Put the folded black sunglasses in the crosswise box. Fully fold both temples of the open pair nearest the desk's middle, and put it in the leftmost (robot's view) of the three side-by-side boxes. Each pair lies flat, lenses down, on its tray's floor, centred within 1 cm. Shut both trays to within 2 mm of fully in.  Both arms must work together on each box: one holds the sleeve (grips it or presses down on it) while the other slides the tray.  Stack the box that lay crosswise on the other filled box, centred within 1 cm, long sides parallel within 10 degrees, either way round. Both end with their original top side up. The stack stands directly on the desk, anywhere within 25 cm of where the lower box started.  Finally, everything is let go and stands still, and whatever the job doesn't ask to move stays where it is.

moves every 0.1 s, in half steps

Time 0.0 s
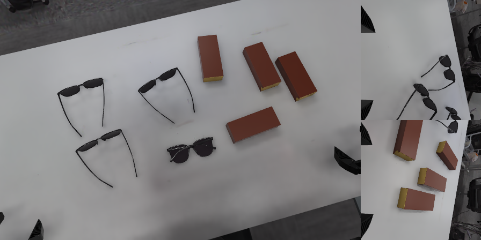C575 R611694294452557567581500558094e605676178 L399695244513558580598503483095e454675140

R493500505500498500500e503502505
R470500521504488503500e509506520
R439496544507476505500e519514540
R410496559509466508500e528518560
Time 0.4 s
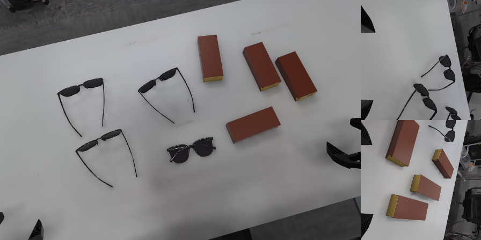C575 R603694300444554562574499567094e608677184 L399695244513558580598503483095e454675140

R385494564511456508500e535518577
R365494561511448506500e538514592
R358496553510442502500e542508603
R356500541509438498500e542498613
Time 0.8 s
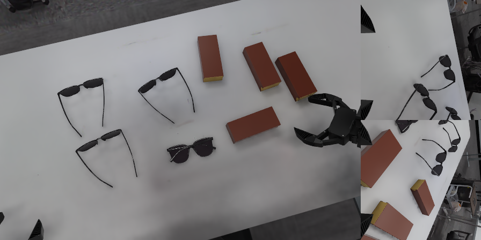C575 R576693311423549540544495590094e616679202 L399695244513558580598503483095e454675140

R367508527508438491500e542488615
R384520511504438487500e540476613
R413532498501442482500e539464609
R443544492498448475500e539454599
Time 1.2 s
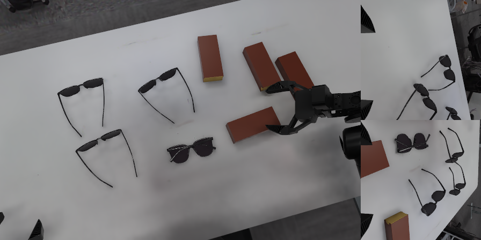C575 R555697313418557507501490599094e625673224 L399695244513558580598503483095e454675140

R474552487497454471500e535448588
R503552486497460471500e531446575
R526552489497468471500e528446560
R540546493495476473500e524450549
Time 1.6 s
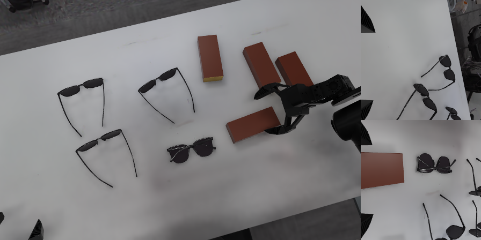C575 R555706310431571487475494597094e631664238 L399695244513558580598503483095e454675140

R546536494496482477500e518456536
R539524497497488483500e514466525
R525514498498492489500e507480516
R510506500e503492507
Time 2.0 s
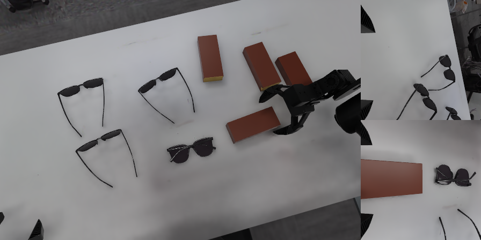C575 R563712309442579479465500594094e633657243 L399695244513558580598503483095e454675140

hold
hold
hold
hold
R500512500500500500482
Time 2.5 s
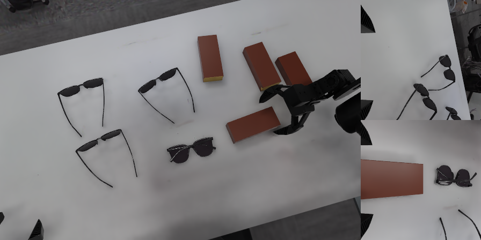C575 R563712309442579479465500594093e633657243 L399695244513558580598503483095e454675140

R500524500500500500482
R498530500498500500484
R498528500498500502492
R496526499
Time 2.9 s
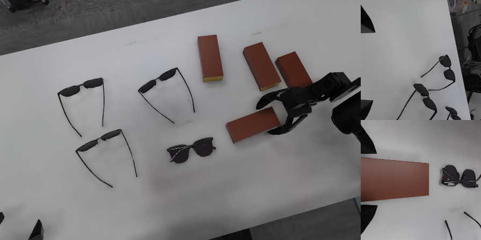C575 R563718309442579478465500594076e632659243 L399695244513558580598503483095e454675140

R498526500
R498516500e502498502
R498506500500500500469e504494503
R500500500500500498469
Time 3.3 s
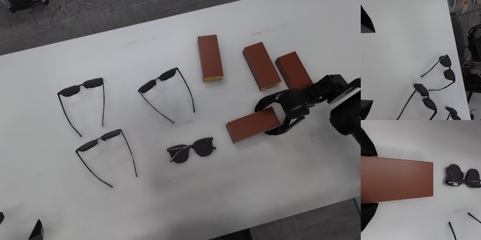C575 R563721309442579478465501594068e632659244 L399695244513558580598503483095e454675140

R498500500500500500475
R498500500502500500481
R498500500502500500481
R500500498500500500481
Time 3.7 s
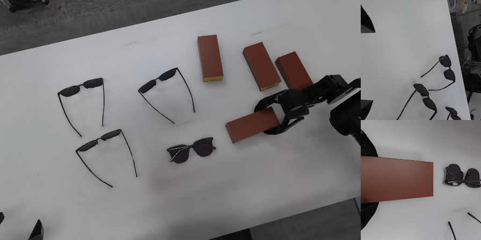C575 R563721309442579478465500594065e632659244 L399695244513558580598503483095e454675140

R500488498
R500476500
R500468502
R500468502
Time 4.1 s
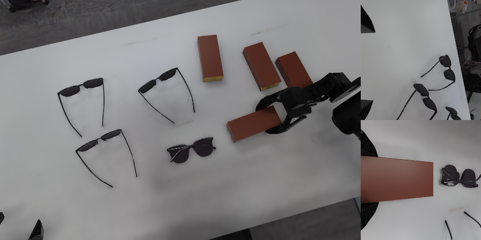C575 R563716309443579478465500594065e633657244 L399695244513558580598503483095e454675140

R498468502
R498470500
R498468500
R500474500
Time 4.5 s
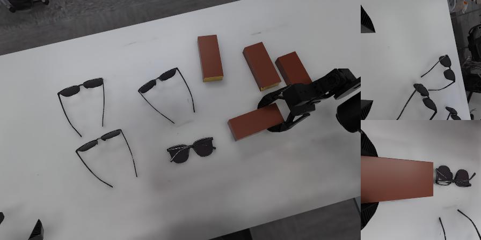C575 R563711309442579478465500594065e634655244 L399695244513558580598503483095e454675140

R500486500
R500496500
hold
hold
R495502495e499504496
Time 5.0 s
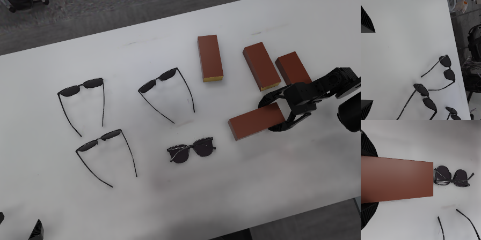C575 R563710309443579478465500594065e635655243 L399695244513558580598503483095e454675140

R485508481499502504490e499514484
R474516465499506506490e498526465
R469522450497510508490e498534447
R470522440497514508490e496538430
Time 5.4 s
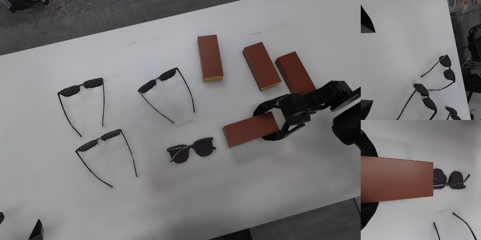C575 R559713302439576481470500595065e634659235 L399695244513558580598503483095e454675140

R481520436499518506490e497536414
R494516434499522504490e500528400
R510512437500526502490e499516394
R525508442500526498490e499506392
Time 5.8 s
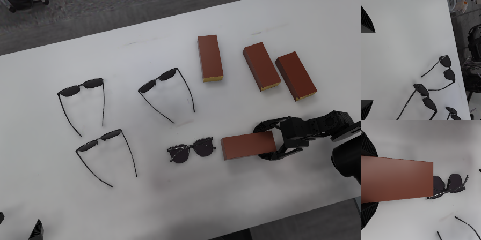C575 R559717289435575491486500599065e634664216 L399695244513558580598503483095e454675140

R536504448499526494490e500494400
R538500456501524492490e500486413
R532500467501518494490e500484431
R522500480501512496490e499490459
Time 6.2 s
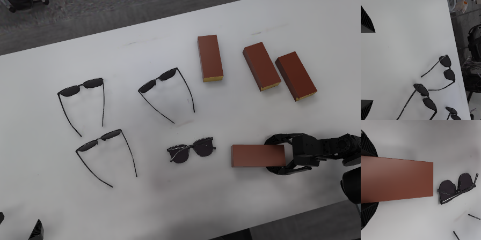C575 R565717281438578500501500600065e634663201 L399695244513558580598503483095e454675140

R512500492e499496482
R502498498
hold
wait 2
R500510502
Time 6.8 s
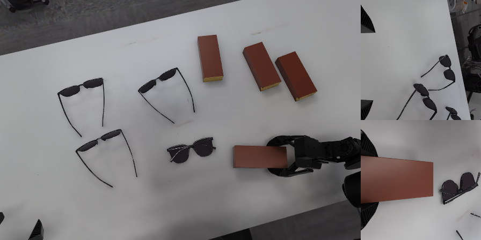C575 R566717281438579502503500600065e634662199 L399695244513558580598503483095e454675140

R500522502
R498524498
R498512500
hold
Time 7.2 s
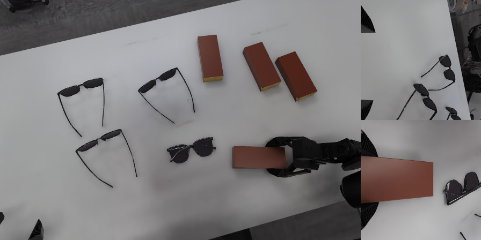C575 R566720281438579502503500600065e634663199 L399695244513558580598503483095e454675140

R500502502500500500514
R500502500500500500513
R500500500500500500512
R500500500500500500505
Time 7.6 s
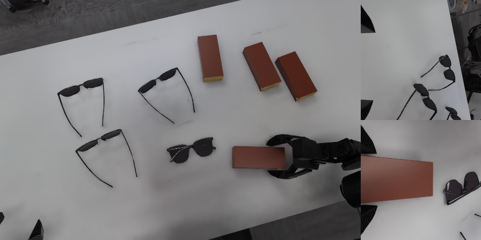C575 R566720281438579502503500600077e634663199 L399695244513558580598503483095e454675140

hold
hold
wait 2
R510502500
R520504500
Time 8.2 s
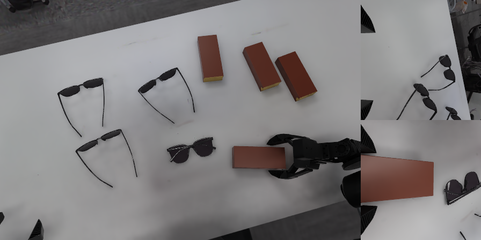C575 R567721281438579502503499600078e634662199 L399695244513558580598503483095e454675140

R527504499
R523504498
R521504498
R519504497
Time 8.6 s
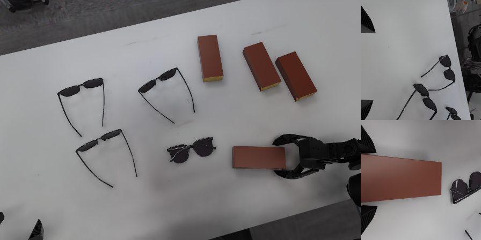C575 R571721281438579502503500600078e634662197 L399695244513558580598503483095e454675140

R515504497
R513502498
R513502498
R514502499
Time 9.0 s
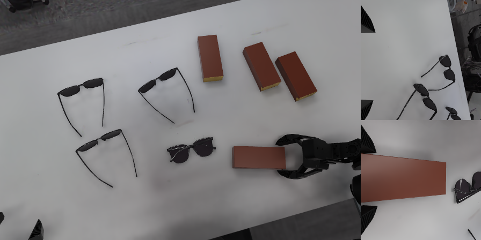C575 R574722281438579502503500600078e634661197 L399695244513558580598503483095e454675140

R513502496
R511502496
R511502498
R511502498
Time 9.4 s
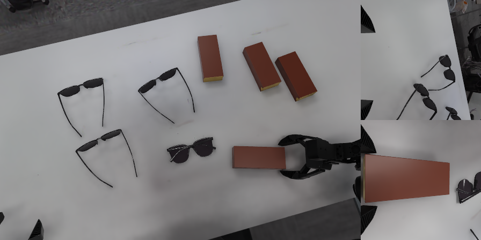C575 R576722281438579502503500600078e634661196 L399695244513558580598503483095e454675140

R511502498
R509502498
R509502498
R511500498
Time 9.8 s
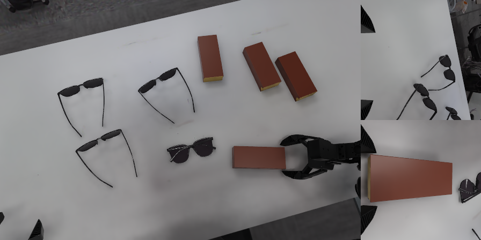C575 R577722281439579502503500600078e635660196 L399695244513558580598503483095e454675140

R511500498
R511502498
R509502498
R509502498
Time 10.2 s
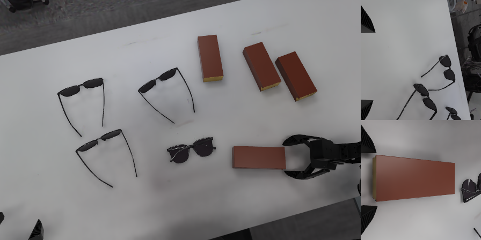C575 R579722281439579502503500600078e635660196 L399695244513558580598503483095e454675140

R505500497
hold
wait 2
L503500505e500502502
L511504516503502496500e499506508
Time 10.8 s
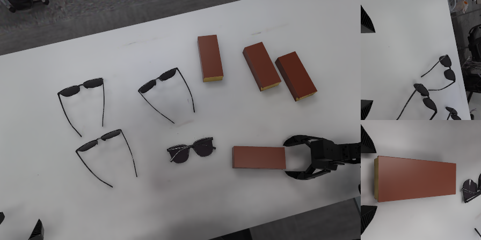C575 R580722280439579502503500600078e635660195 L400696245513558580598502483095e454675141

L523506533505506493500e497512516
L536508549508508489500e495520526
L549508566511510486500e496524534
L565508579511512484500e494528542
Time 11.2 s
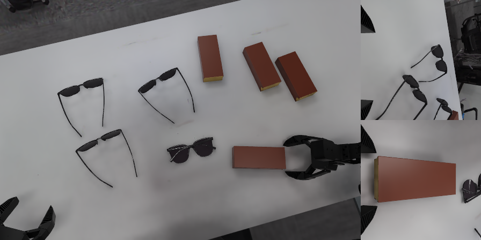C575 R580722280438579502503500600078e635660195 L408697255522552583597495477095e454679146

L579506592511516482500e493530550
L593500600514520480500e491532559
L607494607514522480500e492532566
L622486612514526480500e491532574
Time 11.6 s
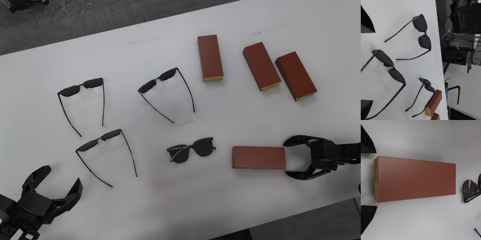C575 R580722280438579502503500600078e635660195 L427697275540540582592485463095e452685158

L638478613513530482500e490530579
L651470607513532484500e489526583
L663462597511536486500e490522588
L673458587510540488500e489516594
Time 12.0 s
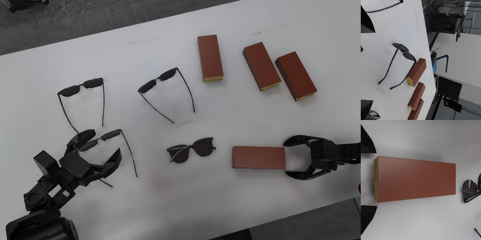C575 R580722280438579502503500600078e635660195 L459691296562528573578479441095e450690175

L680454573510540492500e489510596
L685456554507542495500e491504594
L687458536506544501500e491498594
L684466517505542507500e491492594
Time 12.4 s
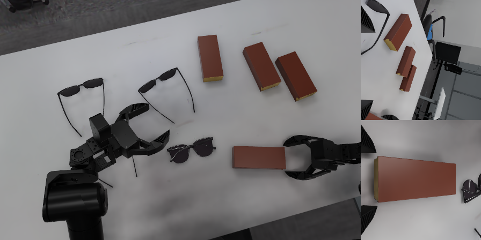C575 R580722280438579502503500600078e635660195 L496683306582524553557481420095e448691194

L677476500504542511500e492488590
L668488482503542515500e492482586
L652502471505540519500e491478584
L635516460504538523500e492474578
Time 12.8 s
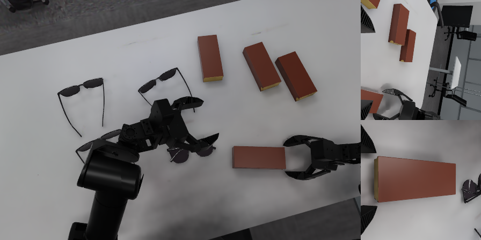C575 R580722280438579502503500600078e635660195 L529681302590532529534488407095e447687210

L618532453501536527500e493472574
L597544449503532529500e492470568
L576554449505528529500e491468561
L556560451502526531500e490468555
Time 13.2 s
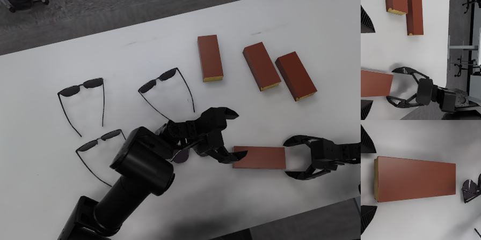C575 R580722280438579502503500600078e635660195 L547691292586550510515494401095e445682223

L538566456502524531500e493468552
L523564464505520529500e492468545
L510564467503516527500e493472537
L501560474504512525500e494474531
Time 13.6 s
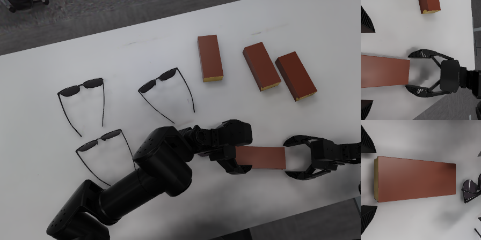C575 R580722280438579502503500600078e635660195 L552703284576565501502498400095e444676232

L495552481504510523500e495478528
L493542484503508519500e496482522
L491530492502506513500e497486516
L495518495501504508500e499492508
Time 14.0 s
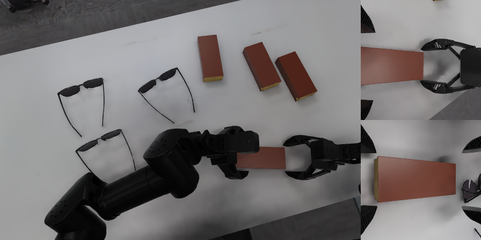C575 R580722280438579502503500600078e635660195 L551711281568574498497500400095e443673236

L496508499e499496504
hold
hold
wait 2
L500514500500500500494
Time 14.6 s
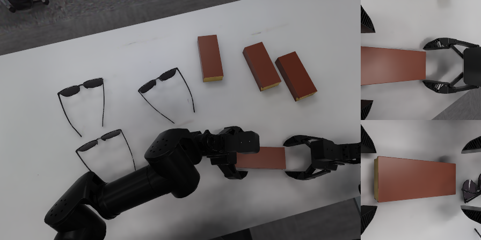C575 R580722280438579502503500600078e635660195 L551711281567574498496500400094e443672236

L502524500500500500494
L500524498500498500488
L500524498500498500489
L498528498500500500492
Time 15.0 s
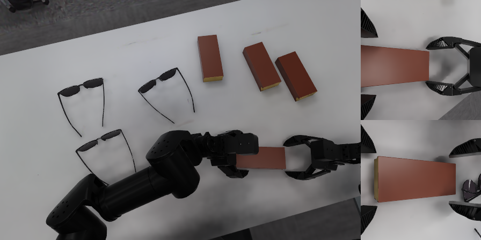C575 R580722280438579502503500600078e635660195 L551716281567574498497500400083e444674235

L498522500
L498522502
L500526502
L498522498
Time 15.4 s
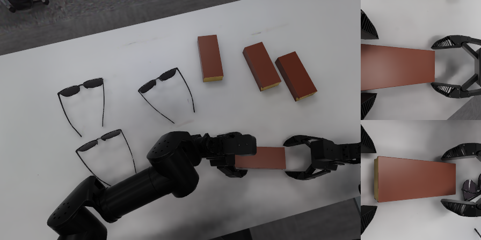C575 R580722280438579502503500600078e635660195 L551720281567574498497500400080e444674234

R498500500500502500494 L498510498500500500494e493496503
R498500500500502500494 L498502500500500500494e493494505
R500500500500500500488 L497502504500500500488
R502500500500500500488 L498502502500500500488
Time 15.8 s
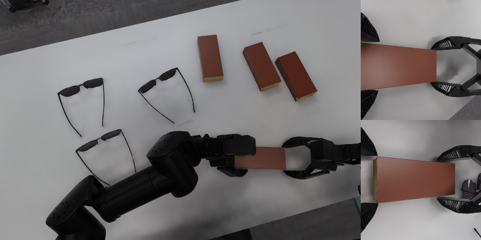C575 R579722280438579502503500600069e635660195 L551721281567574498497500400072e443674234

R502500500500500500488 L498500500500500500488
R502500500500500500488 L498500500500500500488
R500502500500500500488 L500500500500500500490
R500502500500500500494 L500500500500500500491
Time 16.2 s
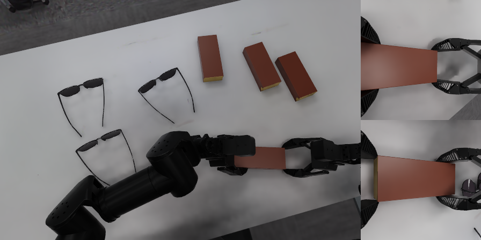C575 R579722280438579502503500600062e635660195 L551721281567574498497500400065e443674234

R500502500500500500494 L500500500500500500494
R500502500500500500494 L500500500500500500504
R513502498500500500504
R525500498
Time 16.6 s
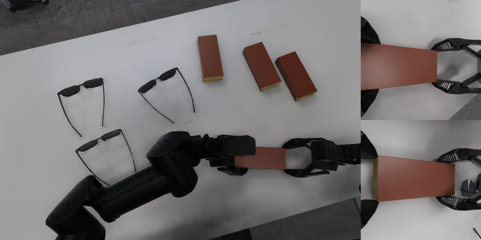C575 R580722280437578502503500600062e635660195 L551721281567574498496500400065e443674234

R535502498
R540504501 L495502503
R546506504499504496500 L491504504
R550506507499506496500 L488508508
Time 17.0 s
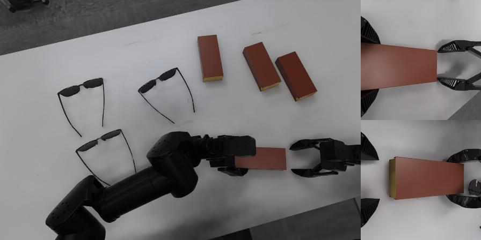C575 R587723280438579502503500600058e635659194 L551721281567574498496500400065e443674234

R529498499500500500504 L497502504
R531498499500500500504
R531498499
R531498499 Le495492507
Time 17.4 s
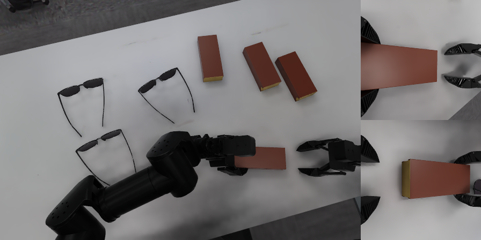C575 R593722280438578502503500600052e636658194 L551721281567574498497500400065e443674234

R531498499 Le494490509
R528498501
R528500501
R531498499
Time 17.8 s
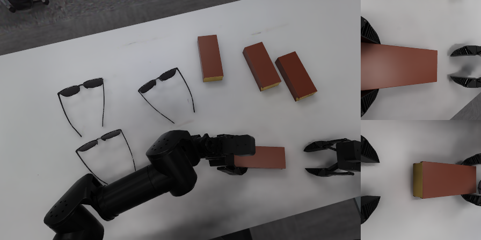C575 R598723279438578502503500600051e636657194 L551721281567574498497500400065e442673235

R531498499
R531498499
R531498499
R528498501
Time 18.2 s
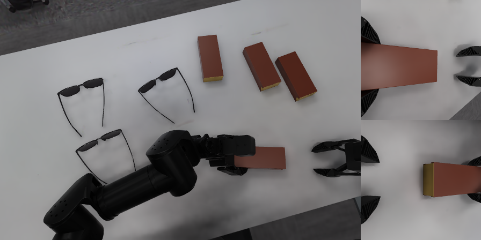C575 R604723279438578502503500600051e637656194 L551721281567574498497500400065e442673235

R528498501
R530498501
R530498501
R530496501
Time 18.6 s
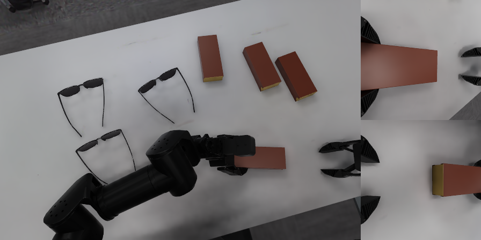C575 R610723279438578501503501600051e638655195 L551721281567574498497500400065e442673235

R530496501e513484508
R528496503e515482509 Le495492507
R522500500 Le495490507
R514500501
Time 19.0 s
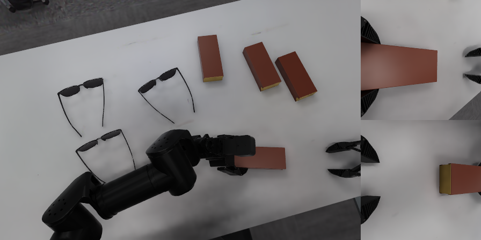C575 R615723279438579502504501600051e639653196 L551721281567574498496500400065e442672236

R506498501
R502496502
R500496502500500500521 L500500500500500500516
R500496502500500500521 L500500500500500500516
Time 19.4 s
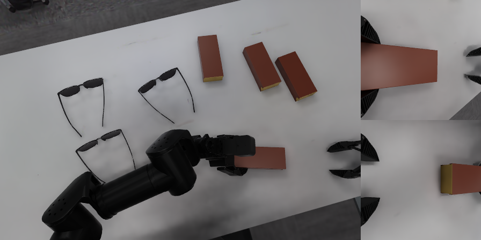C575 R616723279438579502504501600061e639653196 L551721281567574498496500400071e442672236

R500498502502500500516 L502498500500500500513
R500498502502500500506 L502498500500500500505
hold
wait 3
R500488500 L496490499
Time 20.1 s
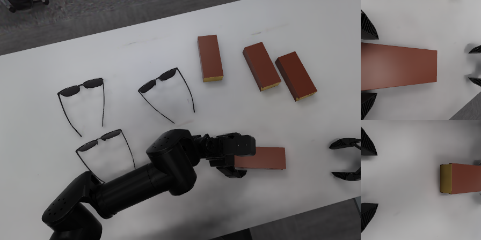C575 R616722279438578502504500600072e640653196 L551721281567574498496500400080e441671236

R500476500 L492478501
R500472498 L489470502
R500472498e511476496 L489470502
R500472498e513472496 L490472500
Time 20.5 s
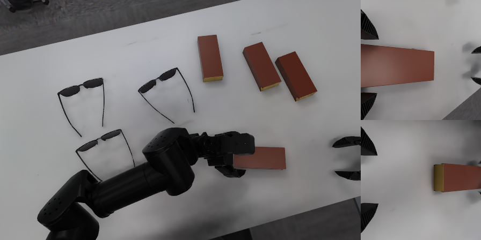C575 R615716279438578503504500600072e640650195 L549716281567575498497500400080e440670237

R500472498 L490470500
R500472498 L489470502
R500476498 L491476502
R494480499500496500494 L487478502
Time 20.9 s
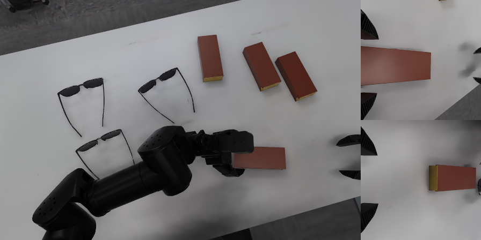C575 R615711279438578502503500600071e642647194 L547711281567574498497500400080e438668238

R486480499500494500494e511478504 L484478499
R482476501502494500488e513474504 L482476501
R482478499500492500488 L482476501
R482478499500492500488 L481476503
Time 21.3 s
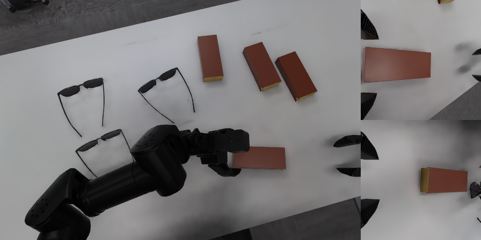C575 R612706279437578500499499600059e643644195 L543707281567574498496500400080e435667238

R484476501502494500488 L481476503
R484478501502494502488 L482474501
R482478501502494502488 L482474501
R487486502502496500488e509480506 L487484502
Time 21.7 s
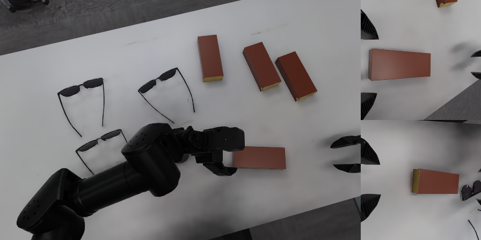C575 R608702280436577499496497600044e644643195 L540703281567574498497500400080e433665238

R496494501500498500488e509480506 L496494501
R501502496498498498488
R500502498500498500488
R500500498500498500489
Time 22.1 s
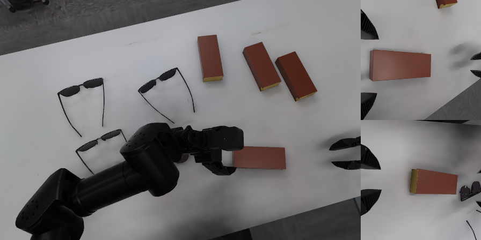C575 R608701280436577499495497600029e645641195 L540703282567575498497500400080e432665238

R502502498498500500493
hold
hold
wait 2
L492500501e493500495
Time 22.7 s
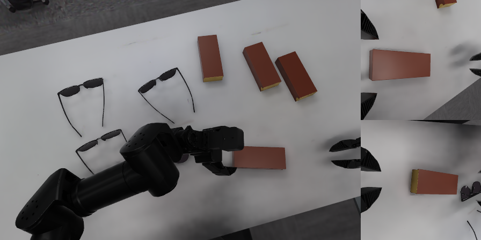C575 R608702280436577498495498600024e645641196 L540702281567574498496500400080e431664237

L469504501498498500500e474496485
L440508503e450490471
L414510503498498498500e429482456
L395508497e415474442
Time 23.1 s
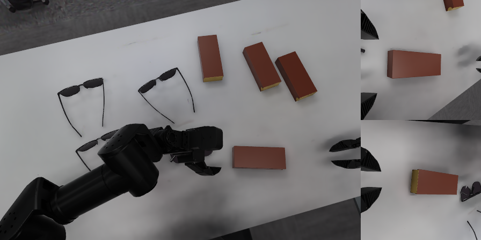C575 R608702280436577498495498600024e645641196 L526703281568573497497499400080e421661230

L377504492498498498500e409464431
L369496482e409452420
L362490475e412442413
L366482467e422434406
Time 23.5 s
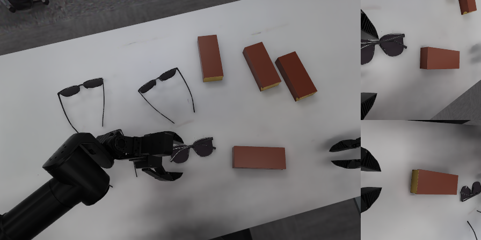C575 R608702280436577498495498600024e645641196 L499702277569572497497498400080e403651214

L375476461e436430407
L388472457502498502500e447430411
L406472458503500505500e462432420
L426472462e473440434
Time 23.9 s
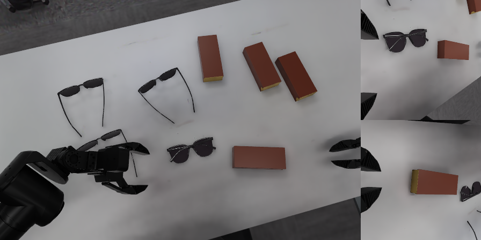C575 R608702280436577498495498600024e645641196 L478696268568574498497500400080e393638198

L445478470e485454450
L467486482e491472470
L489496492e498490489
hold
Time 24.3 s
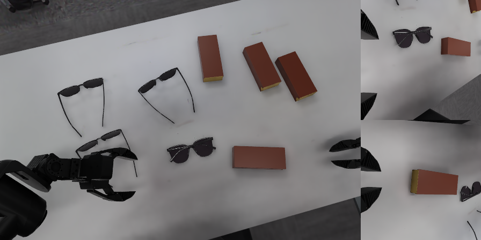C575 R608702280436577498495498600024e645641196 L472693265567574498497500400080e391632191

hold
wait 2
R497496508e503496505
R490490523504500499500e509486518
R476482544507498497500e518472536
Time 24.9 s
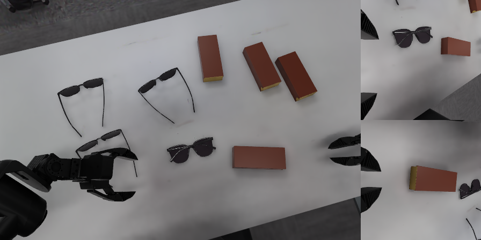C575 R606701283437577500495496600024e646639199 L472694265567574498497500400080e391632191

R458472562509496498500e524460555
R439468576511496498500e525450576
R418470581510494500500e520444591
R392476578508492499500e513442608
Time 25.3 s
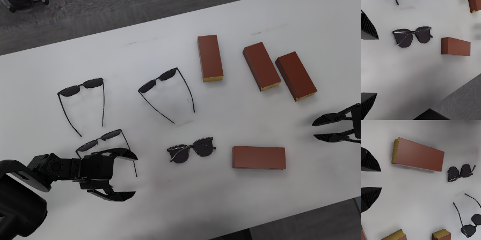C575 R592694299437577504493489599024e650629215 L472694265567574498497500400080e391632192

R369486570508490501500e500444620
R348496556506488503500e486450630
R335510535502488502500e469460635
R325522511500488502500e455470634
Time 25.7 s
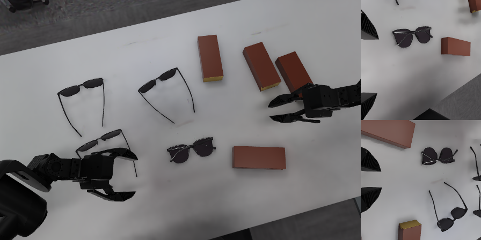C575 R560694311435576503487485598024e646619242 L472694265567574498497500400080e391632192

R320532483498488502500e442484628
R328540461496488501500e432494618
R340540442493488503500e426504604
R358540431494488501500e425510590
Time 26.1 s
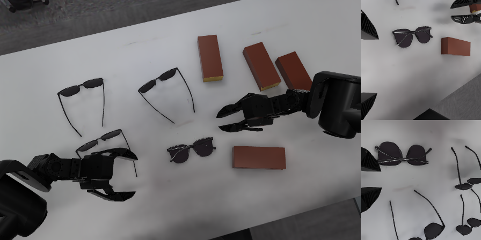C575 R526702303433574496481488597024e633618265 L472694265567574498497500400080e391632192

R381534429496488501500e430514573
R405528432496490501500e439516554
R433520445496494499500e455514536
R460510464e472510521
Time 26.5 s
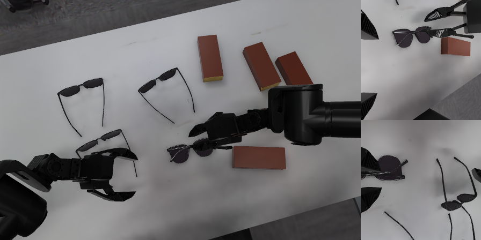C575 R508708291434574490475491597024e622621275 L472694265567574498497500400080e391632192

R484502487e488504508
hold
hold
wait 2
R498510498
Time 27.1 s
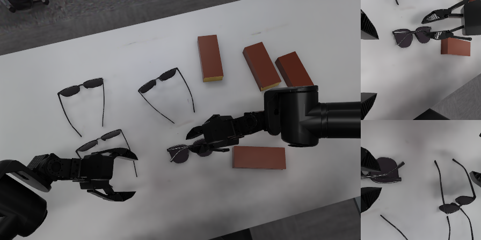C575 R507708290434574490475491596024e620622276 L472694265567574498497500400080e391632192

R499522496
R501524496
R502526498
R502528500
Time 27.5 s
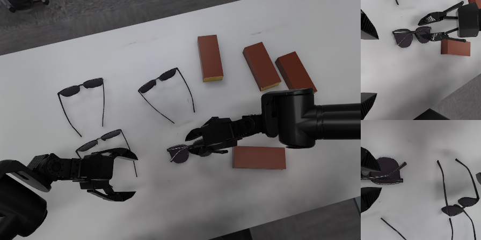C575 R507713290433574490475491596024e619623277 L472694265567574498497500400080e391632192

R502524498
R502522500
R502526502
R502524500
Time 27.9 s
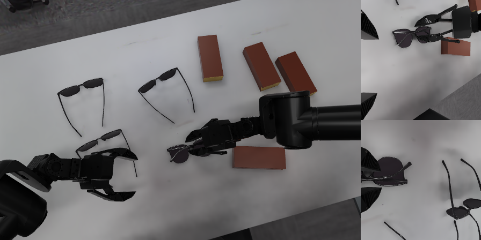C575 R507717290434574490475491596024e618626277 L472694265567574498497500400080e391632192

R502512500
hold
R502502500500500500492
R502500500500500500492
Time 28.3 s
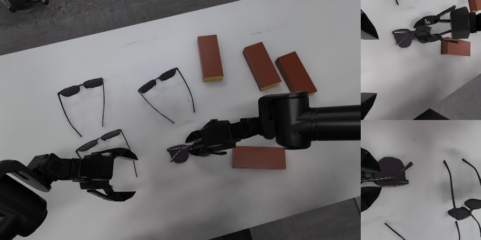C575 R507718290434574490475491596021e618626277 L472694265567574498497500400080e391632192

R502502500500500500486
R502502500500500500488
R502500500500500500489
R500500500500500500492
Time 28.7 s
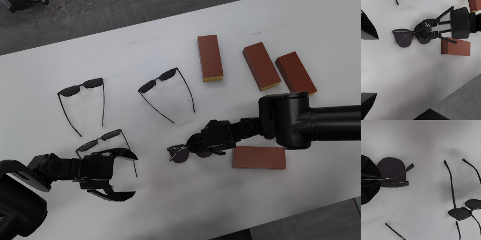C575 R507718290434574490475491596007e618626277 L472694265567574498497500400080e391632192

R500500500500500500494
R500500500500500500495
R500500500500500500495
R500488500
R500476500
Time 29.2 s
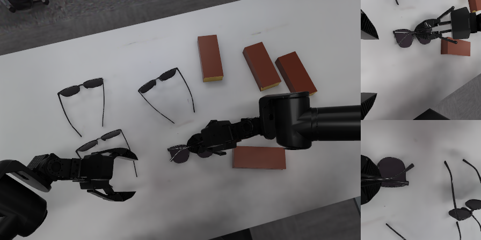C575 R508717289434574490475491596006e618626277 L472694265567574498497500400080e391632192

R498466502
R495464503
R496464501
R498464502
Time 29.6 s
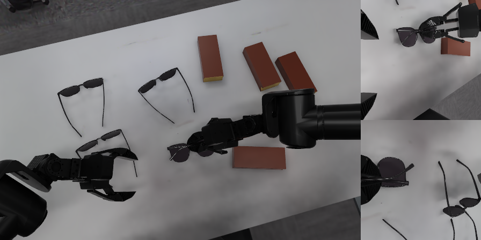C575 R508711289434574490475491596006e620623276 L472694265567574498497500400080e391632192

R498464502
R498464502
R496464501
R496464501
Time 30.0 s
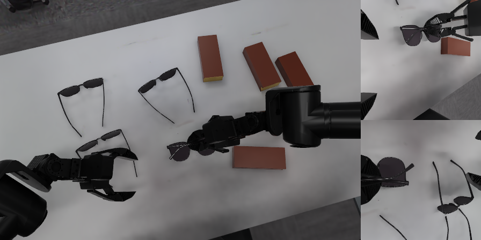C575 R508705289434574490475491597006e621620276 L472694265567574498497500400080e391632192

R498476502
R498490502
hold
R498496500
R498496500
hold
R498496502
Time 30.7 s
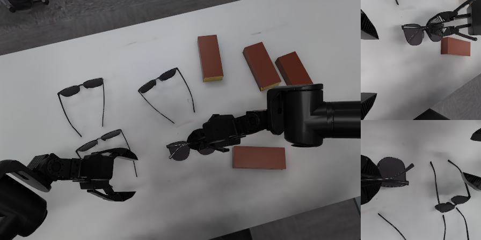C575 R507703290434574490475491596006e622619275 L472694265567574498497500400080e391632192

hold
hold
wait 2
R504500503e505502495
R519498509502502502494e519504485
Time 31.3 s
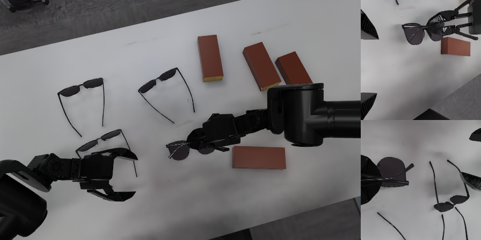C575 R508702290433574490475490596006e623619274 L472694265567574498497500400080e391632192

R540498517501506504494e538506468
R561498521499508504494e551508452
R579498525499510504494e562510438
R597496528502512502494e569508421
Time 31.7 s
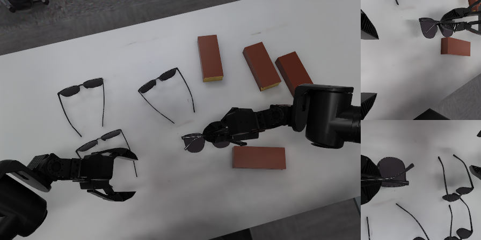C575 R521701295431572495481489598006e633620264 L472694265567574498497500400080e391632192

R616498523502512500494e570506407
R629500515502514498494e568500395
R643504506503514494494e560494383
R650506491504512491494e551488377
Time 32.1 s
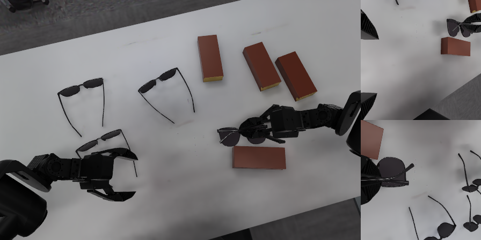C575 R549701298433574502489487598006e646620242 L472694265567574498497500400080e391632192

R654508479503512486494e539482375
R650508466501512484494e527480377
R642506459501512482494e515474383
R631506449499510482494e506472391
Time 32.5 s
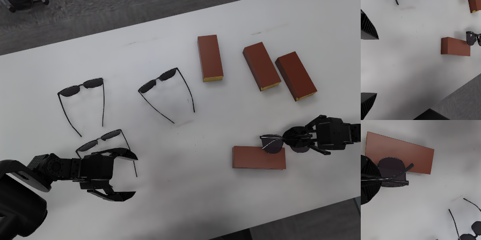C575 R580702291443582508495486599006e651616218 L472694265567574498497500400080e391632192

R615504448497508483494e499472406
R594502452497506485494e493476426
R570500462498504487494e492480444
R541500475499502492494e494488466
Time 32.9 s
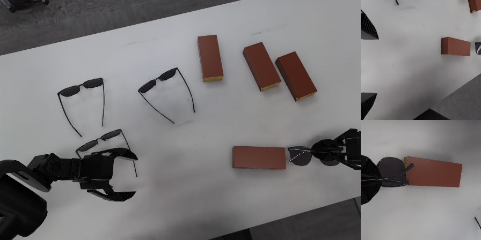C575 R597702283452587509498488599006e651612204 L472694265567574498497500400080e391632192

R516500489e498494487
R503502494
R501502496
hold
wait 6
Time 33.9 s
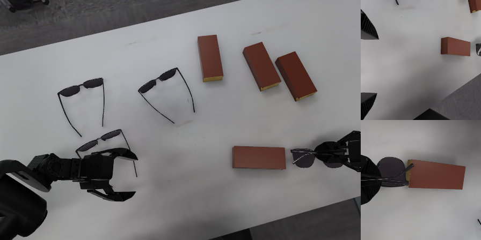C575 R598703282452587509497488599006e650611203 L472694265567574498497500400080e391632192

R500512500
R500524500
R502532498
R502528498
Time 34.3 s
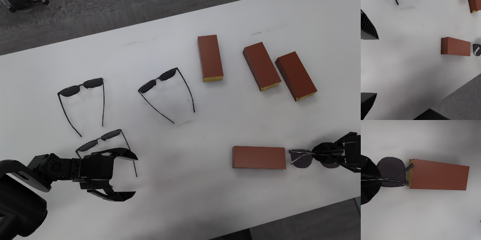C575 R598707282452587510497488599006e651612204 L472694265567574498497500400080e391632192

R500528498
R498530500
R498530498
R494522499
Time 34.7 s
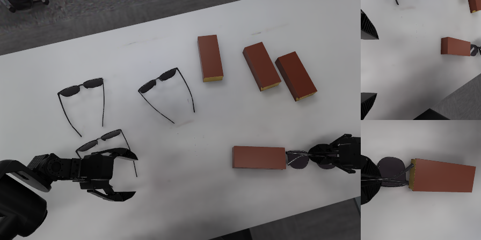C575 R598712282452587510497488599006e651613207 L472694265567574498497500400080e391632192

R488514500
R490506500500500502494
R492502499499500506494
R496502499499500508494
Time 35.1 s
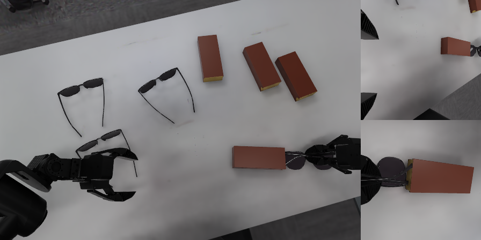C575 R596713282450586509497488599006e651613208 L472694265567574498497500400080e391632192

R498504502499500508494
R497502504501500506494
R499502504501502504494
R499502504501502504494
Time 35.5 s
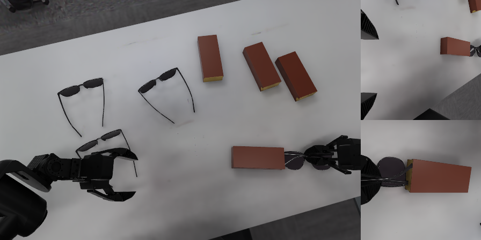C575 R595714282447584509498488599006e651614209 L472694265567574498497500400080e391632192

R502504502499500506494
R502504502
R501504504501500504494
hold
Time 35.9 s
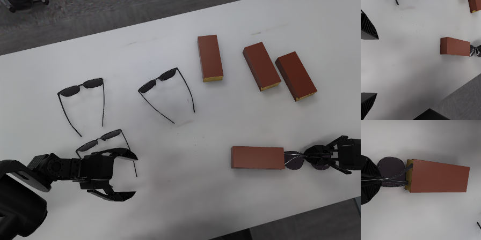C575 R595714282444582509498487599006e651614210 L472694265567574498497500400080e391632192

hold
R500500502500500500514
R500500502500500500507
R500500502500500500505
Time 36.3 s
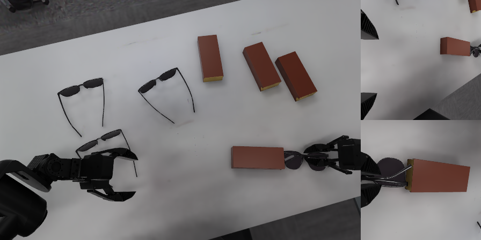C575 R595714282444582510498487599013e651614210 L472694265567574498497500400080e391632192

hold
hold
hold
R504488501
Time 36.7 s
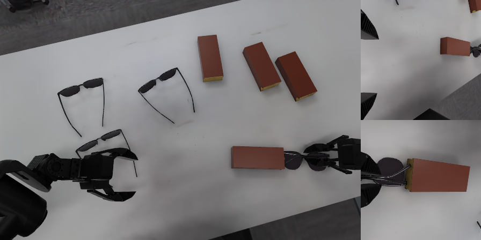C575 R595714282444582509498488599013e651614209 L472694265567574498497500400080e391632192

R504476501
R506468503
R504468501
R504470501
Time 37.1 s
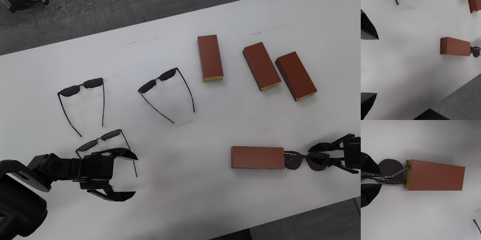C575 R597709282444582509498488599013e651613206 L472694265567574498497500400080e391632192

R502480502
R508482503500500500517
R514478501500500500517
R520474502502502500513
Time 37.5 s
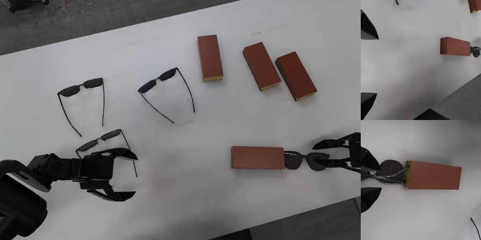C575 R598705282444582509498488599027e651612204 L472694265567574498497500400080e391632192

R520474502502502500505
R520474502
R514482503
R508492503
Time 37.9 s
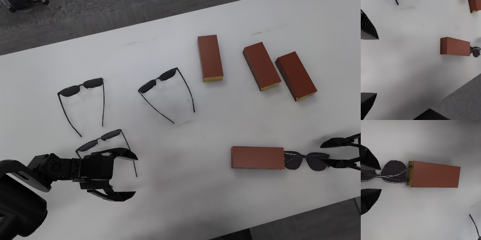C575 R601701282444582509499488599030e650611201 L472694265567574498497500400080e391632192

R502496502
R502496502
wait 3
R508506499498500502500e501502504
R529520497493502505500e504508513
R554538492488504508500e504514523
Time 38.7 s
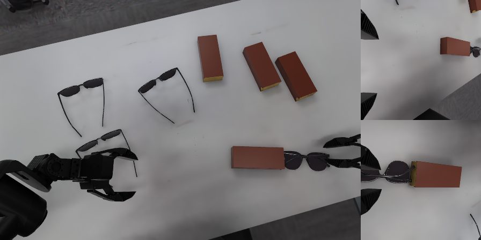C575 R605703282441581508500490600030e651612203 L472694265567574498497500400080e391632192

R575548487484506507500e505518529
R582550485485508505500e504518531
R574542485489506504500e503514527
R551528487492504501500e503510519
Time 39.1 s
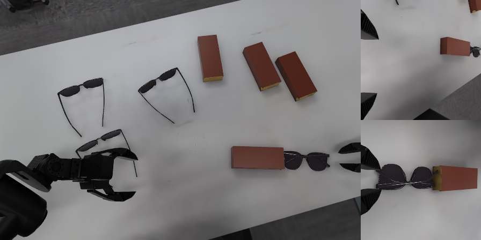C575 R620711279438579503504499600030e651615208 L472694265567574498497500400080e391632192

R521514494e501504508
R502504498
hold
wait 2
L505502505e501504506
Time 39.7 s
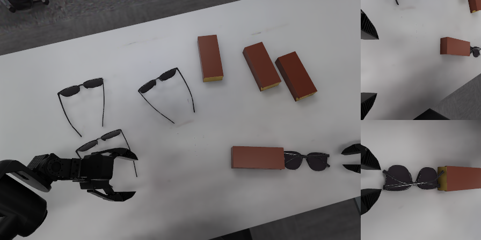C575 R621712278439579503504500600030e651616209 L472694265567574498497500400080e391633192

L521508516500498498500e505518519
L545518533501496494500e511536539
L567526543499496492500e520550559
L589532549498494491500e531560575
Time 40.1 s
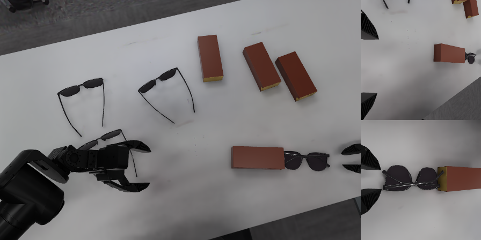C575 R621712278439579502504500600030e651616209 L483697272571571500500500400080e395640201

L609534550495494493500e545564588
L628536546495498493500e557564598
L641536540e571560602
L645536529496502499500e583552601
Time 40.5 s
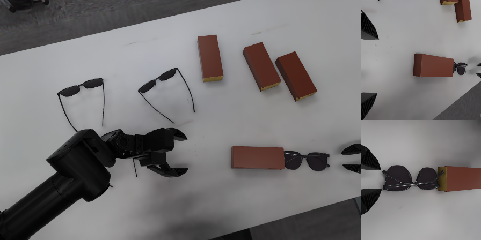C575 R621712278439579502504500600030e651616209 L510705282573568500502498400080e407653220

L645532518497504504500e592544596
L641526507501504506500e596532587
L631520497502506509500e594522576
L614516488502508509500e588514563
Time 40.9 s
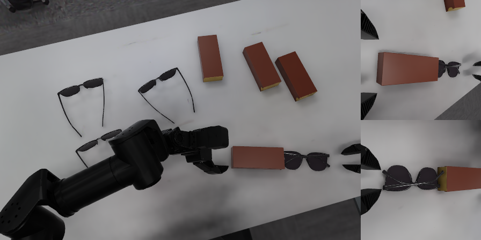C575 R621712278439579502504500600030e651616209 L538710283570571498499498400080e426659237

L592514488504506509500e577508549
L565510491503504507500e557504533
L538506495e533500518
L512504500e513500506
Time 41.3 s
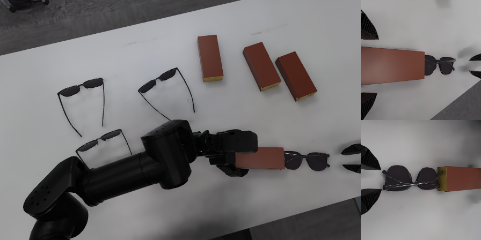C575 R621712278439579502504500600030e651616209 L550711281568574497496500400080e436660244

hold
hold
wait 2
L500514500
L498526498
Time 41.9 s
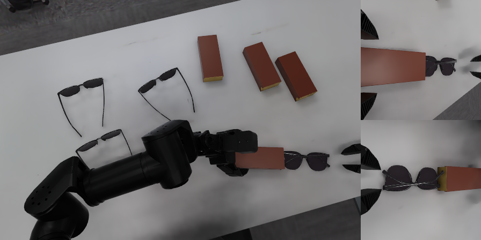C575 R621712278439579502504500600030e651616209 L550712281567574498497500400080e437661244

L499522496
L498522498
L498526502
L498532498
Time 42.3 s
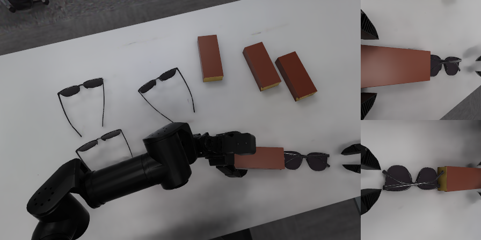C575 R621712278439579502504500600030e651616209 L550717281567574497496500400080e437662243

L498532500
R500500500500500500540 L498520500500500502492
R500500500500500500540 L498508498500500502492
R500500500500500500537 L500500498502500500484
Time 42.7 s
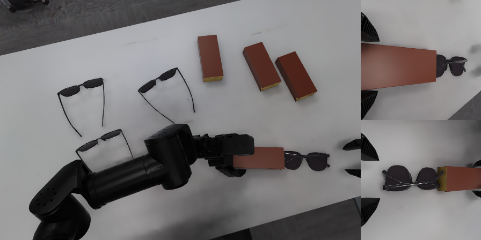C575 R621712278439579502504500600062e651616209 L550720281567574498497500400073e437663242

R500500500500500500519 L500500500502500500484
R500500500500500500508 L500500498500500500484
L500500498500500500486
L500502500500500500492
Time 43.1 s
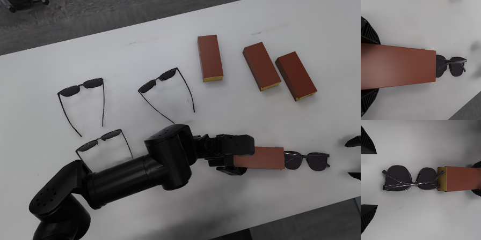C575 R621712278439579502504500600075e651616209 L550720281567574498497500400065e437663242

L500502500500500500492
L500500498500500500492
L490494500
L480488500
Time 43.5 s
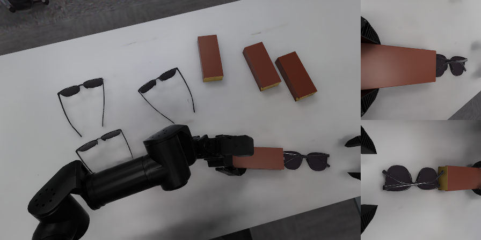C575 R621712278439579502504500600075e651616209 L549720281567574498497500400065e436663242

L473484503
L477480504
L476486500500492498490
L474492497500486498490
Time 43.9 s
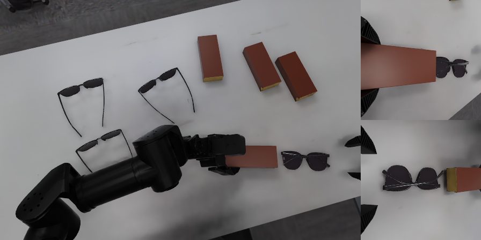C575 R621712278439579502504500600075e651616209 L543718281567574501501500400065e431662239

L473498493500484500490
L474496495500484500490
L485496495500490498490
L482496497500488498490
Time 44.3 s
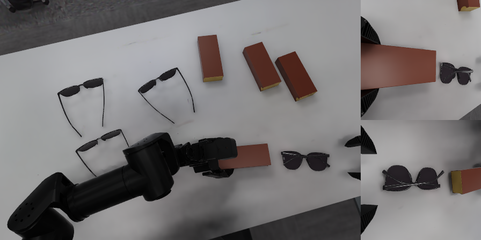C575 R621712278439579502504500600075e651616209 L538718280566575507511500401065e427664234

L478496496500484498490
L474498495500484498490
L475498493500484498490
L482498497500488500490
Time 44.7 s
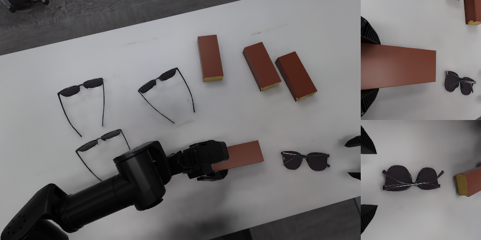C575 R621712278439579502504500600075e651616209 L533719279565575515522500402065e424667228

L483496495500490500490
L478494496500486498490
L476498496500486498490
L480498496500488498490
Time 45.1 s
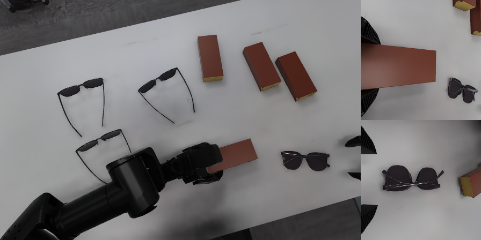C575 R621712278439579502504500600075e651616209 L528719279563574521531500405065e422669223

L482498497500488498490
L486498497500492500490
L488496498498492500490
L488494500500492498490
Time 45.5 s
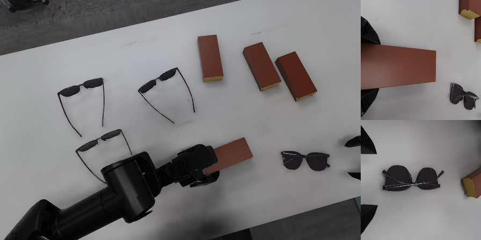C575 R621712278438579502504500600075e651616209 L525719278562575525537500407065e421670220

L488498500500492498490
L488498498500492500490
L490496498500492500490
L492496501500494498490
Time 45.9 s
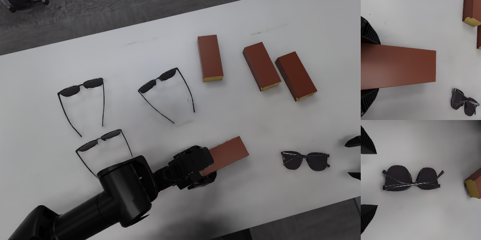C575 R621712278438579502504500600075e651616209 L523719278560575528542500409065e420671217

L492498501500494498490
L492498501
L494496499500496500490
L494496501502496500490
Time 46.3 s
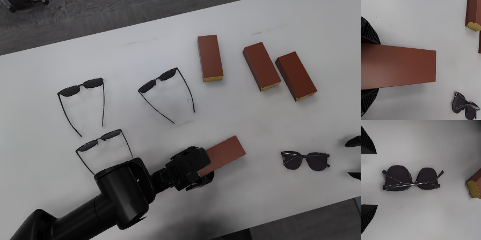C575 R621712278438579502504500600075e651616209 L521719278559575530545500411065e419672214

L496496499502496498490
L494498499500494498490
L494496501
L498500502
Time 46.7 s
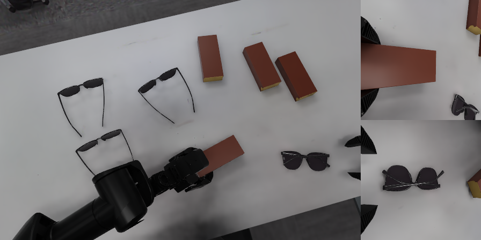C575 R621712278438579502504500600075e651616209 L520719277559574532548500412065e419672213

L500502502
L502506500
L500508500
L500508500
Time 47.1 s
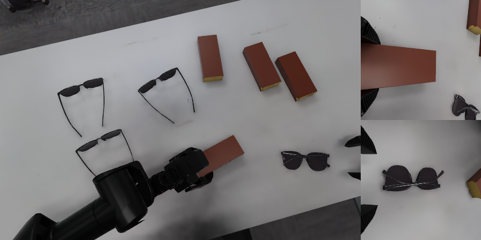C575 R621712278438579502504500600075e651616209 L520720277559574532548500412065e419672212

L500504502
hold
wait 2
R478498508500496500500e501502508
R424490529500484502500e502504531
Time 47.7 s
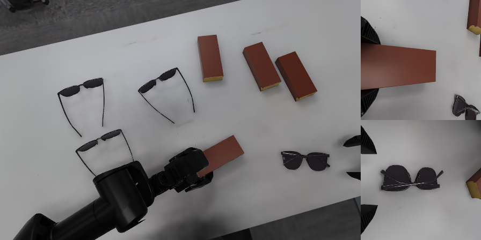C575 R618712279439579501502501600075e651616211 L520720277559574532548500412065e419672212

R360478546500470502500e502508557
R328466542502462502500e499510571
R339462523504464501500e496508564
R393472507504476501500e496504542
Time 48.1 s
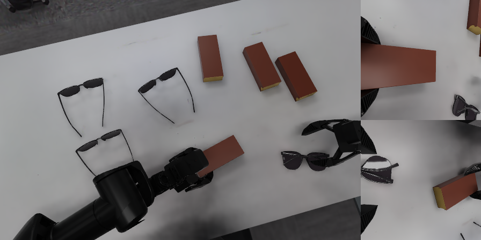C575 R588707286440579487480501598075e651618222 L520720277559574532548500412065e419672212

R453486500502490500500e499502516
R492498501
hold
hold
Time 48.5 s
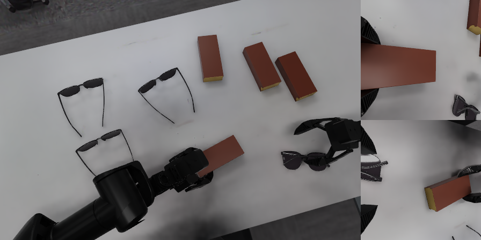C575 R585706286440579486478500597075e651618225 L520720277559574532548500412065e419672212

hold
R491504504500498500500e498502512
R467514514500492500500e492508541
R436526525500486500500e484514576
R411536529498480500500e471520604
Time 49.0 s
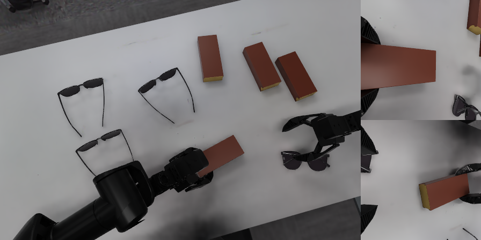C575 R576709290441579482470500596075e648620235 L520720277559574532548500412065e419672212

R393542527498476500500e458524616
R386544522500476500500e447526614
R394538515500478500500e443520601
R413528507500482500500e449516578
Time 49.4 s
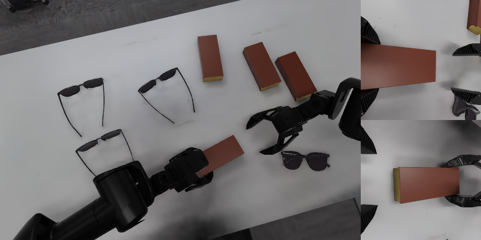C575 R553717293445579472455500589075e639624256 L520720277559574532548500412065e419673212

R447520502500490500500e465510546
R482510501e487504518
hold
hold
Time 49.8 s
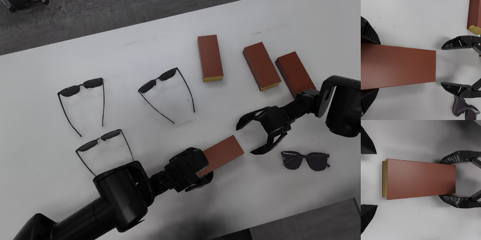C575 R549719293446579470452500588075e635626261 L520720277559574532548500412065e419673212

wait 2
R498502500
R494504499
R493506495
R491506492
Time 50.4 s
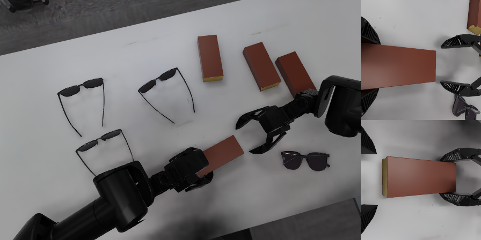C575 R548719294446579471453500588075e635626262 L520720277559574532548500412065e419673212

R492508490
R492506490
R496504491
R494504491
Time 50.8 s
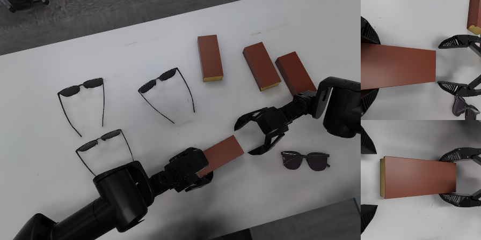C575 R547720293446579471453500588075e634626262 L520720277559574532548500412065e419673212

R494506491
R492508490
R492508490
R494508491
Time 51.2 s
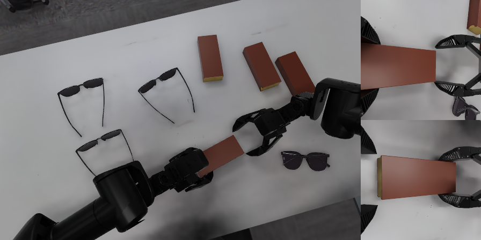C575 R546721292445579471453500588075e634626263 L520720277559574532548500412065e419673212

R494506491
R494506491
R495504493
R497504493
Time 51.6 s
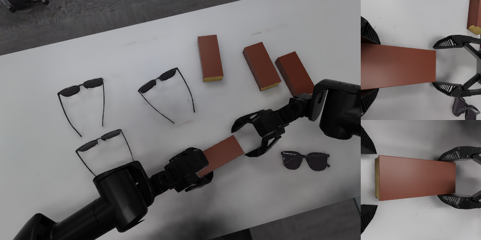C575 R545722292445579471453500588075e634627263 L520720277559574532548500412065e419672212

R497502495500500500472
R499502496500500500472
R499502494500500500478
R499502496500500500488
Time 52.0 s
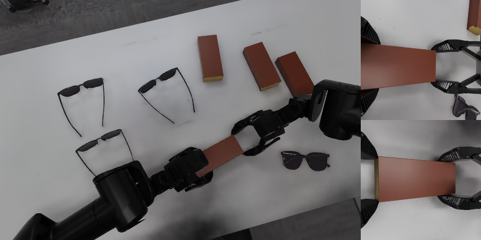C575 R545722292445579471453500588060e634627263 L520720278559574532548500412065e419672212

R499502496500500500488
R499502496500500500488
R499502496
R499502496
R499502496
R499502496
R499502496
R499502496
R499502496
R499502496
R499502496
R499502496
R499502496
R499502496
R499502496
R504502499
R508502501
R510502502
R511502504
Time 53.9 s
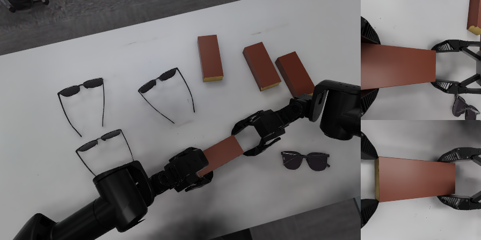C575 R545722292445578471453499588061e634627263 L520720278559574532548500412065e419672212

R513502504
R515502507
R513502506
R513502506
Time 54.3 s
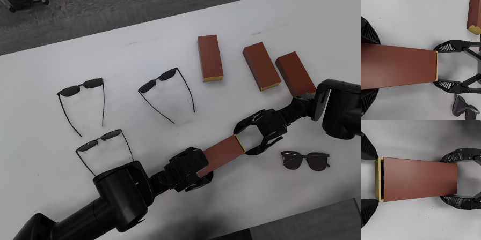C575 R547722292445578471453500588061e634627262 L520720278559574532548500412065e419672212

R513502506
R513502506
R513502506
R511502506
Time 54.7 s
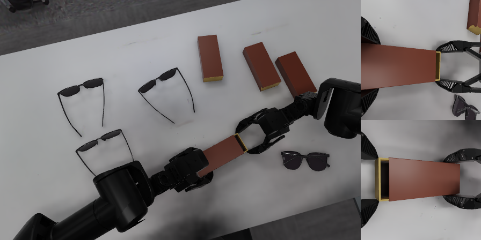C575 R549722293445578471453500588061e635627262 L520720278559574532548500412065e419672212

R511502506
R511502506
R509502504
R506502503
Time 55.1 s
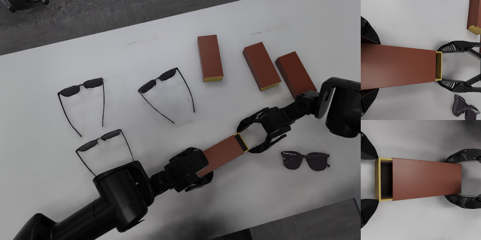C575 R550722294445578471453500588061e635627262 L520720278559574532548500412065e419672212

R504502501
R504502501
R504502501
R504502501
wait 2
R513502506
R522502512
R530502516
R530500516
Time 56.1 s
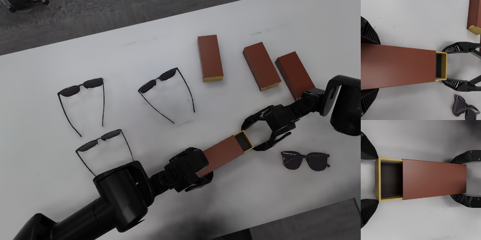C575 R554722296445579471453500588061e635626261 L520720277559574532548500412065e419672212

R528500515
R526500515
R520500512
R522500514
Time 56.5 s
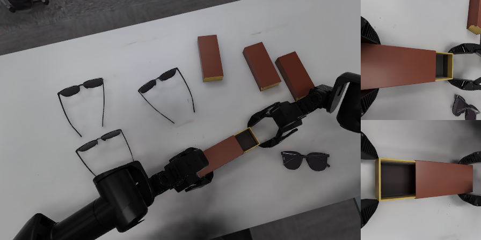C575 R559722298445579471453500588061e636626260 L520720277559574532548500412065e419673212

R524500515
R527500517
R527500517
R527498517
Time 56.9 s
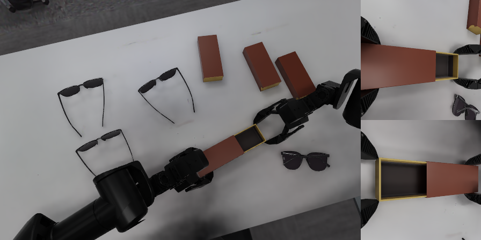C575 R564722301445579471453500588061e636627260 L520720277559574532548500412065e419673212

R525498517
R522498514
R520498514
R518498513
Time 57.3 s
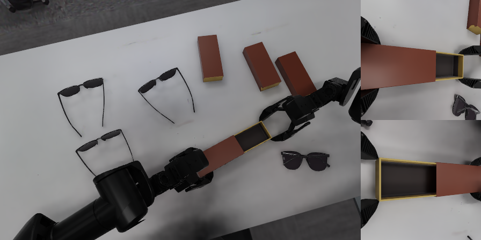C575 R568722303445579471453500588061e636627260 L520720277559574532548500412065e419673212

R516498511
R512498510
R510498510
R510498510
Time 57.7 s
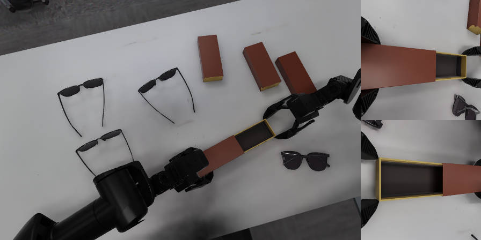C575 R572723305446579471453500588061e636627260 L520720277559574532548500412065e419673212

R509498508
R507498507
R503496507
R501496504
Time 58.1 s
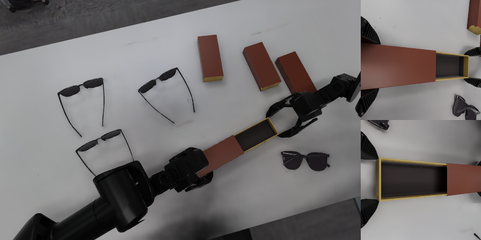C575 R574723306446579471453500588061e635627261 L520720277559574532548500412065e419672212

R501496504
R503498505
R501498506
R501496506
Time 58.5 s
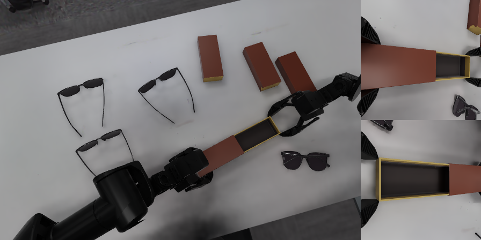C575 R575723307446579471453500588061e635628261 L520720278559574532548500412065e419672212

R503496505
R503498505
R499498504
R499496504
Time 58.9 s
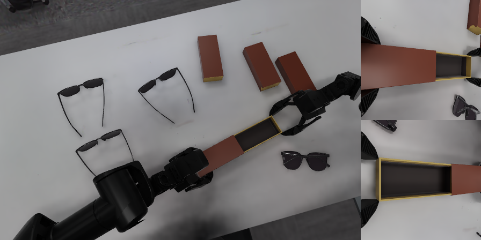C575 R577723308446579471453500588061e635628261 L520720278559574532548500412065e419672212

R501496504
R501496504
R497498504
R494498501
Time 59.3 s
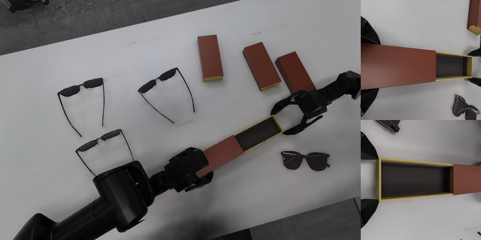C575 R578723308446579471453500589061e635628261 L520720278559574532548500412065e419672212

R494496501
R494496501
R494496501
R494498501
R494498501
R496498501
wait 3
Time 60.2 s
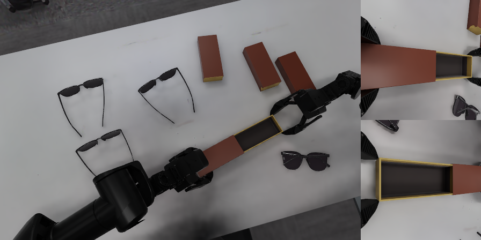C575 R577723308446579471453500588061e635628261 L520720278559574532548500412065e419672212

R498498500500500500514
R498498500500500500512
R500500500500500500510
R502500502
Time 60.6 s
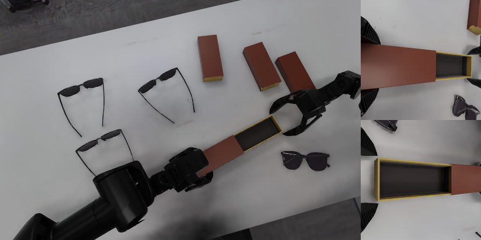C575 R577722308445579471453500588071e635628261 L520720278559574532548500412065e419672212

hold
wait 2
R502488500
R502476500
R500468502
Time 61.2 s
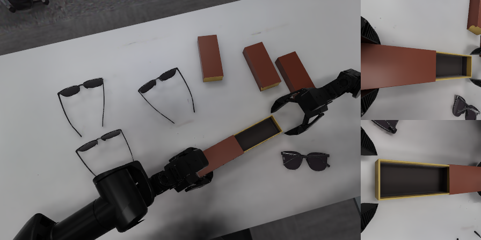C575 R577719308446579471453500588072e636627260 L520720278559574532548500412065e419672212

R498468502
R498468500
R500468500
R500468500
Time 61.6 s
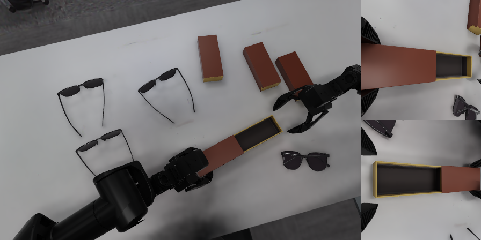C575 R577713308446579471453500588072e638625258 L520720278559574532548500412065e419672212

R498476500
R503478494500502500493
R508476487500506502493
R511474486502508502486
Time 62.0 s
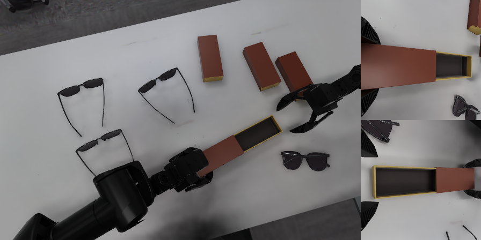C575 R578709307445579472456500590066e640623254 L520720278559574532548500412065e419672212

R509476485502508502486
R506476487502508502486
R509476485502508502486
R509474485502508502486
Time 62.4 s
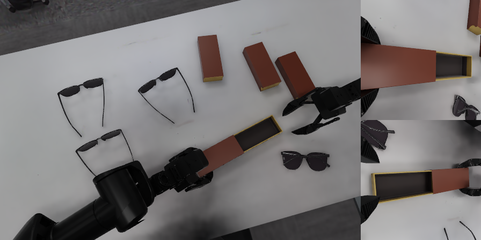C575 R580704304442578476461499592048e644621247 L520720278559574532548500412065e419672212

R509474485502508500486
R504484491502504500486
R501494496502500500486
R500500498500500500487
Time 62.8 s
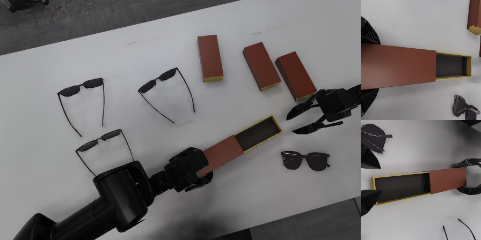C575 R581702302441578478463498593031e646620243 L520720278559574532548500412065e419672212

R500498500500500500491
R500498500500500500495
hold
hold
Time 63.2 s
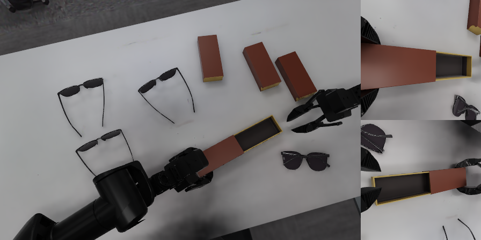C575 R581701302441578478463498593024e647620242 L520720278559574532548500412065e419672212

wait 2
R510506492502506502500e507500483
R530518467501520504500e519498442
R557534435501534506500e529494396
R565538412503544507500e527488363
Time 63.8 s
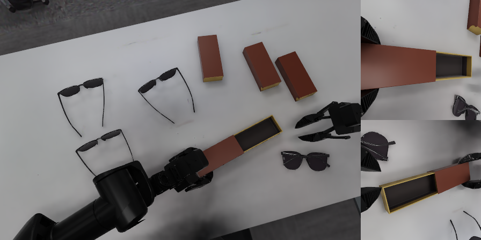C575 R589705295436576493481494598024e650619229 L520720278559574532548500412065e419672212

R558530407503546507500e514482356
R541518418503540507500e502480376
R522510445501526504500e496486420
R505504472500508502500e498494469
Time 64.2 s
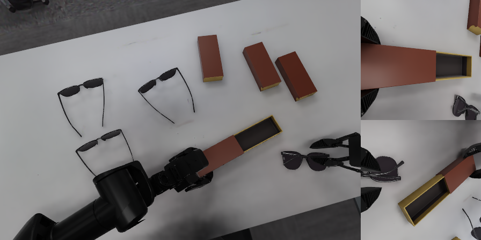C575 R597708283433574510506491599024e651616207 L520720278559574532548500412065e419672212

R498504491
R499504496
R499504496
R501504496
R501504496
hold
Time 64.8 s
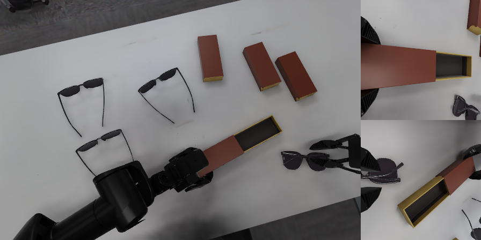C575 R596708282433574510505491599024e651616207 L520720278559574532548500412065e419672212

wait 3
R500512500
R500524500502502500500
R500522498
R500522498
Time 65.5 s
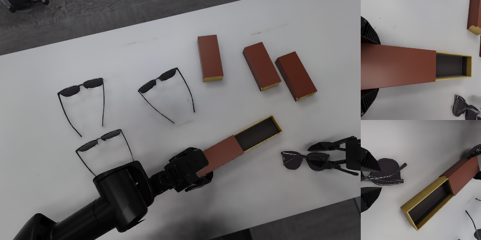C575 R596712282433574511506491599024e651617208 L520720278559574532548500412065e419672212

R500524502
R500518502
R500518502
R500524502
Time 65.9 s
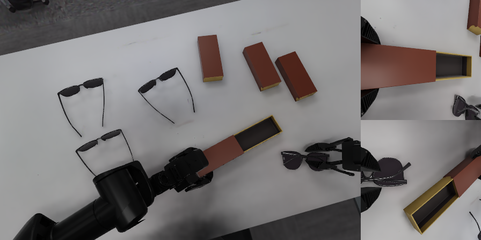C575 R596717282433574511506491599024e652618211 L520720278559574532548500412065e419672212

R500518500
R502506502
R499498504
R499498504500500500492
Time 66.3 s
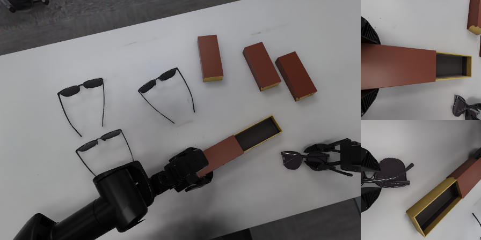C575 R596718281433574511506491599023e652618213 L520720278559574532548500412065e419672212

R499498504500500500492
R497498504500500500486
R500498502500500500488
R498498502500500500490
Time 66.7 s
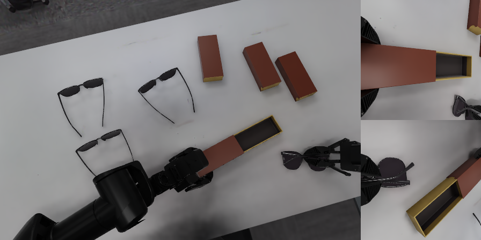C575 R596718282434574511506491599008e652618213 L520720278559574532548500412065e419672212

R498498502500500500493
R500498500500500500494
R500500500500500500495
R500500500500500500495
R500488500
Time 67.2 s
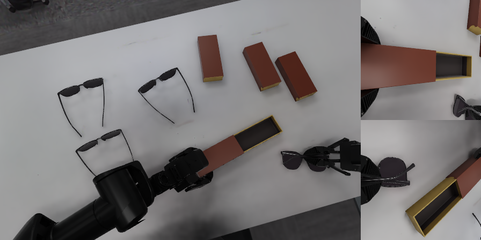C575 R596718282433574510506491599006e652618212 L520720278559574532548500412065e419672212

R500476500
R500470502
R500470500
R500470498
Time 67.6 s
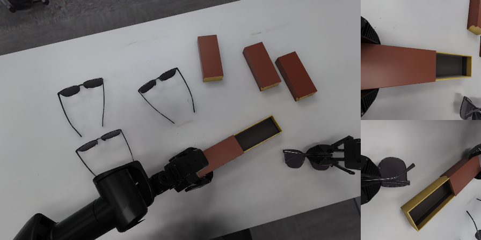C575 R596712282433574511506491599006e651617209 L520720278559574532548500412065e419672212

R502472498
R502472498
R500472498
R500472498
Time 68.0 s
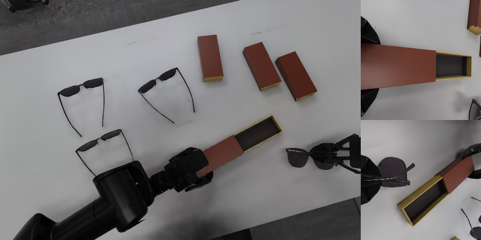C575 R596706282433574511506491599006e651616205 L520720278559574532548500412065e419672212

R500472498
R502484498
R500496498
R501502496
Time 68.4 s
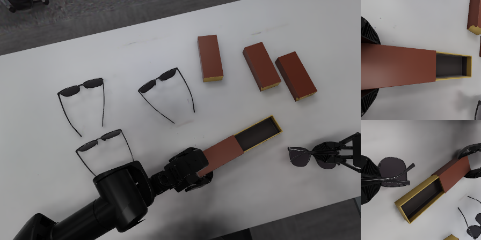C575 R596703282433574511506491599006e651615203 L520720278559574532548500412065e419672212

R501502496
R503502496
R503502496
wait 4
R493502505500496498494e502502511
R472506519501484496494e505510542
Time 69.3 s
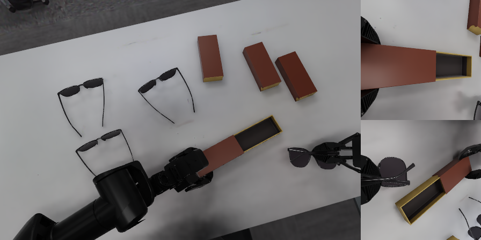C575 R595704282434575509503491600006e651615206 L520720278559574532548500412065e419672212

R444510539499470492494e507518583
R422508557503460486494e503520616
R405502566505454485494e491518637
R394494566507454483494e476516642
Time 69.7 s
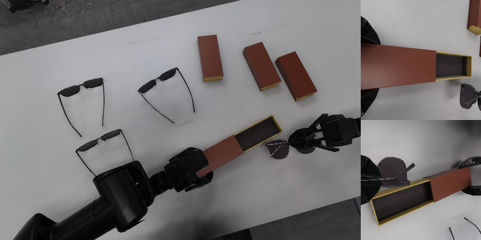C575 R579706292442581491474492596006e650619228 L520720278559574532548500412065e419672212

R393490564511456482494e465510636
R399486553511460484494e458506620
R418488538508470489494e458502594
R450488528507482493494e472496556
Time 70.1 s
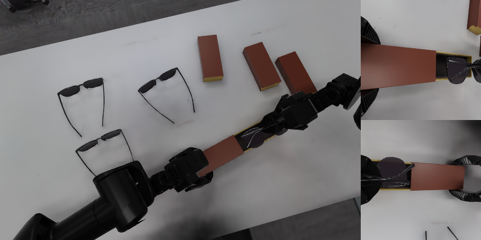C575 R561703302453587483450490586006e643620250 L520720278559574532548500412065e419672212

R483494513503494496494e488498522
R497498504
hold
hold
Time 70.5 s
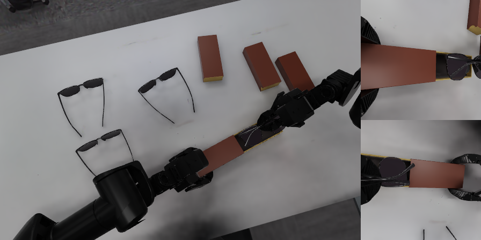C575 R559703302455587483449490585006e642620252 L520720278559574532548500412065e419672212

hold
R500512502
R502524502
R504532499
R504530499
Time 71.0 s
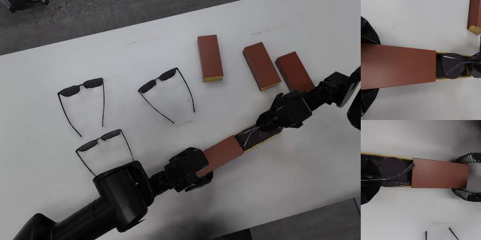C575 R560707303454587483449489585006e641621253 L520720278559574532548500412065e419672212

R500530498
R498532498
R499532496
R493522495
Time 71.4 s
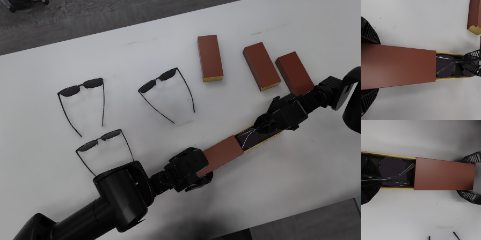C575 R559712303454587483449489585006e640622255 L520720278559574532548500412065e419672212

R485512491
R487506492500498502494
R491504492497498506494
R497504495495500505494
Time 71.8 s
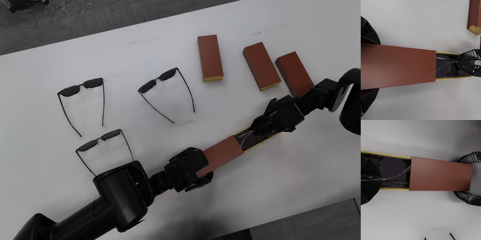C575 R557713301452586482449489585006e639622256 L520720278559574532548500412065e419672212

R498504498497500506494
R498504498497500506494
R498504498
R498504500497500504494
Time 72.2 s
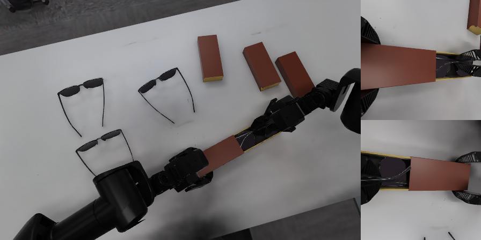C575 R557714301450584481449489586006e639623256 L520720278559574532548500412065e419672212

R498504500497498506494
R500506500497500506494
R500506500
R500504498
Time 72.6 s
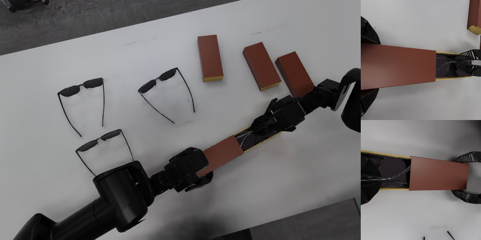C575 R557714301448583480450489586006e639623257 L520720278559574532548500412065e419672212

hold
R498502498500498502514
R498502498500498502507
R500502500500500500505
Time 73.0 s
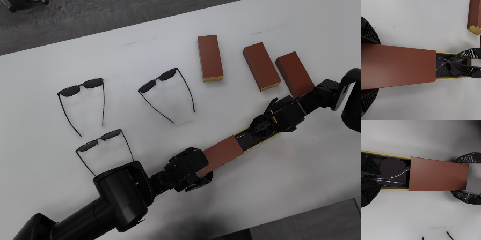C575 R557714301447582479449489585013e639624257 L520720278559574532548500412065e419672212

hold
hold
hold
R502488500
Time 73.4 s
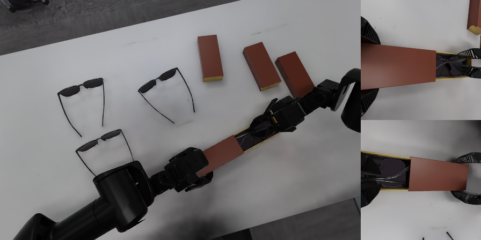C575 R557714301447582479449489585013e639623257 L520720278559574532548500412065e419672212

R504476503
R505468505
R503466507
R503466507
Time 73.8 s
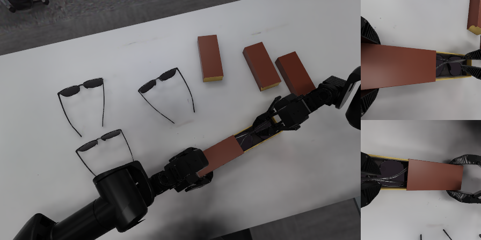C575 R558709301447582479449489585013e640622255 L520720278559574532548500412065e419672212

R501478506
R507480507500500500517
R515478509500500500517
R518474515502502500513
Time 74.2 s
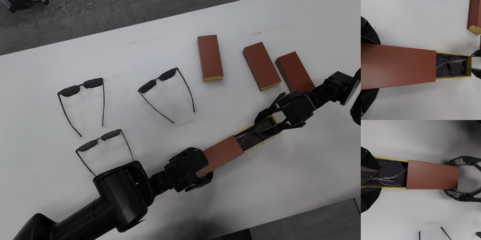C575 R559705302447582478449490585027e641621254 L520720278559574532548500412065e419672212

R518474515502502500505
R516472513
R512480512
R506490509
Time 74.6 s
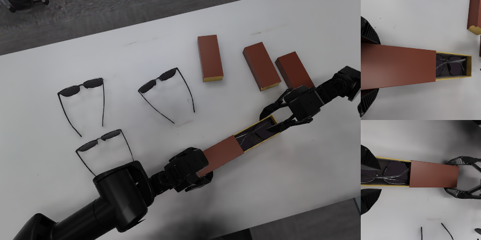C575 R562701304447582479449489585029e642620252 L520720278559574532548500412065e419672212

R503496505
R502496502
R501496504
R502496502
hold
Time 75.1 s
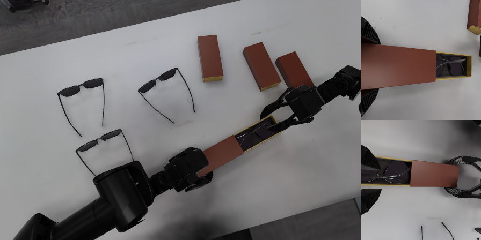C575 R562701304447582479449489585029e642620252 L520720278559574532548500412065e419672212

hold
R508506503498500502500e497502504
R526520513492502501500e492506513
R553540520486504499500e486514522
R571550523484506499500e483518525
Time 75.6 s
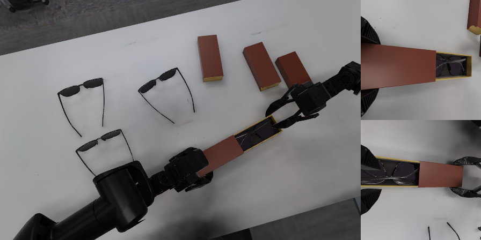C575 R569704307446580475450493586029e640622255 L520720278559574532548500412065e419672212

R579552525484506497500e481522527
R572546519488504498500e481520525
R548530513492504499500e487514516
R524518502e495508505
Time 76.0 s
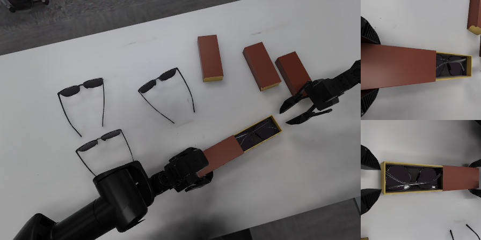C575 R581711311445579471453500588029e637625259 L520720278559574532548500412065e419672212

R504508499
hold
hold
R501504496
R501504496
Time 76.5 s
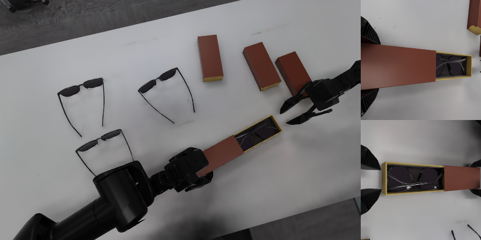C575 R581712311445578471453500588029e637625259 L520720278559574532548500412065e419672212

R500502498
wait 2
R496512497 L500500500500500500504
R491522496
R492520497
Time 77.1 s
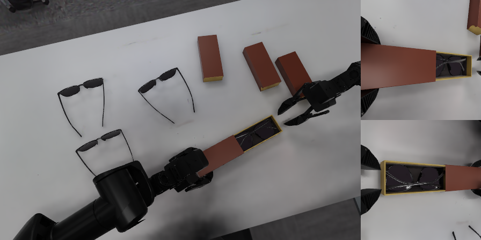C575 R580714310445578471453500588029e636626260 L520720278559574532548500412065e419672212

R499522496
R502526498
R503530496
R502530498
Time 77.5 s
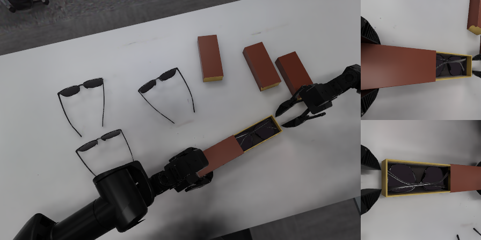C575 R579719310445578471453500588029e635628261 L520720278559574532548500412065e419672212

R491520492
R480508488
R472500485
R474498485
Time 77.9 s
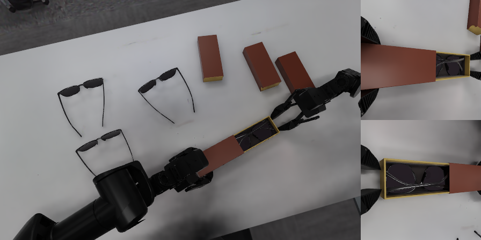C575 R575721308446579470453501588029e635628261 L520720278559574532548500412065e419672212

R474498485
R476496485
R474496485
R474498485
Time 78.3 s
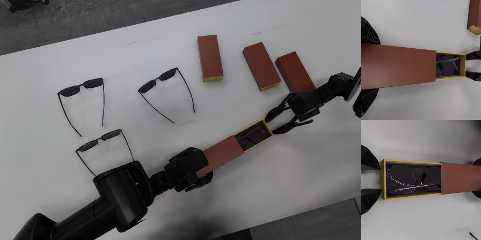C575 R570721305446579470453501588029e636628260 L520720278559574532548500412065e419672212

R472498485
R474498485
R474498485
R476498485
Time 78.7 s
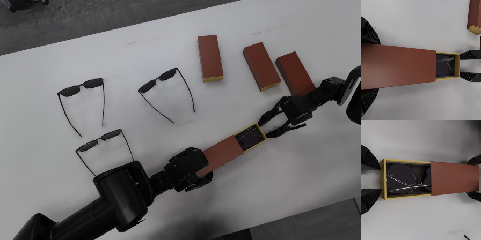C575 R565721302446579470453501588029e636627260 L520720278559574532548500412065e419672212

R474496485
R474498485
R474498485
R474498485
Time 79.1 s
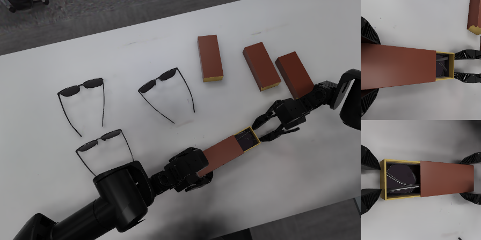C575 R560721300446579470453501588029e636627260 L520720278559574532548500412065e419672212

R474498487
R474498485
R472498485
R472498485
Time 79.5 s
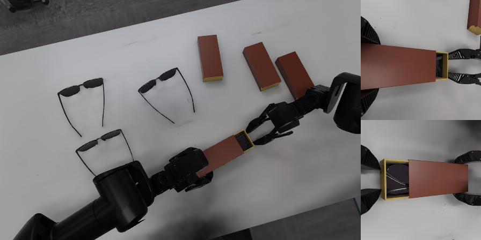C575 R555721297446579471453501588029e636627260 L520720278559574532548500412065e419672212

R472498485
R472498485
R470498484
R472496485
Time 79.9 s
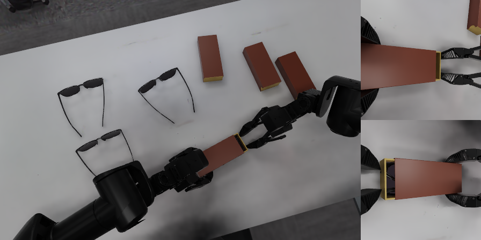C575 R550721294446579471453500588029e635627261 L520720278559574532548500412065e419672212

R480496488
R485498493
R487498494
R487498494
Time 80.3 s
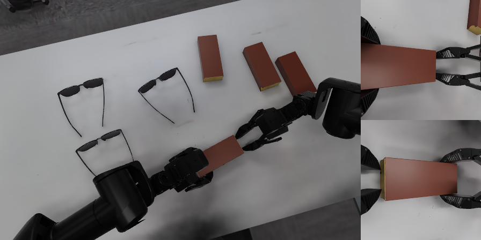C575 R547721293446579471453500588029e635627262 L520720278559574532548500412065e419672212

R493498495
R494498497
R500496500
R506494503
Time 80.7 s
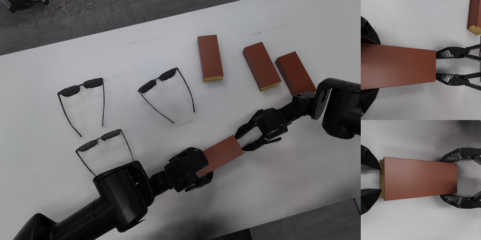C575 R547721293446579471453500588029e635627262 L520720278559574532548500412065e419672212

R506494503 L500500500500500500516
R504498503 L500500500500500500516
L500500500500500500513
L500500500500500500505
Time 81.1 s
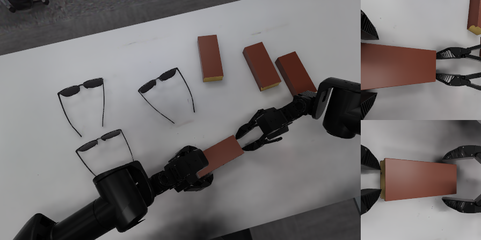C575 R547721293446578470452500588029e635627261 L520720278559574532548500412079e419672212

hold
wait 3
R504488503 L500490500
R508476503 L500478500
R507470505 L502466502
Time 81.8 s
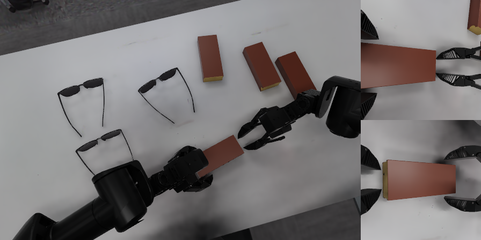C575 R549718293446579470453501588029e636626260 L519718277558575531548499412080e419672213

R503468505 L504464503
R505470505 L504466503
R505470505 L504466503
R505470505 L501466504
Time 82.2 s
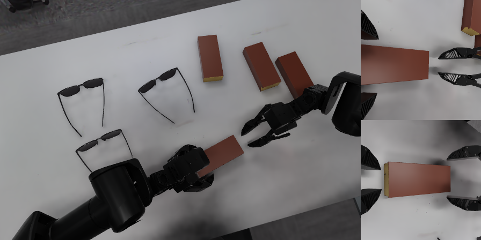C575 R551712294446579470453501588029e638624258 L519713277559575531548499412080e420672214

R505470505 L501466504e494486519
R505470505502498500540 L497468504e489480518
R503470505502498500540 L489470504
R504468503500500500540 L488470500
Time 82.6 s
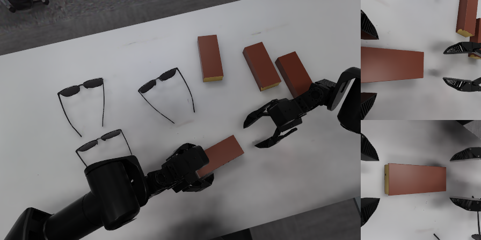C575 R552707295446579470452500588062e639622256 L518707277559575531548499412080e419670217

R504468503500500500528 L488468500
R503468505502500500517 L488470500e479474513
R503470505502500500508 L487470502e475468516
R504470503 L485472503
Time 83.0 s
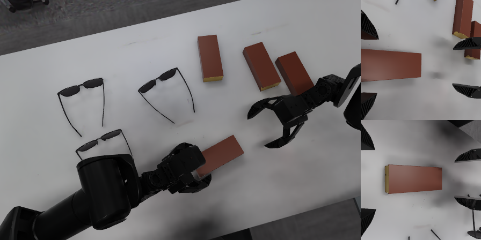C575 R553701296446579471453500588085e641621254 L516701276559574531548499412080e416666219

R500482502 L487474502
R498492502 L490478500
L492480501e478468510
L494482501e475462514
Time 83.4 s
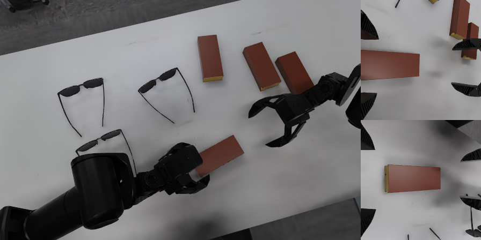C575 R553699296446579471453500588085e641620254 L515697276559574532548499412080e413663220

L491486504
L494488501
L494488501
L494488501e484474507
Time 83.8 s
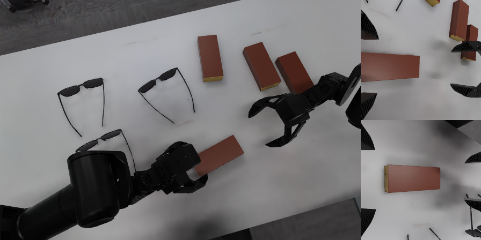C575 R553699296446579471453500588085e641620254 L513695276559574532548499412080e411659221

L496488499e482470507
L494492501
L498492500
L498490498
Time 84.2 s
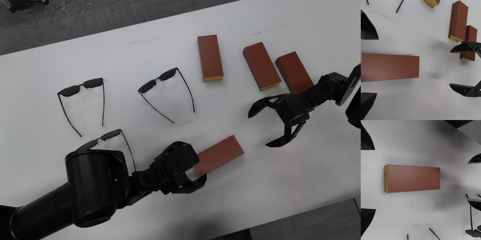C575 R553699296446579471453500588085e641620254 L512694276559574532548499412080e409656222

L498490500e489480504
L496490501e487478504
L496492501
L498492500
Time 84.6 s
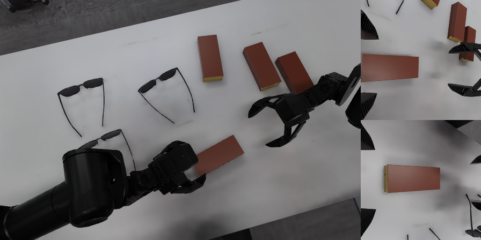C575 R553699296446579471453500588085e641620254 L512692276559574532548500412080e407653222

L498490500
L496490499
L496490499
L498492500e491482502
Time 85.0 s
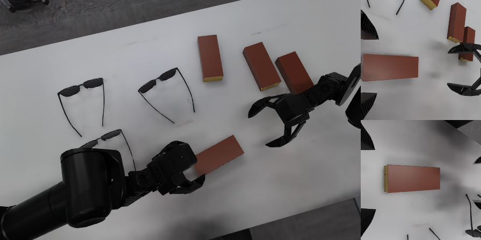C575 R553699296446579471453500588085e641620254 L511691275559574532548499412080e407652222

L500496500e493484503
hold
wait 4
R498500502e500500502
R486496508499504504500e497500506
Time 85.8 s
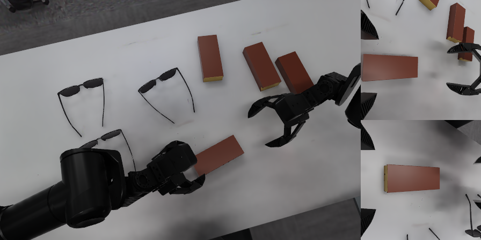C575 R552699296445578471453500588085e641620254 L511690275559574532548500412080e406650222

R472492519500510510500e494502509
R460490531502514513500e492502513
R448488537503518517500e489504518
R438484548503522519500e486504522
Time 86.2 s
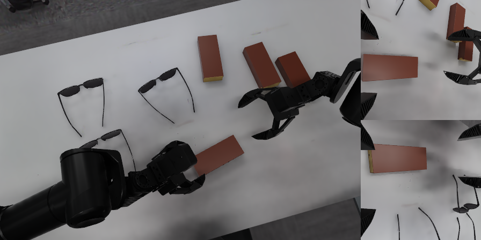C575 R542695303434572479464493593085e639621257 L511690275559574532548500412080e406650222

R435480555500526520500e484506523
R431476567500532522500e481506527
R431474575502536525500e479506529
R434476582500540522500e474508530
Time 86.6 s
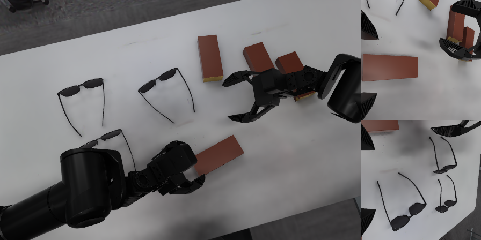C575 R527689318419559499490488599085e634622263 L511690275559574532548500412080e406650222

R437478588498542522500e472508531
R444480594496546522500e470510533
R454484597494548519500e468510533
R466494597491550515500e466512532
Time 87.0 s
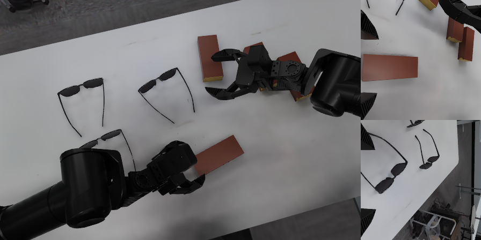C575 R516684338415546527526492596085e628624270 L511690275559574532548500412080e406650222

R474500597490552512500e464512532
R485510591488554510500e462512530
R495522582487554506500e462514530
R505534572484552501500e460514527
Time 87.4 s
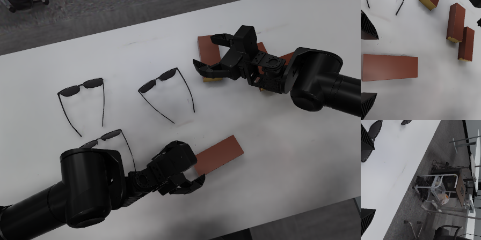C575 R513686357429545554562503578085e620626276 L511690275559574532548500412080e406650222

R512542559482550499500e461514525
R518548548481550494500e461514523
R523554533479546492500e462514521
R523554518479542490500e462512519
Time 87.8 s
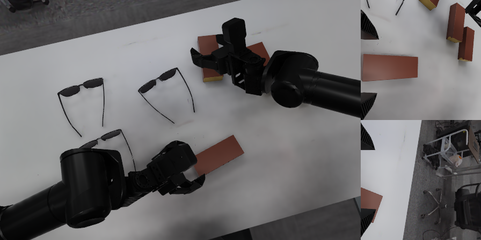C575 R517695366453556568586510550085e612628281 L511690275559574532548500412080e406650222

R527556507480540488500e465512516
R525554494478536488500e465512514
R525550486480532486500e469512513
R523544484482528487500e472512511
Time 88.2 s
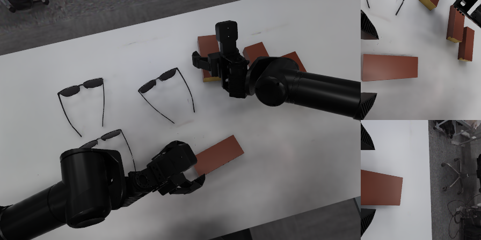C575 R522705365477570568597507525085e605630284 L511690275559574532548500412080e406650222

R518540479482522489500e474510507
R518534479484518489500e479508506
R516526481488514490500e483508505
R511520484491510492500e487506504
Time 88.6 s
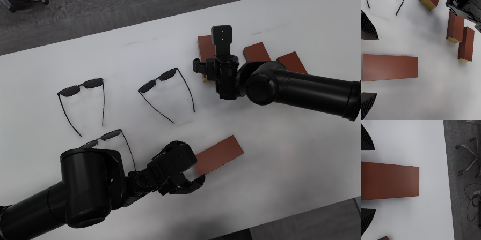C575 R525711360491578562599501513085e601632285 L511690275559574532548500412080e406650222

R508514491495506495500e491504502
R505508497e496504501
R504506499
R504506499
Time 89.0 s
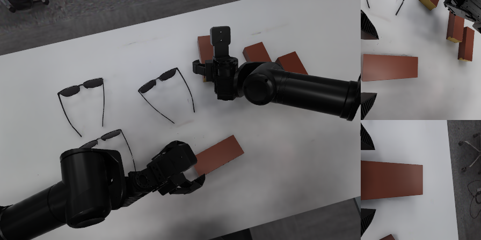C575 R526712360493579561599500512085e600632285 L511690275559574532548500412080e406650222

R504504501
R504504501
R502504500
hold
hold
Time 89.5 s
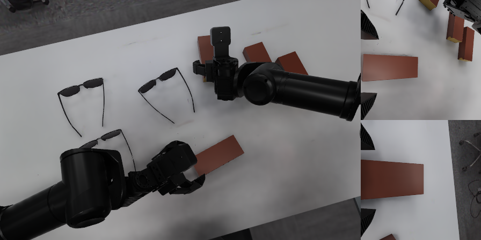C575 R526712359493579561599500511085e600632285 L511690275559574532548500412080e406650222

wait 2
R500512502500500500491
R500524502500500500491
R500530500500500500493
R502530498
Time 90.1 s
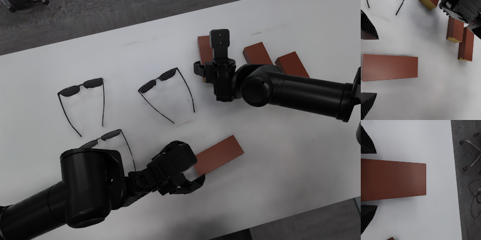C575 R526716360493579561599500511076e599634285 L511690275559574532548500412080e406650222

R502530498
R502530498
R500520498500500500469
R500508498500500500469
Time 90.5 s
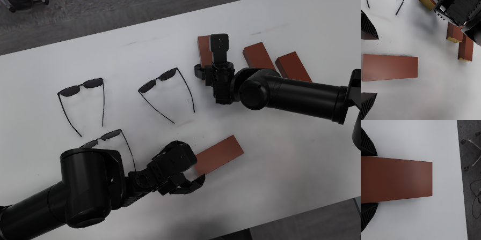C575 R526720360493579561599500511068e598636285 L511690275559574532548500412080e406650222

R500502500500500500475
R500500500500500500481
R500500500500500500481
R500500500500500500481
R500488500
R500476500
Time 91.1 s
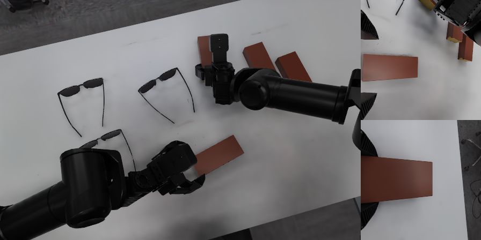C575 R526720359493579561599500511065e598636285 L511690275559574532548500412080e406650222

R500466502
R499462504
R499464504
R499464504
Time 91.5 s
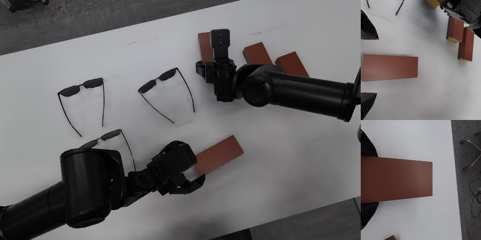C575 R526714359493579561599500511065e600633285 L511690275559574532548500412080e406650222

R500464502
R498468502
R503472496500496500490
R506472489500492500490
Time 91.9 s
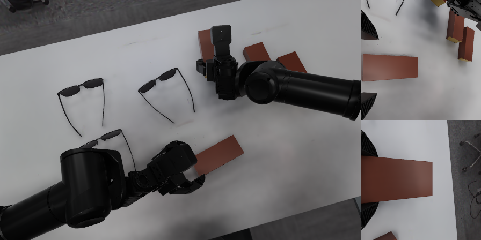C575 R526709358493579561599499513065e602631285 L511690275559574532548500412080e406650222

R508468489502492502490
R504468487502492502490
R506470487500492500490
R504470487500492500490
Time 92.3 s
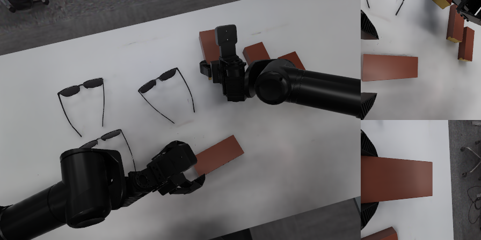C575 R528705355489579560598500519065e607628283 L511690275559574532548500412080e406650222

R506468487502492502490
R505468485502490502490
R503478492
R503478494502496500490
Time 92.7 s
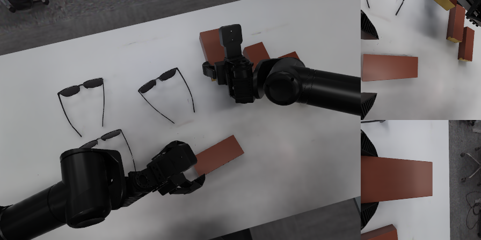C575 R529701352485579559597500524065e611625282 L511690275559574532548500412080e406650222

R506474489502494500490
R506468487502492500490
R506468487502490500490
R506468487500490500490
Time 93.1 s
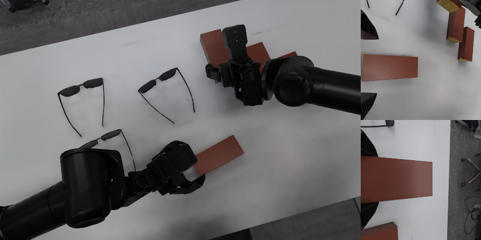C575 R531696349482579558596500529065e615623280 L511690275559574532548500412080e406650222

R506468487500492500490
R504468487502492502490
R507470485502492502490
R505478493
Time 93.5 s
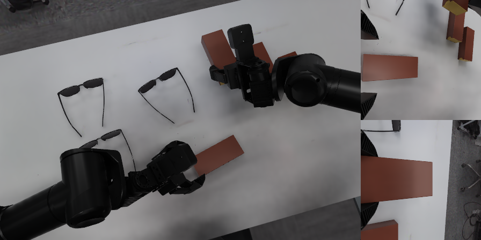C575 R532692346479579557594500534065e619620277 L511690275559574532548500412080e406650222

R503478492502494500490
R504474487500492500490
R506468487502492500490
R504468487502492502490
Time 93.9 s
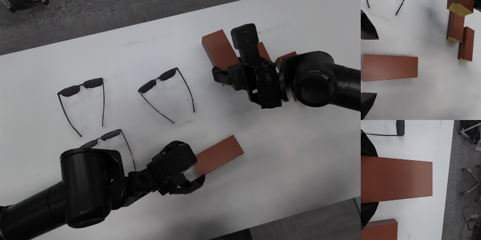C575 R533688343476579556592500539065e622618275 L511690275559574532548500412080e406650222

R507470485502492502490
R508468487502492500490
R506470487502492500490
R506470487502492500490
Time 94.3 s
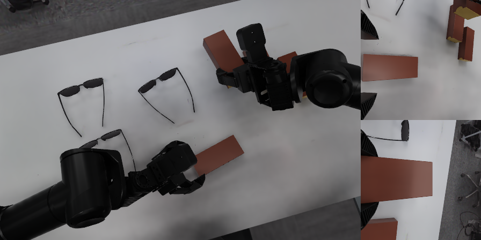C575 R535683340473579555590500545065e625616273 L511690275559574532548500412080e406650222

R504478491
R504476491500494502490
R504474487500492502490
R508468489502492500490
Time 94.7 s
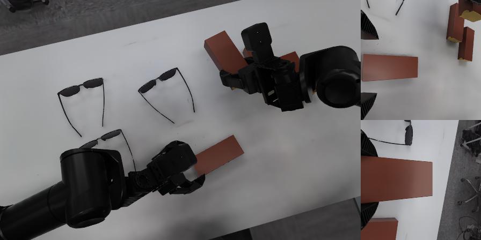C575 R536679338470579553587500549065e628614270 L511690275559574532548500412080e406650222

R507470485502492500490
R507470485502492500490
R507470485502492500490
R507468485502492502490
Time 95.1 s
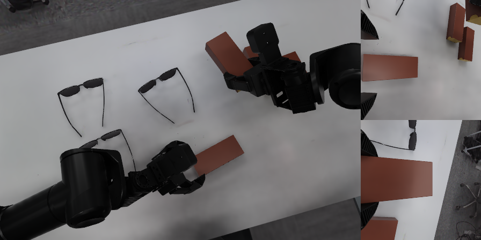C575 R538675335468579552585500553065e630613268 L511690275559574532548500412080e406650222

R507470485500492502490
R503478492
R500486500
R500494500
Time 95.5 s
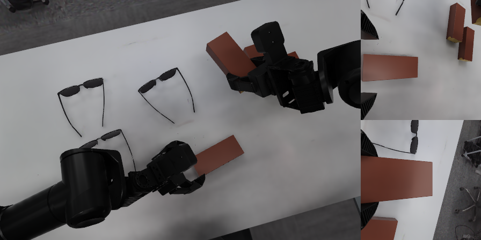C575 R539672333465579550583501556065e631612266 L511690275559574532548500412080e406650222

R500496500
R500494500
R500496500
hold
hold
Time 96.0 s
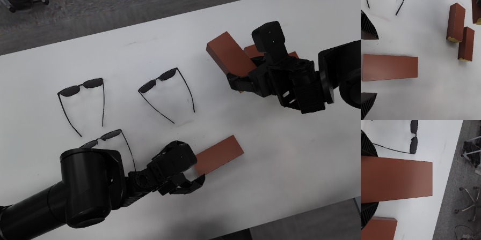C575 R538672333465579550583501556065e632612266 L511690275559574532548500412080e406650222

hold
R500498500502496500490e502500498
R497496495504490503490e508500491
R498494489504480503490e513498486
R500494480504472503490e516496481
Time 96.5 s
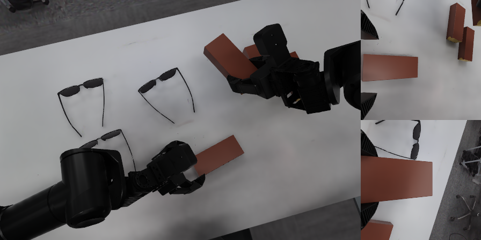C575 R538671331458577548576501565065e634611264 L511690275559574532548500412080e406650222

R507494475504470501490e521498475
R514500470500470498490e521498473
R520502469498472498490e519498475
R523504472498476498490e519500475
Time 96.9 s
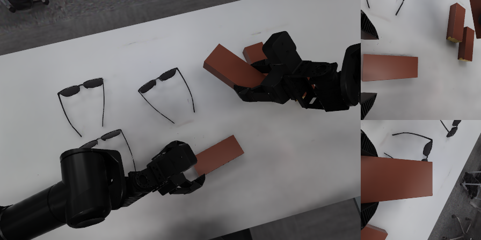C575 R541670325449577538561500580065e637611259 L511690275559574532548500412080e406650222

R523508474497482495490e514500480
R515506482497490495490e508500489
R507502493e503500494
hold
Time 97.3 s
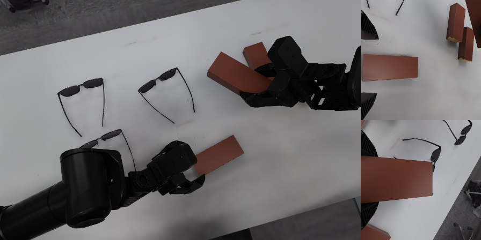C575 R543671322449579534555500583065e639611257 L511690275559574532548500412080e406650222

hold
hold
hold
R499508504e502502498
R500526512502498502490e500508500
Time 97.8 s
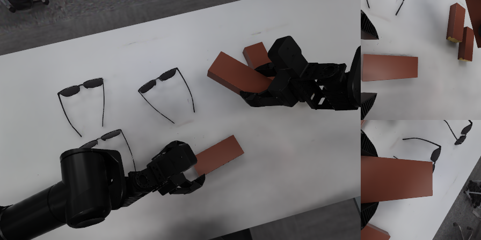C575 R543672323448578534555499584065e639611257 L511690275559574532548500412080e406650222

R500552520501496504490e500514500
R507580520499494504490e500518502
R512598512500490502490e500522502
R513612496500484500490e500524502
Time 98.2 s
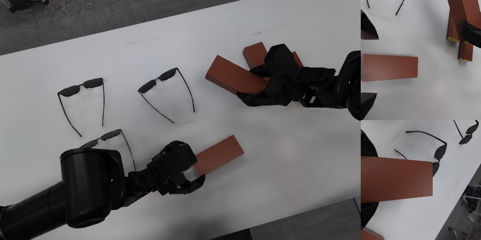C575 R544686327444576533549498587065e639615257 L511690275559574532548500412080e406650222

R515620476498478498490e500526502
R516622454497472495490e500526500
R517614438495468495490e500524500
R517600432492470497490e500520500
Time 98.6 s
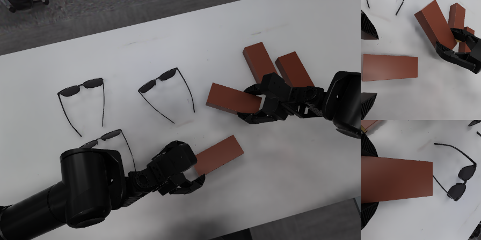C575 R546708318440577520529498596065e639619257 L511690275559574532548500412080e406650222

R515580438492476497490e500516500
R512550457494486497490e500510500
R506522481496494497490e500504500
R501506496
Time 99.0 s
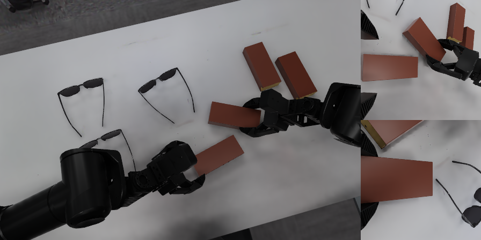C575 R548716311440579512520500598065e639621257 L511690275559574532548500412080e406650222

hold
hold
R500504498
hold
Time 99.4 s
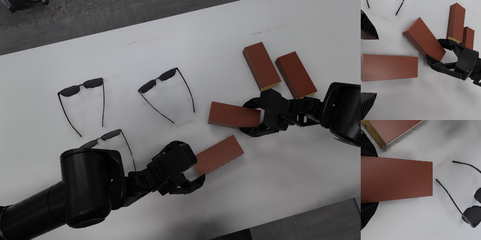C575 R548717311440579512520500598065e639621257 L511690275559574532548500412080e406650222

hold
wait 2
R500512500
R500524500
R502524498
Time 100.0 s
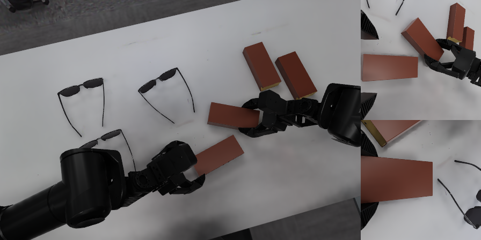C575 R548719311440579512520500598065e638622258 L511690275559574532548500412080e406650222

R502514498
hold
R500502500500500500514
R500502498500500500514
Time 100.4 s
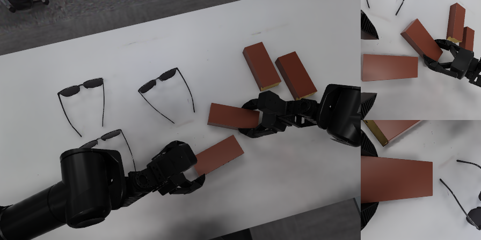C575 R548720312440579512520500598069e638623258 L511690275559574532548500412080e406650222

R500500498500500500512
R500500498500500500505
hold
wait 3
R511502498
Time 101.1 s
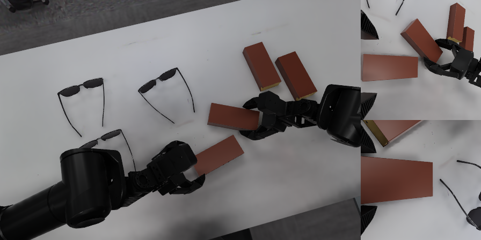C575 R548720311440579512520500598078e638623258 L511690275559574532548500412080e406650222

R521504496
R523504494
R521504496
R517504495
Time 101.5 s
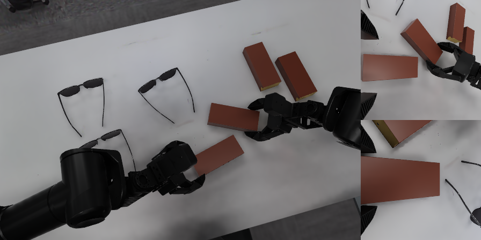C575 R552721311440579512519500598078e640622255 L511690275559574532548500412080e406650222

R517504495
R515504497
R513502498
R513502498
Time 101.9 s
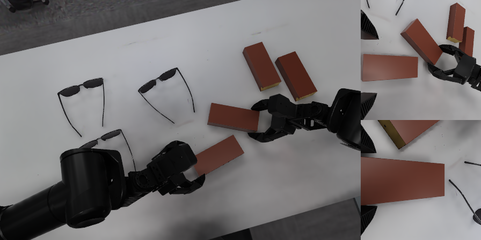C575 R555721310440579512519500598078e641622253 L511690275559574532548500412080e406650222

R514504499
R513504498
R513504498
R510502500
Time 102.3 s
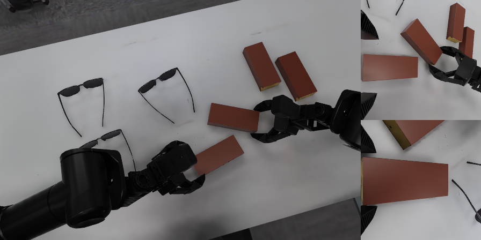C575 R557722309440579512519500598078e642622252 L511690275559574532548500412080e406650222

R510502500
R510502500
R511504498
R511504498
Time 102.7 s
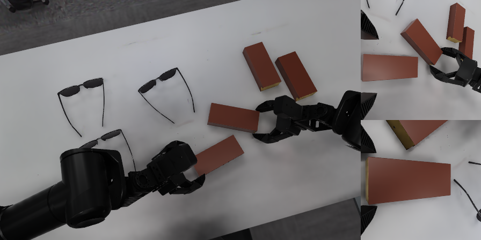C575 R559722309440579512519500598078e643622251 L511690275559574532548500412080e406650222

R511504498
R512502500
R512502500
R510502500
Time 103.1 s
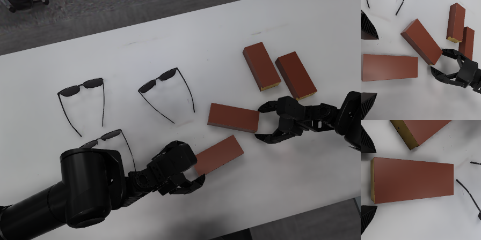C575 R560722309440579512519500598078e643622250 L511690275559574532548500412080e406650222

R508502499
R506502499
R504502499
hold
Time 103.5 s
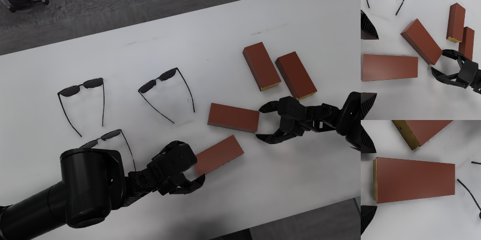C575 R561722309440579512520500598078e643622249 L511690275559574532548500412080e406650223

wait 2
L503498505e502500502
L511498516499500496500e506500509
L526498533496500489500e511502516
L538500550495500485500e518504526
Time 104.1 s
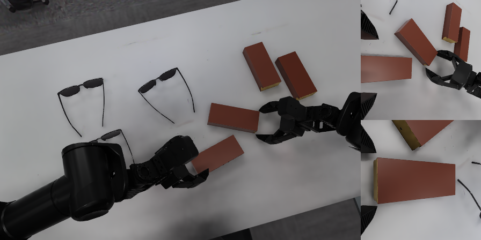C575 R561722309440579512520500598078e643622249 L515690280563571531548496412080e408651225

L545500563495502483500e524504533
L552502572495504481500e529504540
L555504579495506481500e534502545
L554508581499510484500e540500548
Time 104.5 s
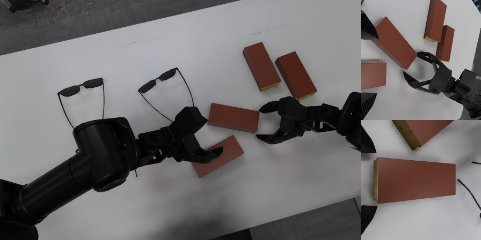C575 R561722309440579512520500598078e643622249 L526689295574562526542487410080e414651233

L552514581503514486500e544496549
L548520574504518489500e546492549
L541528564505522495500e550490550
L533536555508526501500e552488548
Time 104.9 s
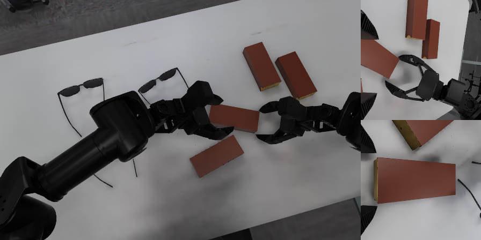C575 R561722309440579512520500598078e643622249 L536693309581556516527488404080e424650243

L525542543511530506500e553486544
L512548533510532512500e551482542
L500552522509534516500e550482538
L491550517509534520500e547482533
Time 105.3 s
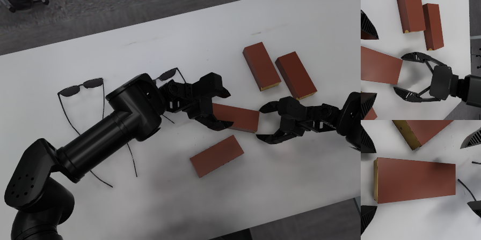C575 R561722309440579512520500598078e643622249 L539702314578562500502497400080e434647251

L480550511508530522500e542482528
L478540508507526520500e535484523
L475536506505522519500e529486518
L479526504503516515500e522490512
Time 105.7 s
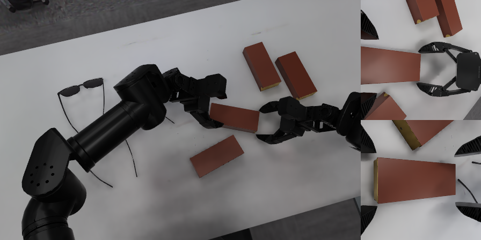C575 R561722309440579512520500598078e643622249 L534710314568572489484500401080e441644255

L486514501502510509500e513494506
L494506501e506498503
hold
hold
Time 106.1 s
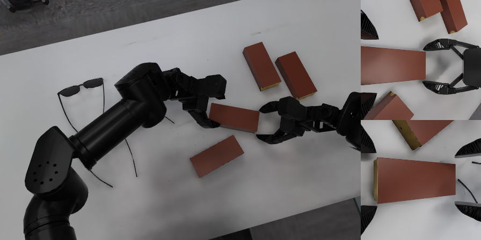C575 R561722309440579512520500598078e643622249 L533711315566574487481500402080e442643256

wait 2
L500508500
R500500502 L500516498
L501520496
L503518496
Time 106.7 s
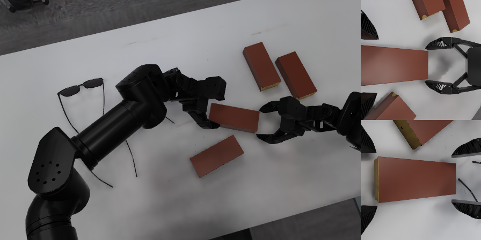C575 R562722309440579512520500598078e643622249 L533714314566574487480501402080e443644256

L502510498
R498500500500500500494 L502510500
R498500500500500500494 L500512500
R498500502500500500495 L500514498
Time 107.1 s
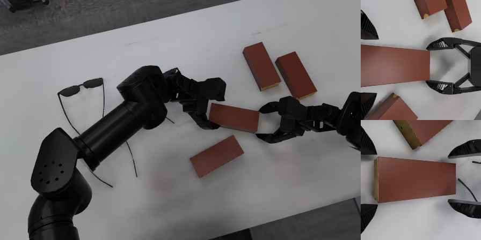C575 R561722309440579512520500598073e643622249 L533716314566574487480501402080e444645256

L500512498
L502512500
L500512500
L500508498
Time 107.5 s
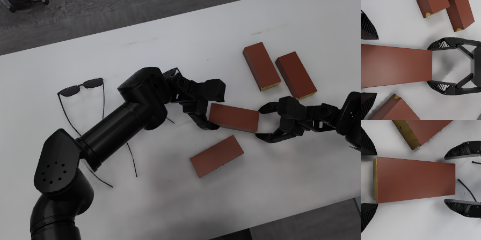C575 R561722309440579512520500598072e643622249 L533717314566574487480501402080e444646255

L500508498
L500508500
L500510500
L500510500
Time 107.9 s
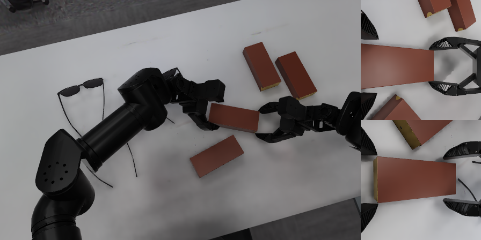C575 R561722309440579512520500598072e643622249 L533719314566574487480501402080e445647255

L500512498
L500512498
L502510498
L502510498
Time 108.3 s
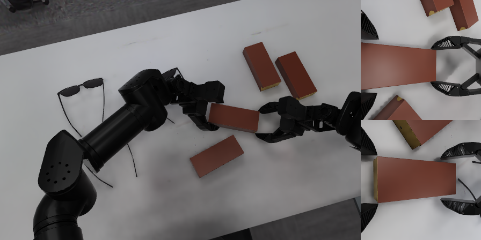C575 R561722309440579512520500598072e643622249 L533720314566574487480501402080e445647255

R500500500500500500476 L500506498500498500476
R500500500500500500476 L500504500500498500476
R500500500500500500481 L500502498498500500480
R500500500500500500488 L500500498498500500491
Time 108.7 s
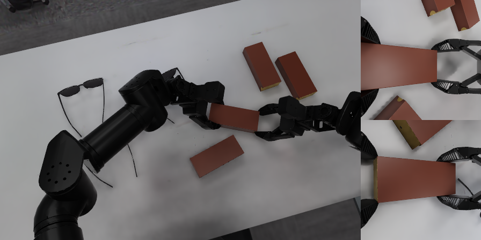C575 R561722309440579512520500598061e643622249 L533721314566574488481500402065e446648255

R500500500500500500488 L500500498500498500491
R500500500500500500488 L500502498500498500491
hold
hold
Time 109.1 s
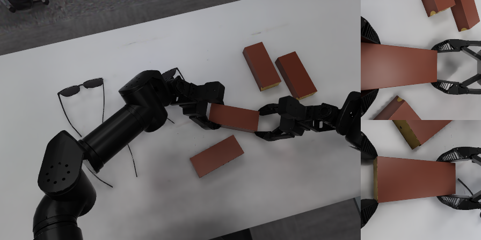C575 R561722309440579512520500598061e643622249 L533721314566574488482501402065e445648255

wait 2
R506500499
R513500496
R523500496
R529500495
R532500494
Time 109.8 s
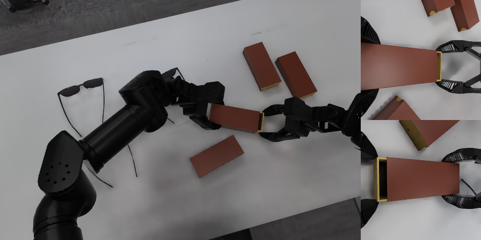C575 R565722308440579512520500598061e645622246 L533721314566574488482500402065e445648255

R532500494
R532502494
R532502494
R532502494
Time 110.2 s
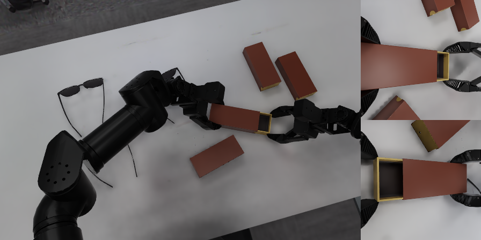C575 R571722307440579512520500598061e646622242 L533721314566574488482500402065e445648255

R523500496
R523500494
R529500495
R532502494
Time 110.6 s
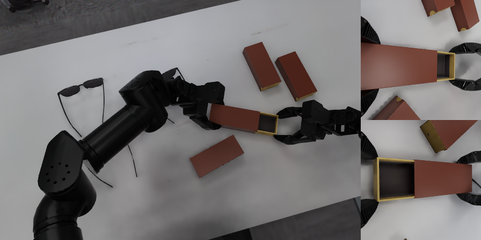C575 R576722306440579512520500598061e648622239 L533721314566574488482500402065e445648255

R532502494
R532502494
R532502494
R532502494
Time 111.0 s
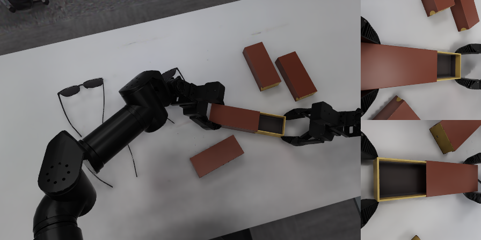C575 R582722305440579512520500598061e649621236 L533721314566574488482500402065e445648255

R525502494
R525500494
R528500493
R532502492
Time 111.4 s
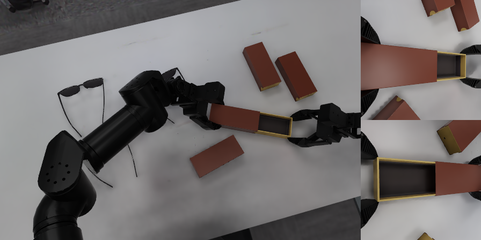C575 R587722304440579512520500598061e649621233 L533721314566574488482500402065e445648255

R532502492
R532502492
R530502493
R530502493
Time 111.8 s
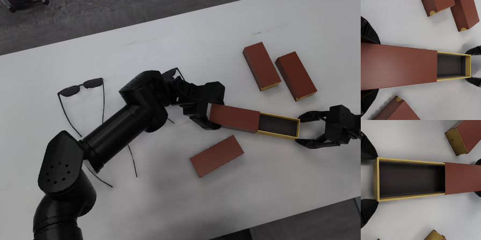C575 R593722303440579512520500598061e650621230 L533721314566574488482500402065e445648255

R526500493
R517500495
R513502496
R507502497
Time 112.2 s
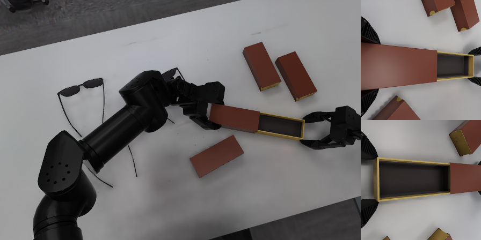C575 R596722302440579512520500598061e650621229 L533721314566574488482500402065e445648255

R505502497
R502500498500500500514 L500500500500500500516
R502500498500500500512 L500500500500500500516
R502500498500500500510 L502496502500500498513
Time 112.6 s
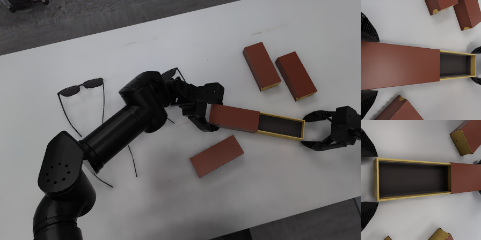C575 R597722302440579512520500598070e650621229 L533722314565575488482500402077e445648255

L506492503500500498506
L506492503
L506494501
L504496501
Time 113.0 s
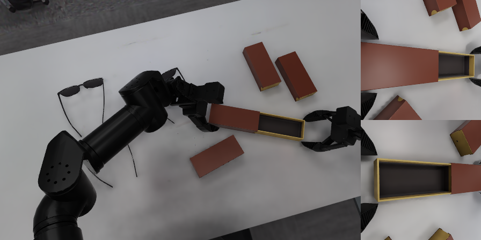C575 R597722302440579512520500598072e650621229 L533722314566574488482500402080e445648255

hold
R500488500 L498486502
R500476500 L493476503
R497466504 L489472504
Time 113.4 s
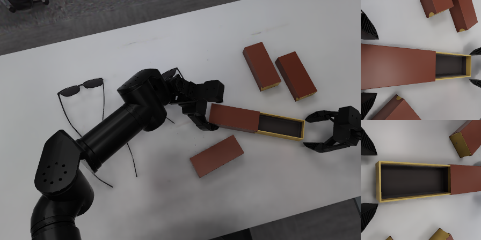C575 R597720301440579512520501598072e651620227 L532718314566574488482500402080e444646255

R495466505 L489474502
R495466505 L490474500
R495466505 L489474502e486496497
R495464505 L489472502e488496498
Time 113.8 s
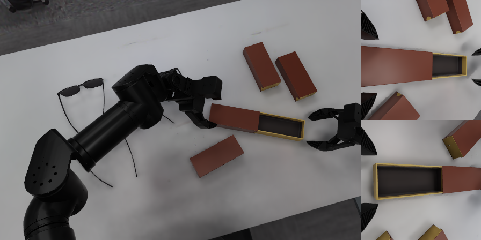C575 R597714301440579512520501598072e651620223 L530713315566574488482500402080e441644255

R495472505 L494478501
R488474508504502503460 L487482502500502500460
R484474509504504503460 L483480503500502500460
R480472511503506505460 L481478505500500500460
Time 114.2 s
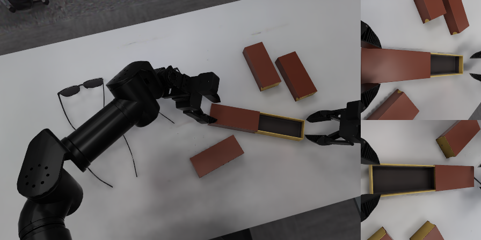C575 R596709302439578514522500598040e651619220 L528709315566574487481500402049e439643255

R477470512503508505478 L481478505500498500460
R480472511504508503490 L481478505500500500460
R478470510506506503500 L481478503500500500468
R478470510503506505500 L481478503500500500484
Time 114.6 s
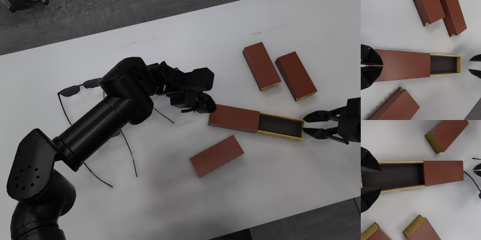C575 R592705304439577519528499596025e652619218 L524705316566574487481500402001e436641254

R478472510503506505500 L481478503
R486480510 L487486504
R493490505 L496496501
R495494503
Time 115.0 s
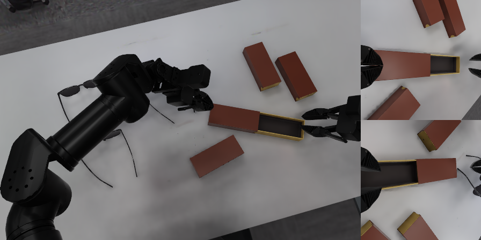C575 R590702305438576521530498595025e652619217 L522702316566574487481500402000e435639254

R496496501
R496496501
R500496502
R500498502
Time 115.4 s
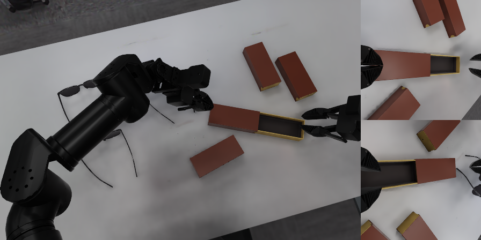C575 R590702305438575521530498595025e652619217 L522702316566574487481500402000e434639254

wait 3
L498500500e494500497
L496498499503496494500e485502493
L494496499504492489500e470504484
L489496496505488485500e460506476
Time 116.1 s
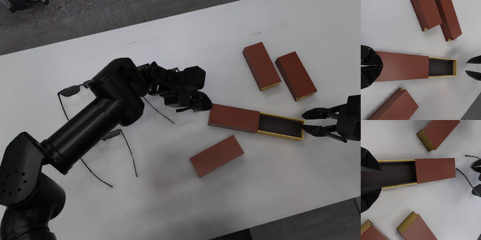C575 R590701305438575521530498595025e652619217 L521701317571570492486503401000e430640252

L487492492506484481500e451506469
L482488489506480479500e442506459
L478482488505476474500e438506452
L472472485503472472500e434504441
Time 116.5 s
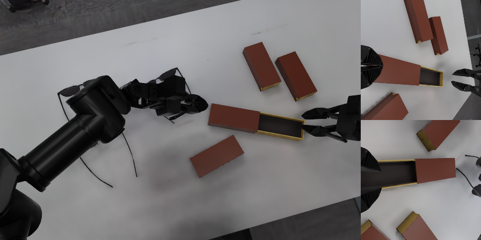C575 R590701305438575521530498595025e652619217 L517697316582557508504509400000e418641243

L462468483503466470500e429502432
L454460484502460468500e429498422
L444460482498456469500e432494416
L434456482495452471500e437490409
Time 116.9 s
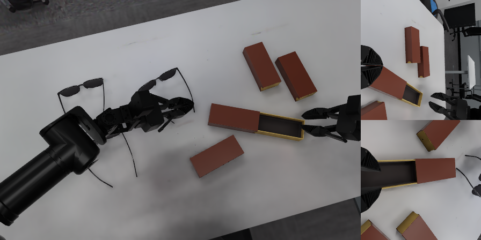C575 R590702305438575521530498595025e652619217 L506688314586537536537505407000e404640227

L424456480491448470500e442486404
L415460478489444472500e451480402
L407466475486444475500e459476403
L403472472484444477500e467474404
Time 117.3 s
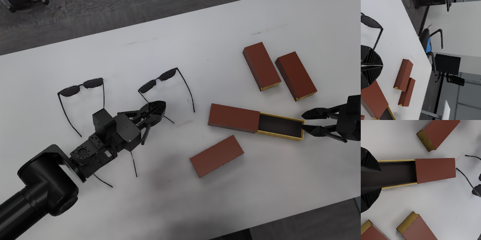C575 R590702305438575521530498595025e652619217 L487680311569526567571487431000e394636207

L400480470482444478500e474472408
L405490464479448482500e481470413
L410498459478452486500e488470421
L418500459480456488500e492472431
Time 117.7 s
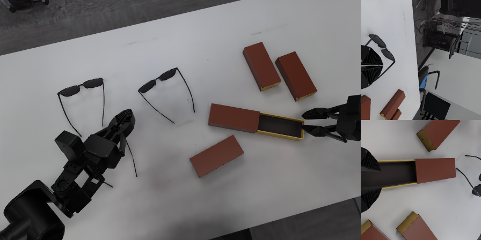C575 R590702305438575521530498595025e652619217 L466678305543530585589470466000e391630190

L430504459484462489500e496474442
L446504464485470491500e500478453
L461506470487478494500e500484467
L479500484494488497500e501490482
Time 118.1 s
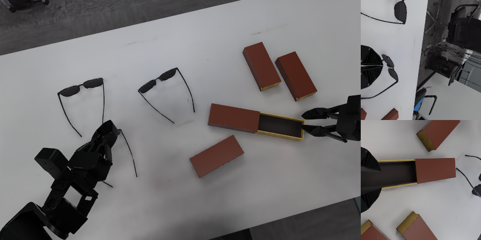C575 R590702305438575521530498595025e652619217 L455679298527537589592463488000e390626181

L493500493e501498494
hold
hold
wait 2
R497500504e500500502
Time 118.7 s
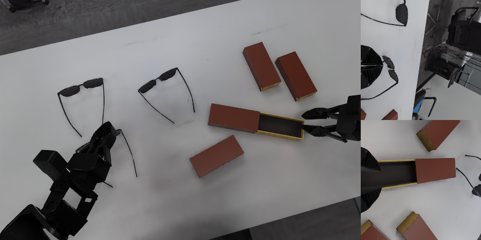C575 R590701305438575521530498595025e652619218 L455679298526537589592462489000e390625180

R490498512504502501500e500498510
R479498527508502501500e498498520
R465496536510502502500e498498534
R455496549511504504500e496498544
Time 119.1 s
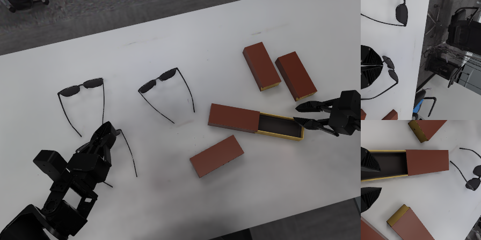C575 R584701312437573527532492594025e651619223 L455679298526537589592462489000e390625180

R445496555513504504500e492500553
R434494561517506505500e489502559
R423492565519508509500e486504567
R413492563516508511500e481508572
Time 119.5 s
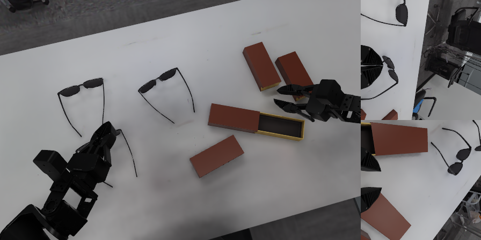C575 R570699326435565540538482591025e649620235 L455679298526537589592462489000e390625180

R407494562516510511500e476514575
R400492559516512513500e470520576
R397494554513516517500e464524577
R394494548511518518500e458528574
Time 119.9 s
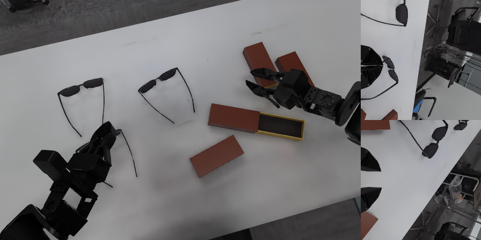C575 R549696339434552555551477583025e642624251 L455679298526537589592462489000e390625180

R394498537509520518500e453534571
R399500530507522518500e449538566
R403504521503524519500e444542559
R410508514499524518500e442546552
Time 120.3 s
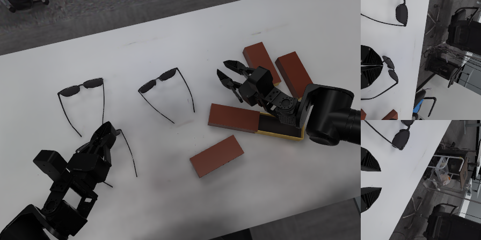C575 R529696346439540568568481571025e631632264 L455679298526537589592462489000e390625180

R416512505497524516500e441546546
R427514499496526513500e440546540
R433518490494526513500e441546532
R442520483492524513500e445544524
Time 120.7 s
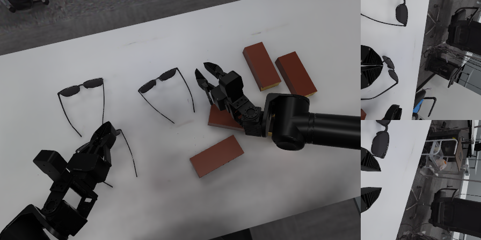C575 R514698346450537578582491557025e619641272 L455679298526537589592462489000e390625180

R451522479490522510500e448540519
R461522481489520506500e453536514
R465520479489516504500e460530509
R475516481491514504500e468524506
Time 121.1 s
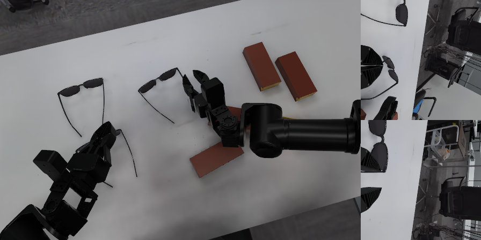C575 R507702342460541582589498545025e610647275 L455679298526537589592462489000e390625180

R482514485493510503500e477518504
R490510490498506502500e486512501
R497504495e496506499
hold
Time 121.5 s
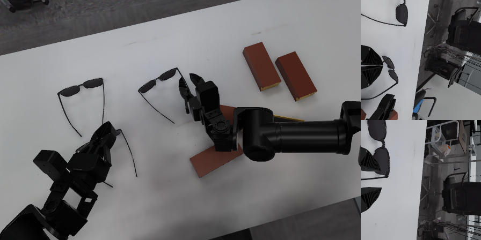C575 R505703340462542583591500542025e607649276 L455679298526537589592462489000e390625180

hold
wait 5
R500512500
R500524500
R498524500
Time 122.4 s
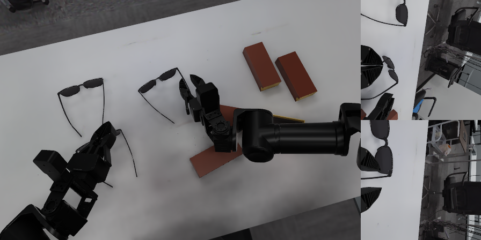C575 R505706340463542583591500541025e606651275 L455679298526537589592462489000e390625180

R498526498
R498528500
R498524498
R498524498
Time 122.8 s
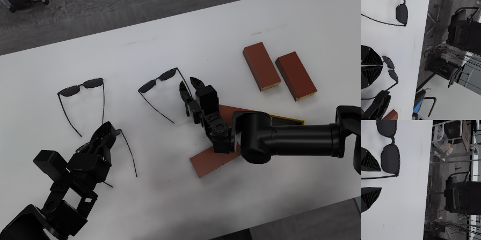C575 R505710341463542583591500541025e605653275 L455679298526537589592462489000e390625180

R496526497
R499526496
R498512498
hold
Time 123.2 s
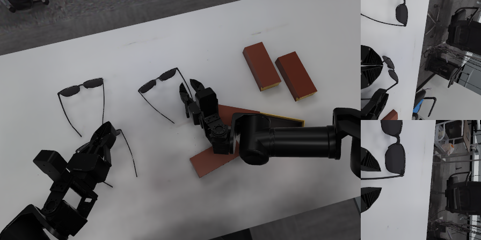C575 R505714340463542583591500541025e604654274 L455679298526537589592462489000e390625180

R498500500500498500492
R498500500500498500492
R500500500500498500486
R500498502500500500487
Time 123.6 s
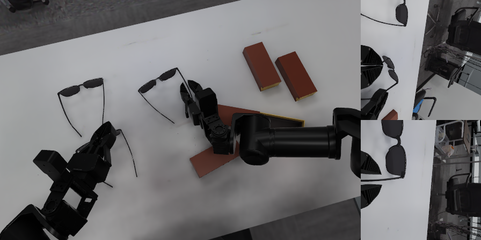C575 R505714340462542582591500542012e604654274 L455679298526537589592462489000e390625180

R502498502500500500489
R500500500500500500492
hold
hold
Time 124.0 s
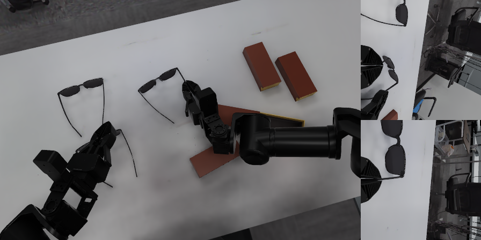C575 R505714340462542582591500542002e604654274 L455679298526537589592462489000e390625180

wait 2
R500488500
R500476500
R498466502
R498464502
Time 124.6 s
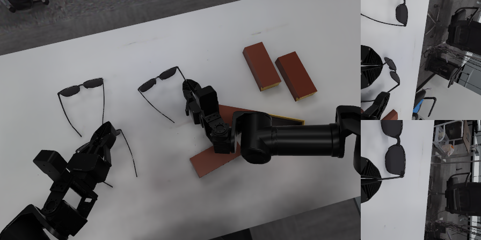C575 R505710340462543582591500542002e605652275 L455679298526537589592462489000e390625180

R498464502
R498466502
R498466502
R498466502
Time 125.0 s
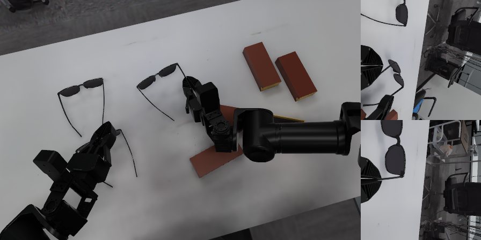C575 R505704340462543582591500542002e607649276 L455679298526537589592462489000e390625180

R498464502
R498464502
R498464502
R498466502
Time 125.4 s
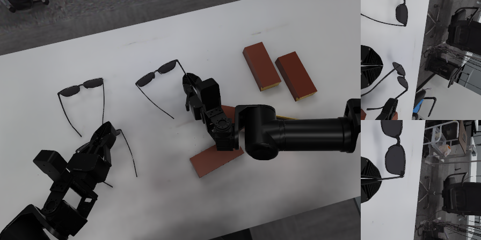C575 R505698340462543582591500542002e608647276 L455679298526537589592462489000e390625180

R498478502
R500490500
hold
hold
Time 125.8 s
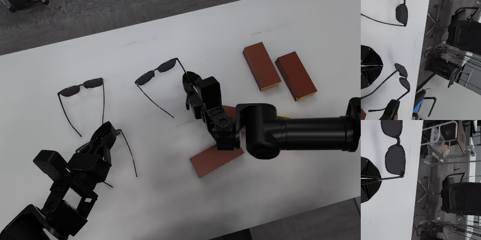C575 R505697340462542582591500542002e609646277 L455679298526537589592462489000e390625180

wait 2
R499498504498500500498e500496502
R500502510495500495498e495490507
R503504517492502490498e490482512
R504502523488504488498e484474519
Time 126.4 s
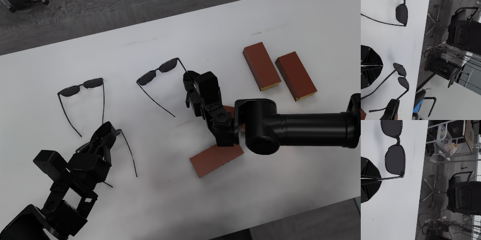C575 R506698342465549580591498541002e607643278 L455679298526537589592462489000e390625180

R506500525482504485498e480464523
R506496523479502482498e477456526
R505488517479502482498e475450526
R502476511479500484498e475444526
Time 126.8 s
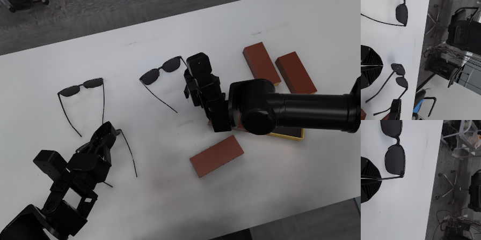C575 R507698344474566570591493540002e603634283 L455679298526537589592462489000e390625180

R498470500477498484498e473442524
R497460493476498485498e474440520
R493454484476496487498e477440516
R493450480479494490498e479444513
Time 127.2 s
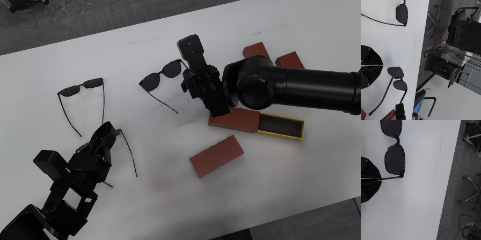C575 R507691340480581555589492544002e598623287 L455679298526537589592462489000e390625180

R490452478483494493498e482450509
R492458478485494495498e485458505
R493466482489494496498e489468504
R495478493494496499498e494480501
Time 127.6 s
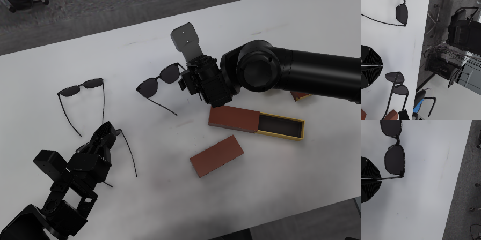C575 R505684336480587546587494549002e596615288 L455679298526537589592462489000e390625180

R496490499e496492501
hold
hold
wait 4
L506502509e499508514
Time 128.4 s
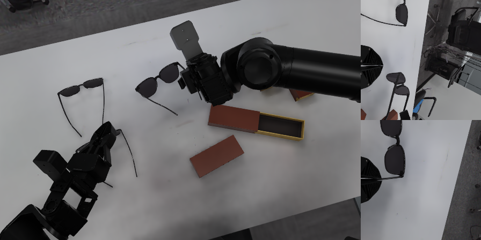C575 R505683336480587545587494549002e596614288 L455679298526537589592463489000e391626182

L528508527500498502500e500524545
L554512549e503544582
L577510559500498500500e512554604
L583508560e521554608
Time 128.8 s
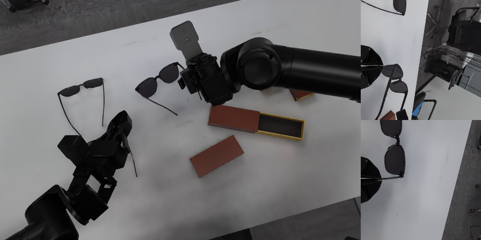C575 R505683336480587545587494549002e596614288 L466682307523538589593464491000e392634196

L578504549500498500500e526546594
L551500532e521528561
L522498514e509512526
L501500504
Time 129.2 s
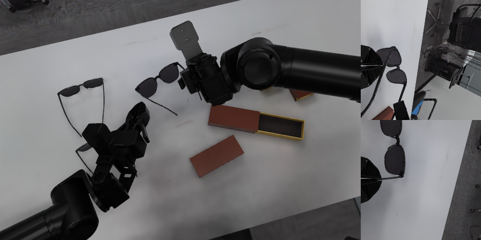C575 R505683336480587545587494549002e596614288 L475682312523539589593463492000e395639207

hold
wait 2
L508500510
L517500517
L523498518
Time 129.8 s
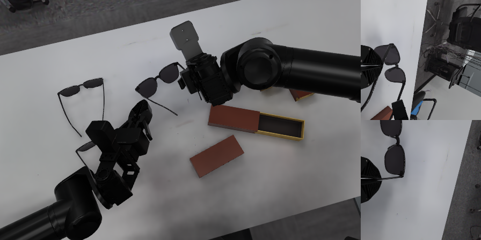C575 R505683336480587545587494549002e596614288 L477682314522538590593464492000e396641210

L518500522
L518502524
L511502518
L507504518
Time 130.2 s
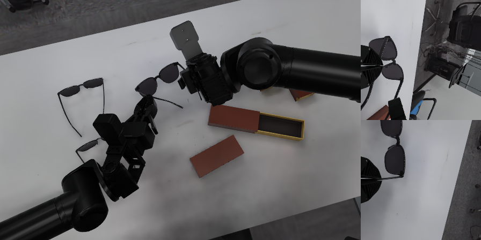C575 R505683336480587545587494549002e596614288 L480683318522538590593464492000e399642214

L506506521500502498500
L508508524
L504508523
L504508521
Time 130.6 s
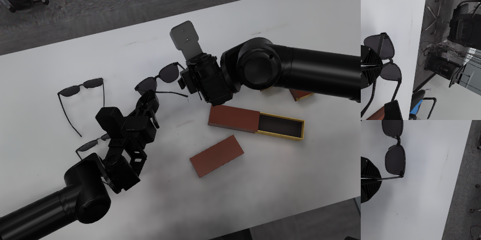C575 R505683336480587545587494549002e596614288 L481685322523538589592463492000e400643217

L502508521502502500500
L500508522
L498508522
L500508520
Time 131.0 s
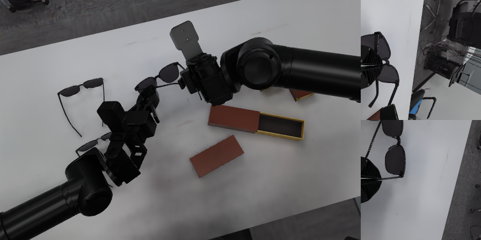C575 R505683336480587545587494549002e596614288 L481687326524537590592463491000e402644219

L501508518
L501508518
L498510520
L496510520
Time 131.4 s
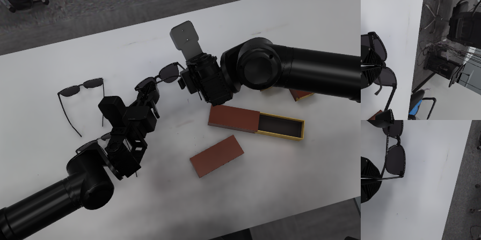C575 R505683336480587545587494549002e596614288 L481688330524537590592463490000e403645221

L495510517
L496506509
L497502504
hold
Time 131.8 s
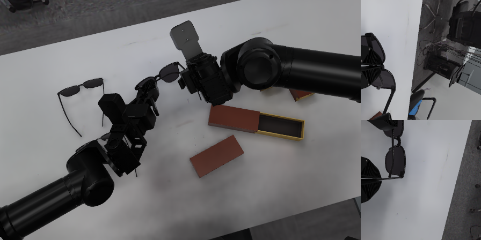C575 R505683336480587545587494549002e596614288 L481689331524537590592463490000e403645222

L501496492
L505490483
L507490485
L504496491
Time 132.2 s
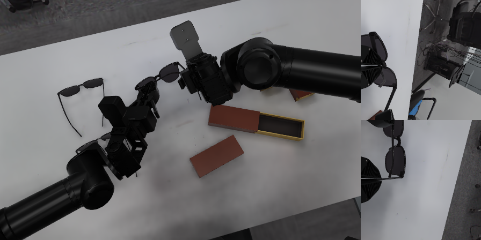C575 R505683336480587545587494549002e596614288 L481688329524537590592463491000e403645221

L499502492500502498500
L500504490
L500506490500504498500
L502506490
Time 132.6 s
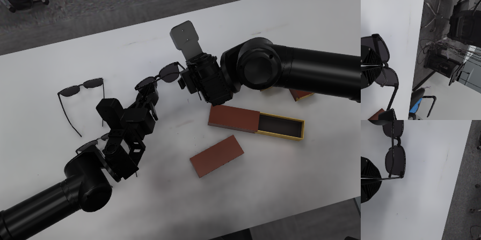C575 R505683336480587545587494549002e596614288 L480689328526537589592462489000e402645220

L499506492
L502506490
L501504492500504498500
L502506490
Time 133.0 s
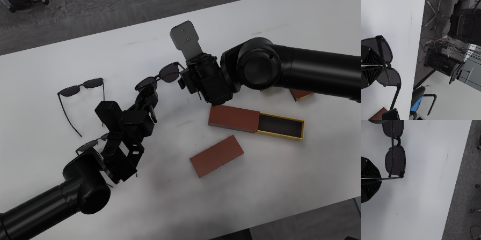C575 R505683336480587545587494549002e596614288 L480690327527536589591461488000e401645218

L499506492
L502506490500502498500
L502504490
L499506492500502500500
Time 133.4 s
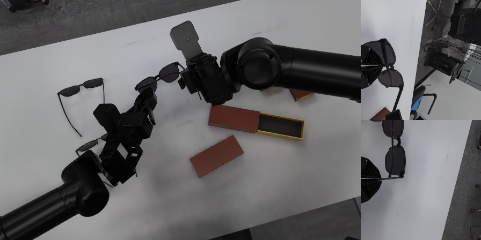C575 R505683336480587545587494549002e596614288 L479691326528536589591461487000e401644217

L503502494513518539520
L503502496526534580520
L496498501532538593536
L495496503532536593526
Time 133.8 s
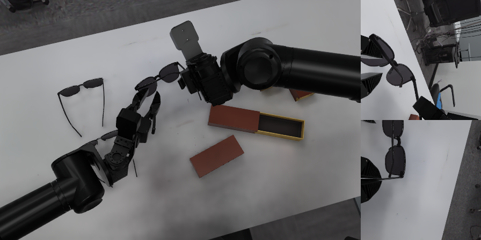C575 R505683336480587545587494549002e596614288 L480692325529535589591518463028e400638220

L500496502532536593536
L506494501530538593526
L504496499530538593536
L507494497530538593526
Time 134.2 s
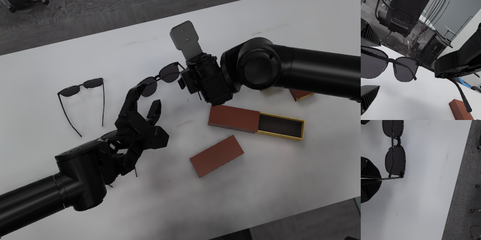C575 R505683336480587545587494549002e596614288 L479691326528535589545578456067e401630226

L507498495517522554517
L507496497504508513506
hold
hold
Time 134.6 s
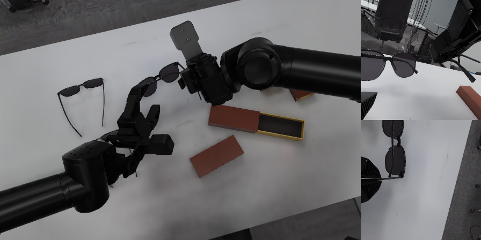C575 R505683336480587545587494549002e596614288 L480691325529535589530585456078e402626229

hold
hold
L497504506
L496508511
L496510513
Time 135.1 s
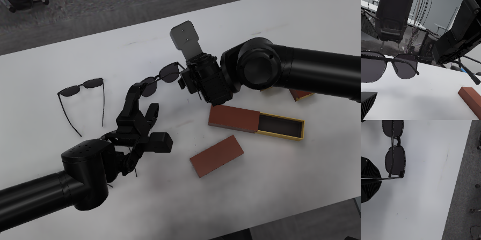C575 R505683336480587545587494549002e596614288 L479691327529535589530585457078e402626229

L500510512500502498500
L498510512
L499508506
L501506504
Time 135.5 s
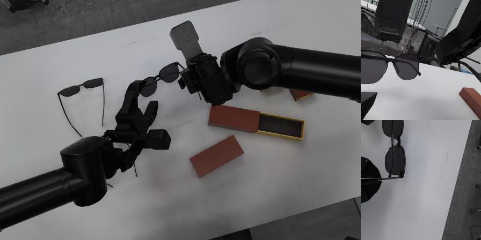C575 R505683336480587545587494549002e596614288 L479693329530534589530585457078e402627230

L501506506
L501508508
L501506506
L503506507
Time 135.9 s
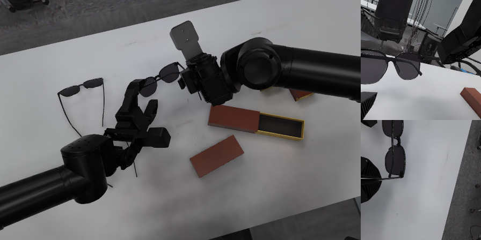C575 R505683336480587545587494549002e596614288 L478694330530535589530585457078e403627230

L501504506
L503504505
L501504504
L503504505
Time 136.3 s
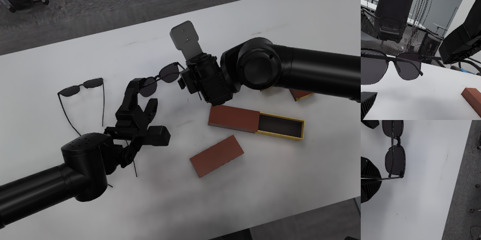C575 R505683336480587545587494549002e596614288 L478695331530535589530585457078e403628231

L501504506
L503504507
L501504506
L503504507
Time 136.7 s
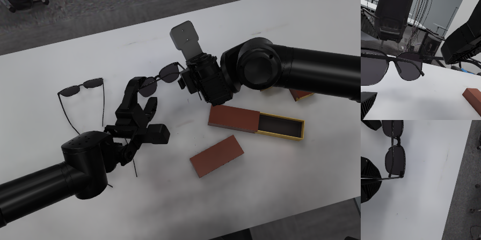C575 R505683336480587545587494549002e596614288 L478695333530535589530585457078e404628232

L503504507
L503502505
L502502502500500500494
L502500500500502500494
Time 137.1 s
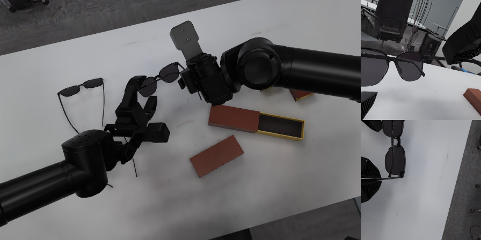C575 R505683336480587545587494549002e596614288 L478696334530535589530585457076e404628232

L504500499500502500488
L500500500500500500488
L500500500500500500488
L502500500500500500488
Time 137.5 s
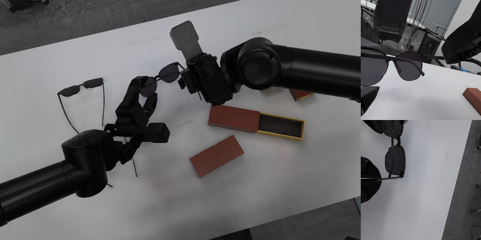C575 R505683336480587545587494549002e596614288 L478696334530535589530585457062e404628232

L502500500500500500488
L502500500500500500488
L500500500500500500490
L500500500500500500491
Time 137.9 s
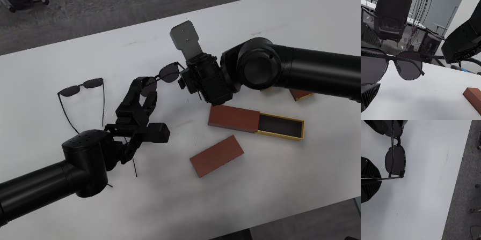C575 R505683336480587545587494549002e596614288 L478696333530535589530585456055e404628232

L500500500500500500494
L500500500500500500494
L500500500500500500504
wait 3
R500500498500500500514
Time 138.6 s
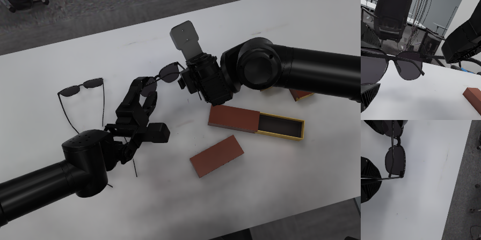C575 R505683336480587545587494549003e596614288 L478696333530535589530585456055e404628232

R500500498500500500513
R500500500500502500511
hold
hold
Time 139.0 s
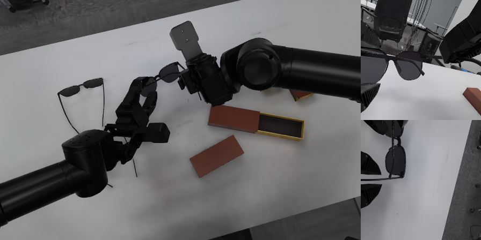C575 R505683336480587546587494549014e595614288 L478696333530535589530585456055e404628232

hold
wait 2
R497490506
R492480511
R491470517
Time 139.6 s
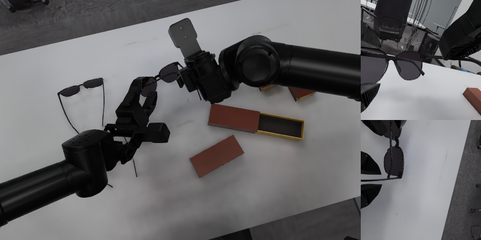C575 R504681337480587545587494549015e595613288 L478696333530535589530585456055e404628232

R491468517
R493472515
R496484509502490511500
R501494506502482521500
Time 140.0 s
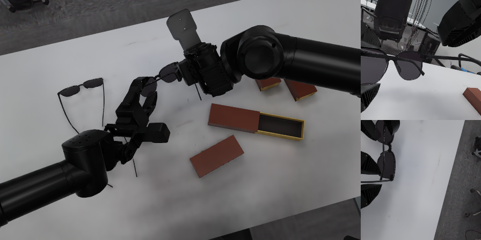C575 R502677339476586545586497552015e594612288 L478696333530535589530585456055e404628232

R511502506502480525500
R506504501502478525500
R508504501502480525495
R506504499501480527495
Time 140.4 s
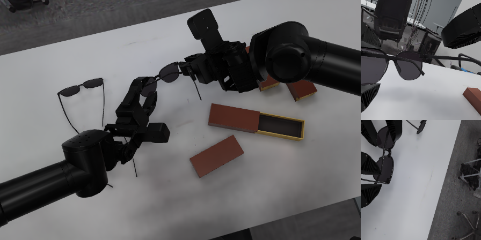C575 R503677340451577540574513566013e607616284 L478696333530535589530585456055e404628232

R508504501501480527495
R508502501502480525500
R508502503502480525500
R508502503504480525500
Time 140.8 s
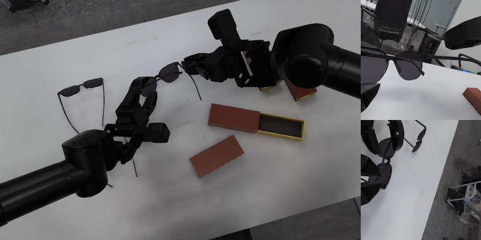C575 R503677340431565531559525577008e615620280 L478696333530535589530585456055e404628232

R509506504502480525500
R511506504502480525500
R513508506502482525500
R513510506500482524500
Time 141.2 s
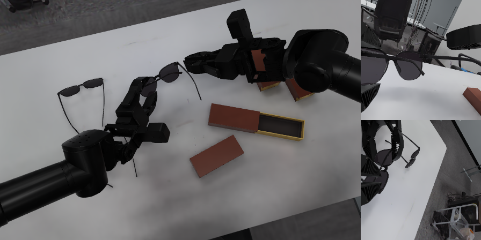C575 R504677340415549520540533586008e619624277 L478696333530535589530585456055e404628232

R511510506500482524495
R513510508502482525495
R512522500502490513495
R514532492
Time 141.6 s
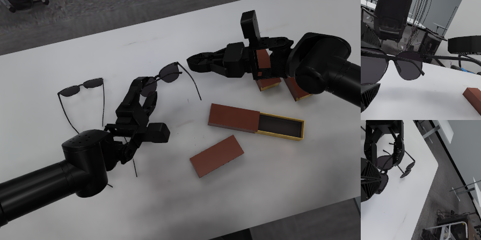C575 R506679341408538511526537589000e619629276 L478696333530535589530585456055e404628232

R511528486
R510520490
R494514487
R483508483
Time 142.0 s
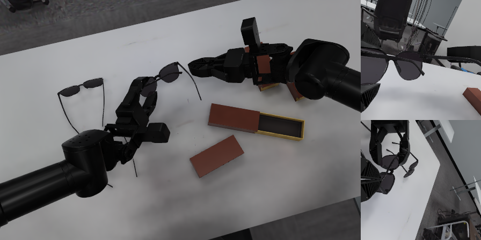C575 R506683339408538512527537589000e620630275 L478696333530535589530585456055e404628232

R478508478
R483506483
R484504487
R482504489
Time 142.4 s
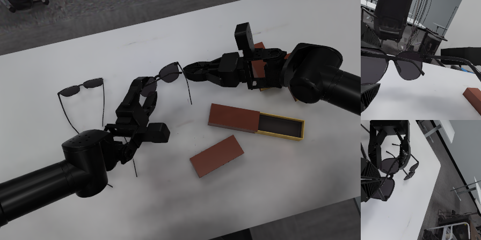C575 R503683336408538512527537589000e619631275 L478696333530535589530585456055e404628232

R478504488
R476506487
R477508490
R477508492
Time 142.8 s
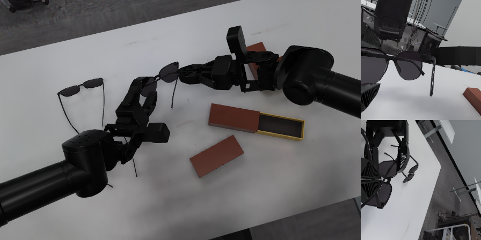C575 R498684334408538512527537589000e617632277 L478696333530535589530585456055e404628232

R478510496
R480510500
R481512503
R481512505
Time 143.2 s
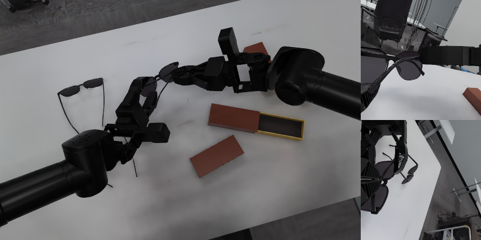C575 R494686335408538511526537589000e614633278 L478696333530535589530585456055e404628232

R482512507
R484514507
R486514510
R488514512
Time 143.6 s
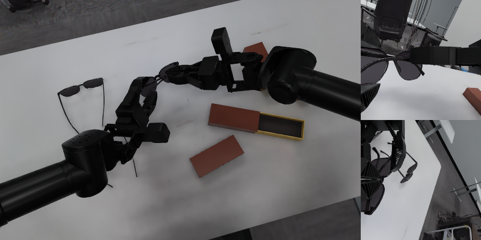C575 R490688336408538511526537589000e610634280 L478696333530535589530585456055e404628232

R492510509
R499506504
R502504500
R509498494
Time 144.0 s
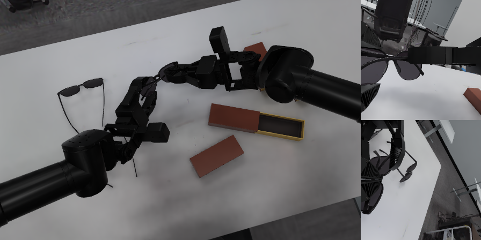C575 R489688337408538511526537589000e609635280 L478696334530535589530585457055e404628232

R517492487
R514492488
R504494491
R499494492
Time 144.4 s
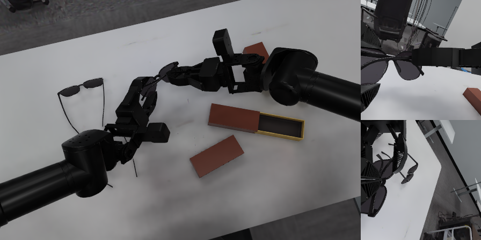C575 R491687335408538511526537589000e612634279 L478696334530535589530585456055e404628232

R499494492500502498500
R501494492
R500494490
R501496492502502498500
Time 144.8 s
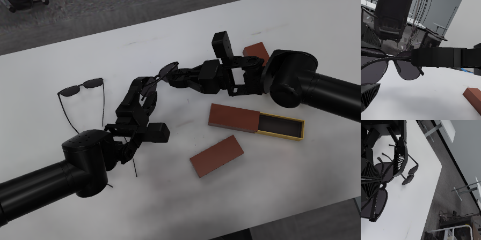C575 R491687333409539513528536589000e613634279 L478696334530535589530585456055e404628232

R499494494
R499494492
R499494494500502500500
R501494494
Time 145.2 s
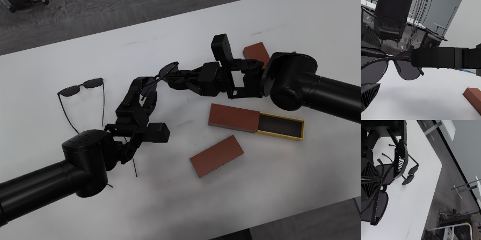C575 R491686331409539514529536589000e614633278 L478696334530535589530585456055e404628232

R499494492502502500500
R499494494
R499494492500502498500
R501496494
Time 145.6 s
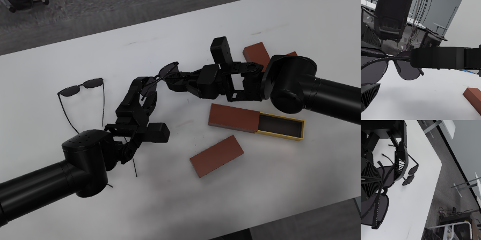C575 R490686330410540516531536588000e615633278 L478696334530535589530585456055e404628232

R501496496542482493514
R500496500582464486508
R501500496593458482510
R502498498593458482505
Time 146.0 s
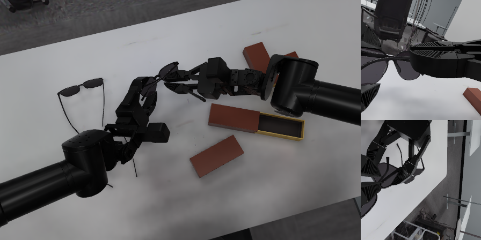C575 R490685330410540516507478597009e615632278 L478696334530535589530585456055e404628232

R502500500593460482510
R502502502593460482508
R502502500592458484511
R503500505593458482508
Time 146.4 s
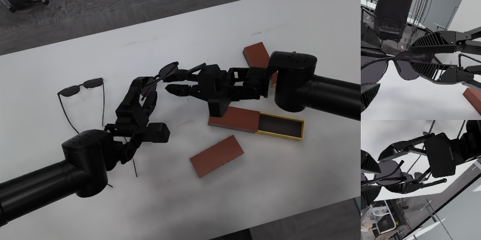C575 R490686329410540516475422557020e613630280 L478696334530535589530585456055e404628232

R503500505553478489505
R499496504513496498500
hold
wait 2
R491506504 L500500500500500500490
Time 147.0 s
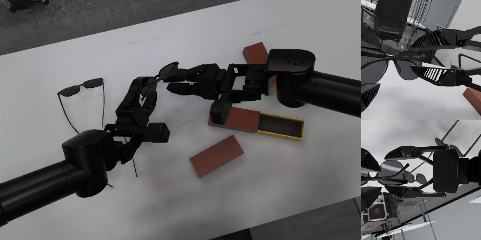C575 R490686330410540516470415544023e612628281 L478696334530535589530585456055e404628232

R482512509500498500500
R484514509
R488516510
R486514510
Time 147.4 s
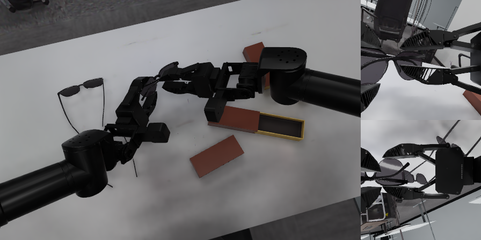C575 R487688332410540515470415544023e608630282 L478696334530535589530585456055e404628232

R484514511
R485514514
R492510509
R499504504
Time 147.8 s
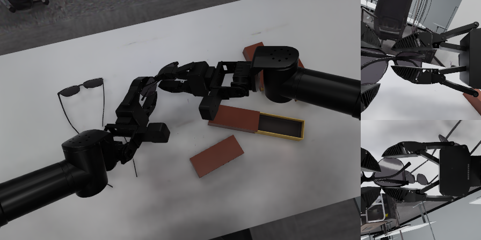C575 R484690333410540515470415544023e604631284 L478696334530535589530585456055e404628232

R502500500500500500492
R502500500500500500492
R502500500500500500486
R500500500500500500488
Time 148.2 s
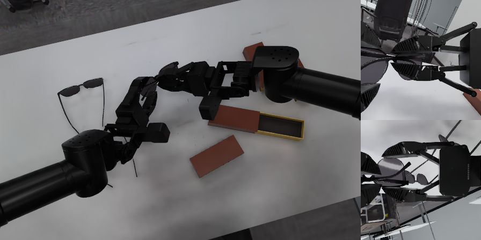C575 R484690333410540515470415544011e605631284 L478696334530535589530585457055e404628232

R502502500500500500490
R502500500500500500493
R500500500500500500494
R500500502500500500495
hold
L500500500500500500522
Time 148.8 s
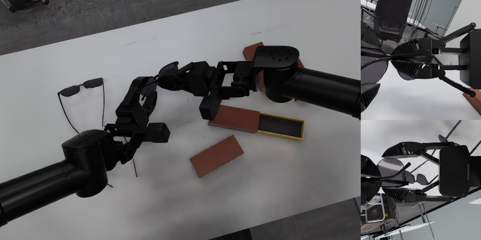C575 R484690333410540515470415544007e605631284 L478696334530535589530585457056e404628232

L500500500500500500522
L500500500500500500518
L500500500500500500508
hold
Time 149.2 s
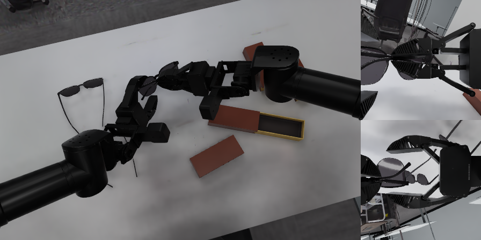C575 R484690333410540515470415544007e604631284 L478696334530535589530585457076e404628232

hold
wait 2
L494496489
L489494480
L484492477
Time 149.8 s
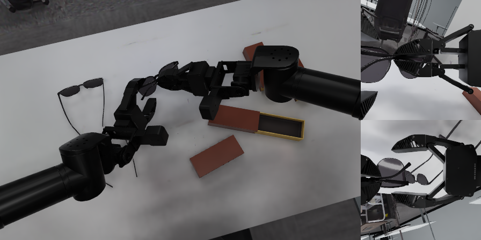C575 R484690333410540515470415544007e604631284 L477695331531535589530585456076e403628230

L484492477
L484492475
L487494479
L486486485
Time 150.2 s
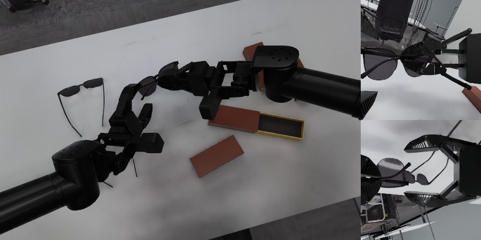C575 R484690333410540515470415544007e604631284 L474694326531535589530585456076e400626226

L484478489
L483476491
L483476491
L483476491
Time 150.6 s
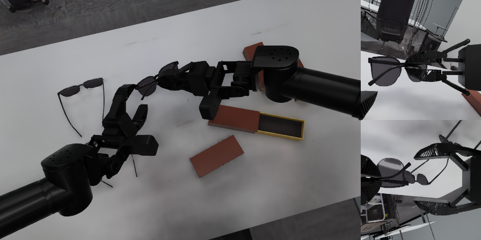C575 R484690333410540515470415544007e604631284 L471689324531535589530585456076e397624221

L483476491
L487480492
L493478495498502500500
L498474498494504499500
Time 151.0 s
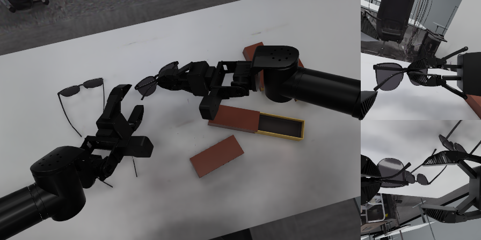C575 R484690333410540515470415544007e604631284 L469685323532537588530584454076e395621217

L498466502492504499500
L499464504492506499500
L499466504494506499500
L497470504494504499500
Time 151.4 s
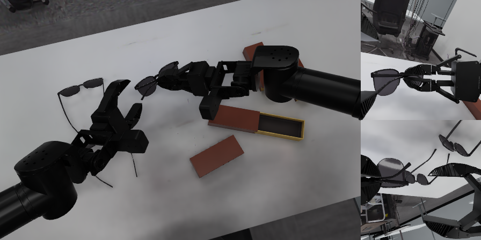C575 R484690333410540515470415544007e604631284 L469680323535542584528580448076e394618215

L498472502494504499500
L500480502
L498484502
L500484500496502499500
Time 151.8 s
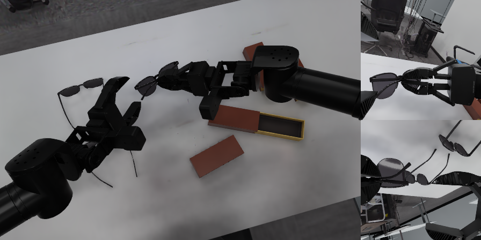C575 R484690333410540515470415544007e604631284 L469677323537544582527579445076e394616213

L500480500494502499500
L497478504496502499500
L498484502
L497484504498502500500
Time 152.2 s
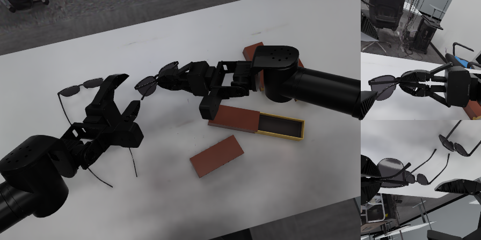C575 R484690333410540515470415544007e604631284 L470674322539547579527577442076e393615213

L498488502
L495486503498500500500
L496490501
L497488504498502500500
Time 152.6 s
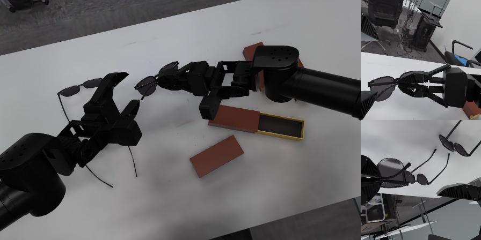C575 R484690333410540515470415544007e604631284 L470672322540548578526576440076e393614212

L498490502
L495488503
L495490503498500500500
L498490502
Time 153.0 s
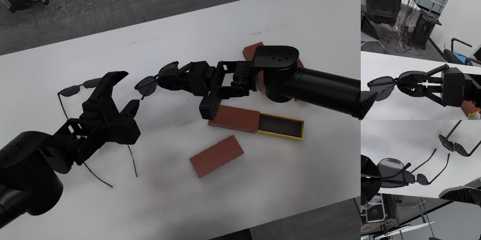C575 R484690333410540515470415544007e604631284 L470670322541549577525575438076e393613212

L495488503498500500500
L496490501
L495488503498500500500
L497490504
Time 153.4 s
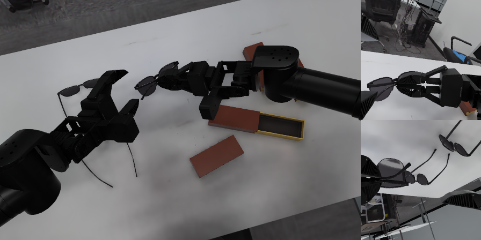C575 R484690333410540515470415544007e604631284 L470669322542551575525573437076e393612211

L497490504
L498496502
hold
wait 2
R511502506498502500494e507500497
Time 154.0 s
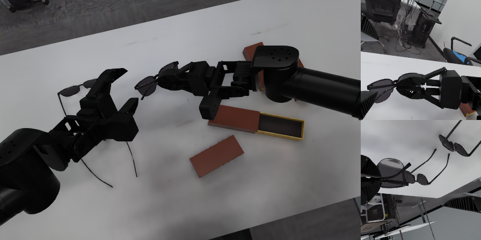C575 R484690333410540515470415544007e606631283 L469668323542551576525574437076e393612211

R539506521493512495494e526496491
R582514539488524490494e553492477
R620518546482534485494e576486463
R651522542475540481494e591482447
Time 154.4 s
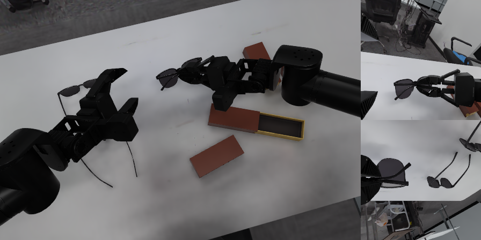C575 R504694342418551527472424559007e616629277 L469668323541551576525574437076e393612211

R675522524469544482494e598478432
R693524499463548481494e603474417
R695524467457546480494e597472404
R684516436454544484494e586472396
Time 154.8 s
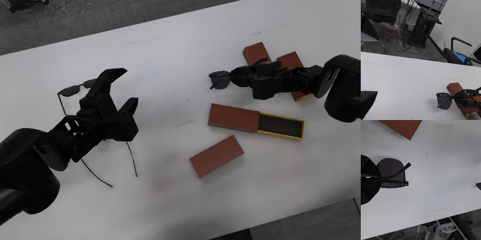C575 R545701339439572533488450586007e636624260 L469668323541551576525574437076e393612211

R667512411454540485494e575472392
R642512390453536489494e560474393
R615504385457530492494e547476401
R587500390462524495494e532478412
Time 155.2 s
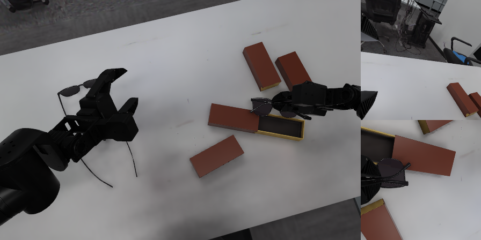C575 R573703317452585520509482598007e647619240 L469668323541551576525574437076e393612211

R557496413474518497494e520484433
R530496447486510499494e511492459
R508496479494502499494e505496485
R501498496
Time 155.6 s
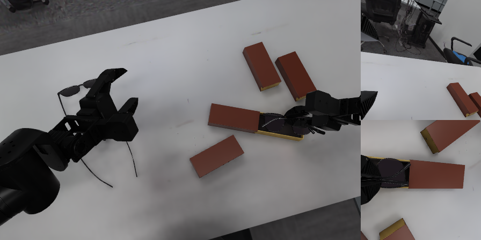C575 R579703308454588514515492599007e650617232 L469668323541551576525574437076e393612211

R498496502
hold
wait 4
R500512500
R502524498
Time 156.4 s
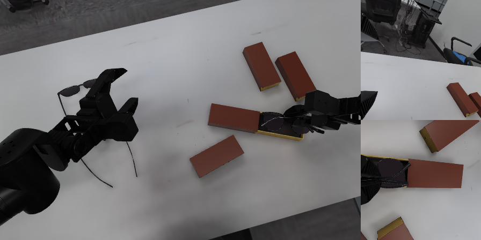C575 R579703309454588515514490599007e650617233 L469668323541551576525574437076e393612211

R505536497
R507534495
R503532496
R502534498
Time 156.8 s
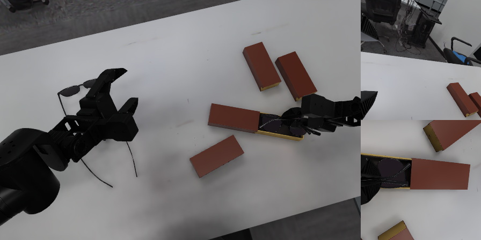C575 R579709309454588515514490599007e649618235 L469668323541551576525574437076e393612211

R501534496
R494524497
R486516499
R488510500499500504494
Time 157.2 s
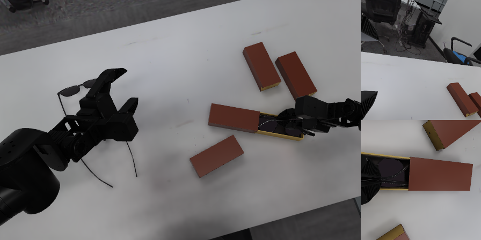C575 R576712309453587515514490599007e648619237 L469668323541551576525574437076e393612211

R496508497499500506494
R503508496499502506494
R503506496499502506494
R505508497499502506494
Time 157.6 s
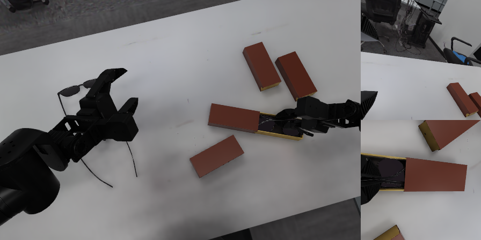C575 R575712309449585515514490599007e648619237 L469668323541551576525574437076e393612211

R504510499
R507510497499502504494
R505508497
R509510496499502504494
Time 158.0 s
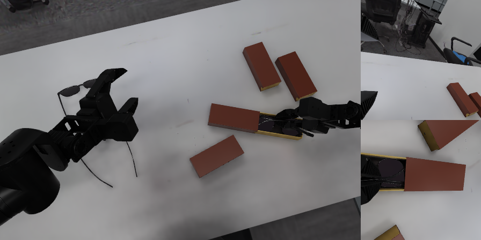C575 R575713309447583516514490598007e649619237 L469668323541551576525574437076e393612211

R507510497499502506494
R509510496
R507508497
R505504497500500500514
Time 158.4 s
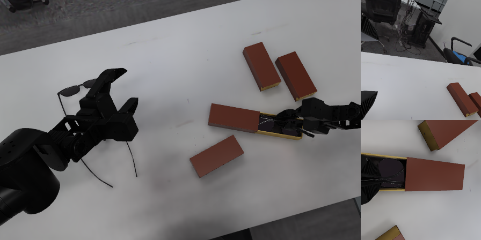C575 R575714309445582516515490598007e649619236 L469668323541551576525574437076e393612211

R505504497500500500507
R507506497498502498505
R504504499
hold
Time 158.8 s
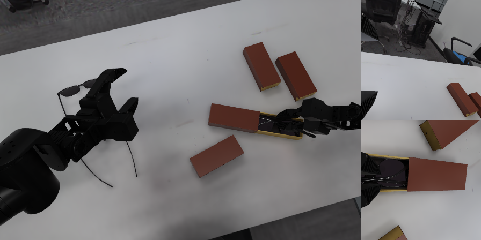C575 R576714309446582516515491598013e649619236 L469668323541551576525574437076e393612211

hold
R500488498
R502476498
R504468503
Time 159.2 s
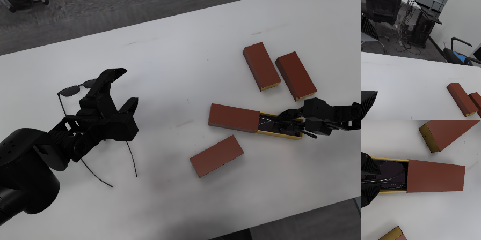C575 R577712308445582516515491598013e649619234 L469668323541551576525574437076e393612211

R503468505
R506468503
R504478503
R508480503502500500517
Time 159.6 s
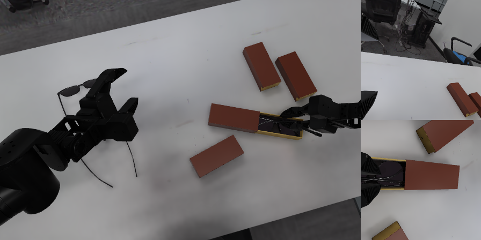C575 R577707308445582516515491598015e650617232 L469668323541551576525574437076e393612211

R514478501500500500517
R520472502502500500513
R518472501502500500505
R518474501
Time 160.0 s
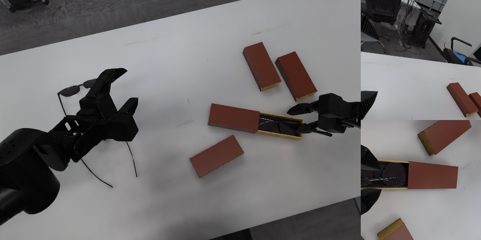C575 R581703307445582515515492599029e651616228 L469668323541551576525574437076e393612211

R514480503
R508490503
R502496502
R500496502
R500496502
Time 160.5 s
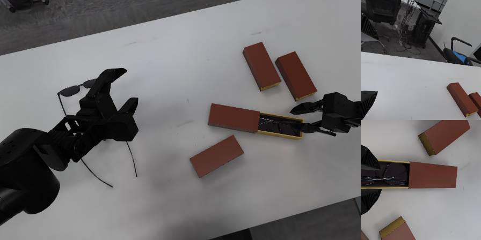C575 R582701307445582516515491599030e651616227 L469668323541551576525574437076e393612211

R501496504
R501498504
hold
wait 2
R510506500498502502500e500500498
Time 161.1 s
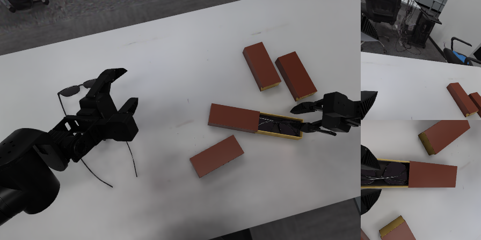C575 R582701308445582516515491598030e651616226 L469668323541551576525574437076e393612211

R536524494495502505500e501500494
R568546482490504508500e502502488
R595560469486506508500e503502484
R596556465487506506500e503502486
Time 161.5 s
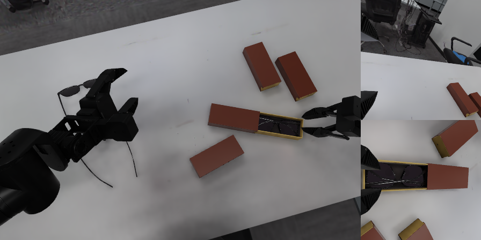C575 R595708304440579512517497599030e651616225 L469668323541551576525574437076e393612211

R571540470491506504500e502500490
R531518483e501500494
R507506493
R500502498
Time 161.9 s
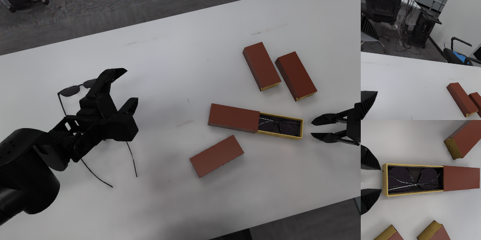C575 R602712302439579512519500598030e651616224 L469668323541551576525574437076e393612212

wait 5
L502506502498502502500e501500504
L508524510489506502500e508500522
L523546518483510503500e518502548
L536566525475512506500e528508568
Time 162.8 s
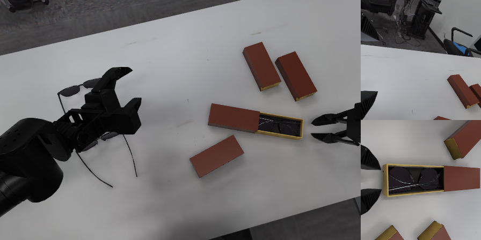C575 R602712301439579511519500598030e651616224 L472674325544558568520568429076e396612218

L550582525469516504500e539516584
L567588524465520504500e552526595
L585594515461522501500e565536599
L606592507460522499500e579546600
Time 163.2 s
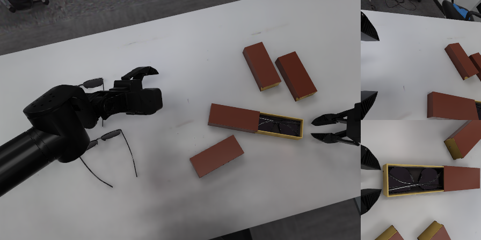C575 R602712301439579511519500598030e651616224 L488692328551575543506546412076e407618237

L619588495458522496500e591556592
L630576481459524492500e597562581
L631564471459522489500e600564565
L627552462462520487500e599562551
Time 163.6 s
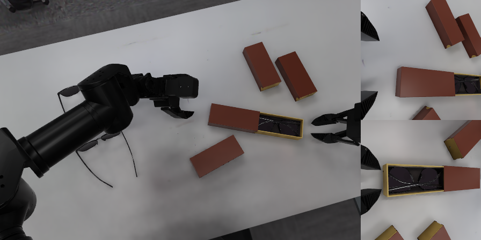C575 R602712301439579511519500598030e651616224 L514706323560580509491518402076e426629252

L617538458468518488500e591556537
L599528459474514489500e577546524
L576516465479510490500e560534515
L544510480487506494500e535522506
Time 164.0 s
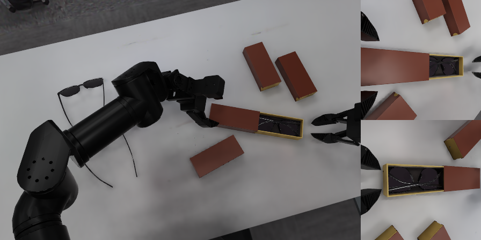C575 R602712301439579511519500598030e651616224 L532711315565575489482501402076e440637257

L518504493494502497500e516510503
L504502499
hold
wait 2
R494510501 L502512498
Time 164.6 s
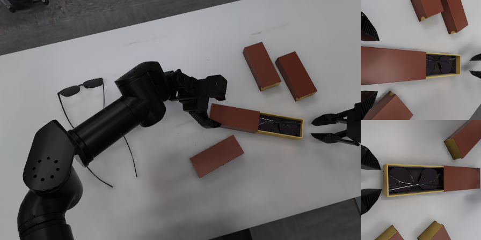C575 R601712302439579511519500598030e651616224 L533711314566574488482500402076e442638257

R487520504 L502522498
R487520502 L502524498
R496524497 L500526498
R500528498 L500528498
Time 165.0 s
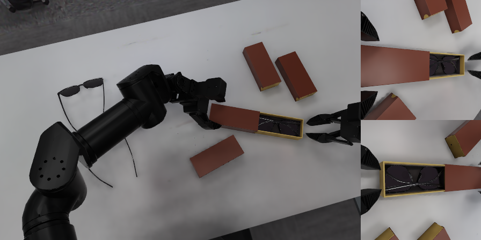C575 R599716302439578512519500598030e651618227 L533716314566574488482500402076e444641257

R503522496 L500522498
R503520496 L500522500
R502526498 L500526500
R501520496 L500522498
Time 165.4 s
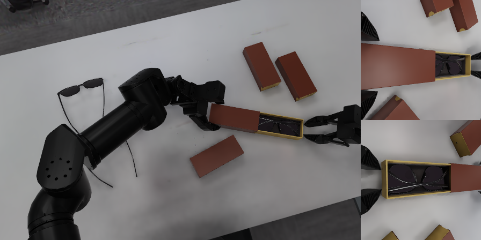C575 R599720302439578512519500598030e650619229 L533720314566574488482500402076e445643257

R501508496 L500508498500500500494
L500500500502500500494
L500500500502500500488
L500500500500500500488
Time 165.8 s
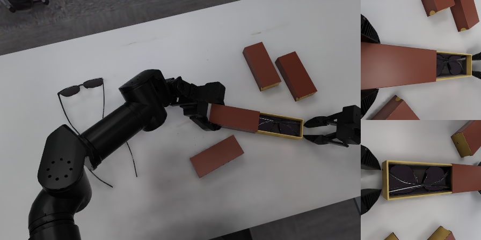C575 R599721302439578511519500598030e650619230 L534721314566574488482500402067e445643257

L500500500500500500488
L500500500500500500491
L500500500500500500494
L500500500500500500494
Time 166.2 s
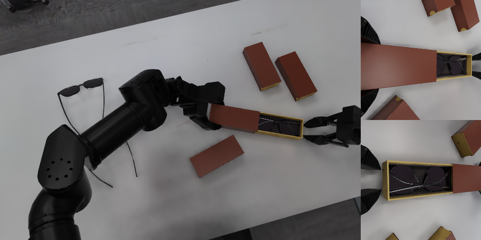C575 R599721302439579511519500598030e650619230 L533721314566574488482500402065e445643257

R489500502 L500500500500500500504
R479500506
R468498506
R466498508 Le499512496
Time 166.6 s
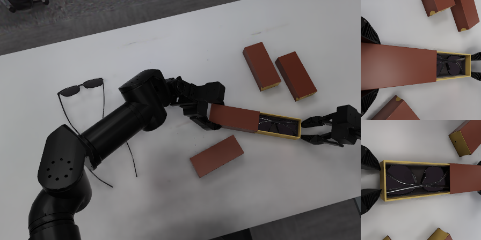C575 R596721302440579511519501598030e650619231 L533721314566574488482500402065e445644257

R466496508 Le499512496
R468496508
R468496508
R468496508
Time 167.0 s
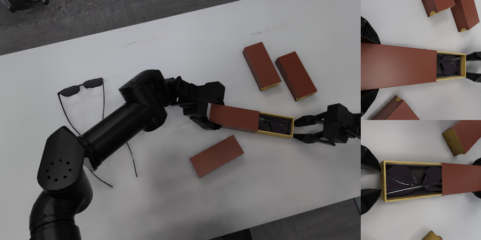C575 R590722303440579511519501598030e650620233 L533721314566574488482500402065e445645256

R466494510
R466494510
R466494510
R470496509
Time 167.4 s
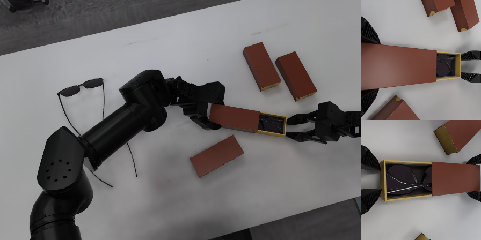C575 R584721305440579511519501598030e649620235 L533721314566574488482500402065e445645256

R468496508
R468496508
R466494508
R466496508
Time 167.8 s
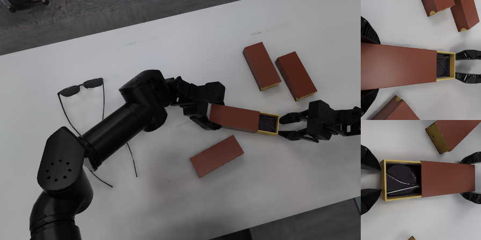C575 R579721306440579511519501598030e648621238 L533721314566574488482500402065e445645256

R466496508
R470496509
R470494509
R468494508 Le499510496
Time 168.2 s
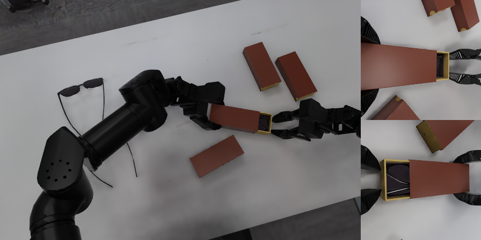C575 R573721307440579511519501598030e647622241 L533721314566574488482500402065e445645256

R466494508 Le499510496
R466496508
R466496510
R470496509
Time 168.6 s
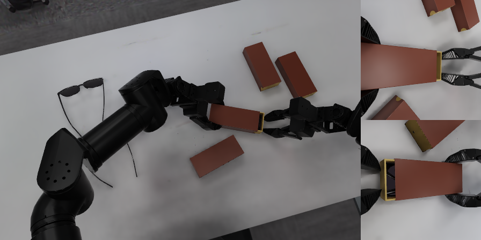C575 R567721308439579511519501598030e646623244 L533721314566574488482500402065e445646256

R479494506
R485496505
R485496505
R485496505
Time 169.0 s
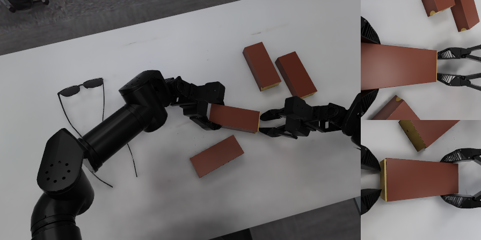C575 R564721308439579511519501598030e645623246 L533721314566574488482500402065e445646256

R489496504
R493496505
R502494502
R508492501
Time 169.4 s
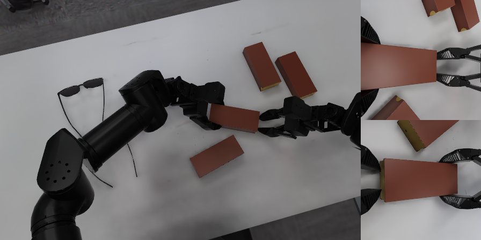C575 R564721308439579511519501598030e645623246 L533721314566574488482500402065e445646256

R506494503 L500500500500500500516
R501496504 L500500500500500500516
R499496504 L500500500500500500513
R499496504 L500500500500500500506
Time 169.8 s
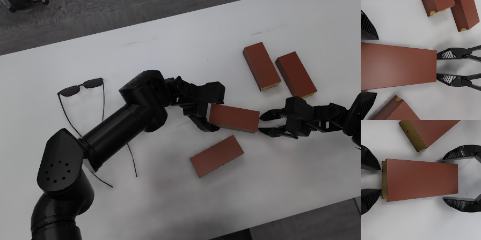C575 R565721308439579511519501598030e645623245 L533721314566574488482500402080e445646256

R499496504
R499498504
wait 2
R504488501 L500490500
R506476499 L500478500
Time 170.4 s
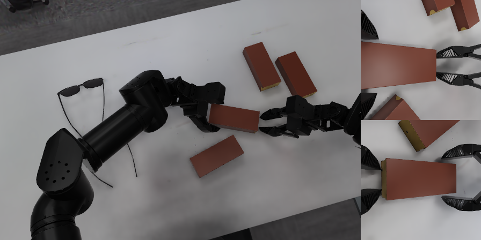C575 R565719308439579511519501598030e645622245 L534720314566574488482500402080e444646256

R508470499 L500468502
R509472498 L500468502
R509472498 L500468502
R509472498 L500470502
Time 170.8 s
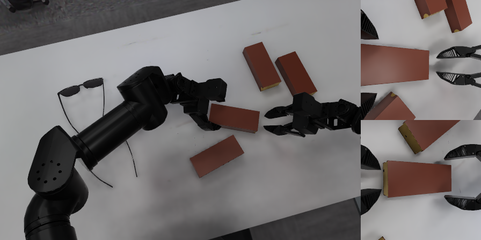C575 R567713308439579511519501598030e647621241 L534714314566574488482500402080e442643256

R508470499 L500468502
R508472499 L500470502
R513476498500500500518 L500480502
R517478495500500500518 L500492502
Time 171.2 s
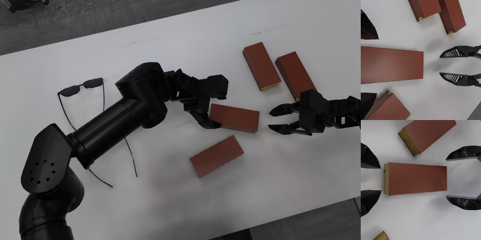C575 R569708308439579511519501598038e648619237 L534710314566574488482500402080e441641256

R519478495500500498514 Le499510496
R519478497500500500506 Le499510496
R517478497
R521478498
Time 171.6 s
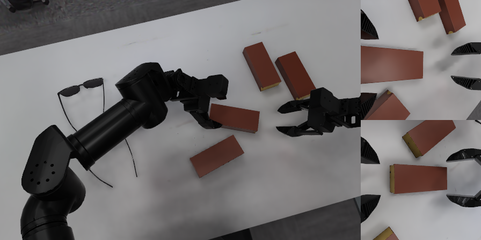C575 R573704307439579511519501598048e650618233 L534710314566574488482500402080e441642256

R519476497
R519478497
R517480495502500498519
R519480495500500498519
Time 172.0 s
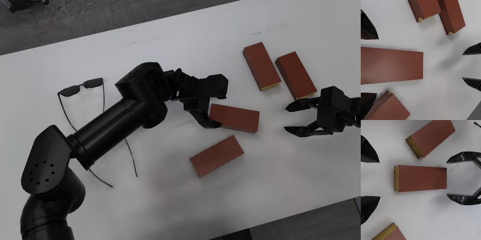C575 R577699306440579511518500598057e650617229 L534710314566574488482500402080e441642256

R517478495500500500514
R519478497500500500505
R519478497
R519478497
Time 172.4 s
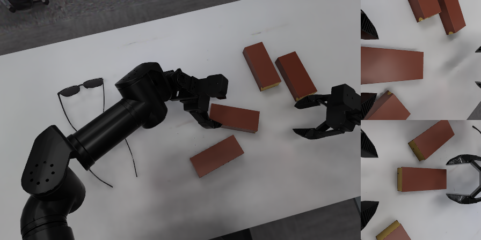C575 R581695305440579511518501598066e651616225 L534710314566574488482500402080e441642256

R521478498
R517478497
R508488499
R509490498502500500519
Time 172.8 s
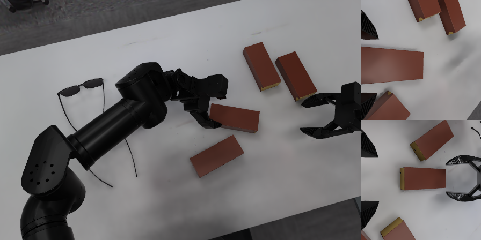C575 R584692305440579511518500598068e651616222 L534710314566574488482500402080e441642256

R513488496500500500519
R515484497500502500515
R513486498500502500506
R511488498
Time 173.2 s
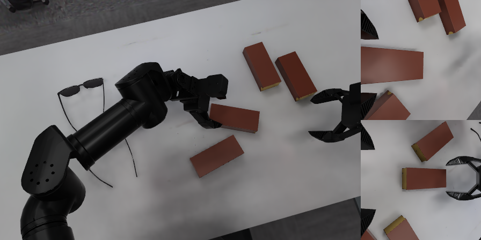C575 R587689304440579511519500598085e652615220 L534710314566574488482500402080e441642256

R509488498
R510490500
R508492499
R508492499
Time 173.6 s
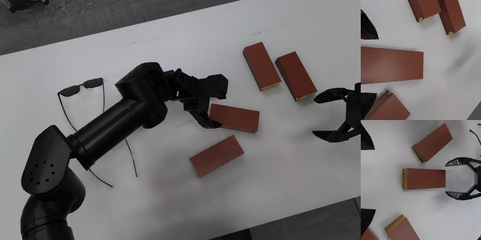C575 R588687304439579511518500598085e652615218 L534710314566574488482500402080e441642256

R508492499
R508494499
R508494499
R508494499
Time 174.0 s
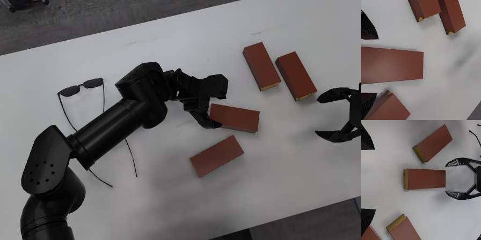C575 R589685304439579511518500598085e652615217 L534710314566574488482500402080e441642256

R506494499
R506494499
R506494499
R506494501
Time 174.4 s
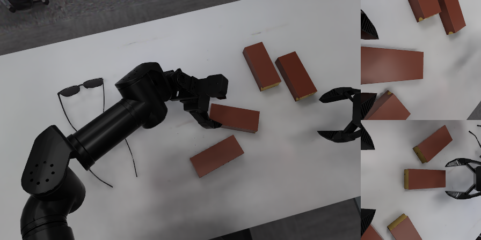C575 R590684303439579511518500598085e652615217 L534710314566574488482500402080e441642256

R508494501
R508494499
R508494499
R504496501
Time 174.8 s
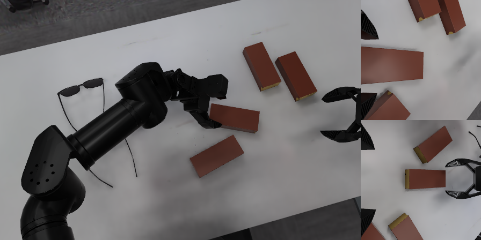C575 R591683303439579511519500598085e652615216 L534710314566574488482500402080e441642256

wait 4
Le498500500
L504500499501494496500e492502497
L511496498501490494500e485502493
L513496494501486492500e479504490
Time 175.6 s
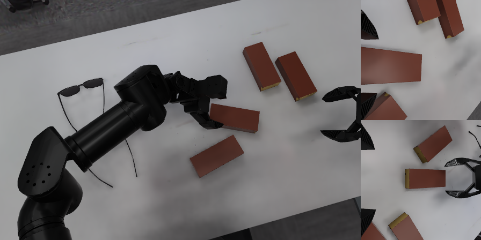C575 R591683304439579511519500598085e652615216 L535709314569572493488501401080e439642255

L518494491502482490500e474506487
L515494486500480488500e468506484
L514494480500478488500e465506481
L507498475499474492500e463506479
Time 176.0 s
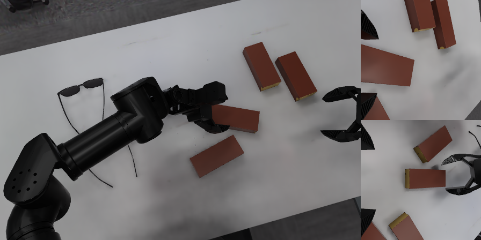C575 R592683304440579511519500598085e652615216 L537708312574567506505503400080e432643252

L504500466497474493500e462506477
L499502459495474495500e462506475
L491506452494474499500e460504472
L484508444496476501500e459504470
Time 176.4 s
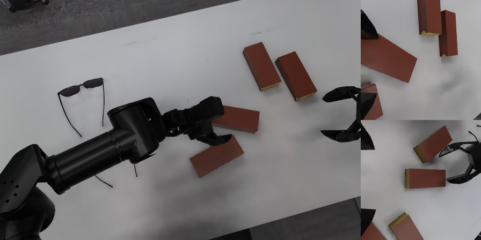C575 R592683304440579511519500598085e652615216 L536708305573565520526500403080e424644246

L479508437495478503500e459502468
L474510432495480505500e463502469
L472508432495482507500e467502470
L472508432494484509500e471502472
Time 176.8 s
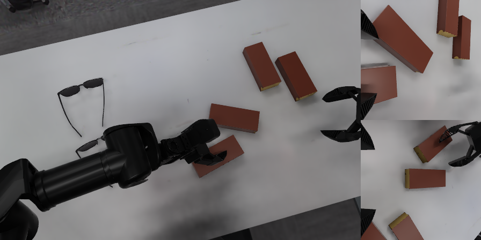C575 R592683304440579511519500598085e652615216 L530710292566569528541499409080e417644240

L473506434496488509500e474500475
L476504441499492508500e478498478
L478504451499494508500e481498480
L482504462497496506500e486500485
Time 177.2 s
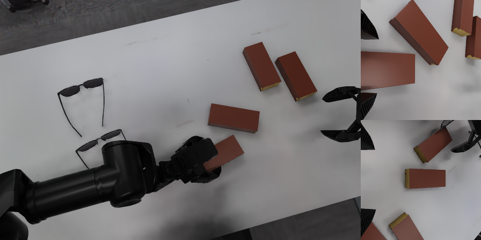C575 R592683304440579511519500598085e652615216 L525711282560574531547500411080e413644236

L490500476e492500490
L496500491e497500495
hold
hold
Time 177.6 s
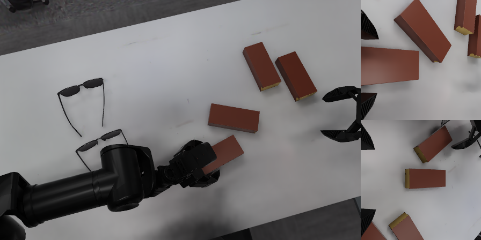C575 R592683304440579511519500598085e652615216 L524711280559574531547500412080e412645235

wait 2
L502512500500498500500
L504524501
L502522498
L500522498
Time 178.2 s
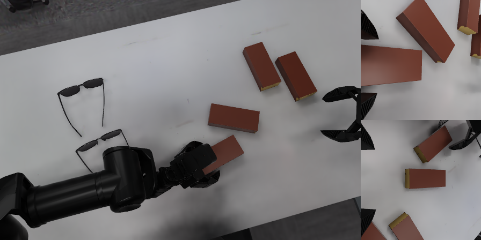C575 R592683304440579511519500598085e652615216 L524715280559574532548500412080e412646234

L500526500
L500532500
L500532500
L500518500500500500488
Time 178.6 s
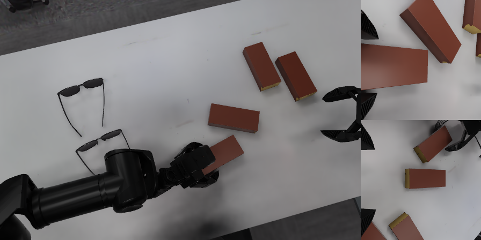C575 R592683304440579511519500598085e652615216 L524720280559574532548500412079e413648234

L500508498500500502488
L502500500500500500490
hold
hold
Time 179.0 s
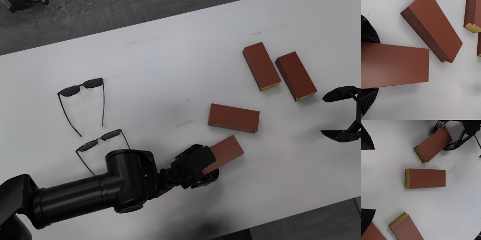C575 R592683304440579511519500598085e652615216 L524720280559574532548500412069e413649234

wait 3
L500500502500500500495
L500500502500500500495
hold
hold
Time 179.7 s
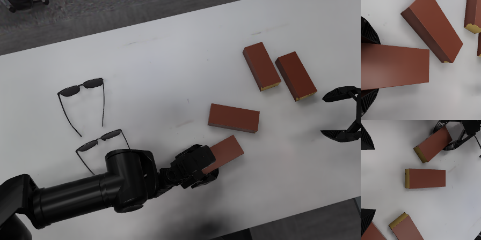C575 R592683304440579511519500598085e652615216 L524721280559574532548500412065e413649234

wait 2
L500500500500500500493
L500500500500500500493
L500500500500500500494
L500500500500500500504
hold
L500500500500500500490
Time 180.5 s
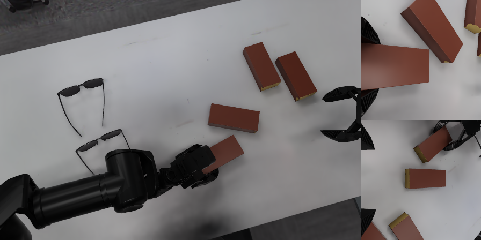C575 R592683304440579511519500598085e652615216 L524721280559574532548500412065e413649234

hold
hold
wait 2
L500488500
L500476500
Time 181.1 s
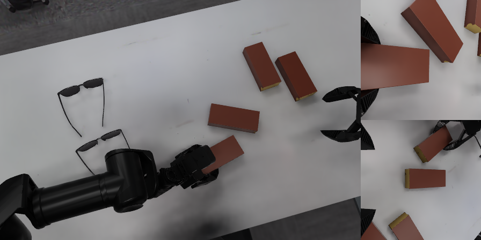C575 R592683304440579511519500598085e652615216 L524720280559574531548499412065e413648234

L502466502
L502466502
L500468500
L500478500
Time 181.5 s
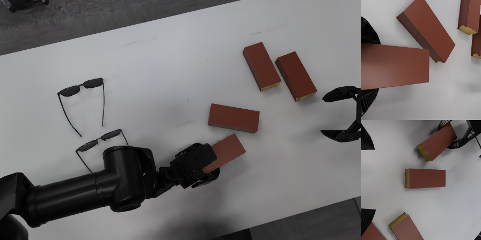C575 R592683304440579511519500598085e652615216 L524714280559574532548499412065e412646235

L502476502
L500472500
L502466502
L500468502
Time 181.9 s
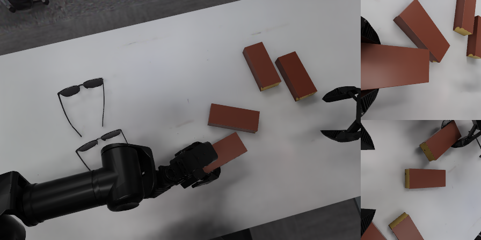C575 R592683304440579511519500598085e652615216 L524709280559574531548499412065e412644235

L500466502
L500476500
L502488500
hold
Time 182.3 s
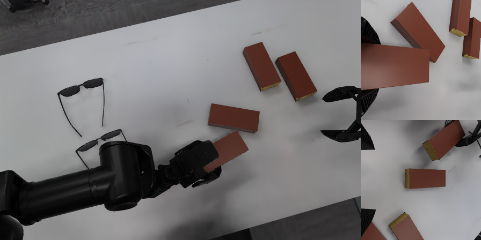C575 R592683304440579511519500598085e652615216 L524705280559574532548500412065e412642236

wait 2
L503498505e502500502
L512500514500502498490e507500507
L521500532499504494490e514500515
L528500548500506490490e520498522
L534502559502510490490e526498527
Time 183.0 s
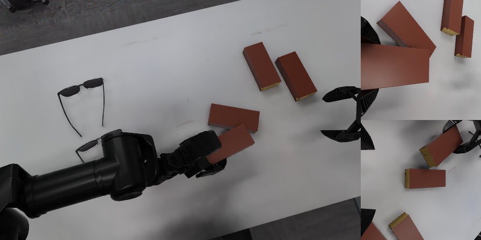C575 R592683304440579511519500598085e652615216 L529705287565571529543497410065e415642239

L537502566502514490490e533498532
L538500570502516490490e538498535
L536500572503520492490e542496536
L534502567505524495490e546494537
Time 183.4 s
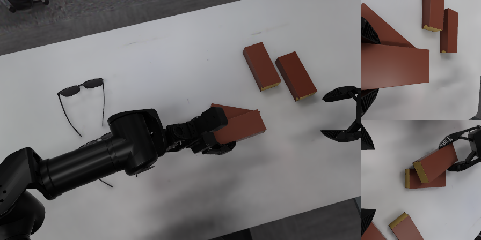C575 R592683304440579511519500598085e652615216 L538704299573565519529496404065e423641246

L527502562505526497490e548492537
L519506554506528501490e549490533
L509508548505530505490e549490531
L503510539505530507490e550490529
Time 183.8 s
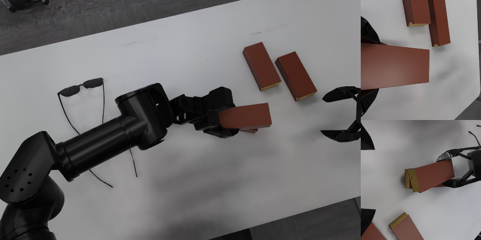C575 R592683304440579511519500598085e652615216 L542705308575566504506499400065e433639253

L494512531504528511490e546488525
L488514522502526513490e543490522
L485512518502524513490e538490517
L481510515502520513490e532492514
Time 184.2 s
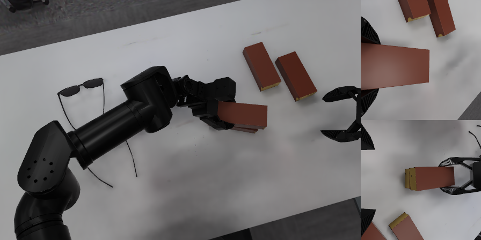C575 R592683304440579511519500598085e652615216 L540707312569572491487500401065e441637257

L484508511500514510490e523494510
L490504508501508506490e515496505
L495504503e506498503
hold
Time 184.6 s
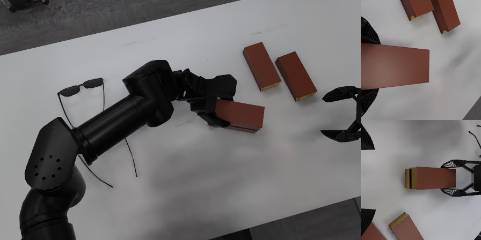C575 R592683304440579511519500598085e652615216 L538708313566574488481500402065e444637258

hold
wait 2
L502512500
L502524500
L498526500
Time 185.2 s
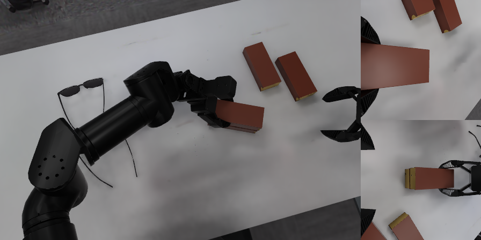C575 R592683304440579511519500598085e652615216 L538710313566574488481501402065e444638258

L498514500
L500504500
L500502498500500500521
L500502500500500500521
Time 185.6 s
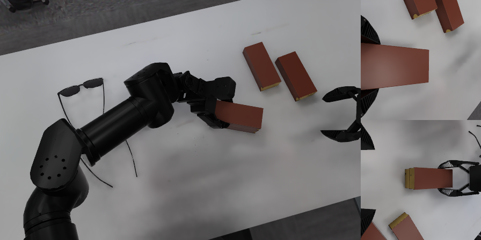C575 R592683304440579511519500598085e652615216 L538711313566574488481500402072e445638258

L498502500500500500517
L498502500500500500508
hold
hold
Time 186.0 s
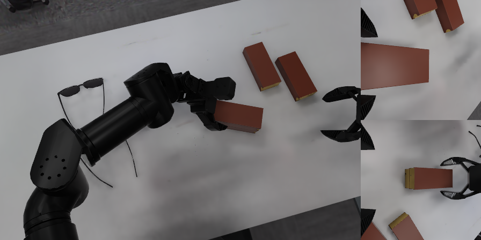C575 R592683304440579511519500598085e652615216 L538711313566574488481501402085e444638258

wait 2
L496490501
L489478502
L487470504
L487470504
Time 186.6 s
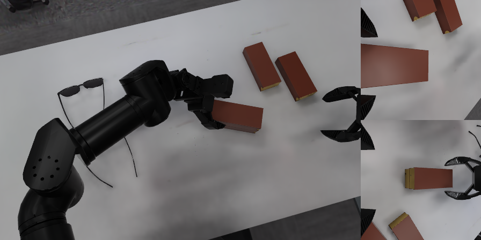C575 R592683304440579511519500598085e652615216 L536708314566574488481500402085e442636258

L489472502
L487470502
L487470502
L491476502
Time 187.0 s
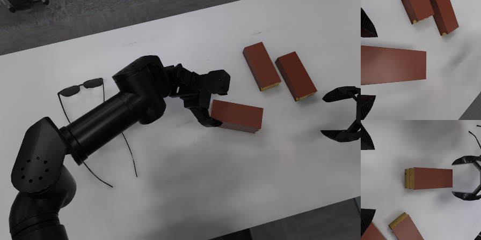C575 R592683304440579511519500598085e652615216 L534703314566574488482501402085e439634258

L489478502
L486478501
L481476505e485496495
L481476505e485498495
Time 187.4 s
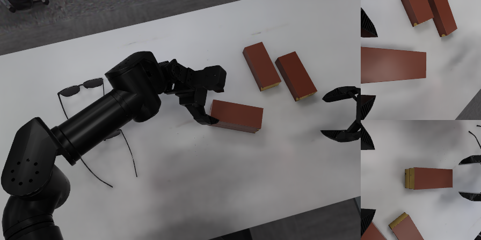C575 R592683304440579511519500598085e652615216 L530698315566574488481501402085e437632257

L483476503
L481478503
L481474503
L483474505
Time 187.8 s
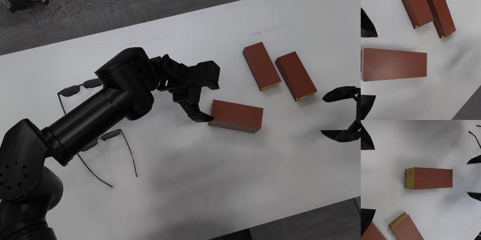C575 R592683304440579511519500598085e652615216 L526694315566574488481500402085e434630256

L489482502
L496492501
hold
hold
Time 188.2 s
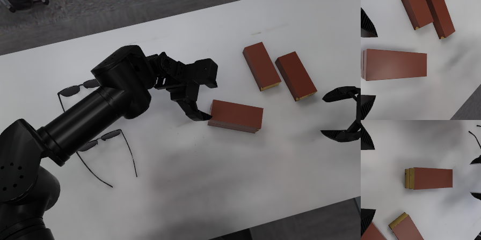C575 R592683304440579511519500598085e652615216 L525693316566574488481501402085e433629256

hold
hold
hold
hold
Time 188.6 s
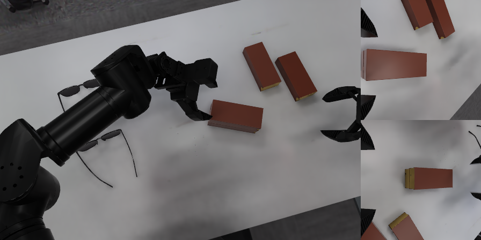C575 R592683304440579511519500598085e652615216 L525692316566574488481501402085e433629256

hold
hold
hold
hold
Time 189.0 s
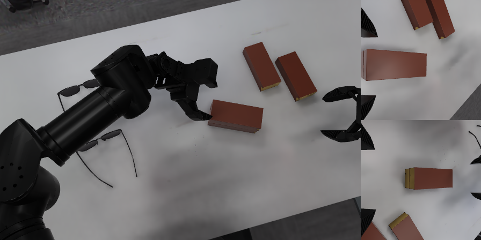C575 R592683304440579511519500598085e652615216 L525692316566574488481501402085e433629256

hold
hold
hold
hold
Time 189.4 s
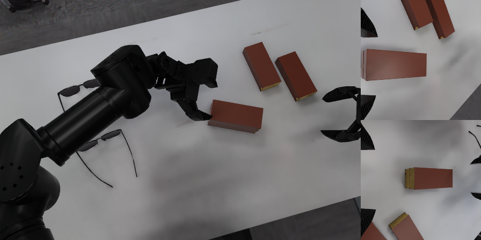C575 R592683304440579511519500598085e652615216 L525692316566574488481501402085e433629256

done
